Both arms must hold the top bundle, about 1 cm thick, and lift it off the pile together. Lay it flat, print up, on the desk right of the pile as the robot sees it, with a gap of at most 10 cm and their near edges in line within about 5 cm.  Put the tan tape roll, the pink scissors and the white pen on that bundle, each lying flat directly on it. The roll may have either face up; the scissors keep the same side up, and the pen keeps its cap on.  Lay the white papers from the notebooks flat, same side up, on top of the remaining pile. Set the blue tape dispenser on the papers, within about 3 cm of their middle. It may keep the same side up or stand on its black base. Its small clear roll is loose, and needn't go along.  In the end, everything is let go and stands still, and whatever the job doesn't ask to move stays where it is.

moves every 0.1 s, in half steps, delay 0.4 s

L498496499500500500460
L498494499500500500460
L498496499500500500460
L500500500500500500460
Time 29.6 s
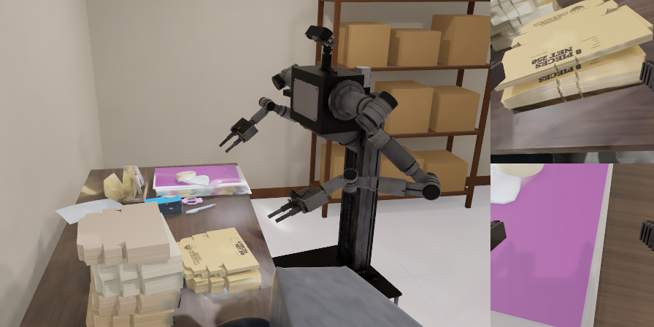C520 R470687809426562473466500594092e583666864 L521685614413538469480531593092e659663629

L502500501500502500470
L502500501500502500483
L501502503500500500493
hold
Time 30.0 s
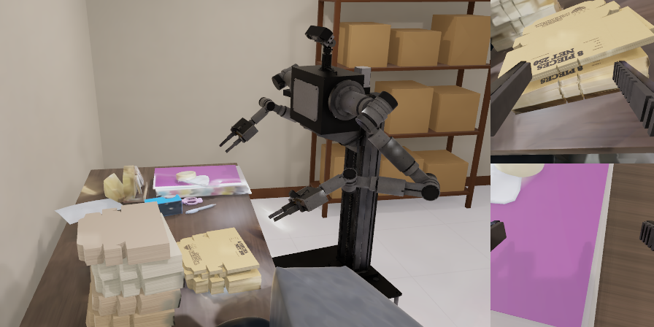C520 R470687809426562473466500594092e583666864 L521684613413538468479531593042e658664628

hold
hold
hold
L498502499504500501500e499500497
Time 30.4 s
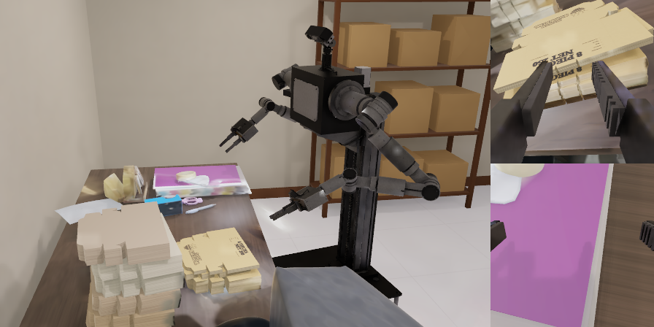C520 R470687809426562473466500594092e583666864 L521684614413538468480531593026e658664628

L494510500512498502500e497502501
L487520500523494506500e494508511
L482526498536490513500e492514521
L476532495545486517500e488516526
L474534490555484518500e485520529
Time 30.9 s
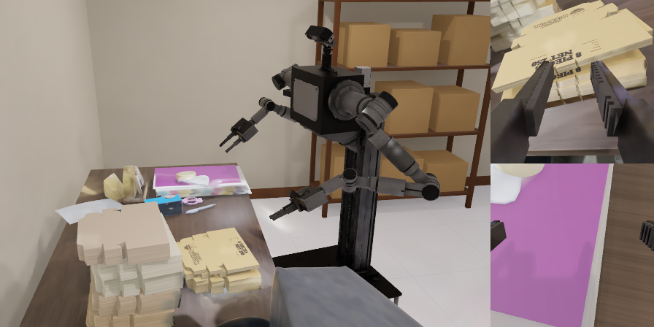C520 R470687809426562473466500594092e583666864 L520686614413539470479528594025e658664629

L471534485562482523500e481522534
L472532479568478525500e480522537
L474530473573474527500e475524538
L474522465576472530500e474522537
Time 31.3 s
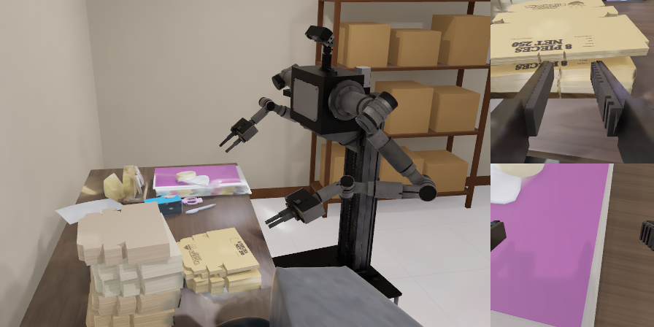C520 R470687809426562473466500594092e583666864 L516692613411538474469493595025e656667634

L479518458573472533500e474520537
L485512454572472535500e474518537
L491508454569474534500e474516537
L496504454562476534500e475514533
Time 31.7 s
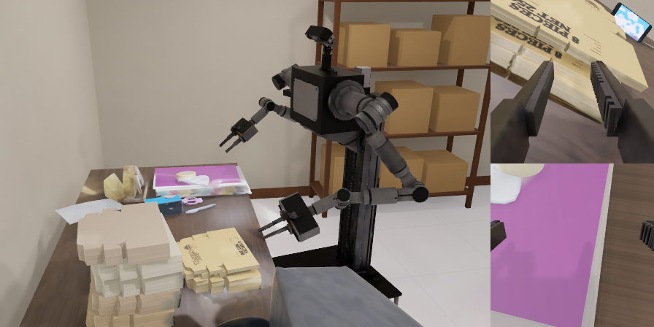C520 R470687809426562473466500594092e583666864 L509700607408532476460434564025e651672642

L501502456555478531500e477512528
L504500461546482525500e482508521
L505500470534486519500e486506516
L502500482519490511500e491504514
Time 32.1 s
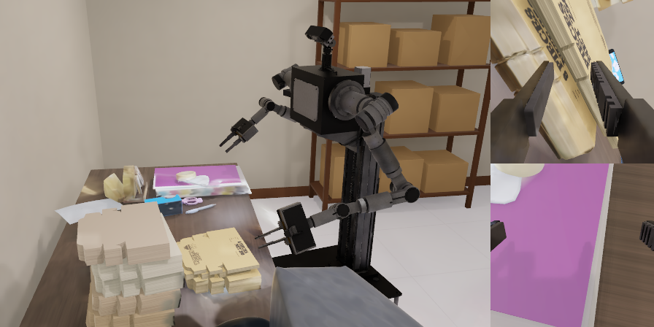C520 R470687809426562473466500594092e583666864 L508701599407523473471407522025e646675648

L501500492507496505500e495502509
hold
hold
hold
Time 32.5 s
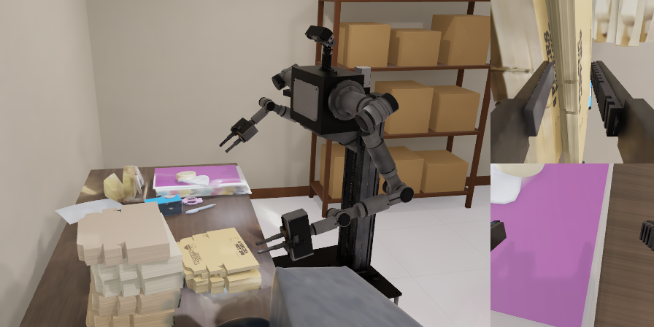C520 R470687809426562473466500594092e583666864 L508702593407518468483402495025e643677652

hold
hold
hold
L489502496
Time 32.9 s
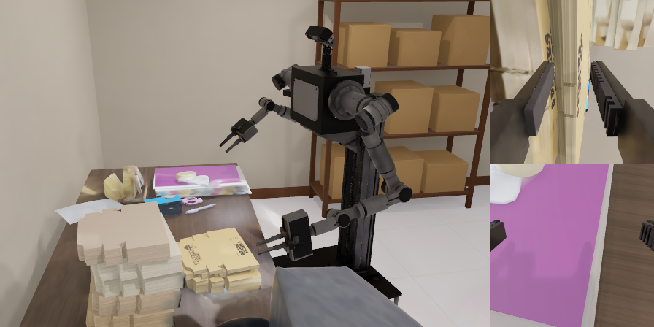C520 R470687809426562473466500594092e583666864 L508702593407517468484402494025e642677652

L479504492
L474502490
L474502490
L472502490
L472504490
L474504490
L476504491
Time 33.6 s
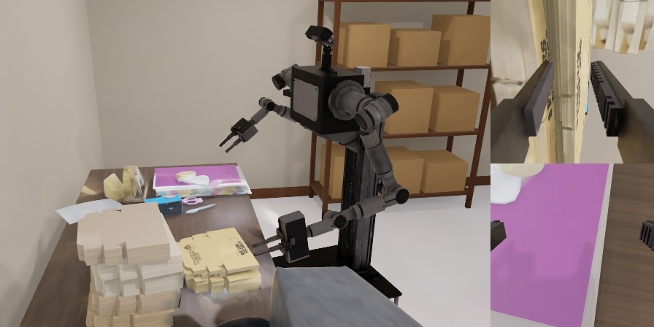C520 R470687809426562473466500594092e583666864 L503703590407517467484401494025e637679650

L486500497499500502474
L496498500499500502474
L500502500500500500484
L500500500500500500487
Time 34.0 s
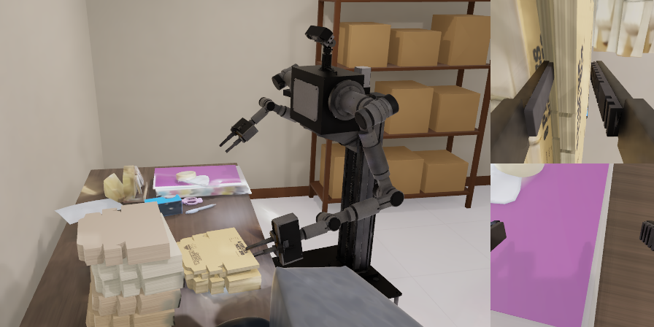C520 R470687809426562473466500594092e583666864 L498703588407517467484401494025e633680649

L500500500500500500487
L500500500500500500487
R499498497500500500460 L502500511
R497494497500500500460 L506500524500502500490
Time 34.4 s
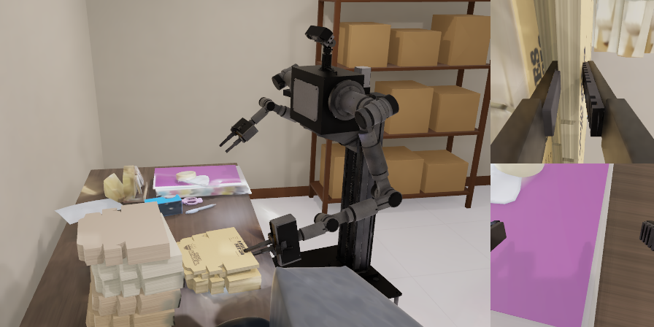C520 R470687809426562473466500594092e583666864 L498704588407517467484401495014e632680649

R495492496500500500460 L509500527
R494494493500500500471 L509502529500504500490
R494494493500500500484 L509502529
R496494494500500500494 L509502527501504498490
R496494494e494510483 L509502527
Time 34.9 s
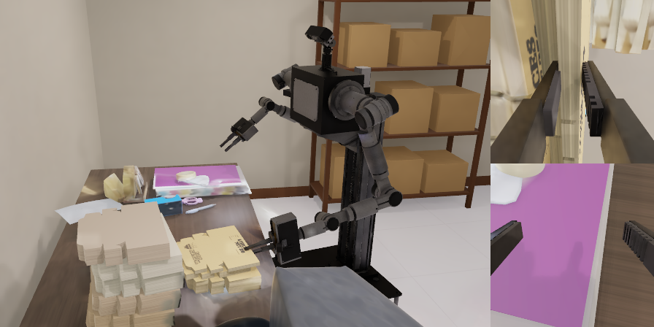C520 R470686808427562473465500594051e581667864 L499702592406516468485401495013e634680651

R495494496e495510483 L507502526
R497494497 L506502524498502499490
R497494497 L507504522
R497496497 L506502519500502500490
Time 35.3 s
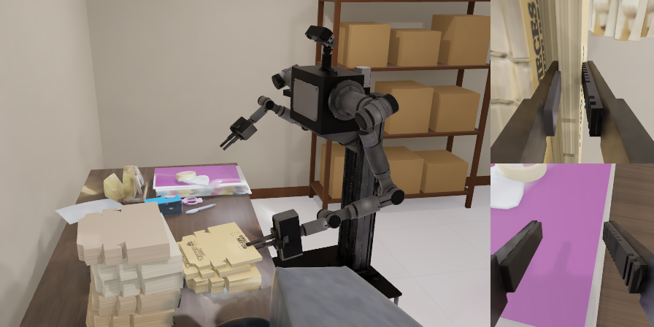C520 R469685807427562473465500594041e579669862 L500702597406516471485401495013e636679653

R497496497 L506502517
R497496497 L505502515498502499490
R497496497 L503502514
R499498497 L504502512500502500490
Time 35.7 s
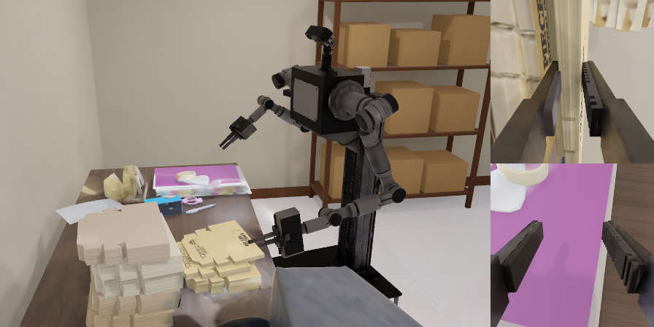C520 R468684806427562473465500594041e577671860 L502703602405516472485401495013e638679656

R499498497 L504502512
R499498497 L502500511
R499498497 L503500510498502499490
R499498497 L503502510
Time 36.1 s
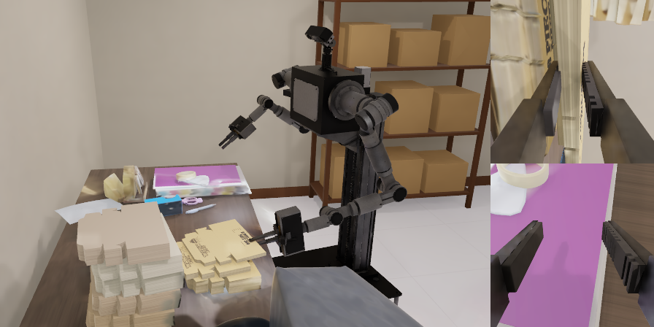C520 R468683806427562473465500594041e576672859 L503703604405516473485401495013e639678658

R498498499 L504502508
R498498499 L504500508
R498498499 L501502509
R499498497 L501502509
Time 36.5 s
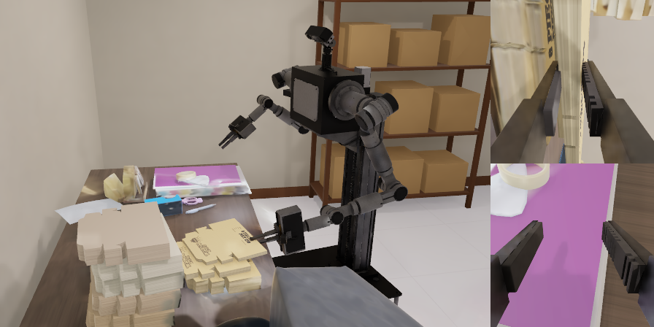C520 R468683805427562473465500594041e575672858 L503703606405516473485401495013e640678659

L502500507500502500490
R499498497 L504502508
L503502510
L504502508
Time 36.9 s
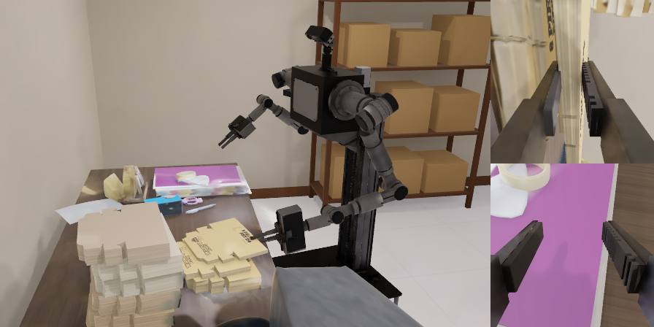C520 R467682805427562473465500594041e574673858 L504703608405516473485401495013e641677660

R498498499 L502502507
L500500504
Re504502489 L501500503
Re506502489
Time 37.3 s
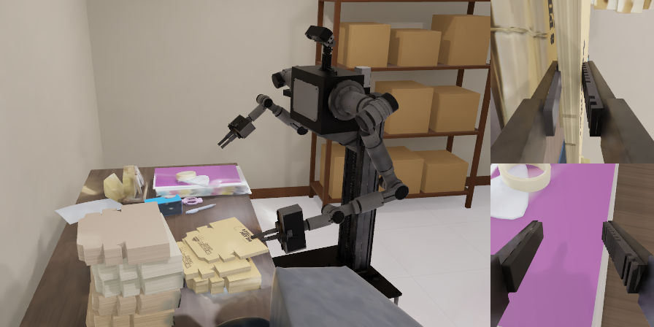C520 R467682805427562473465500594041e573673857 L504703609405516474485401495013e642677660

hold
hold
hold
R498502495e503502492
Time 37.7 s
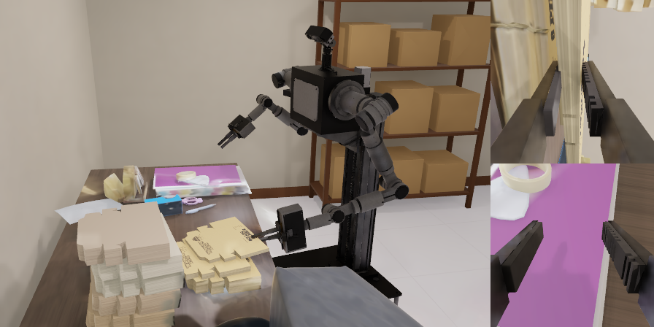C520 R467682805427562473465500594041e573674856 L504703610405516474485401495013e642677661

R491512479499496502500e497506484
R479524458499492502500e491512473
R470534436499488502500e478520460
R465540408500482504500e471524447
R467546381504476506500e466524436
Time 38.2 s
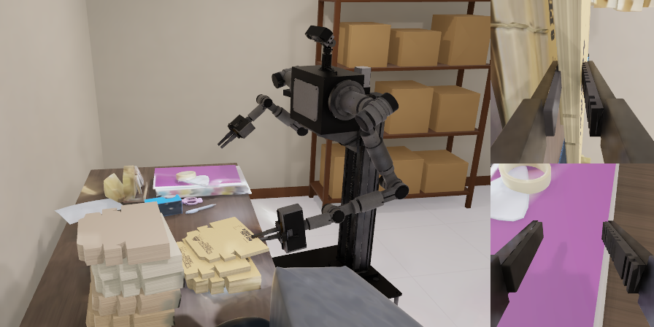C520 R466683803427562472464500593041e572675854 L504703610405516474485401495013e642677661

R469546352507470509500e459524427
R475542325510464514500e454522421
R488534300514458520500e452516416
R504522280519452528500e447510412
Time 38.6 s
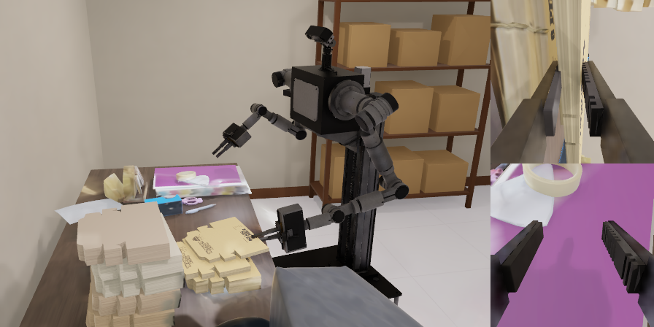C520 R460692785429561464453497588041e568678844 L504703610405516474485401495013e642677661

R521510269523446536500e445504412
R539498265527444544500e443498411
R557488270528442551500e444490414
R571480283530442558500e446484416
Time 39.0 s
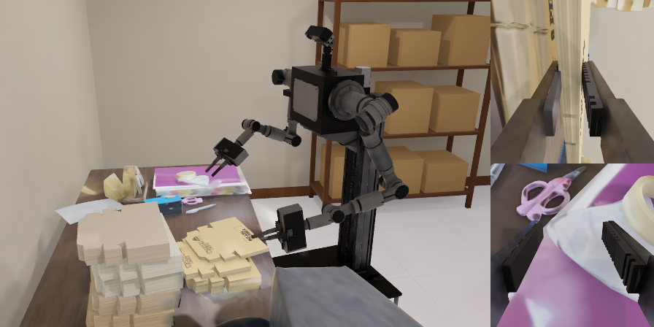C520 R457700744434556449430480568041e558682828 L504703610405516474485401495013e642677661

R578478305530444562500e450480422
R582478328530446564500e454476428
R582482353526450563500e460474436
R572486379524456562500e465474445
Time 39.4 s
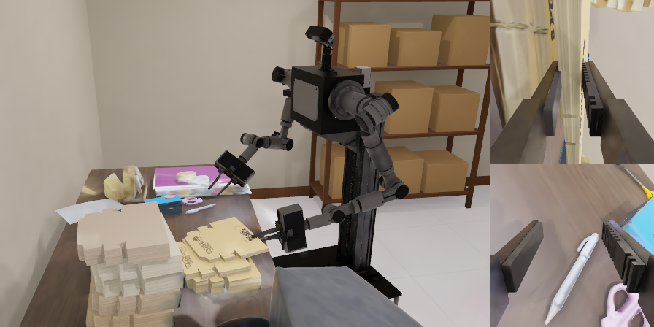C520 R469700696441546433424441527041e546680810 L504703610405516474485401495013e642677661

R560492405520464556500e472474454
R550494429517470547500e478478462
R535496451513478535500e484484473
R519496471506488519500e491490484
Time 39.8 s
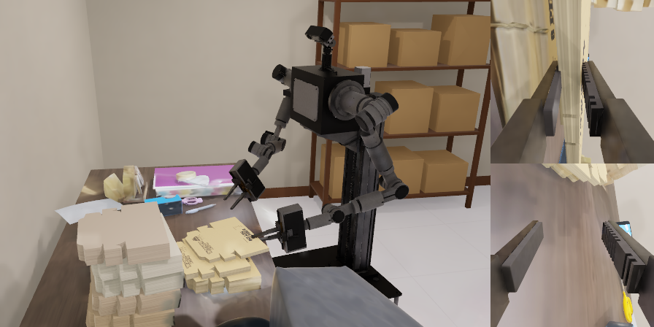C520 R485697665450535421457411488041e538676797 L504703610405516474485401495013e642677661

R509498488502494507500e498496493
R503496497
hold
hold
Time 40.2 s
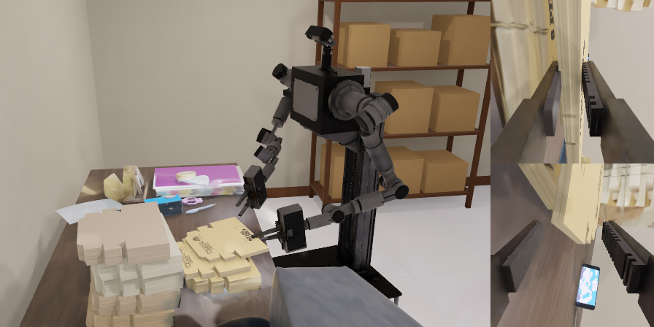C520 R493697654455530416485405474041e534672791 L504703610405516474485401495013e642677661

hold
hold
R495508492
R489516483
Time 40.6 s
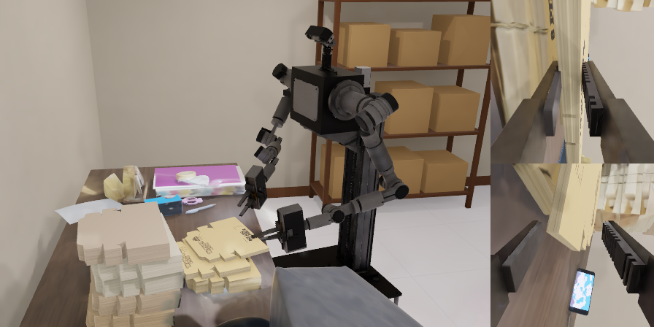C520 R493696654455529416485404474041e534672790 L504703610405516474485401495013e642677661

R490516481
R490514481
R490516481
R492514482
R491510479
R489506477
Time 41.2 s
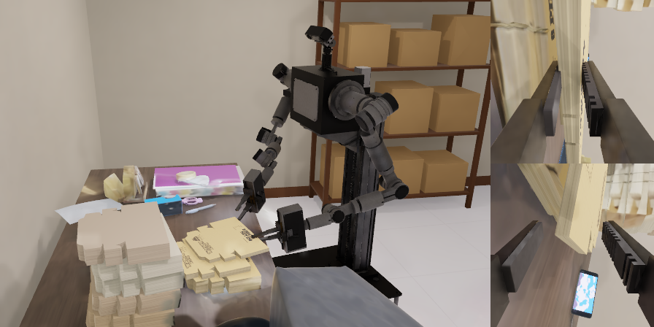C520 R491701651455530416485405474041e534670787 L504703610405516474485401495013e642677661

R488504474
R491504479
R498500489499500502460
R501498496499500502460
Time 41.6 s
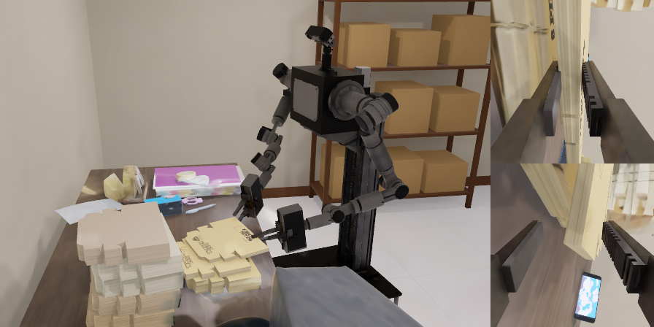C520 R488704647455530416485405474041e534666782 L504703610405516474485401495013e642677661

R501500498500500500470
R500500500500500500482
R500500500500500500482
R500500500500500500482
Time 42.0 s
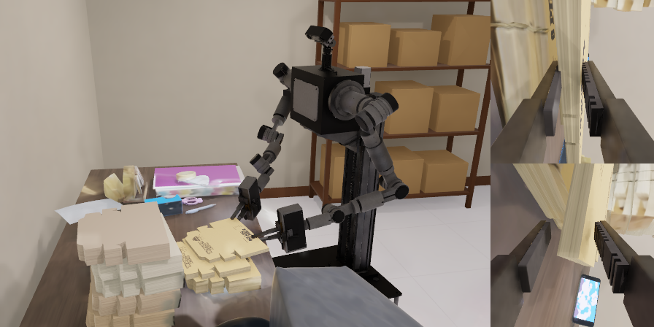C520 R487703644455529416486404475019e535663778 L504703610405516474485401495013e642677661

R500480500 L500480500
R500460500 L500460500
R497454508 L495454507
R491454514 L491454514
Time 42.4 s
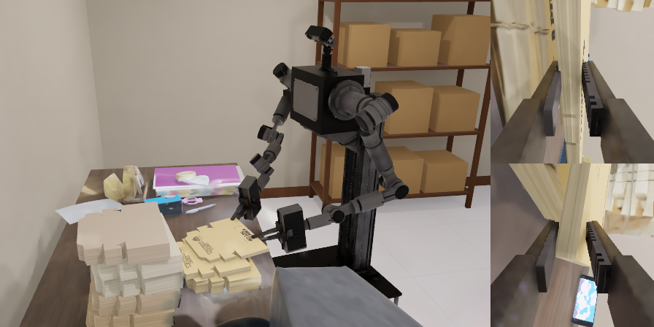C520 R487703644455529416485404475018e534664779 L504702610405516474485401495013e642677661

R484458526502500501484 L483456528
R476458536501500503485 L476458536
R485474522499500502486 L484474522
R495494507 L496490505
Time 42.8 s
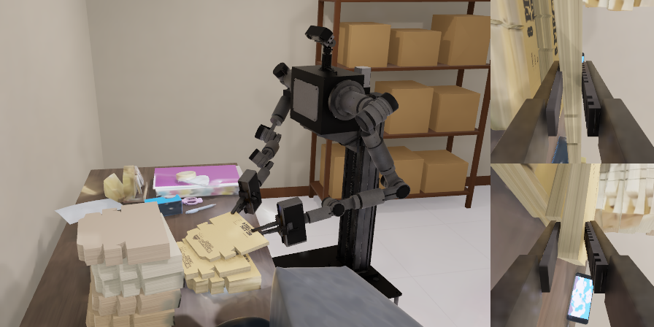C520 R486695645455529416484404475016e530665782 L504695612405517474484401494011e643677662

hold
hold
hold
hold
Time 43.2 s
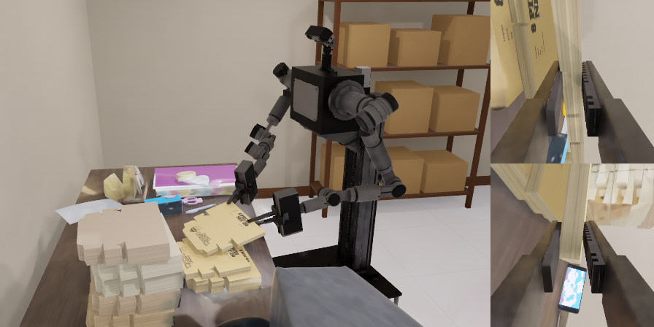C520 R483690650454529416485404475014e525667787 L501691616405518474484402493011e641677665

R493500508 L492498510498504499490
R485498518 L486498520498506499490
R483500524500502500490 L485498524500506500490
R483502524 L484498526
R485502524500502500490 L484500526500504500490
R483500524500504500490 L485500524500506500490
R483502524 L485498524500506500490
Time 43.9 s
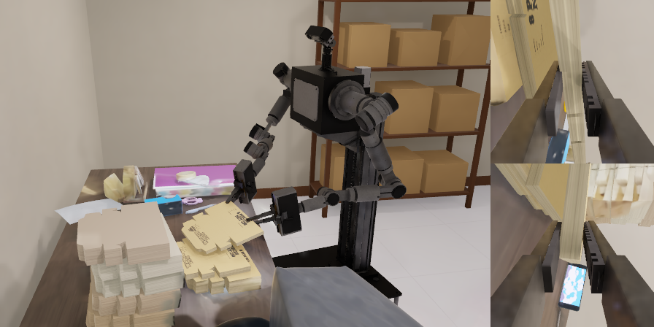C520 R481689653454529416485404475014e524668789 L499691619404518477483402495012e640678664

R490502516 L490498516
R490502516 L490498516499504502490
R484500520502502501490 L488498521
R481502523 L484498526500504500490
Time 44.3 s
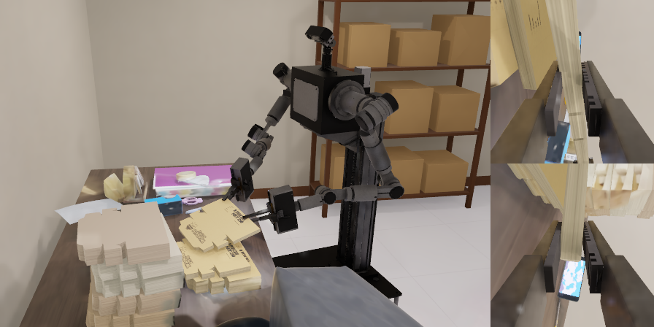C520 R477689657452528417485404476013e523670793 L496691624404518480482402495012e639678664

R483502524500502500490 L484498526500506500490
R483502524500504500490 L485498524500506500490
R485502524 L485498524502506501490
R485502524 L484498526
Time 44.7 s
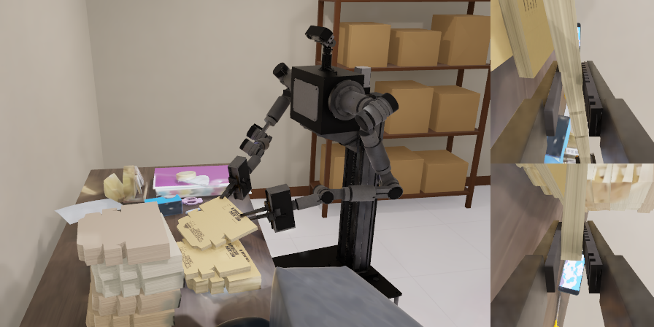C520 R474688662451528417485404476013e521671797 L493691629403518483482402496013e637679664

R488502515 L489500517500502500490
R488502515500502500490 L490500516500504500490
R486502520 L486498520502506501490
R483502524501504498490 L484498526
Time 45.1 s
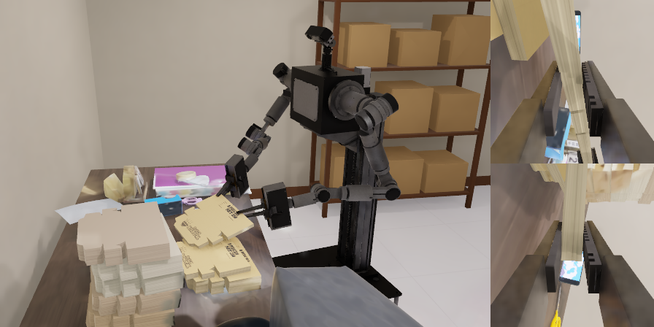C520 R471688666450528418485404476012e520672800 L490691633403518487482402497013e635679663

R483502524 L484498526502504501490
R485502524 L484500526500506500490
R483502524500502500490 L484500526500506500490
R483502524 L484498526502506501490
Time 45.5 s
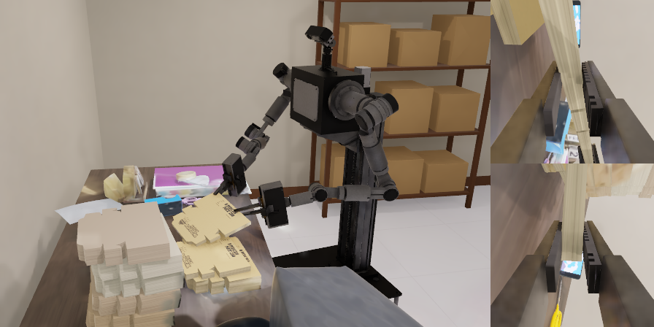C520 R468688670449528419484404477012e518673804 L488691638402518490482402498013e633680663

R490502516 L490498516
R490502516500502500490e504504508 L490498516
R486502520e504504512 L488498521502504501490
R483502524502504501490 L485500524500506500490
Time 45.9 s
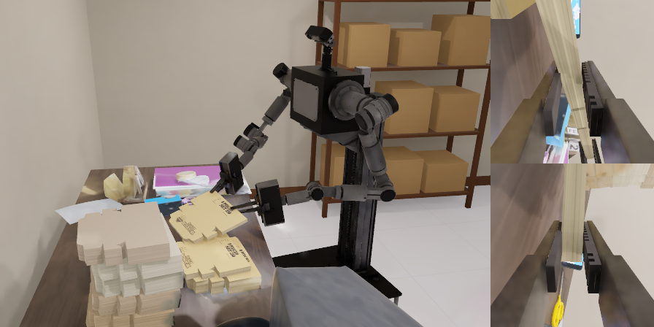C520 R465688674448528419484404477012e517673807 L485691643402518493482402499013e631681663

R483502524 L484498526502506501490
R483502524 L484498526
R482502525500502500490 L484498526500504500490
R483502524 L484498526500506500490
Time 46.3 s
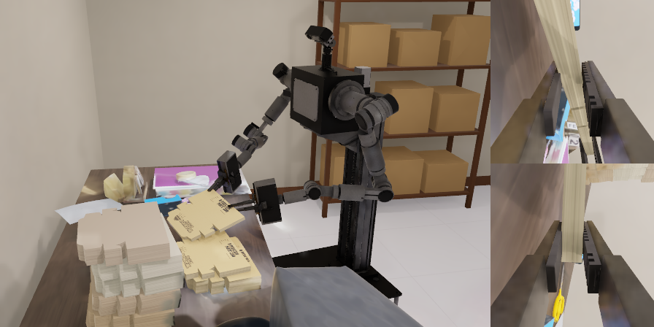C520 R462688678447528420483404477012e517674810 L482691646402518496482402499013e629681663

R491502514 L490500516
R490504516501502498490 L490502516
R486506520 L488502521
R484508522 L485504524501500498490
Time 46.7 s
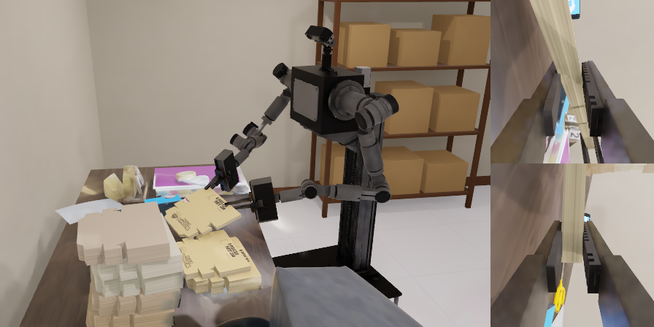C520 R459688683446528421483404477012e516675814 L479691652402518499482402500013e627682663

R483508524503500499490 L484504526
R483506524 L484502526501500498490
R483506524 L485502524
R483506524 L485502524501500498490
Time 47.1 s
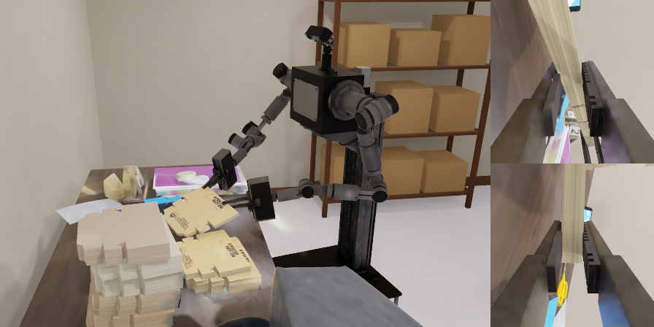C520 R456690687445529422482404477012e514674817 L477692655402519500481402500013e624682665

R484506522503500499490 L485502522
R488516510505500498490 L487512512500500494490
R489524500508500496490 L489522502500500489490
R489526496508500496490 L488522498498500489490
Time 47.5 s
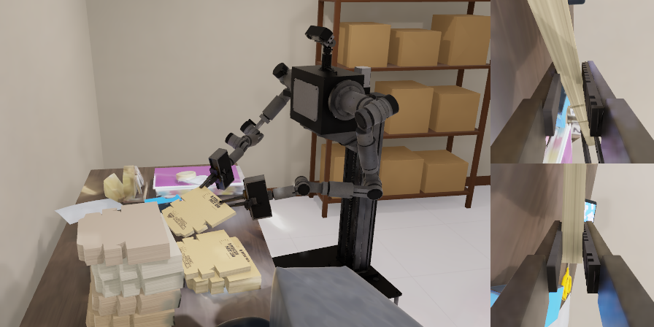C520 R453691692445530422481405476011e511674821 L474693660402521500479402499013e621681670

R492518497507500498490 L491516497497502490490
R492520497507498498490 L491516497499502491490
R491524497508498496490 L491520497499500491490
R489526496510498497490 L489524496498500489490
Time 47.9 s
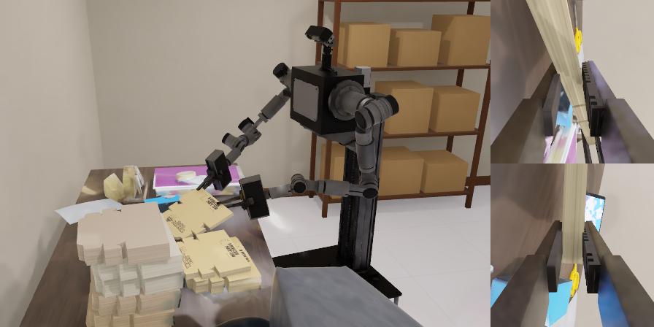C520 R450696693446536424477407473012e508672822 L471697662404528500472404498014e617681671

R493518495507500498490 L491518497497500490490
R502520501507500498509 L500518500499500491506
R507526505508498496500 L508526503500500489500
R509530505508498496500 L509532503503500486500
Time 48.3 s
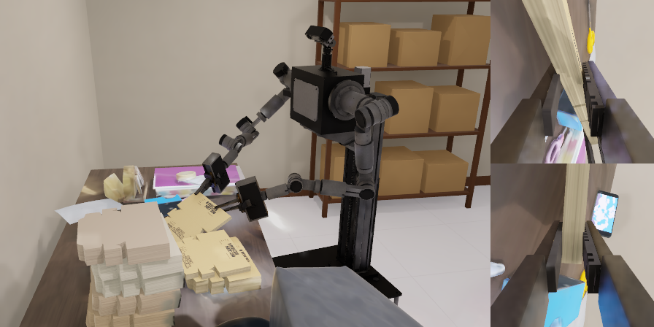C520 R448700692447540425474409469012e506671820 L469700661406534501466406499014e614682670

R509528505508500495500e511506493 L509530505503500486500
R509528505508500495500e512506491 L509530505501500485500
R506520502 L505522504502498490500
R503522503505500498514 L505524504502498490509
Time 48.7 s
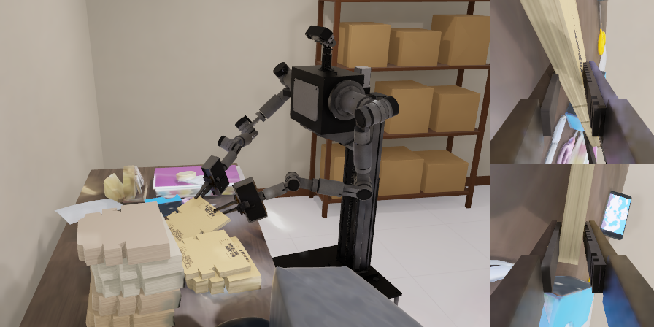C520 R448705693449546427473411463016e506670819 L470704661409541500459409500016e611682670

R504528506508500495500 L504530506500500487500
R504528506507500494493 L504532506501500485500
R503526503507500494486 L502528505501500485500
R503526503507500494493 L502530505501500485500
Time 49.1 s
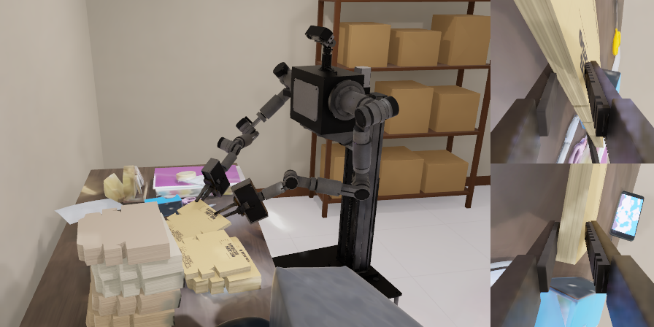C520 R450710694450551430470414458027e506670818 L471710662412548500452412501018e609682670

R501520503506500496500e510504491 L502524505502498490500
R501510503503500499512e511506493 L502510505501498496514
R503502499501500498512 L502504501501500498512
R500502500501500498506 L503504499503500499505
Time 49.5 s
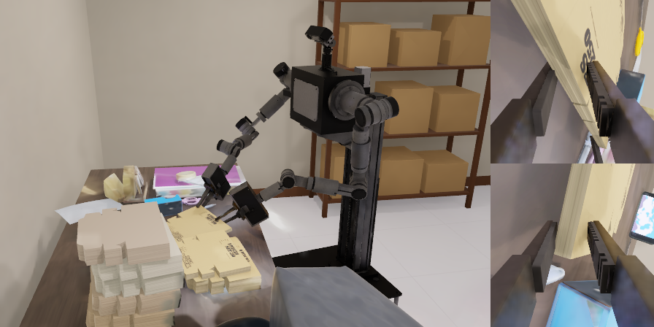C520 R450715695452556432467417455021e506670817 L471715663417556500444417501021e607681670

L500502500
hold
hold
R507500509 L513500500
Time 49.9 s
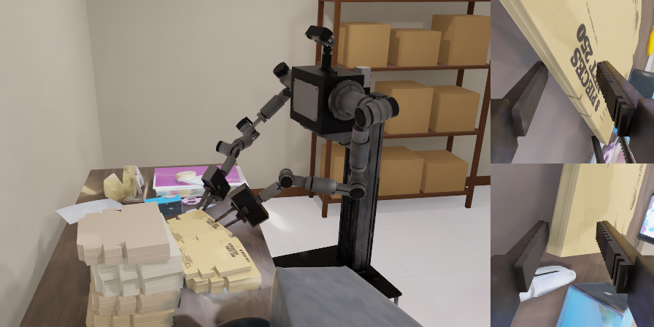C520 R450717695453558433467418453033e507670816 L472717664418558501442418501033e606681671

R514500520 L525500501
R516500525 L530502500
R516502525 L530504500
R513502517 L521502501
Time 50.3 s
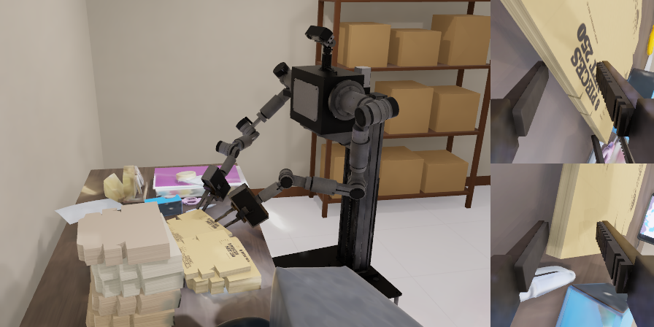C520 R451716695453557433467418453033e507671817 L472716664418557501443418500033e607681670

R514476524 L530476500
R524450534 L542450501
R505444551 L537442469500500500507
R482448561 L525440439500500500507
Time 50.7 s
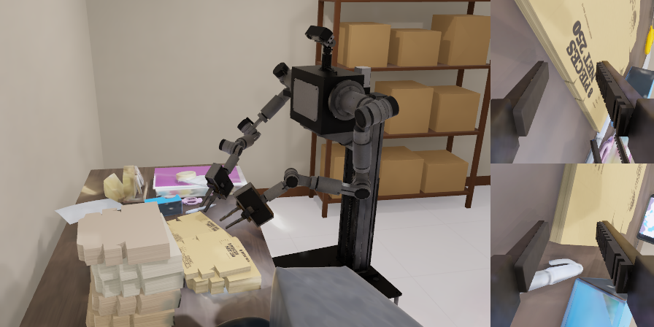C520 R454716700453557433467418453033e508672822 L477716664418557501443418500032e612682671

R473450567 L520436428
R474448565 L518436428
R474448565 L519436426
R474448565 L519436426
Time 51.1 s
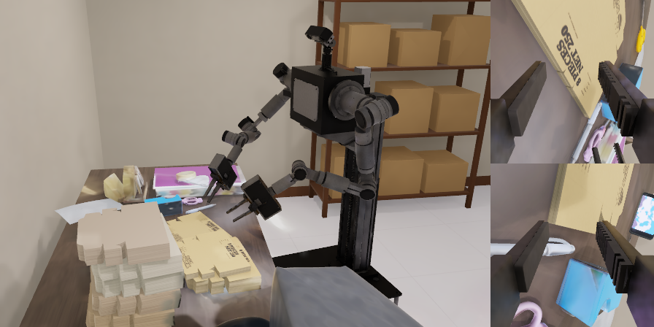C520 R456706709454558433466418453033e507672830 L485704658418557501443418500039e615682666

R474448565 L518436428
R474448565 L518436428
R484470539 L510462457
R493492512 L502490488
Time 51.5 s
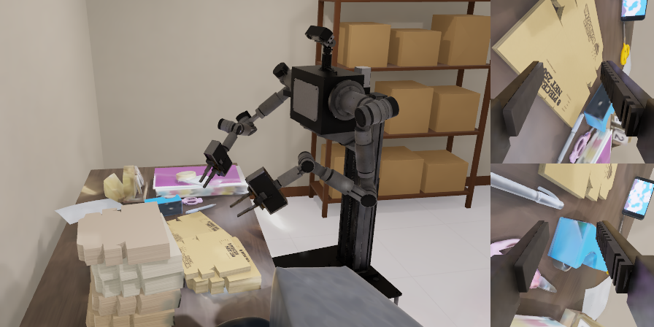C520 R450693724454558433466418453033e503667842 L489689641418557501443418500039e611683651

hold
hold
hold
hold
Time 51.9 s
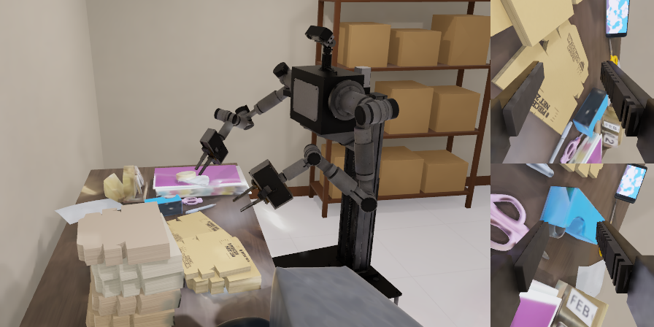C520 R447688731453557433467418453033e501665848 L491682633418557500443418501039e609682642

R502500501497504497500e506504500
R501498503490510488500e513510499
R499496508480520473500e523516500
R495494513471530462500e532522499
R492496521464536453500e543528499
R492498529459542444500e551530500
R487504540456548439500e556530499
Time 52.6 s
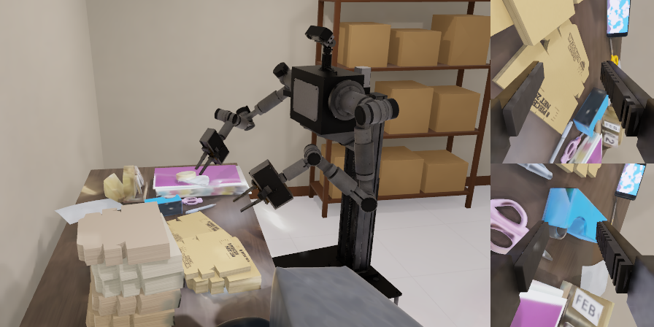C520 R446687732453557432451419467033e505667848 L491682633418557500443418501039e609682642

R486508550457550437500e559528501
R482514560457550437500e561526501
R482518566456550439500e563522504
R483522568459548444500e560518505
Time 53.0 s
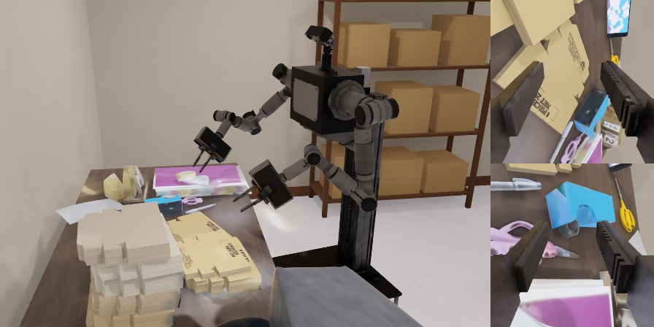C520 R444686738454555430421439505033e513672848 L491682633418557500443418501039e609682642

R487522565465544451500e552514502
R491522559473536458500e542510501
R494518547479526469500e532506501
R496510528487516483500e520504503
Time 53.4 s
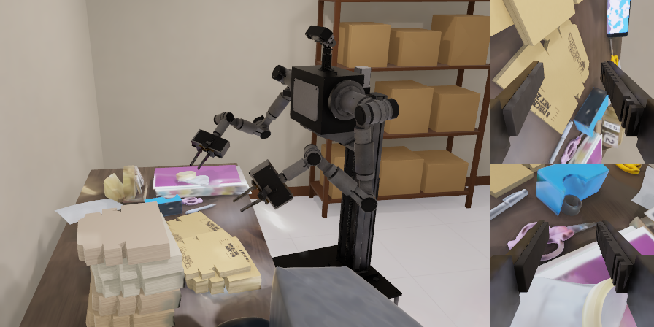C520 R440689752452553430414487549033e525676849 L491682633418557500443418501039e609682642

R500504511496506494500e510502502
hold
hold
hold
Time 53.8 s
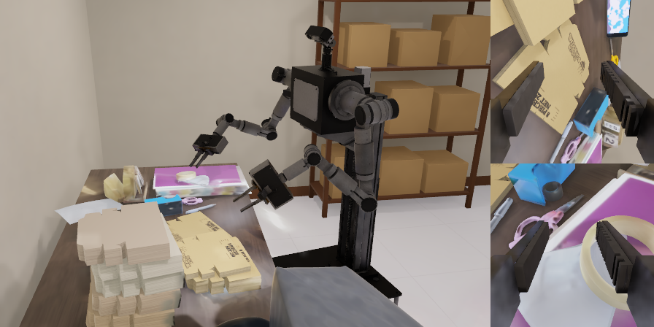C520 R438693762450554432426515566033e532678849 L491682633418557500443418501039e609682642

hold
R495512496
R491522495
R492526493
R492526493
R490526492499502502500
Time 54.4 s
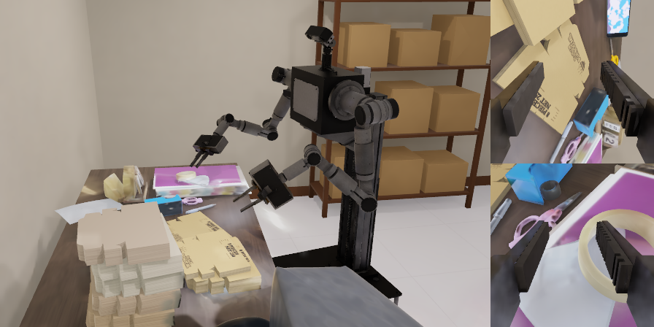C520 R438694762450554432426516566033e533678849 L491682633418557500443418501039e609682642

R490524492
R494520493
R496516494
R496514494
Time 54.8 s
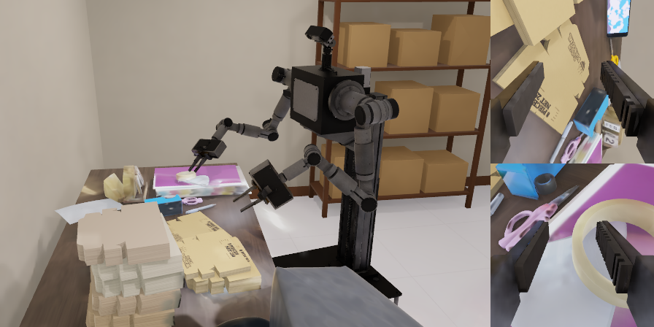C520 R436699760450553432427515566033e533679847 L491682633418557500443418501039e609682642

R497508497500500500467
R499502497500500500467
R498500499500498500478
R500500500500500500490
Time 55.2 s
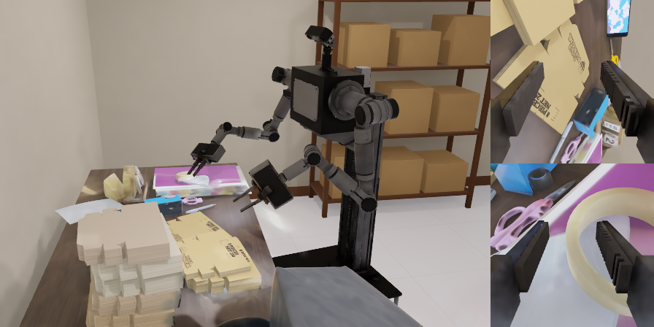C520 R435703759449553432427515567033e534679846 L491682633418557500443418501039e609682642

R500500500499500502490
R500500500500500500490
R500478500
R500456500
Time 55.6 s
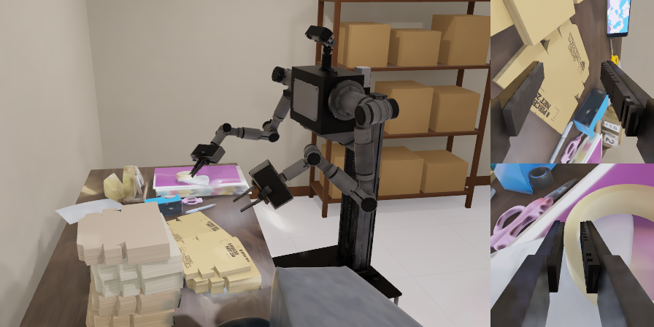C520 R435704759450553432427515566011e534679846 L491682633418557500443418501039e609682642

R505426481
R507406462
R508396454
R510398455
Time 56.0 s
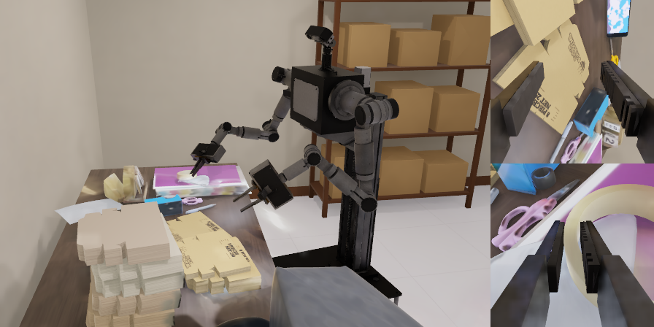C520 R436698758450554432427516566011e530679844 L491682633418557500443418501039e609682642

R505440474
R501482492
hold
hold
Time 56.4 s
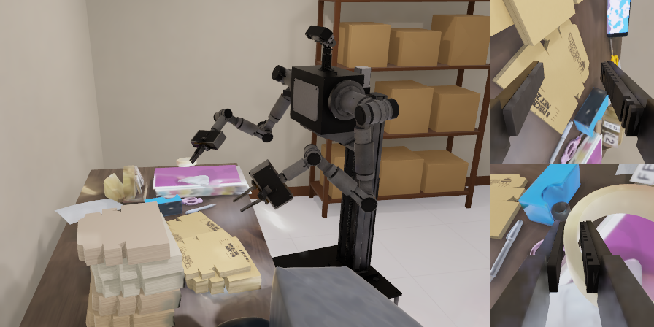C520 R437679750450554432427516566011e524678840 L491682633418557500443418501039e609682642

hold
R500504489500498500490e499500497
R505510457496494499490e495500483
R511518417493490495490e489498466
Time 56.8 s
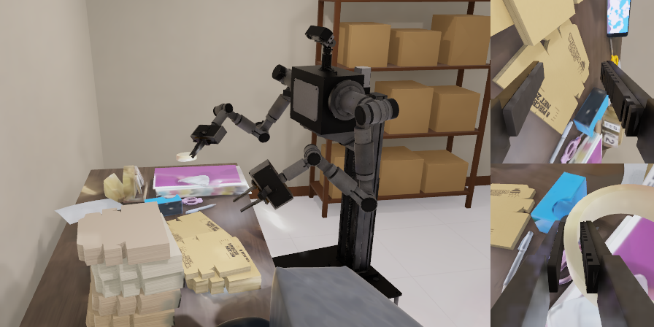C520 R437677749450553432427516566011e521677836 L491682633418557500443418501039e609682642

R520524375492484493490e479494447
R531530347492480493490e473490435
R544536329493478495490e472486426
R555542322497476497490e471480417
R561546322501476498490e470472412
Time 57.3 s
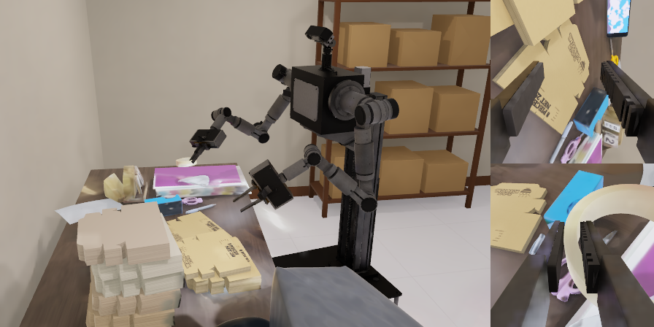C520 R440681733457553427423520560011e519676830 L491682633418557500443418501039e609682642

R563550334505480504490e472466413
R560554354507482509490e477464419
R549552379510484514490e479460424
R533548404513486517490e482460432
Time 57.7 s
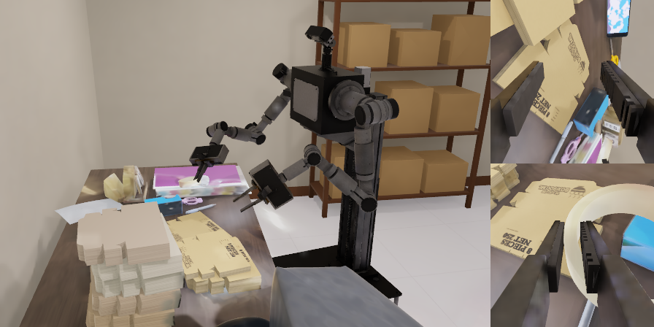C520 R450691697471552420415524546011e513672814 L491682633418557500443418501039e609682642

R519540426512490519490e488462440
R507530447508494518490e492468452
R500518466507496515490e495476466
R496508482505498510490e497486480
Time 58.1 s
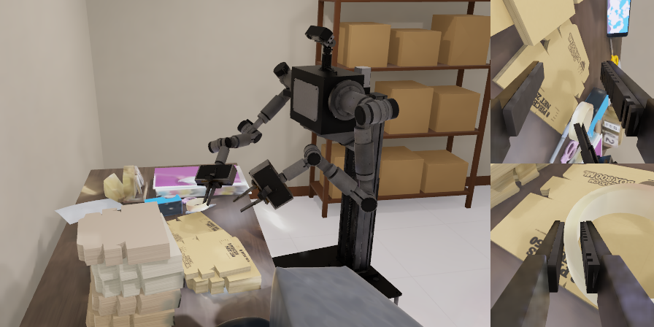C520 R460703671476556421408513537011e508665798 L491682633418557500443418501039e609682642

R499502491e498494493
hold
hold
hold
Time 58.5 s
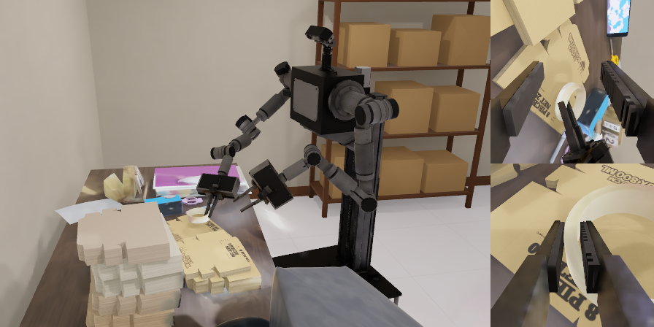C520 R461708663472558423406501535011e507660790 L491682633418557500443418501039e609682642

hold
R500510500
R500524500
R500530500
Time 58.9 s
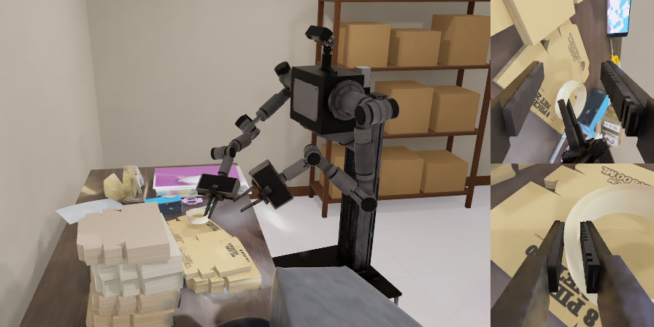C520 R461709663472558424406500535011e507659789 L491682633418557500443418501039e609682642

R500528500
R502518501
R503512499
R500514500
R500510500500500500517
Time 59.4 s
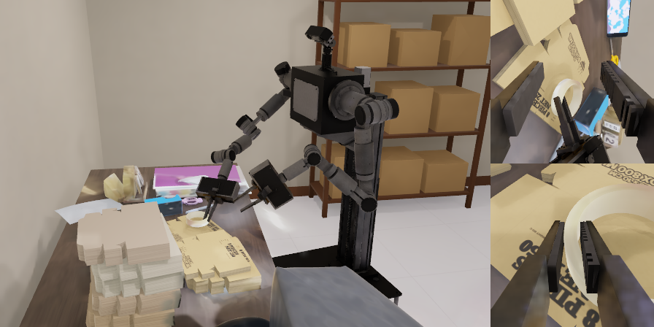C520 R460714663472558423406500535011e508659788 L491682633418557500443418501039e609682642

R500504500500500500517
R500500500500500500511
hold
hold
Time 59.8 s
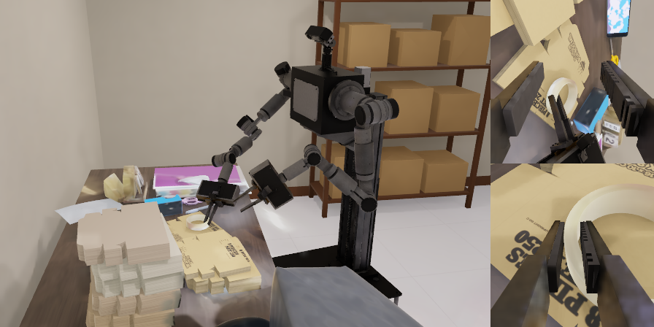C520 R460716663472558423406500535021e509659788 L491682633418557500443418501039e609682642

hold
R500470500
R500440500
R498424510499498502505
R497422520500500500505
R494454515e498506510
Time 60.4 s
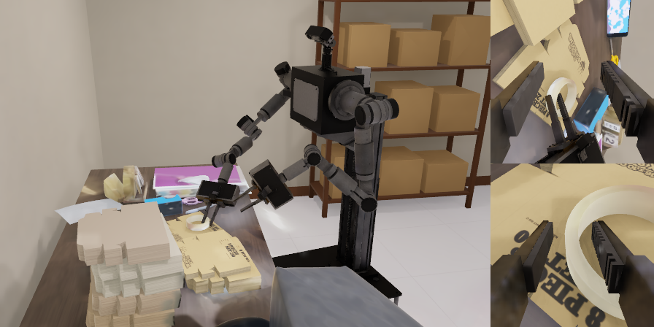C520 R462714663472558423406501535027e508659789 L491682633418557500443418501039e609682642

R496488505e509506499
hold
hold
hold
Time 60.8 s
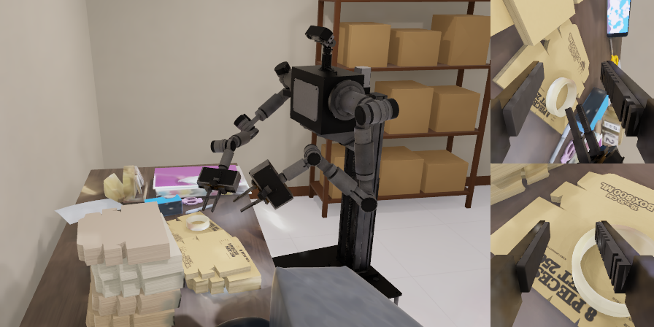C520 R460698664472557423406501535031e505659792 L491682633418557500443418501039e609682642

hold
hold
R502504505e500504504
R506516519503504499500e506512513
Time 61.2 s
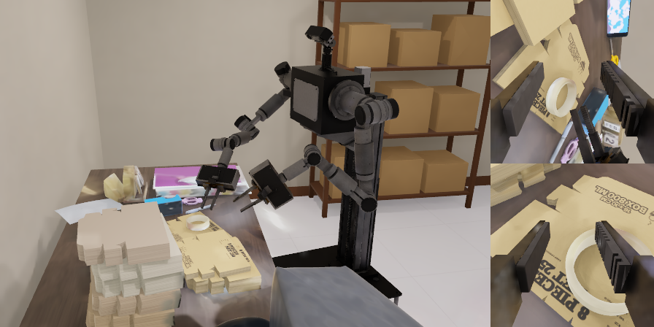C520 R461700665472557423406500535031e506660792 L491682633418557500443418501039e609682642

R511532540508510496500e513522522
R511542562510516495500e520532533
R510546578510522495500e527538544
R502546594510528497500e531542550
R496536605509534499500e535542555
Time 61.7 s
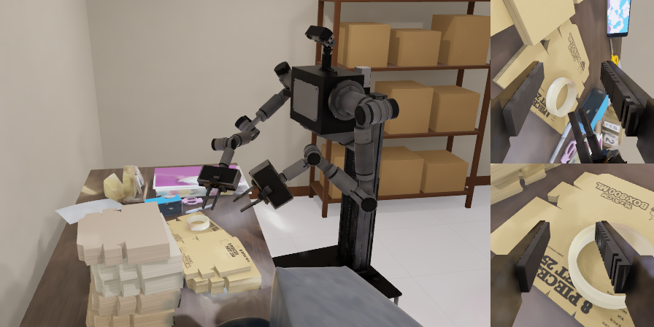C520 R462702669470559425407501538031e507663795 L491682633418557500443418501039e609682642

R491524612504538500500e539538557
R487512610501540503500e539536555
R485504605499540504500e539530551
R487494593496534505500e535524545
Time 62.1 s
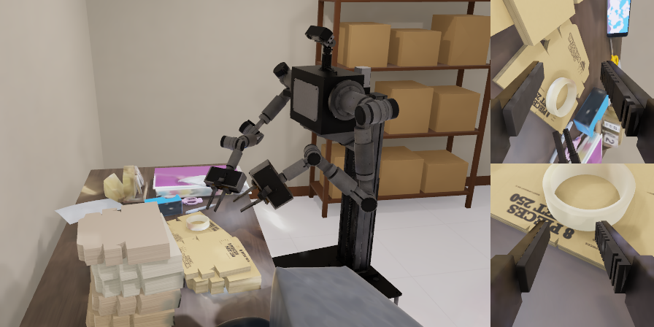C520 R463711690456565438419501559031e514671806 L491682633418557500443418501039e609682642

R490490573496526505500e526516535
R494494545497516503500e516508521
R498498516499506502500e505504508
hold
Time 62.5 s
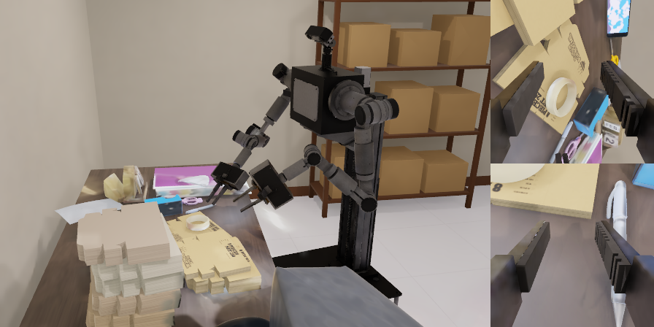C520 R460711710439563451438500578031e521677815 L491682633418557500443418501039e609682642

hold
hold
hold
R496510499
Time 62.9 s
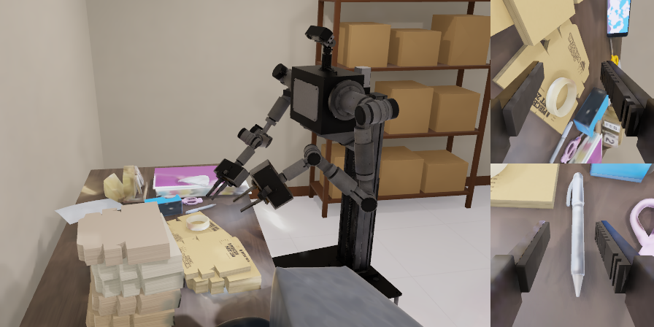C520 R460711714436562454442500581031e523678818 L491682633418557500443418501039e609682642

R494522500
R494528500
R492528499
R492528499500502500500
R492526499
R494524500
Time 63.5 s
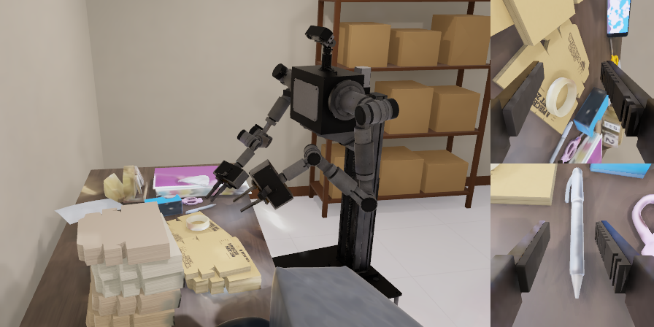C520 R459714714436562454442500581031e523678818 L491682633418557500443418501039e609682642

R494520498
R495516496
R499510497500500500468
R500504500500500500468
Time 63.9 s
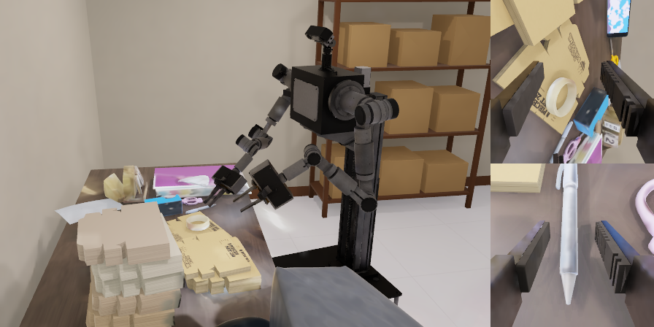C520 R456720714436562455443500582031e523678818 L491682633418557500443418501039e609682642

R501502503500500500478
R501502503501500498489
R500502500501500498489
R500502500500500500489
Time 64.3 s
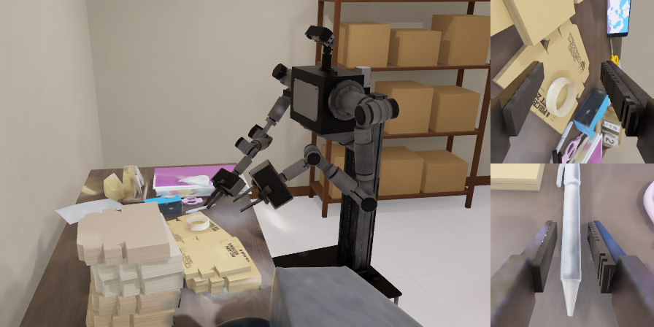C520 R456721713435561454442500582012e523678818 L491682633418557500443418501039e609682642

R500478500
R502456501
R500434500
R498420499
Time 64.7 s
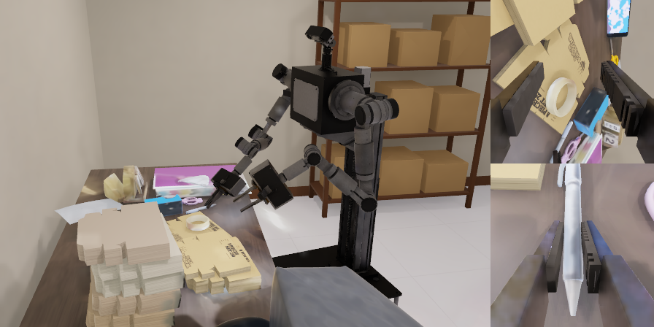C520 R456721713436561454442501582012e523678817 L491682633418557500443418501039e609682642

R498450499
R498486499
hold
hold
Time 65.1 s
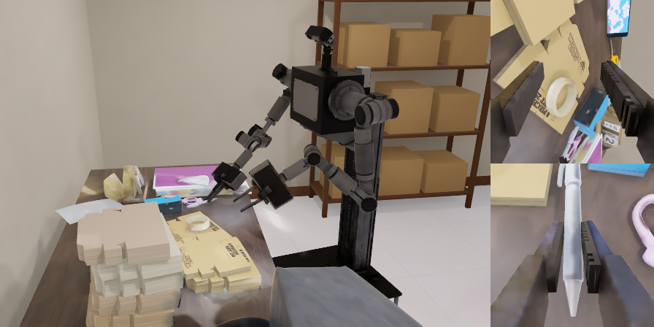C520 R457710714436562455443500582012e522678817 L491682633418557500443418501039e609682642

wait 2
R497502497e499500497
R490506488503496499490e495496490
R477508475504490500490e491492479
R467508462505486498490e488488470
R464510453505482498490e484484462
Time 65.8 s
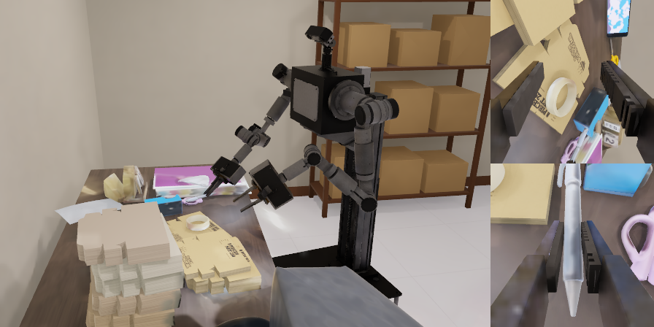C520 R456708714436562455443500582012e520677815 L491682633418557500443418501039e609682642

R461508445503480497490e482480457
R460506441501480498490e481476454
R463500438498480499490e481474453
R466498436496480499490e484472451
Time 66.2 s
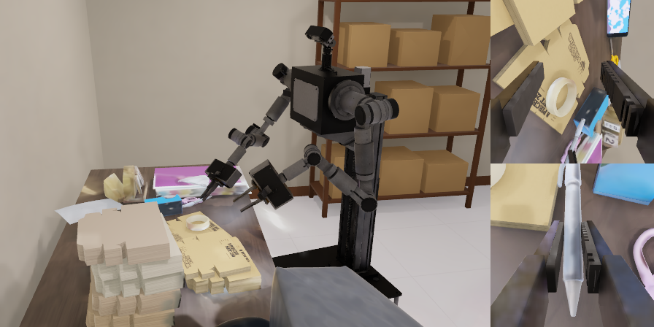C520 R449711705443565450433497574012e518674809 L491682633418557500443418501039e609682642

R472494438494480498490e483470453
R476492442494484500490e485472458
R480492450494488500490e489474462
R485492458494490500490e492478469
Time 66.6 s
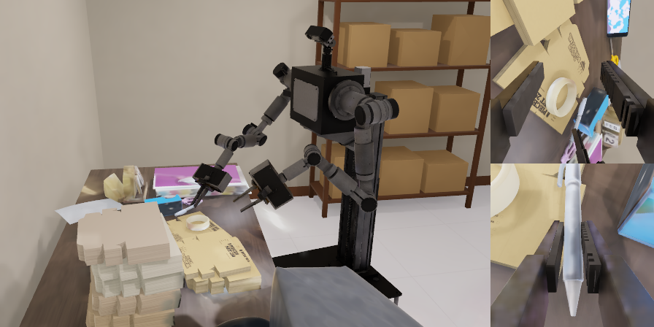C520 R441712693452565442422498563012e514669800 L491682633418557500443418501039e609682642

R490492469496494500490e495484479
R496494482497496501490e498492489
R498496493e499498497
hold
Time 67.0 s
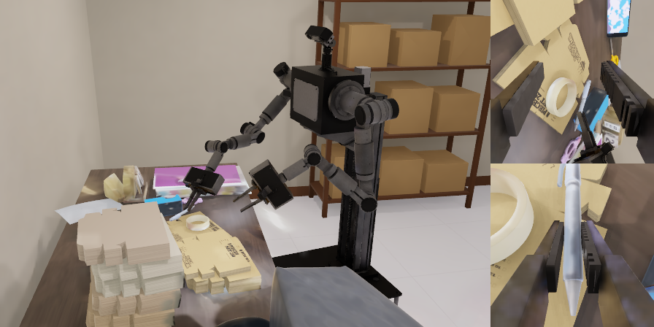C520 R438711684457563436417500556012e512665794 L491682633418557500443418501039e609682642

hold
hold
hold
R500512500
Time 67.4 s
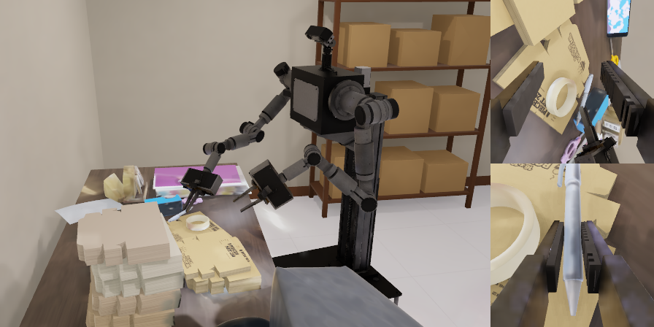C520 R437711682458562434416500554012e511663791 L491682633418557500443418501039e609682642

R500524500
R500528500
R500528500
R500518500
R500514500
R501514498
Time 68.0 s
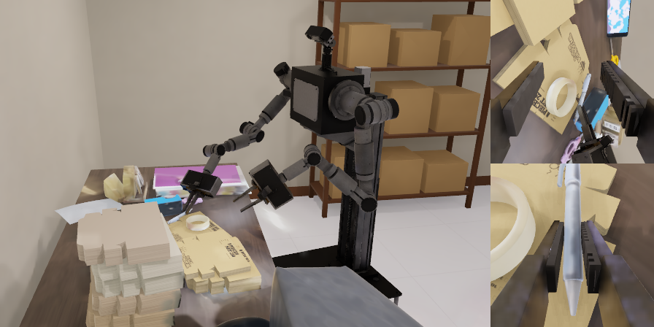C520 R437714682457562434416500554012e511663791 L491682633418557500443418501039e609682642

R502510501500500500516
R502502501500500500516
R500502500500500500510
hold
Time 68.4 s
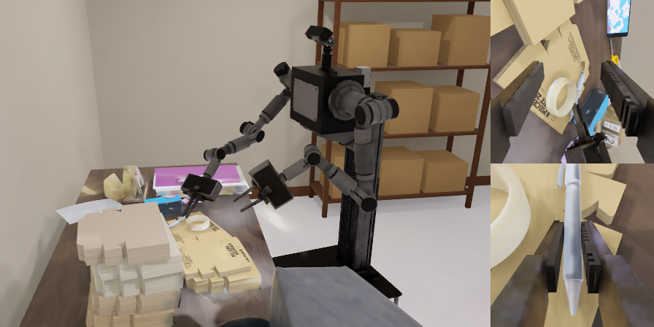C520 R437718682457562434416500555012e512663791 L491682633418557500443418501039e609682642

hold
hold
R500470500
R500440500
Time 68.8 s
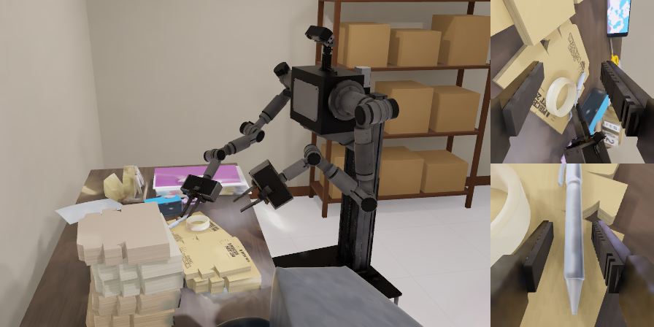C520 R437718681457561434416500555027e512663791 L491682633418557500443418501039e609682642

R500438500
R499450502
R499474502
R498494499
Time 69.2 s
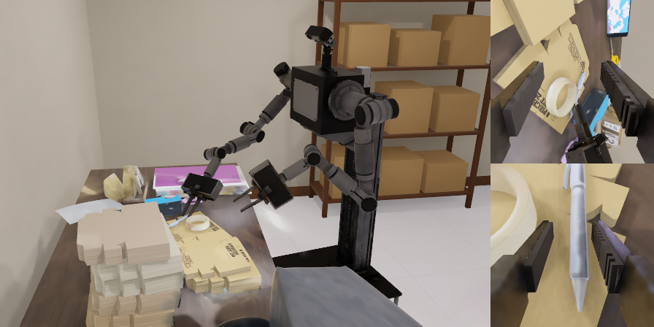C520 R438712681458562434416501554027e512663791 L491682633418557500443418501039e609682642

hold
hold
hold
hold
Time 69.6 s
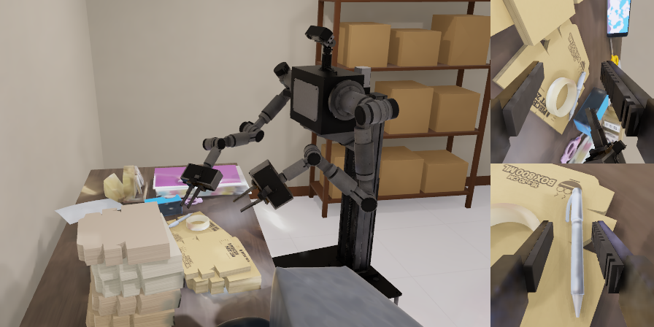C520 R437706681458562434416500554027e511662791 L491682633418557500443418501039e609682642

R503498503e504502501
R508496514501502498500e509508505
R511494528504506495500e516514508
R511490547505510493500e524518511
R507486569507516492500e531524514
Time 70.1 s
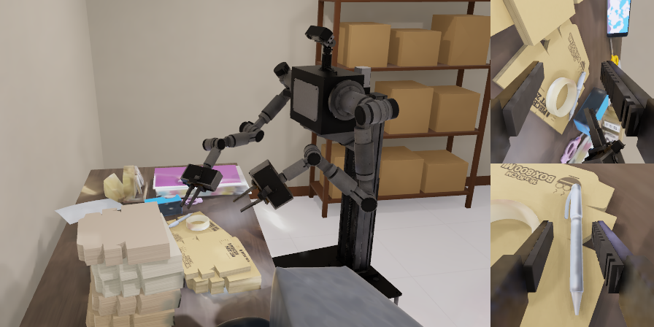C520 R438705682457562434416500554027e512663792 L491682633418557500443418501039e609682642

R502490594510524491500e536526518
R494490619510530489500e540528519
R491492646510538489500e543528522
R492492666511544487500e543526522
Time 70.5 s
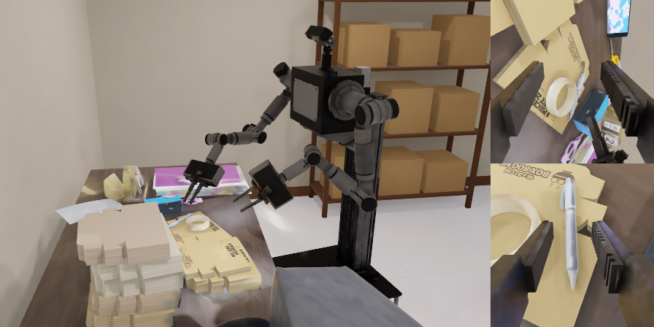C520 R439702693455567441422502562027e517667794 L491682633418557500443418501039e609682642

R497496676511548487500e544522520
R505498677510550489500e542520520
R515500668509548488500e537518520
R522500644506542489500e531512515
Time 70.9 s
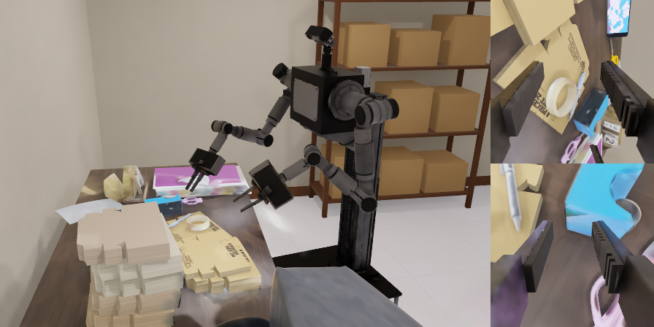C520 R438700720448574458439503579027e524672798 L491682633418557500443418501039e609682642

R521500610505532491500e524510511
R514502565502520494500e512504507
R506502524501508498500e505502504
R502502505
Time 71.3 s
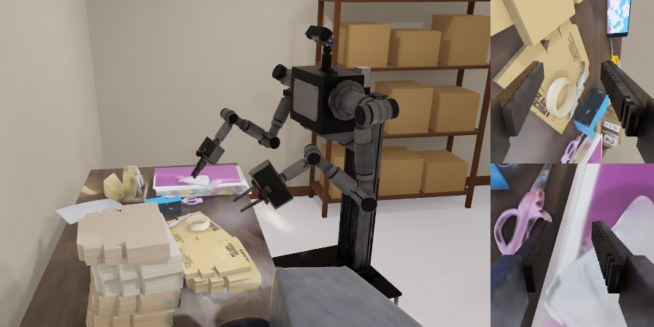C520 R440699755443580481470501595027e532675801 L491682633418557500443418501039e609682642

hold
hold
hold
R495510502
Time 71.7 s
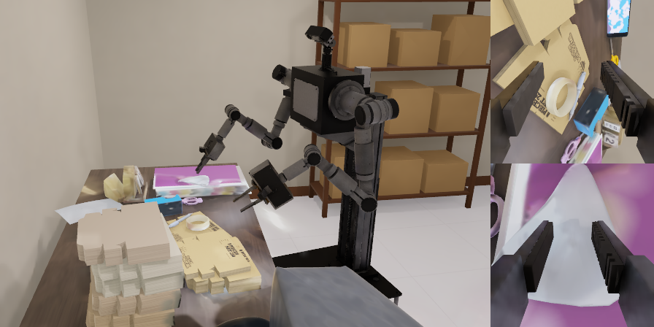C520 R442700763444582487479500598027e534676803 L491682633418557500443418501039e609682642

R490522503
R488526504
R488526504
R490524505
R495522502
R497522501
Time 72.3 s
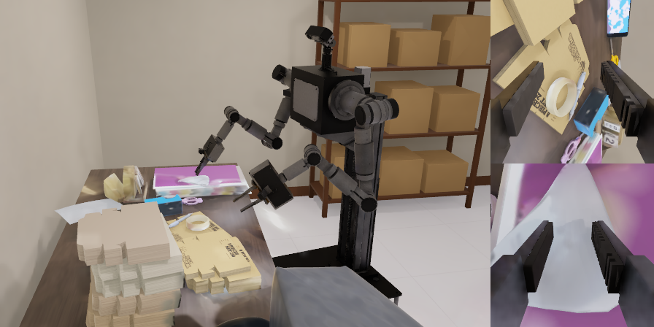C520 R440703764444582488479500598027e534677804 L491682633418557500443418501039e609682642

R502512488
R505504476
R506502472
R507502470
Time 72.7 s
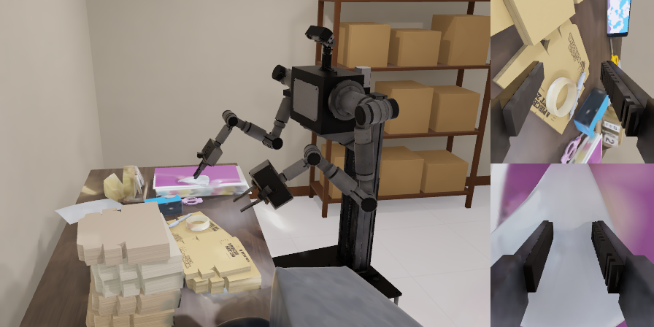C520 R438708764443582488479500598027e535677805 L491682633418557500443418501039e609682642

R507502470
R507502470
R507502470
R505500474
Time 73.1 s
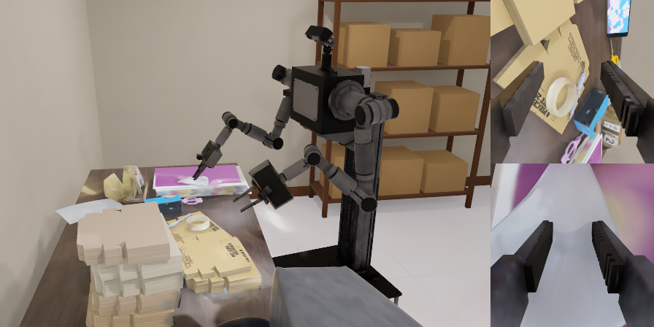C520 R439708760443581488479500598027e535677803 L491682633418557500443418501039e609682642

R503470486
R501442496
R501430513495490513525
R504430529491482524525
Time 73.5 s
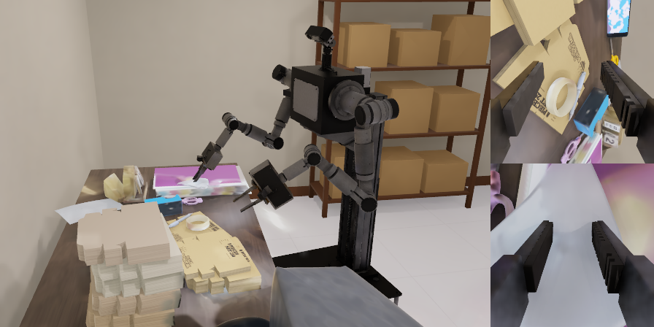C520 R439708754443581488479500598026e535676800 L491682633418557500443418501039e609682642

R509438540490480526516
R508436537488480526500
R508436537490480526500
R508434537490480526500
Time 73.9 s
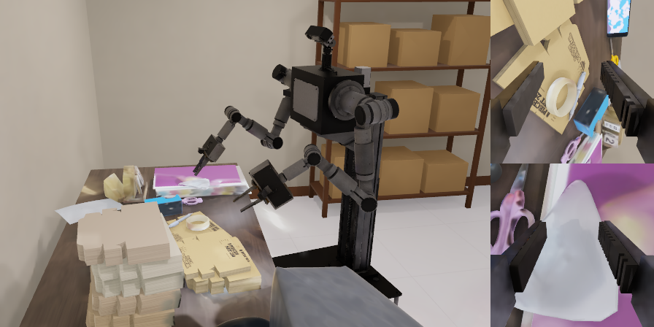C520 R441695756438576481472501596049e536676803 L491682633418557500443418501039e609682642

R508434537490480526500
R508434537490480528500
R505464521494488517500
R501492509
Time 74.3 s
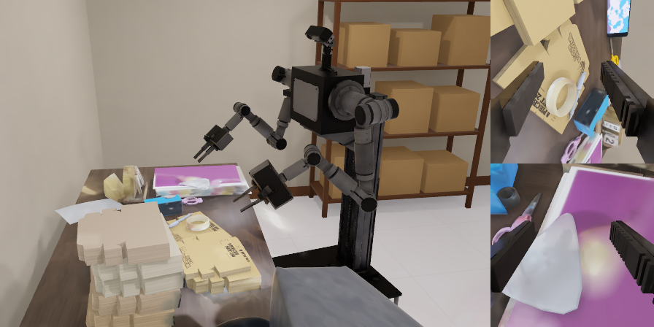C520 R443681763429561465457502590051e541681818 L491682633418557500443418501039e609682642

hold
hold
hold
L495504509501502498500e493500502
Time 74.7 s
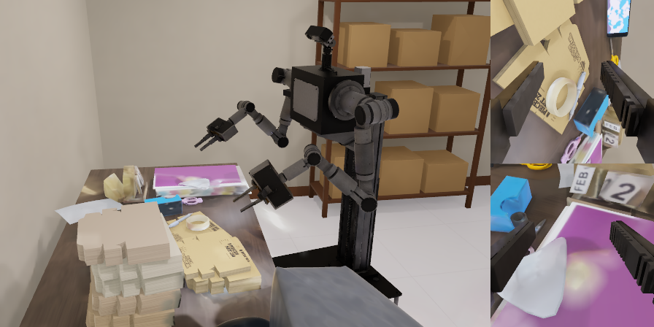C520 R444673768425550456450501586051e545682830 L491682633418557500443418501039e609682642

L478514532501510498500e485500507
L457530565500520500500e476500514
L438542599502530501500e466500522
L428546627504538501500e454498528
L423544651507542505500e448496532
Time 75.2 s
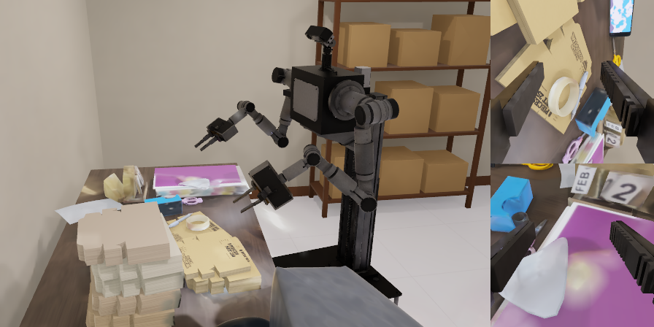C520 R444673768425550456450501586051e545682830 L488685637419558505442419504039e606682644

L426544667508544507500e445494535
L433538678507544509500e442490536
L440530680509540512500e439486537
L450522678509538512500e439482537
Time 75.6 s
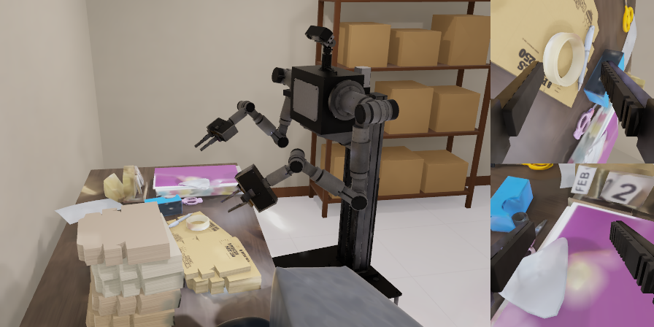C520 R444672768425550456450501586051e545682830 L475694661422557526445418516039e599681648

L461516665507534511500e442480536
L469508648507528511500e447478534
L479508627505522510500e457480531
L486506601504518508500e465482526
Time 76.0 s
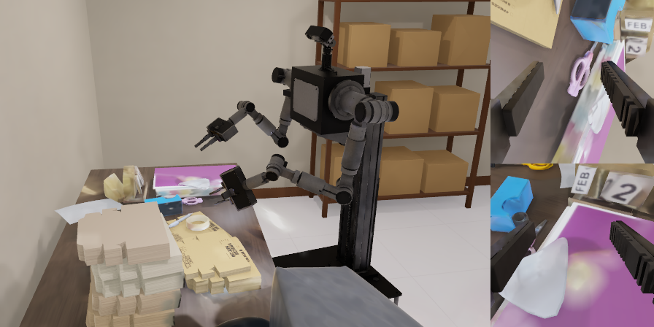C520 R444672768425550456450501586051e545682830 L463702699430549552458413527039e587679656

L491504571504512506500e474486518
L494500540502506505500e486492510
L498500516e494498504
hold
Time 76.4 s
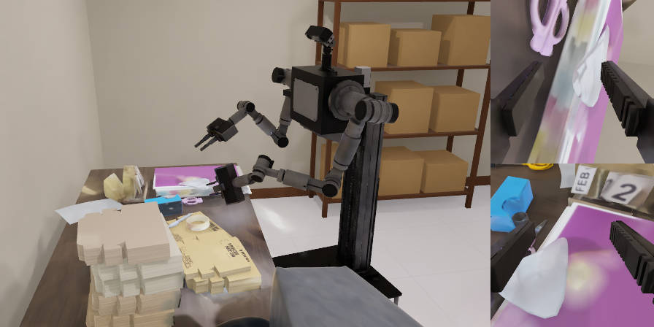C520 R444672768425550456450501586051e545682830 L458705726438543565470410531039e578675662

hold
hold
hold
L493506506
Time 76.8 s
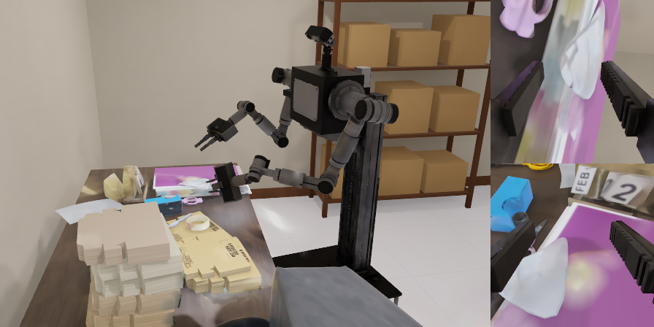C520 R444672768425550456450501586051e545682830 L457705731438541567472409530039e575673664

L486514514
L483514517
L483514517
L486514516
L483508517
L482506519
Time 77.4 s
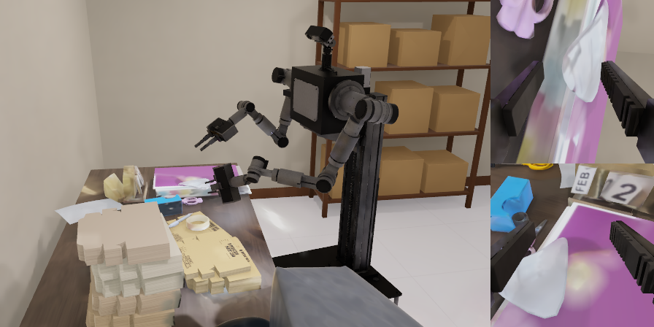C520 R444672768425550456450501586051e545682830 L455707734439541567473409531039e572672665

L480504520
L487502512
L494498504500500500460
L500500500500500500460
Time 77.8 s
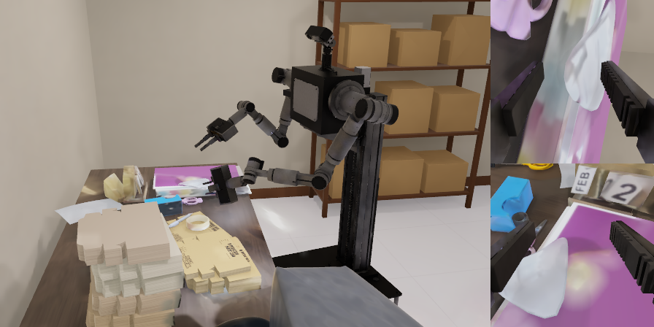C520 R444672768425550456450501586051e545682830 L452710738439541568473409531039e569669666

L500500500500500500471
L500500500500500500484
L498500499500498500488
L500500500500500500488
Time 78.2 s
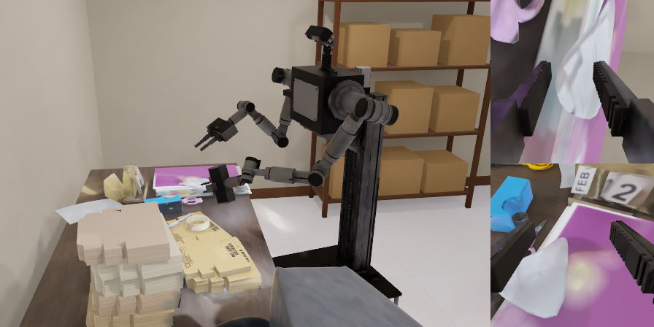C520 R444672768425550456450501586051e545682830 L451710739439541568473409531016e566667668

L502502501501500498488
L500478500
L500456500
L500442500507500509490
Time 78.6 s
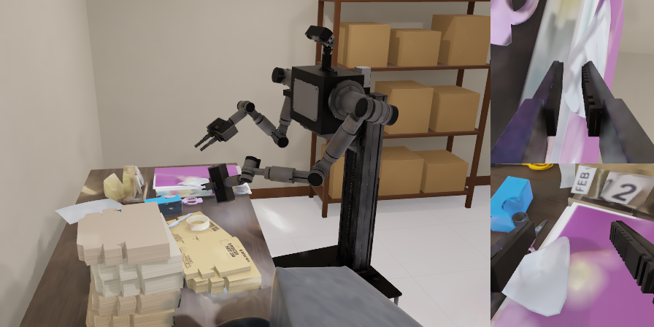C520 R444672768425550456450501586051e545682830 L450709740438540568474408530012e566667668

L500434500517500517491
L504434484516500514494
L506434472511500510494
L507436470509500510494
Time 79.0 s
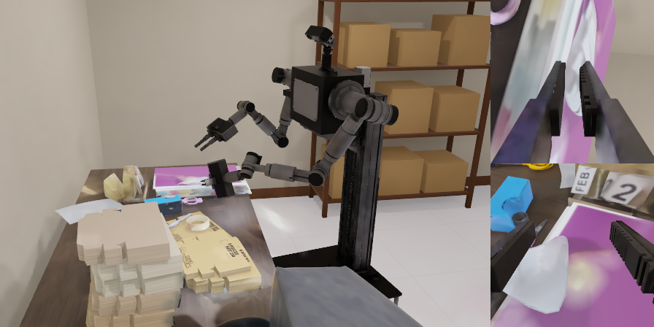C520 R444672768425550456450501586051e545682830 L450699740437535569477406526007e568669667

L507436470512500509494
L504464482507500505494
L500490494
hold
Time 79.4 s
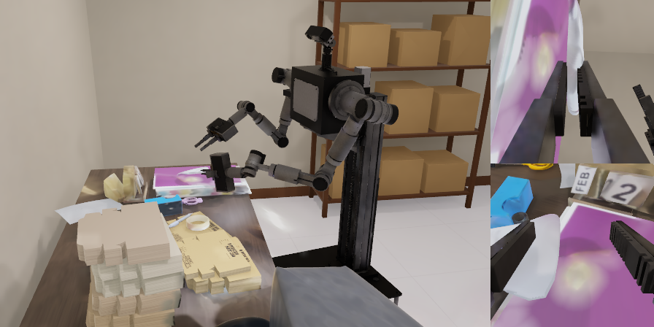C520 R444672768425550456450501586051e545682830 L451686736435524572485403518007e571671664

hold
hold
L495500485502496501494e504502500
L482496440504484500494e515508499
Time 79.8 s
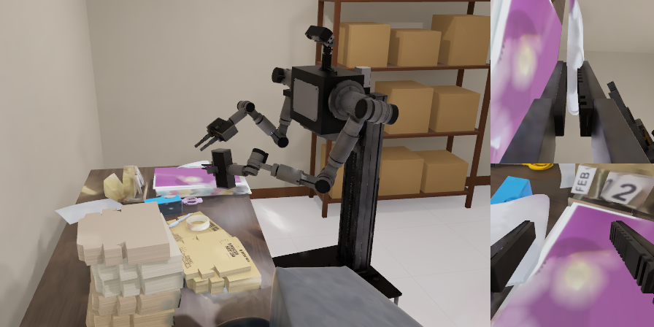C520 R444672768425550456450501586051e545682830 L451682734434521572486402515007e573672662

L468496379509470499494e532516501
L464502320511456498494e544520501
L475510267511446498494e555524501
L500522223507438498494e565524503
L533532197503434497494e571522505
L571534190500432496494e571518505
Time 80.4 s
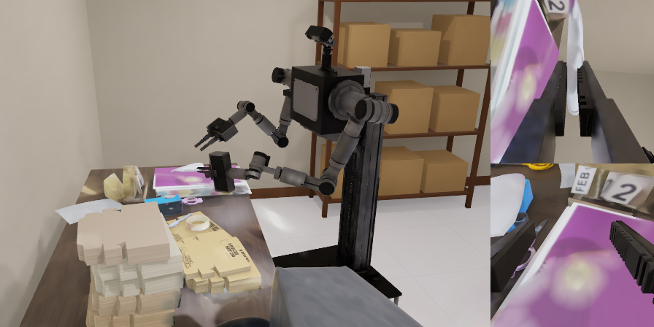C520 R444672768425550456450501586051e545682830 L445681710421517559483402506007e579675662

L605530204494434493494e570516507
L627524236489442494494e564510506
L627514282489452496494e555506507
L607504341491462497494e540504506
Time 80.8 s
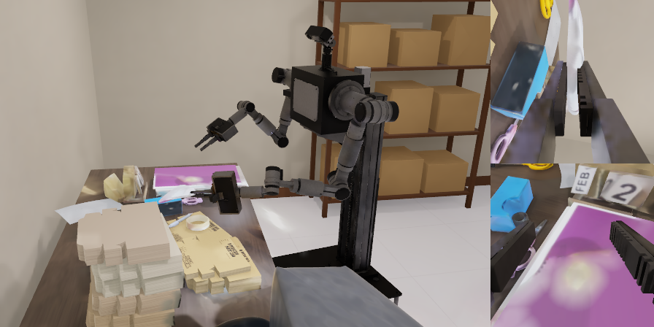C520 R444672768425550456450501586051e545682830 L451686648403517516482402494007e592679663

L569500410493478495494e525502503
L527500467497492497494e510500502
L504500495
hold
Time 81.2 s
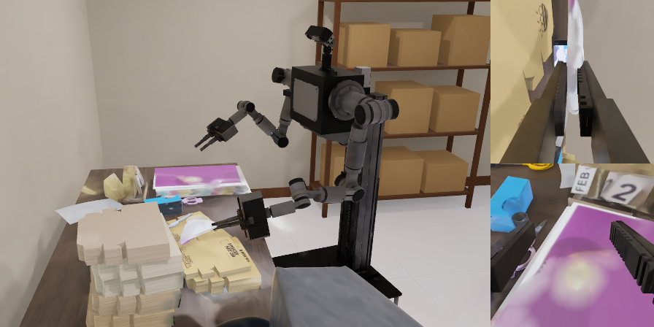C520 R444672768425550456450501586051e545682830 L475689601404520479481402494007e602681664

hold
hold
L501512498
L500524500
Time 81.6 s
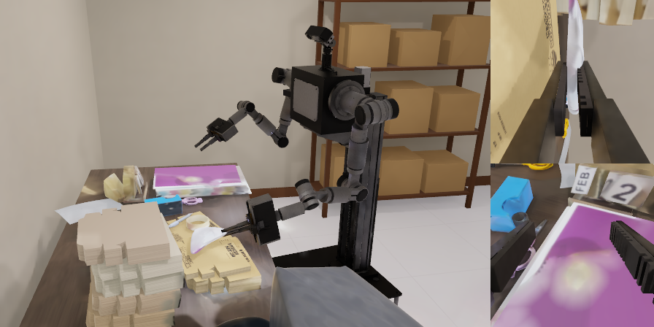C520 R444672768425550456450501586051e545682830 L479690596406521475479402494007e605681664

L500528500
L500528500
L500524500
L500518500
L500514500
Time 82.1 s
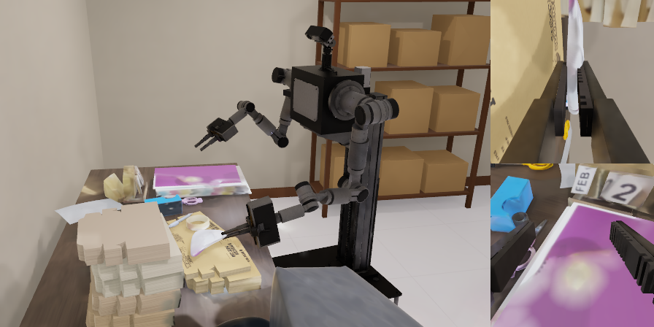C520 R444672768425550456450501586051e545682830 L479693596406521474480402494007e606682663

L502512501504500489518
L502510501506500477518
L498506499506500472511
L498506499507500470500
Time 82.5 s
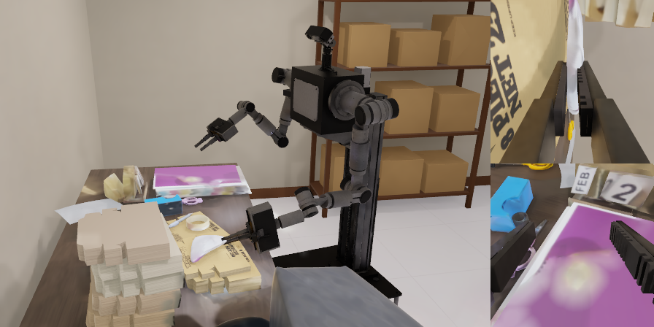C520 R444672768425550456450501586051e545682830 L479697596406521474480402494007e606681662

L510502502504500482500
L521498506
L529502508
L530502507
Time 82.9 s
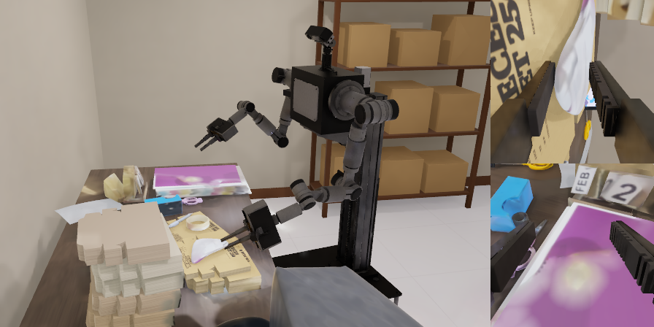C520 R444672768425550456450501586051e545682830 L479700596412541477461409490023e599680666

L525502507
L511472504
L502442501
L494420517499500502540
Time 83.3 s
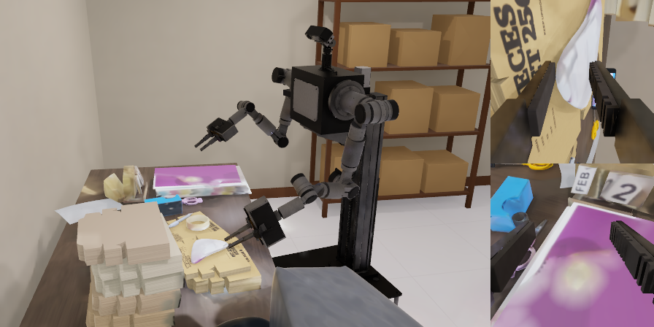C520 R444672768425550456450501586051e545682830 L484699597412542476459409490023e597680668

L489416534500500500540
L487414542502500501540
L487412542500500500540
L487414542500500500531
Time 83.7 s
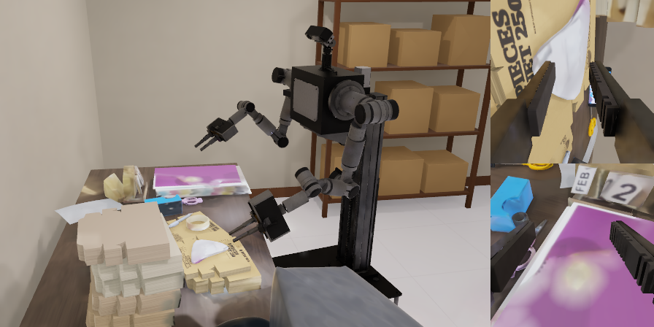C520 R444672768425550456450501586051e545682830 L486687600413543476459410489040e594678671

L486412539499500502518
L492448523500500500505
L497486508e496500494
Le508506490
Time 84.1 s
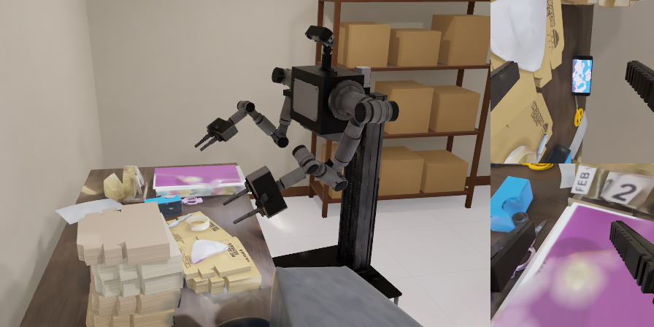C520 R444672768425550456450501586051e545682830 L484671608413543476459410489086e586674676

hold
hold
hold
R502504494499500497500e498500495
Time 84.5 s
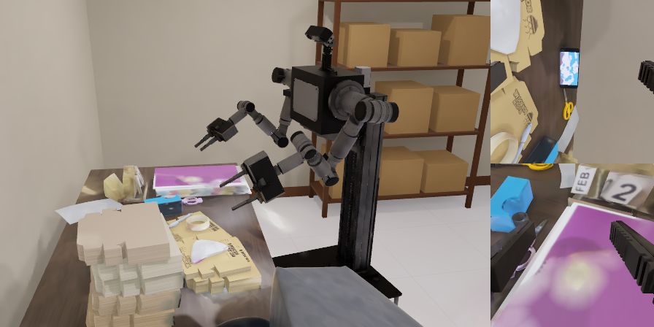C520 R444672768425550456450501586051e544682830 L482664611412542477459409489090e580672678

R504514478498500493500e493500491
R507528458496502488500e485500488
R514538439495502485500e481500487
R519548426495502483500e476498485
R523556419498504482500e469498480
R527562416501504481500e464496476
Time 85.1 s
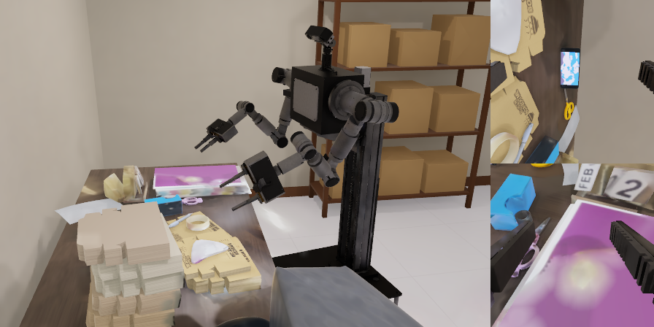C520 R444675763428553456450504587051e542682828 L482664611412542477459409489090e580672678

R527564420504506484500e462494475
R526564431507510488500e460492475
R522564440509512493500e460490477
R515558452509514499500e459490478
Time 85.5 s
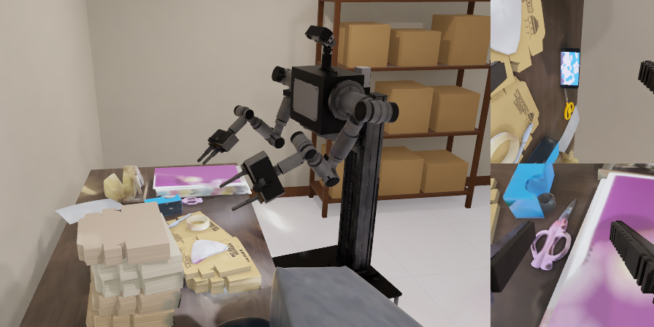C520 R449688747434562456454513588051e537681824 L482664611412542477459409489090e580672678

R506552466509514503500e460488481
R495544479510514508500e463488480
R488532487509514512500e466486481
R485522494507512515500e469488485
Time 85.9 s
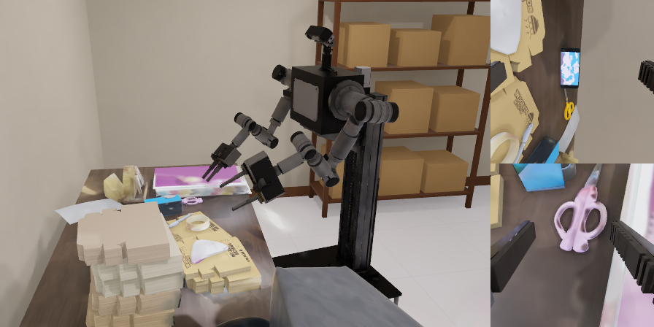C520 R455703733434568467464510593051e527679819 L482664611412542477459409489090e580672678

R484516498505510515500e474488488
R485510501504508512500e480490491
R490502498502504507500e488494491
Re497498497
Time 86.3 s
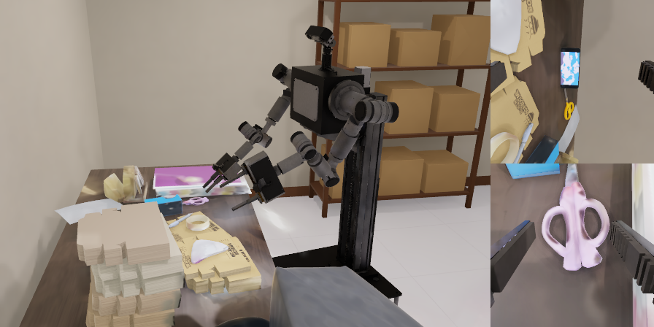C520 R453709731427564477472503596051e521677816 L482664611412542477459409489090e580672678

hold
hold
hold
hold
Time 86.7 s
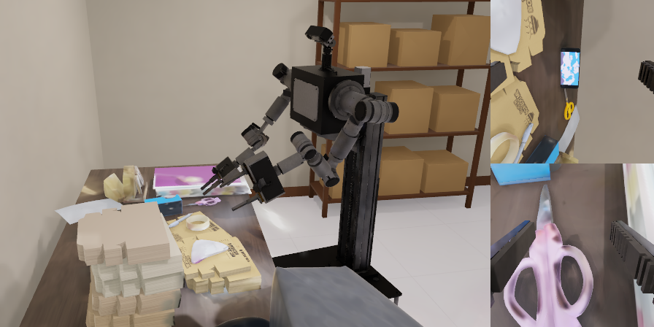C520 R451711731423561481476500597051e518676815 L482664611412542477459409489090e580672678

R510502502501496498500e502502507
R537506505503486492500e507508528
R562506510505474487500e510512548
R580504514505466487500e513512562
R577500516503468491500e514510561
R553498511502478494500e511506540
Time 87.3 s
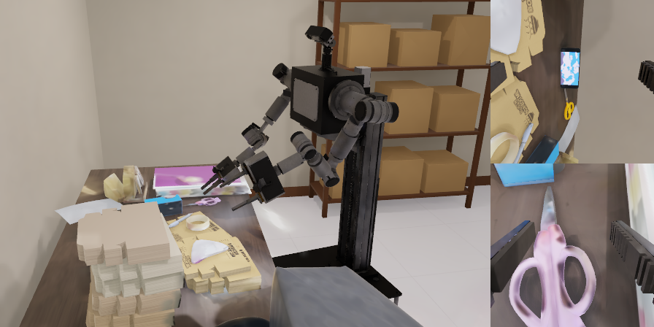C520 R456710731427563475468500595051e519677819 L482664611412542477459409489090e580672678

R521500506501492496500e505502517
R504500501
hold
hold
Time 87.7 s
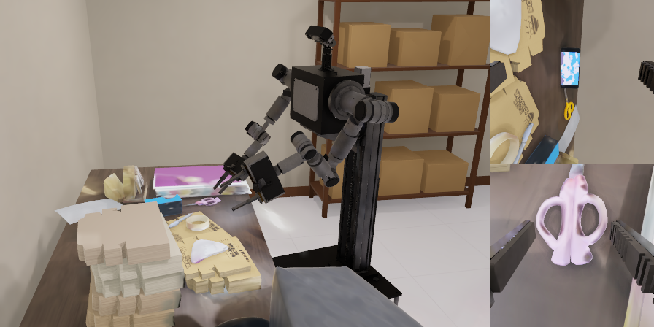C520 R469710733436568464451501587051e521678827 L482664611412542477459409489090e580672678

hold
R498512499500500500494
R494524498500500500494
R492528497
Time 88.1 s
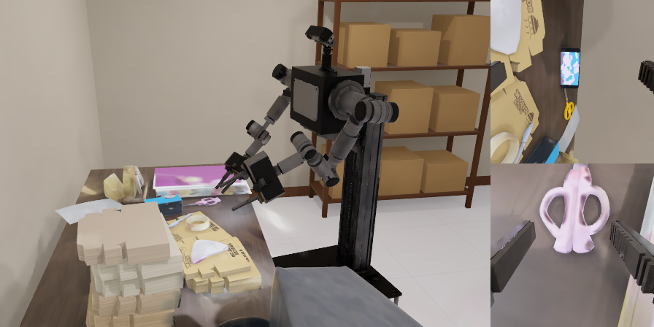C520 R469711733437569464451500587050e522679828 L482664611412542477459409489090e580672678

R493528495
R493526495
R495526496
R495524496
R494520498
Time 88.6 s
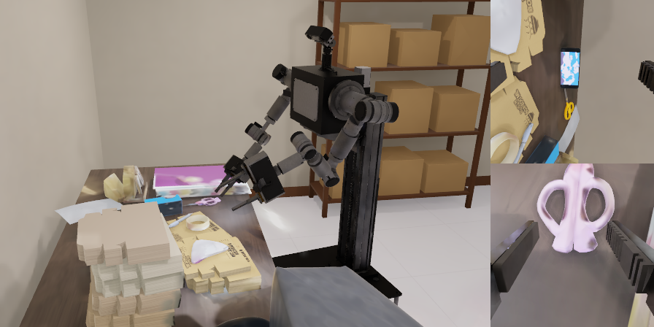C520 R468716732437569464451501587046e522679828 L482664611412542477459409489090e580672678

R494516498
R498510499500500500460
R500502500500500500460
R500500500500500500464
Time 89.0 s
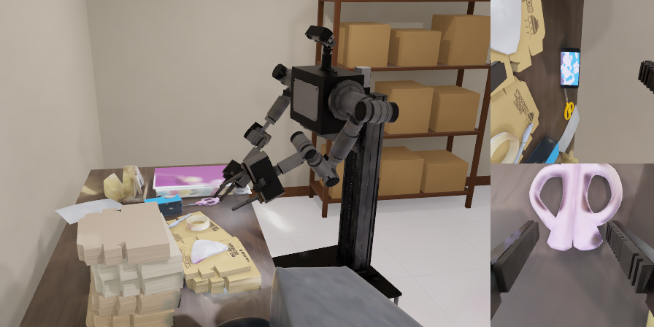C520 R467720732437569464451501587046e522679829 L482664611412542477459409489090e580672678

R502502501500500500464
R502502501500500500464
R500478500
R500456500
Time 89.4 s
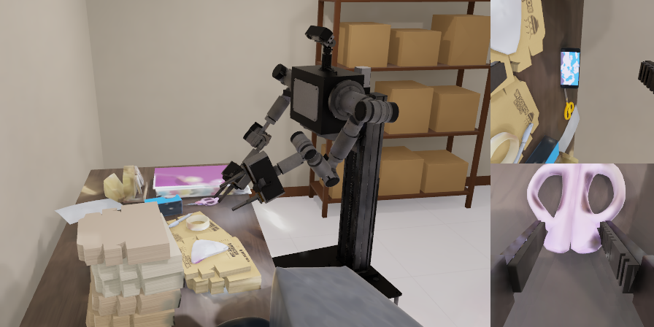C520 R466721731436568464451501587037e522679829 L482664611412542477459409489090e580672678

R500428500
R498406499
R499398497
R499398497
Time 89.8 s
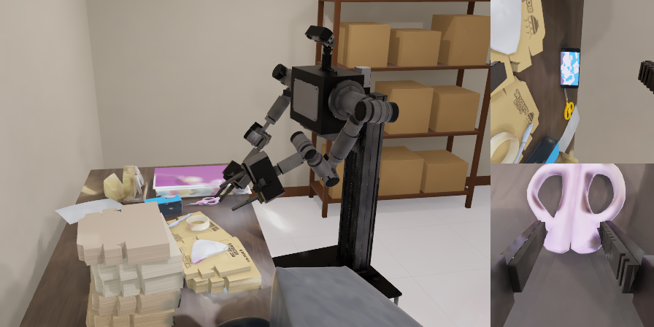C520 R467718732437569464451500587037e521678828 L482664611412542477459409489090e580672678

R499440497
R498484499
R502502501
R500500500
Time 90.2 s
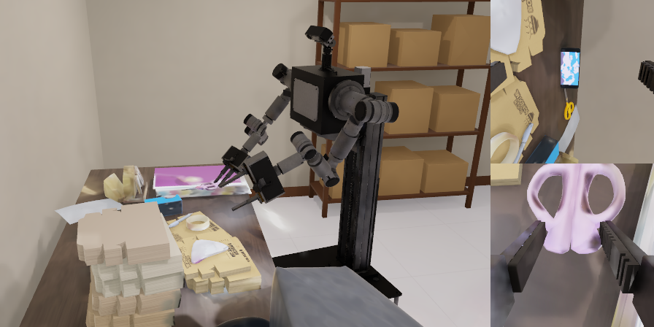C520 R467698732437569465451500587037e517677823 L482664611412542477459409489090e580672678

hold
hold
R498500495e500500496
R496504477500498500490e499498487
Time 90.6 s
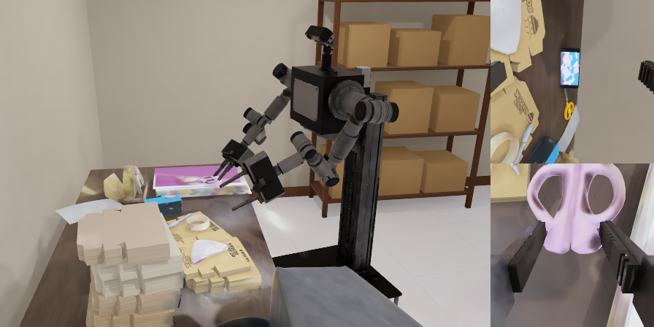C520 R466695731437569464451501587037e515675820 L482664611412542477459409489090e580672678

R492508457500494500490e496496475
R489510436501490498490e496492464
R487512419499486497490e496488454
R489514402499484497490e497486445
R492518395499482497490e497480437
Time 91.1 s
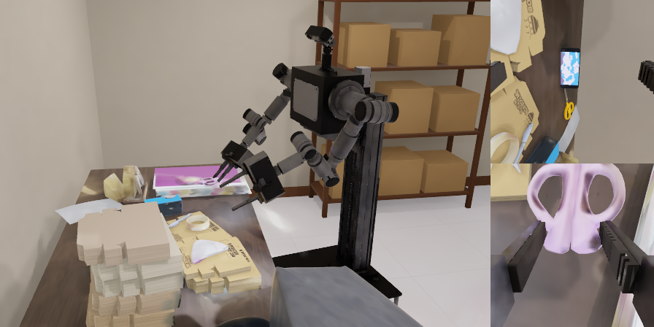C520 R465697727438569463449500586037e515675817 L482664611412542477459409489090e580672678

R497516386498482499490e498478435
R502518384498482499490e500474432
R509518384498480499490e502470430
R513518390498480499490e505468434
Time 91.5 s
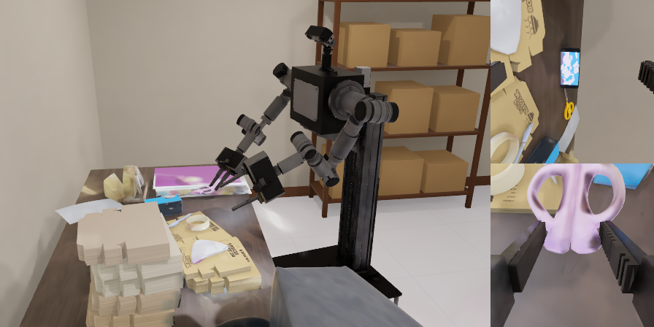C520 R463700708444570456440501580037e514672807 L482664611412542477459409489090e580672678

R519516396498480499490e509466435
R522516406499482502490e512466438
R525516415499484502490e512466445
R524514428499486502490e513468452
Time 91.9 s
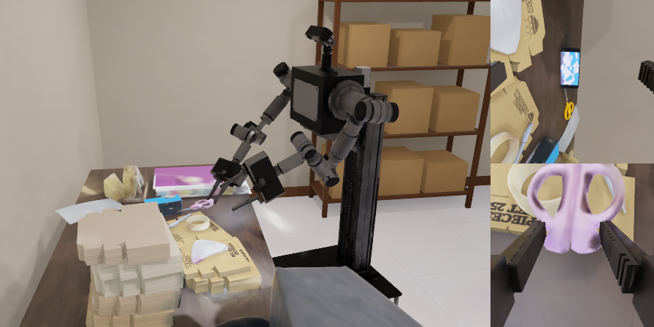C520 R464705685451570448429502571037e515666793 L482664611412542477459409489090e580672678

R522512440499488504490e513474460
R519510454499490504490e512478468
R516506468499492502490e509482476
R509502482e506488485
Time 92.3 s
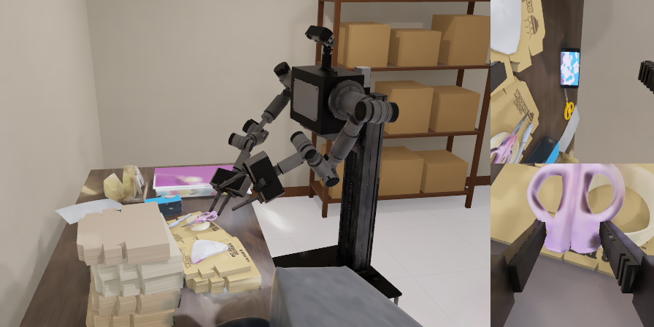C520 R469709667456569443421502562037e517660782 L482664611412542477459409489090e580672678

R503500492e503494492
hold
hold
hold
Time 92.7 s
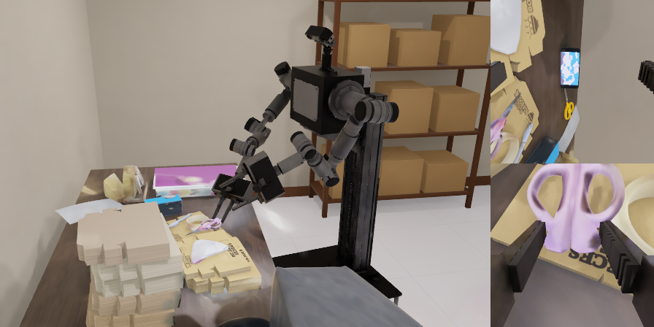C520 R472711660459568440418501557037e519656777 L482664611412542477459409489090e580672678

hold
R500512500
R500524500
R500528500
R500528500
R502518501
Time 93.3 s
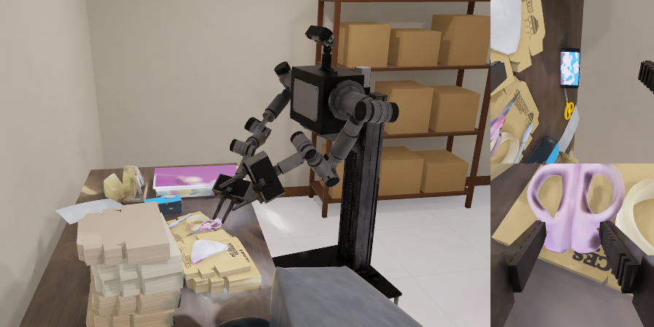C520 R472711660459568440418501557037e519656776 L482664611412542477459409489090e580672678

R502514501
R500514500
R500510500502500501514
R501502498500500500513
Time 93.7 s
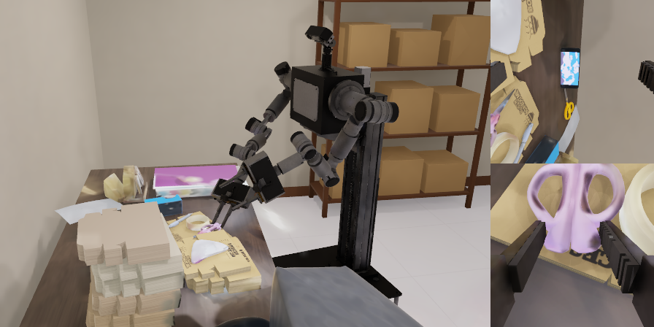C520 R471716660458568440418501557037e520656775 L482664611412542477459409489090e580672678

R500500500500500500510
hold
hold
hold
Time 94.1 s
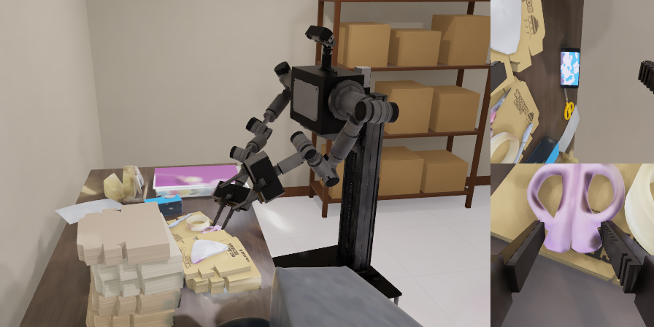C520 R472718659458568440418501557049e521656775 L482664611412542477459409489090e580672678

R500470500
R500442500
R501438498500500500540
R499450502500500500540
R497474501500500500533
R497494501500500500519
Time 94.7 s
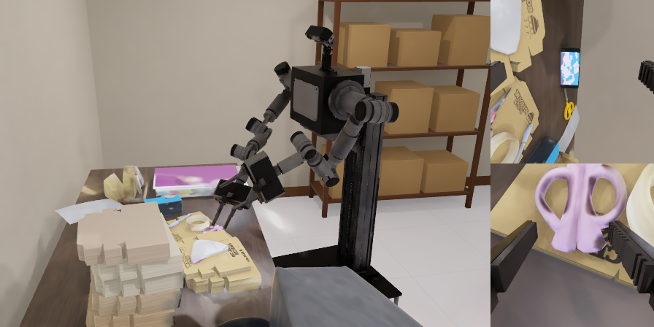C520 R473712659459568440418501557049e520656775 L482664611412542477459409489090e580672678

R500500500500500500506
hold
hold
hold
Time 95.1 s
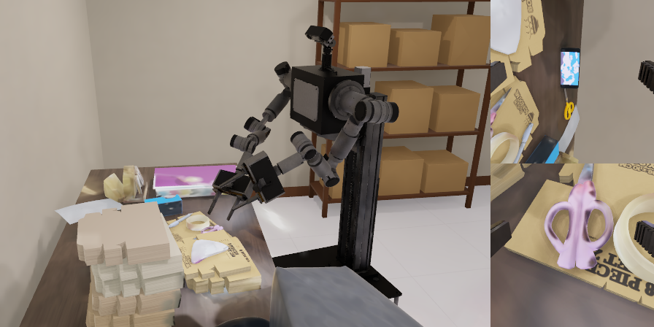C520 R472706659459568440418500557091e518655776 L482664611412542477459409489090e580672678

R486496503497504501500e500504504
R448488515489512502500e503516514
R399482537480520508500e506530530
R354484572476530513500e510540542
R326492613477536515500e514544550
R320502647484540520500e517544553
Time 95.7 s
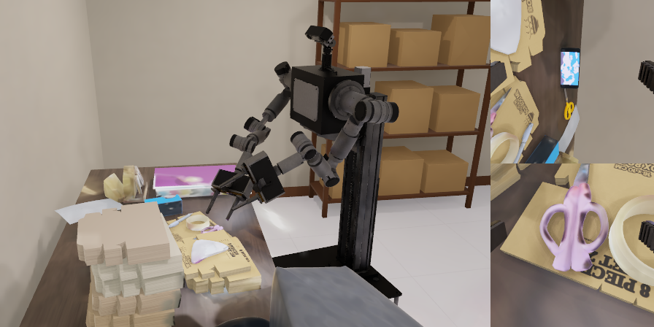C520 R468704660456565439420502560091e519657778 L482664611412542477459409489090e580672678

R337514666492538521500e516538550
R376516653498530518500e514530543
R426512603500518511500e510520529
R472506541500508504500e504508512
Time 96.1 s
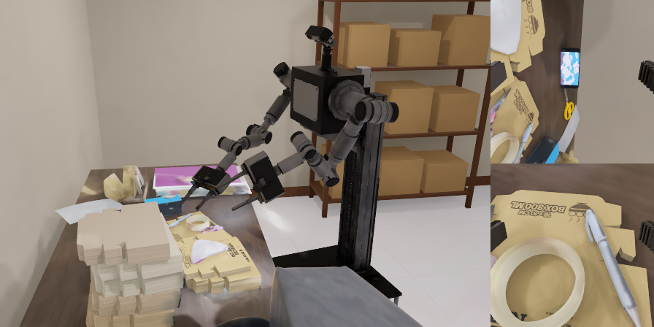C520 R433701682434549443437504577091e521664786 L482664611412542477459409489090e580672678

R495502507
hold
hold
hold
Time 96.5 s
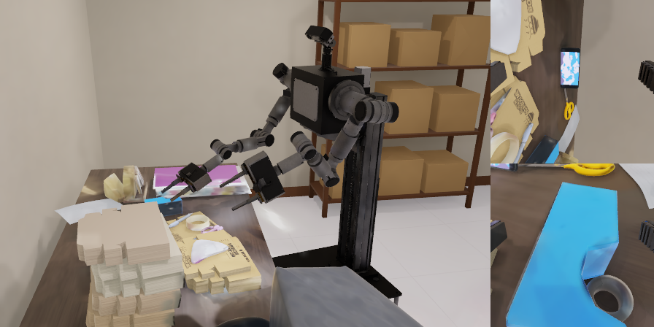C520 R415704704422543454449500586091e523669793 L482664611412542477459409489090e580672678

R494510498
R489520496
R487524495500498500500
R487522495
R487522495
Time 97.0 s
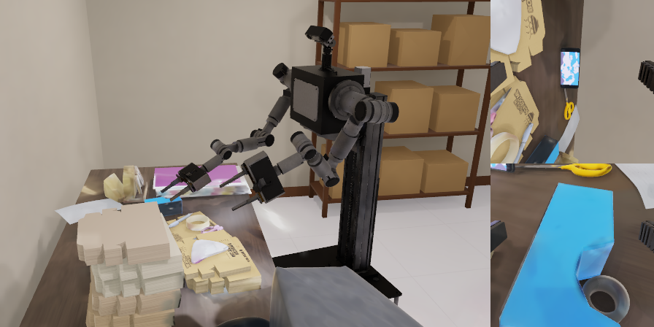C520 R415705704422543454449500586091e523669793 L482664611412542477459409489090e580672678

R485522494
R485524494
R491514497
R493512495
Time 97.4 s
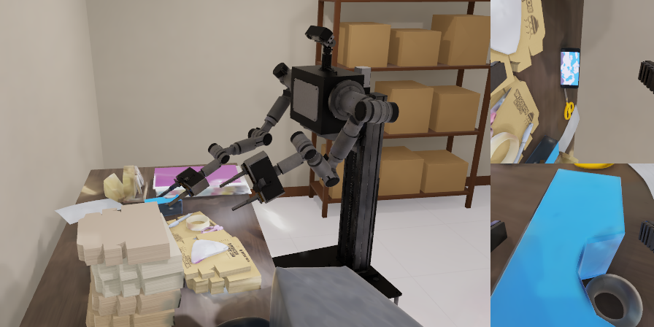C520 R413710702423543453448500586091e520667792 L482664611412542477459409489090e580672678

R490518492
R493512495500498500460
R499500497500498500460
R501500498500500500460
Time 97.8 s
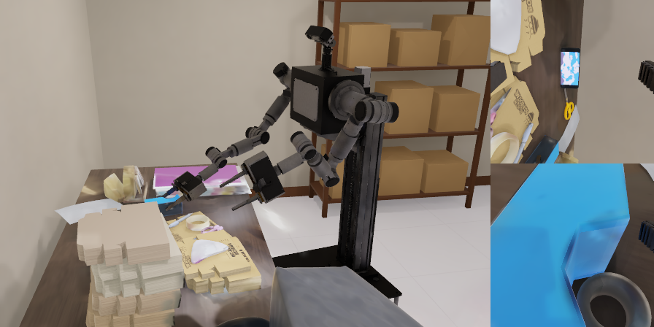C520 R410714702422543453449500586091e517665790 L482664611412542477459409489090e580672678

R499500502500500500460
R500500500500500500460
R500500500500500500460
R500500500500500500460
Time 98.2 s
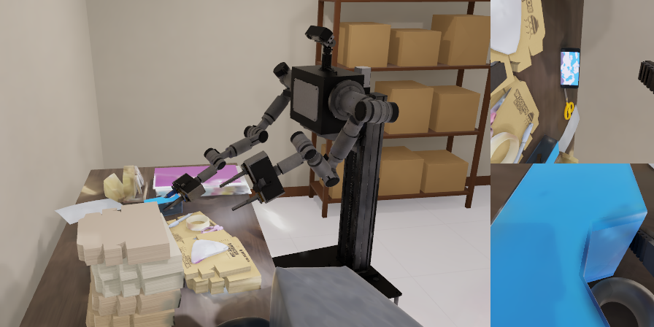C520 R409715701423542453448501585065e516663789 L482664611412542477459409489090e580672678

R500482500
R500464500
R500432500
R500404500
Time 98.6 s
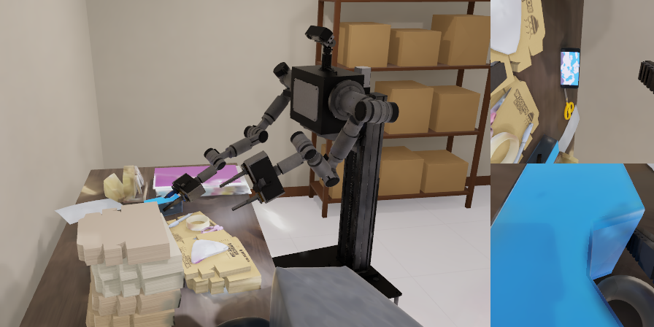C520 R409715701423542453448501585064e516664789 L482664611412542477459409489090e580672678

R512410496
R526428493
R531434490
R531434490
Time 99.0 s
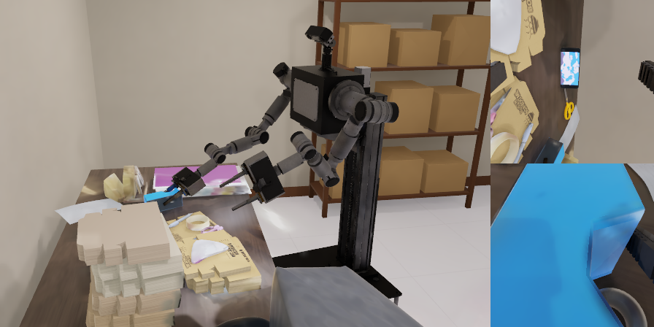C520 R410701702423543453448500586064e518666791 L482664611412542477459409489090e580672678

R517460494
R505488498
hold
hold
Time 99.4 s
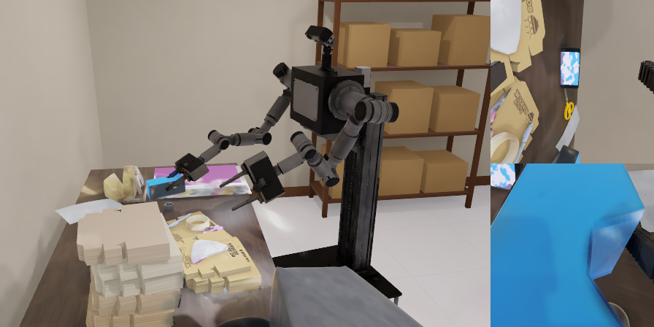C520 R415689700423544453448500586064e520667790 L482664611412542477459409489090e580672678

hold
R515506495502500501490e507502498
R553530483505500498490e529510498
R603554470508500496490e555520497
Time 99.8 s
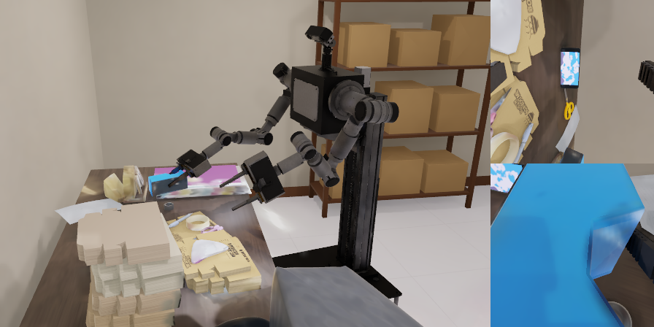C520 R416688699423544453448501585064e523667789 L482664611412542477459409489090e580672678

R642560461508500496490e575524498
R662548459e588522498
R663526462499500502490e592518500
R649504465494502504490e585512501
R620488474492502504490e566504499
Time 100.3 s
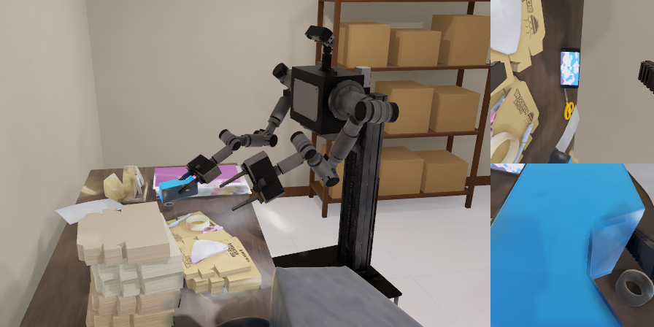C520 R435697695424547456449498586064e532670789 L482664611412542477459409489090e580672678

R574486485495502502490e540502500
R528494493e517500500
R504498500
hold
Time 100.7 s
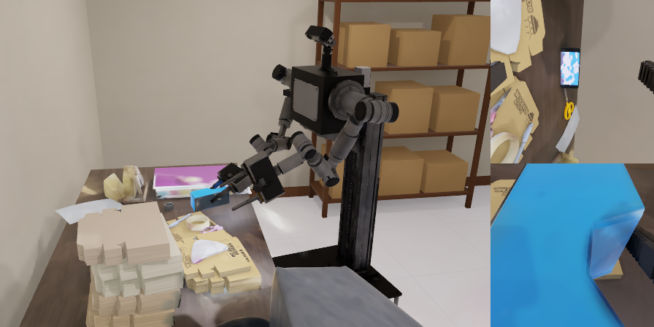C520 R466699687422544455449499586064e547672789 L482664611412542477459409489090e580672678

hold
hold
hold
L490500509500504500500e498500499
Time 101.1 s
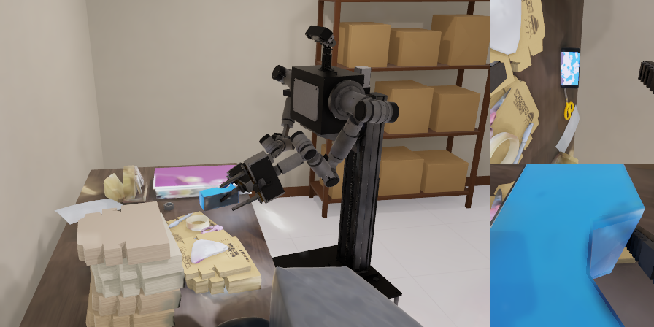C520 R469698687422544455450500587064e550672789 L482664611412542477459409489090e580672678

L465502538501512498500e489496496
L437504579500524494500e476492491
L415504620498536489500e462486486
L406504651495546485500e453480483
L409504673490552481500e446474480
L425508688483556477500e439468480
L446514687474556473500e437462479
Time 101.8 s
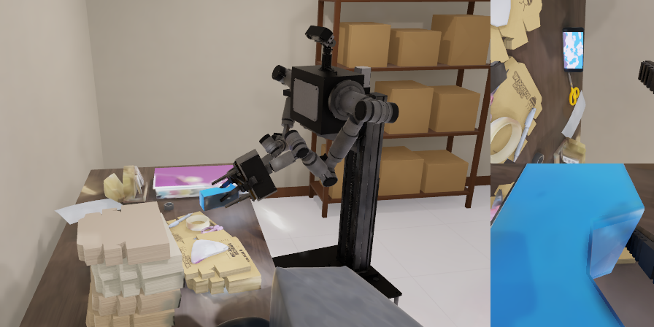C520 R469698687422544455450500587064e550672789 L471666626412547491453412497090e576670676

L471522671464554470500e437456481
L493530642456550469500e437452481
L510536606452544469500e440448482
L521540565447538470500e445448486
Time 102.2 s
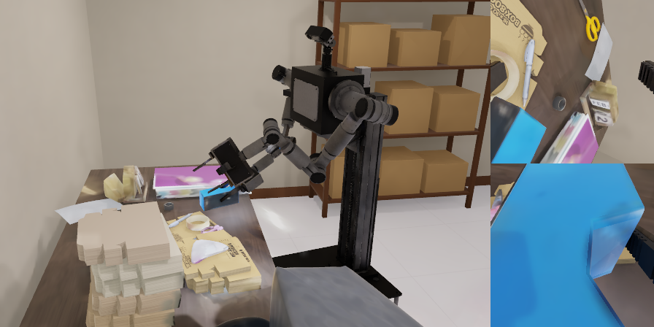C520 R469698687422544455450500587064e550672789 L455669665424562518443423528090e564664672

L524536528444530473500e451448488
L525528496444522477500e459450489
L522518476449514481500e467456492
L516508468459508485500e472462496
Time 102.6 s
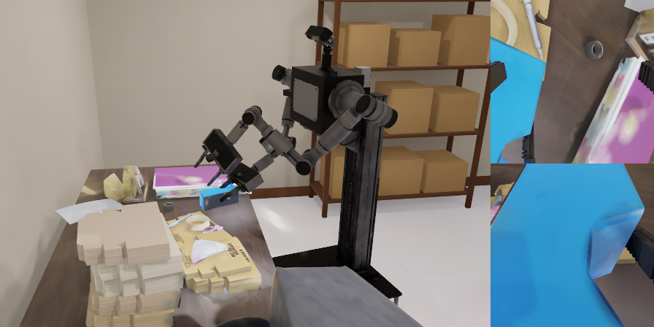C520 R469698687422544455450500587064e550672789 L456677689448584513445454570090e552654669

L510502467468504488500e480470497
L506498479481502495500e488482498
L501498492494500500500e496494499
hold
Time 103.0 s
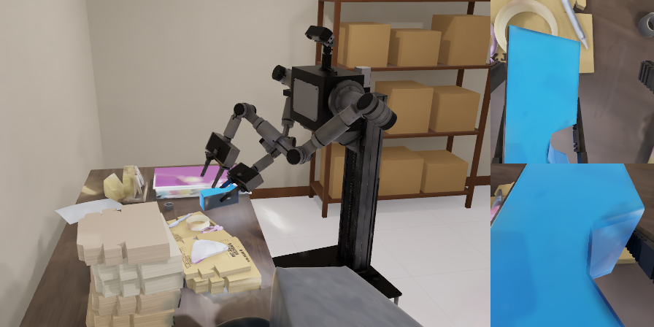C520 R469698687422544455450500587064e550672789 L461682686461591486450491586090e545646667

hold
hold
hold
L502512501499500497500
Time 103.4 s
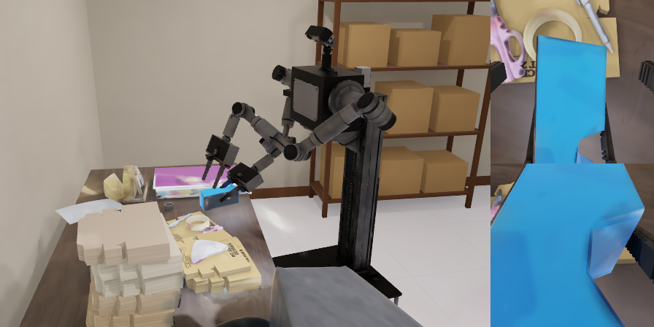C520 R469698687422544455450500587064e550672789 L462682683463591479450500587090e543643667

L504524501
L504528501501500498500
L501528503501500496500
L501528503
L502524501
L504526501499500497500e500502489
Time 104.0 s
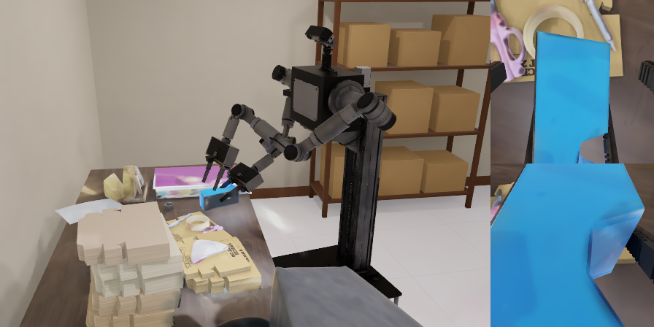C520 R469698687422544455450500587064e550672789 L462686683464591479450500587090e544644667

L504528501500500496500e498500489
L502528501
L501528503501502498500
L502528501501502496500
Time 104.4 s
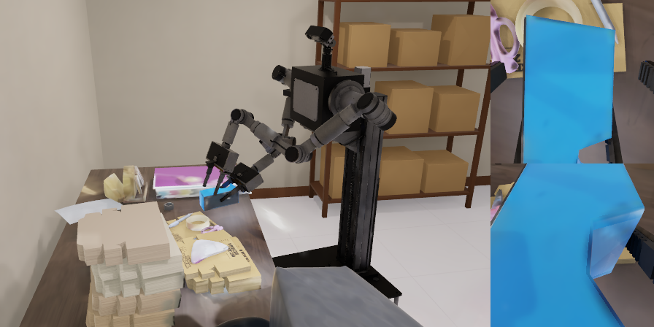C520 R469698687422544455450500587064e550672789 L463691684466592479450501587090e544645667

L502526501
L502512501498500499460
L502502501498500499460
L500500500500500500460
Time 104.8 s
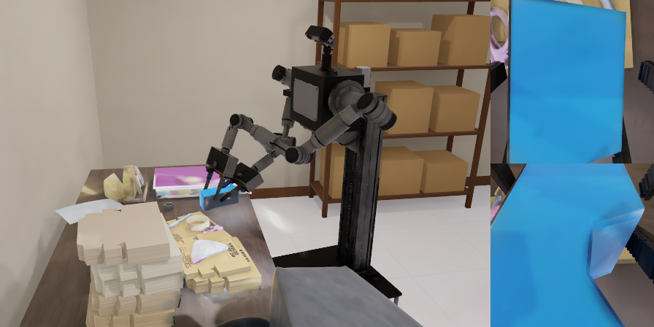C520 R469698687422544455450500587064e550672789 L463696684468592480451502587090e544645666

L500500500500500500460
L500500500500500500460
L500500500500500500460
L500502500500500500460
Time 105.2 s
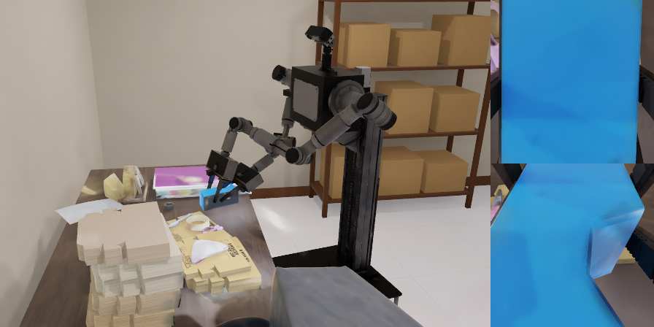C520 R469698687422544455450500587064e550672789 L463698684469593479451503587065e545646666

R500500500500500500528
R500500500500500500528
R500500500500500500523
R500504500500500500510
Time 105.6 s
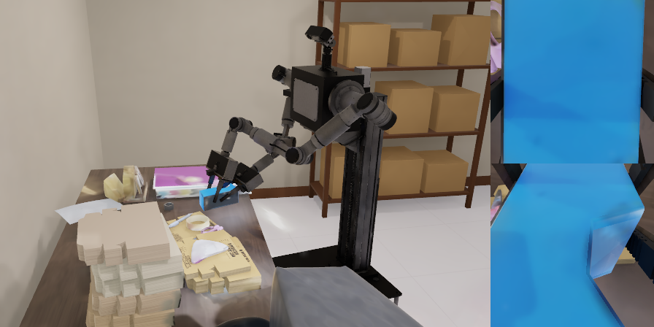C520 R469698687422543455450500587066e550672789 L463698684469593479451503587065e545646666

hold
hold
hold
R530470517 L500470500
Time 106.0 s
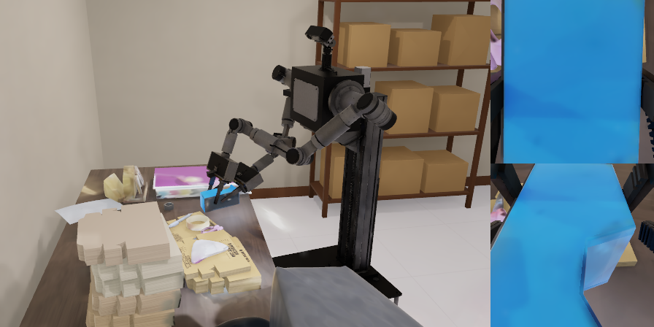C520 R469697686422543455450500587091e551673789 L464700683470593479451503587065e545646666

R560438535 L500440500
R568430542501494498500 L497430501
R563430544501488498500 L500432500
R547440551498482499500e512524555 L500430500
R532448557498478499500e492526563 L498430499
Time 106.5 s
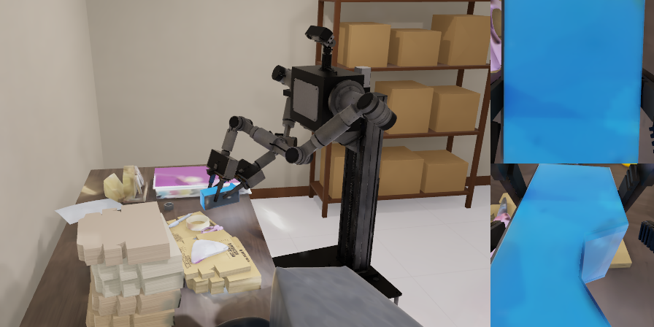C520 R475689690421542455450500587091e554674792 L463693684469593479451503587065e544644666

R514474537500488500500 L498460499
R503494510 L499488502e493488491
Le495496490
hold
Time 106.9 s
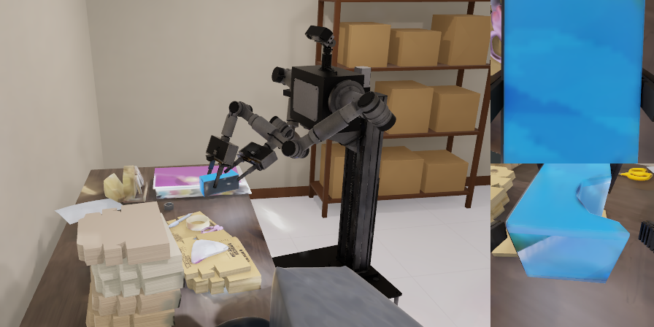C520 R485675700428542444439500579091e560677799 L463679684469593479451503587065e541638666

hold
hold
L498502493e500500496
L493510474501502496490e499504485
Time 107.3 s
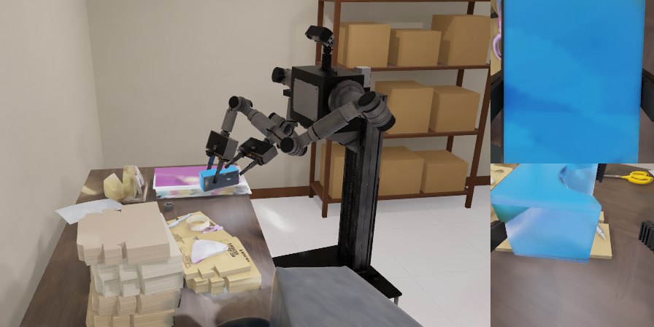C520 R485675701429542444438500579091e559678803 L464678684470593479450503587065e539636665

L485520448504504495490e502508471
L481526418504506495490e503514456
L478532396504508495490e507516445
L477534377506508496490e508518437
L480530358505508498490e512516432
L483524344504508501490e516516427
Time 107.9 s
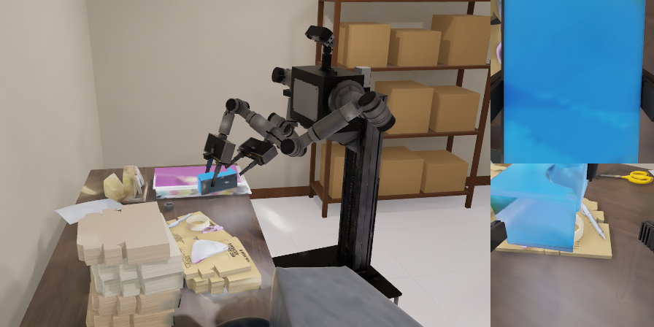C520 R485675701429542444438500579091e559678803 L460682672472594483455503589065e540638658

L488520336502508505490e521514427
L494514330502506507490e522512427
L503506331499506508490e523508432
L509500341497504509490e525506439
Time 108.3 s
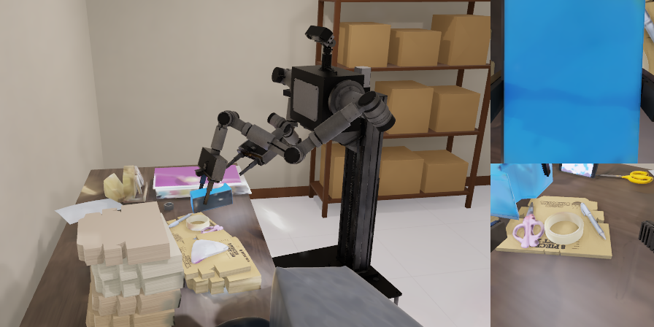C520 R485675701429542444438500579091e559678803 L456688646472595488461500592065e542640647

L512496357497502509490e524504447
L514492380495502509490e520502456
L514490409495502507490e516502468
L509494448e509500480
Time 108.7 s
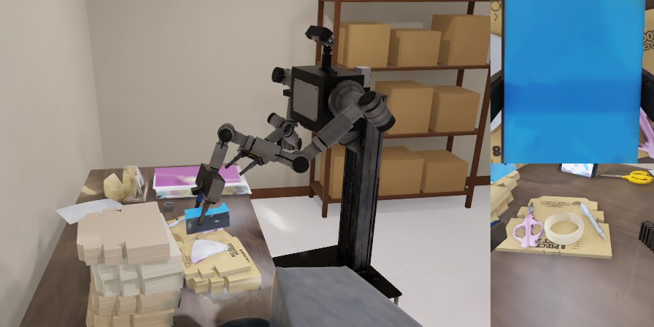C520 R485675701429542444438500579091e559678803 L456690611466593489466499594065e546642633

L503498480e505500493
hold
hold
hold
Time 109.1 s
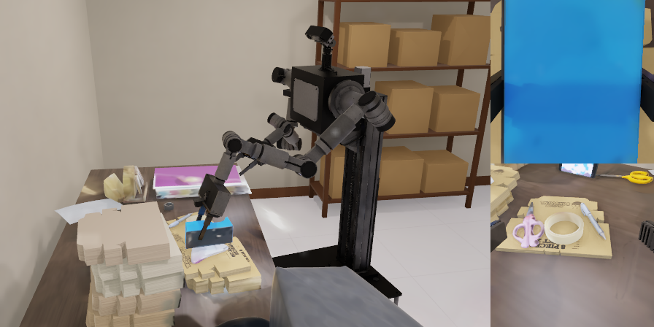C520 R485675701429542444438500579091e559678803 L459688591462591486468501595065e550643626

hold
L498510499
L498522499
L500530500
L502526501
L502520501
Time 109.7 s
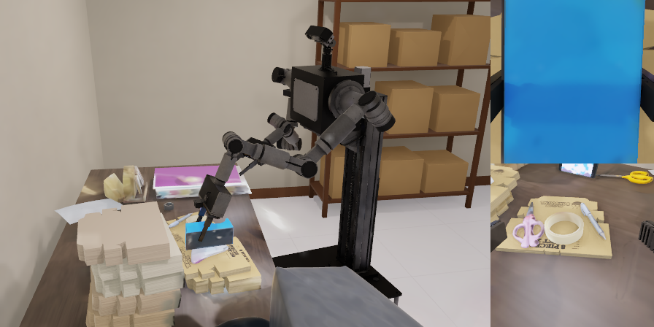C520 R485675701429542444438500579091e559678803 L459689590461591487468500595065e550643625

L500516500
L500514500
L500508500499500502527
L500502500499500502527
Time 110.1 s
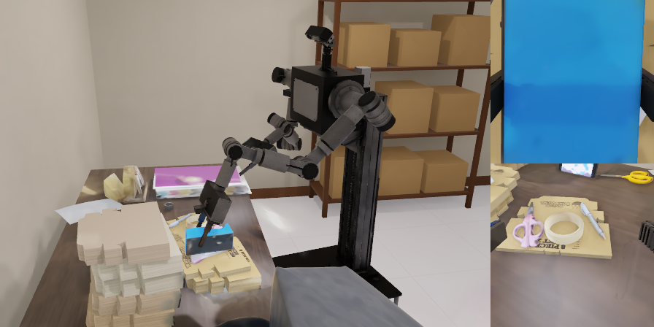C520 R485675701429542444438500579091e559678803 L459694590461591487468500595065e551645626

L500502500500500500522
L502502501501498498509
hold
hold
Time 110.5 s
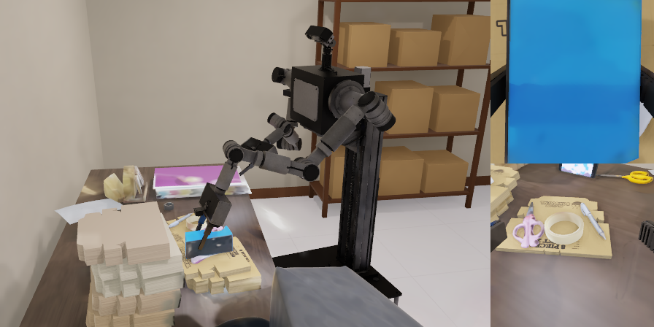C520 R485675701429542444438500579091e559678803 L459695590460591486468500595082e552646626

hold
L500456500
L500410500
L521400508
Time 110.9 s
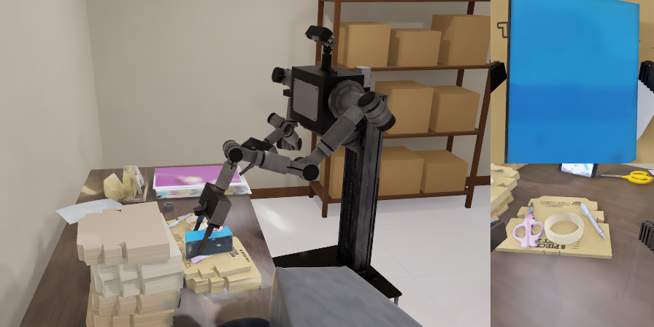C520 R485675701429542444438500579091e559678803 L458695590460591486467500595091e551644626

L547412517
L554418520
L555420518
L533454510
L509488503
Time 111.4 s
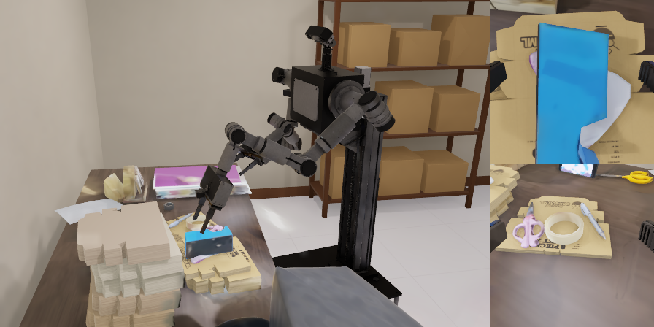C520 R485675701429542444438500579091e559678803 L465674593460591486468501595091e549641625

hold
hold
hold
hold
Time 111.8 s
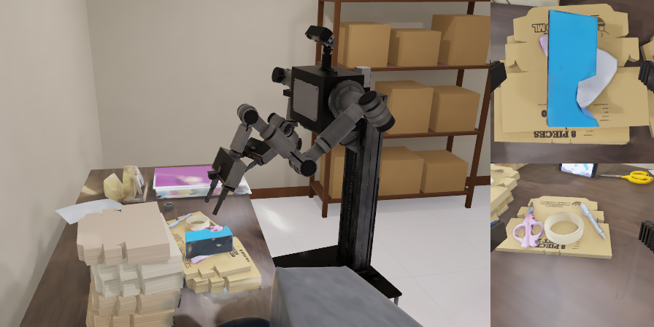C520 R485675701429542444438500579091e559678803 L470666594460591486468501595091e549641625

hold
hold
hold
hold
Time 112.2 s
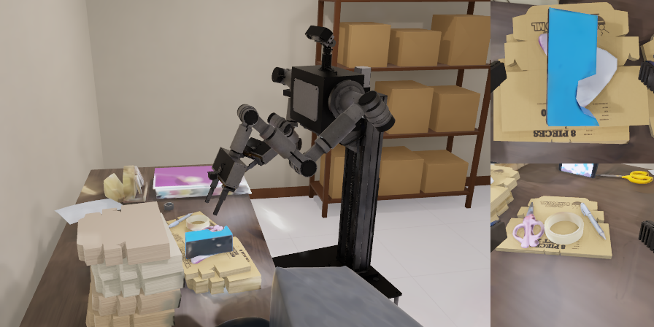C520 R485675701429542444438500579091e559678803 L470666594460591486467501595091e549641625

hold
hold
hold
hold
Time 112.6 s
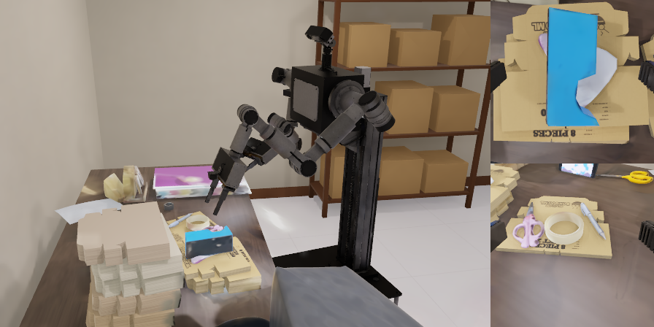C520 R485675701429542444438500579091e559678803 L470666595460591486467501595091e549641625

hold
hold
hold
hold
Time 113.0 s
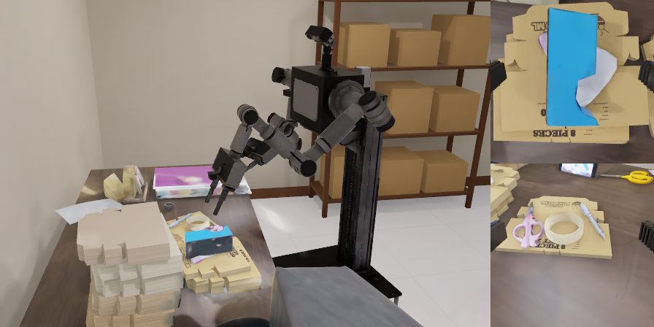C520 R485675701429542444438500579091e559678803 L470666595460591486467501595091e549641625

done
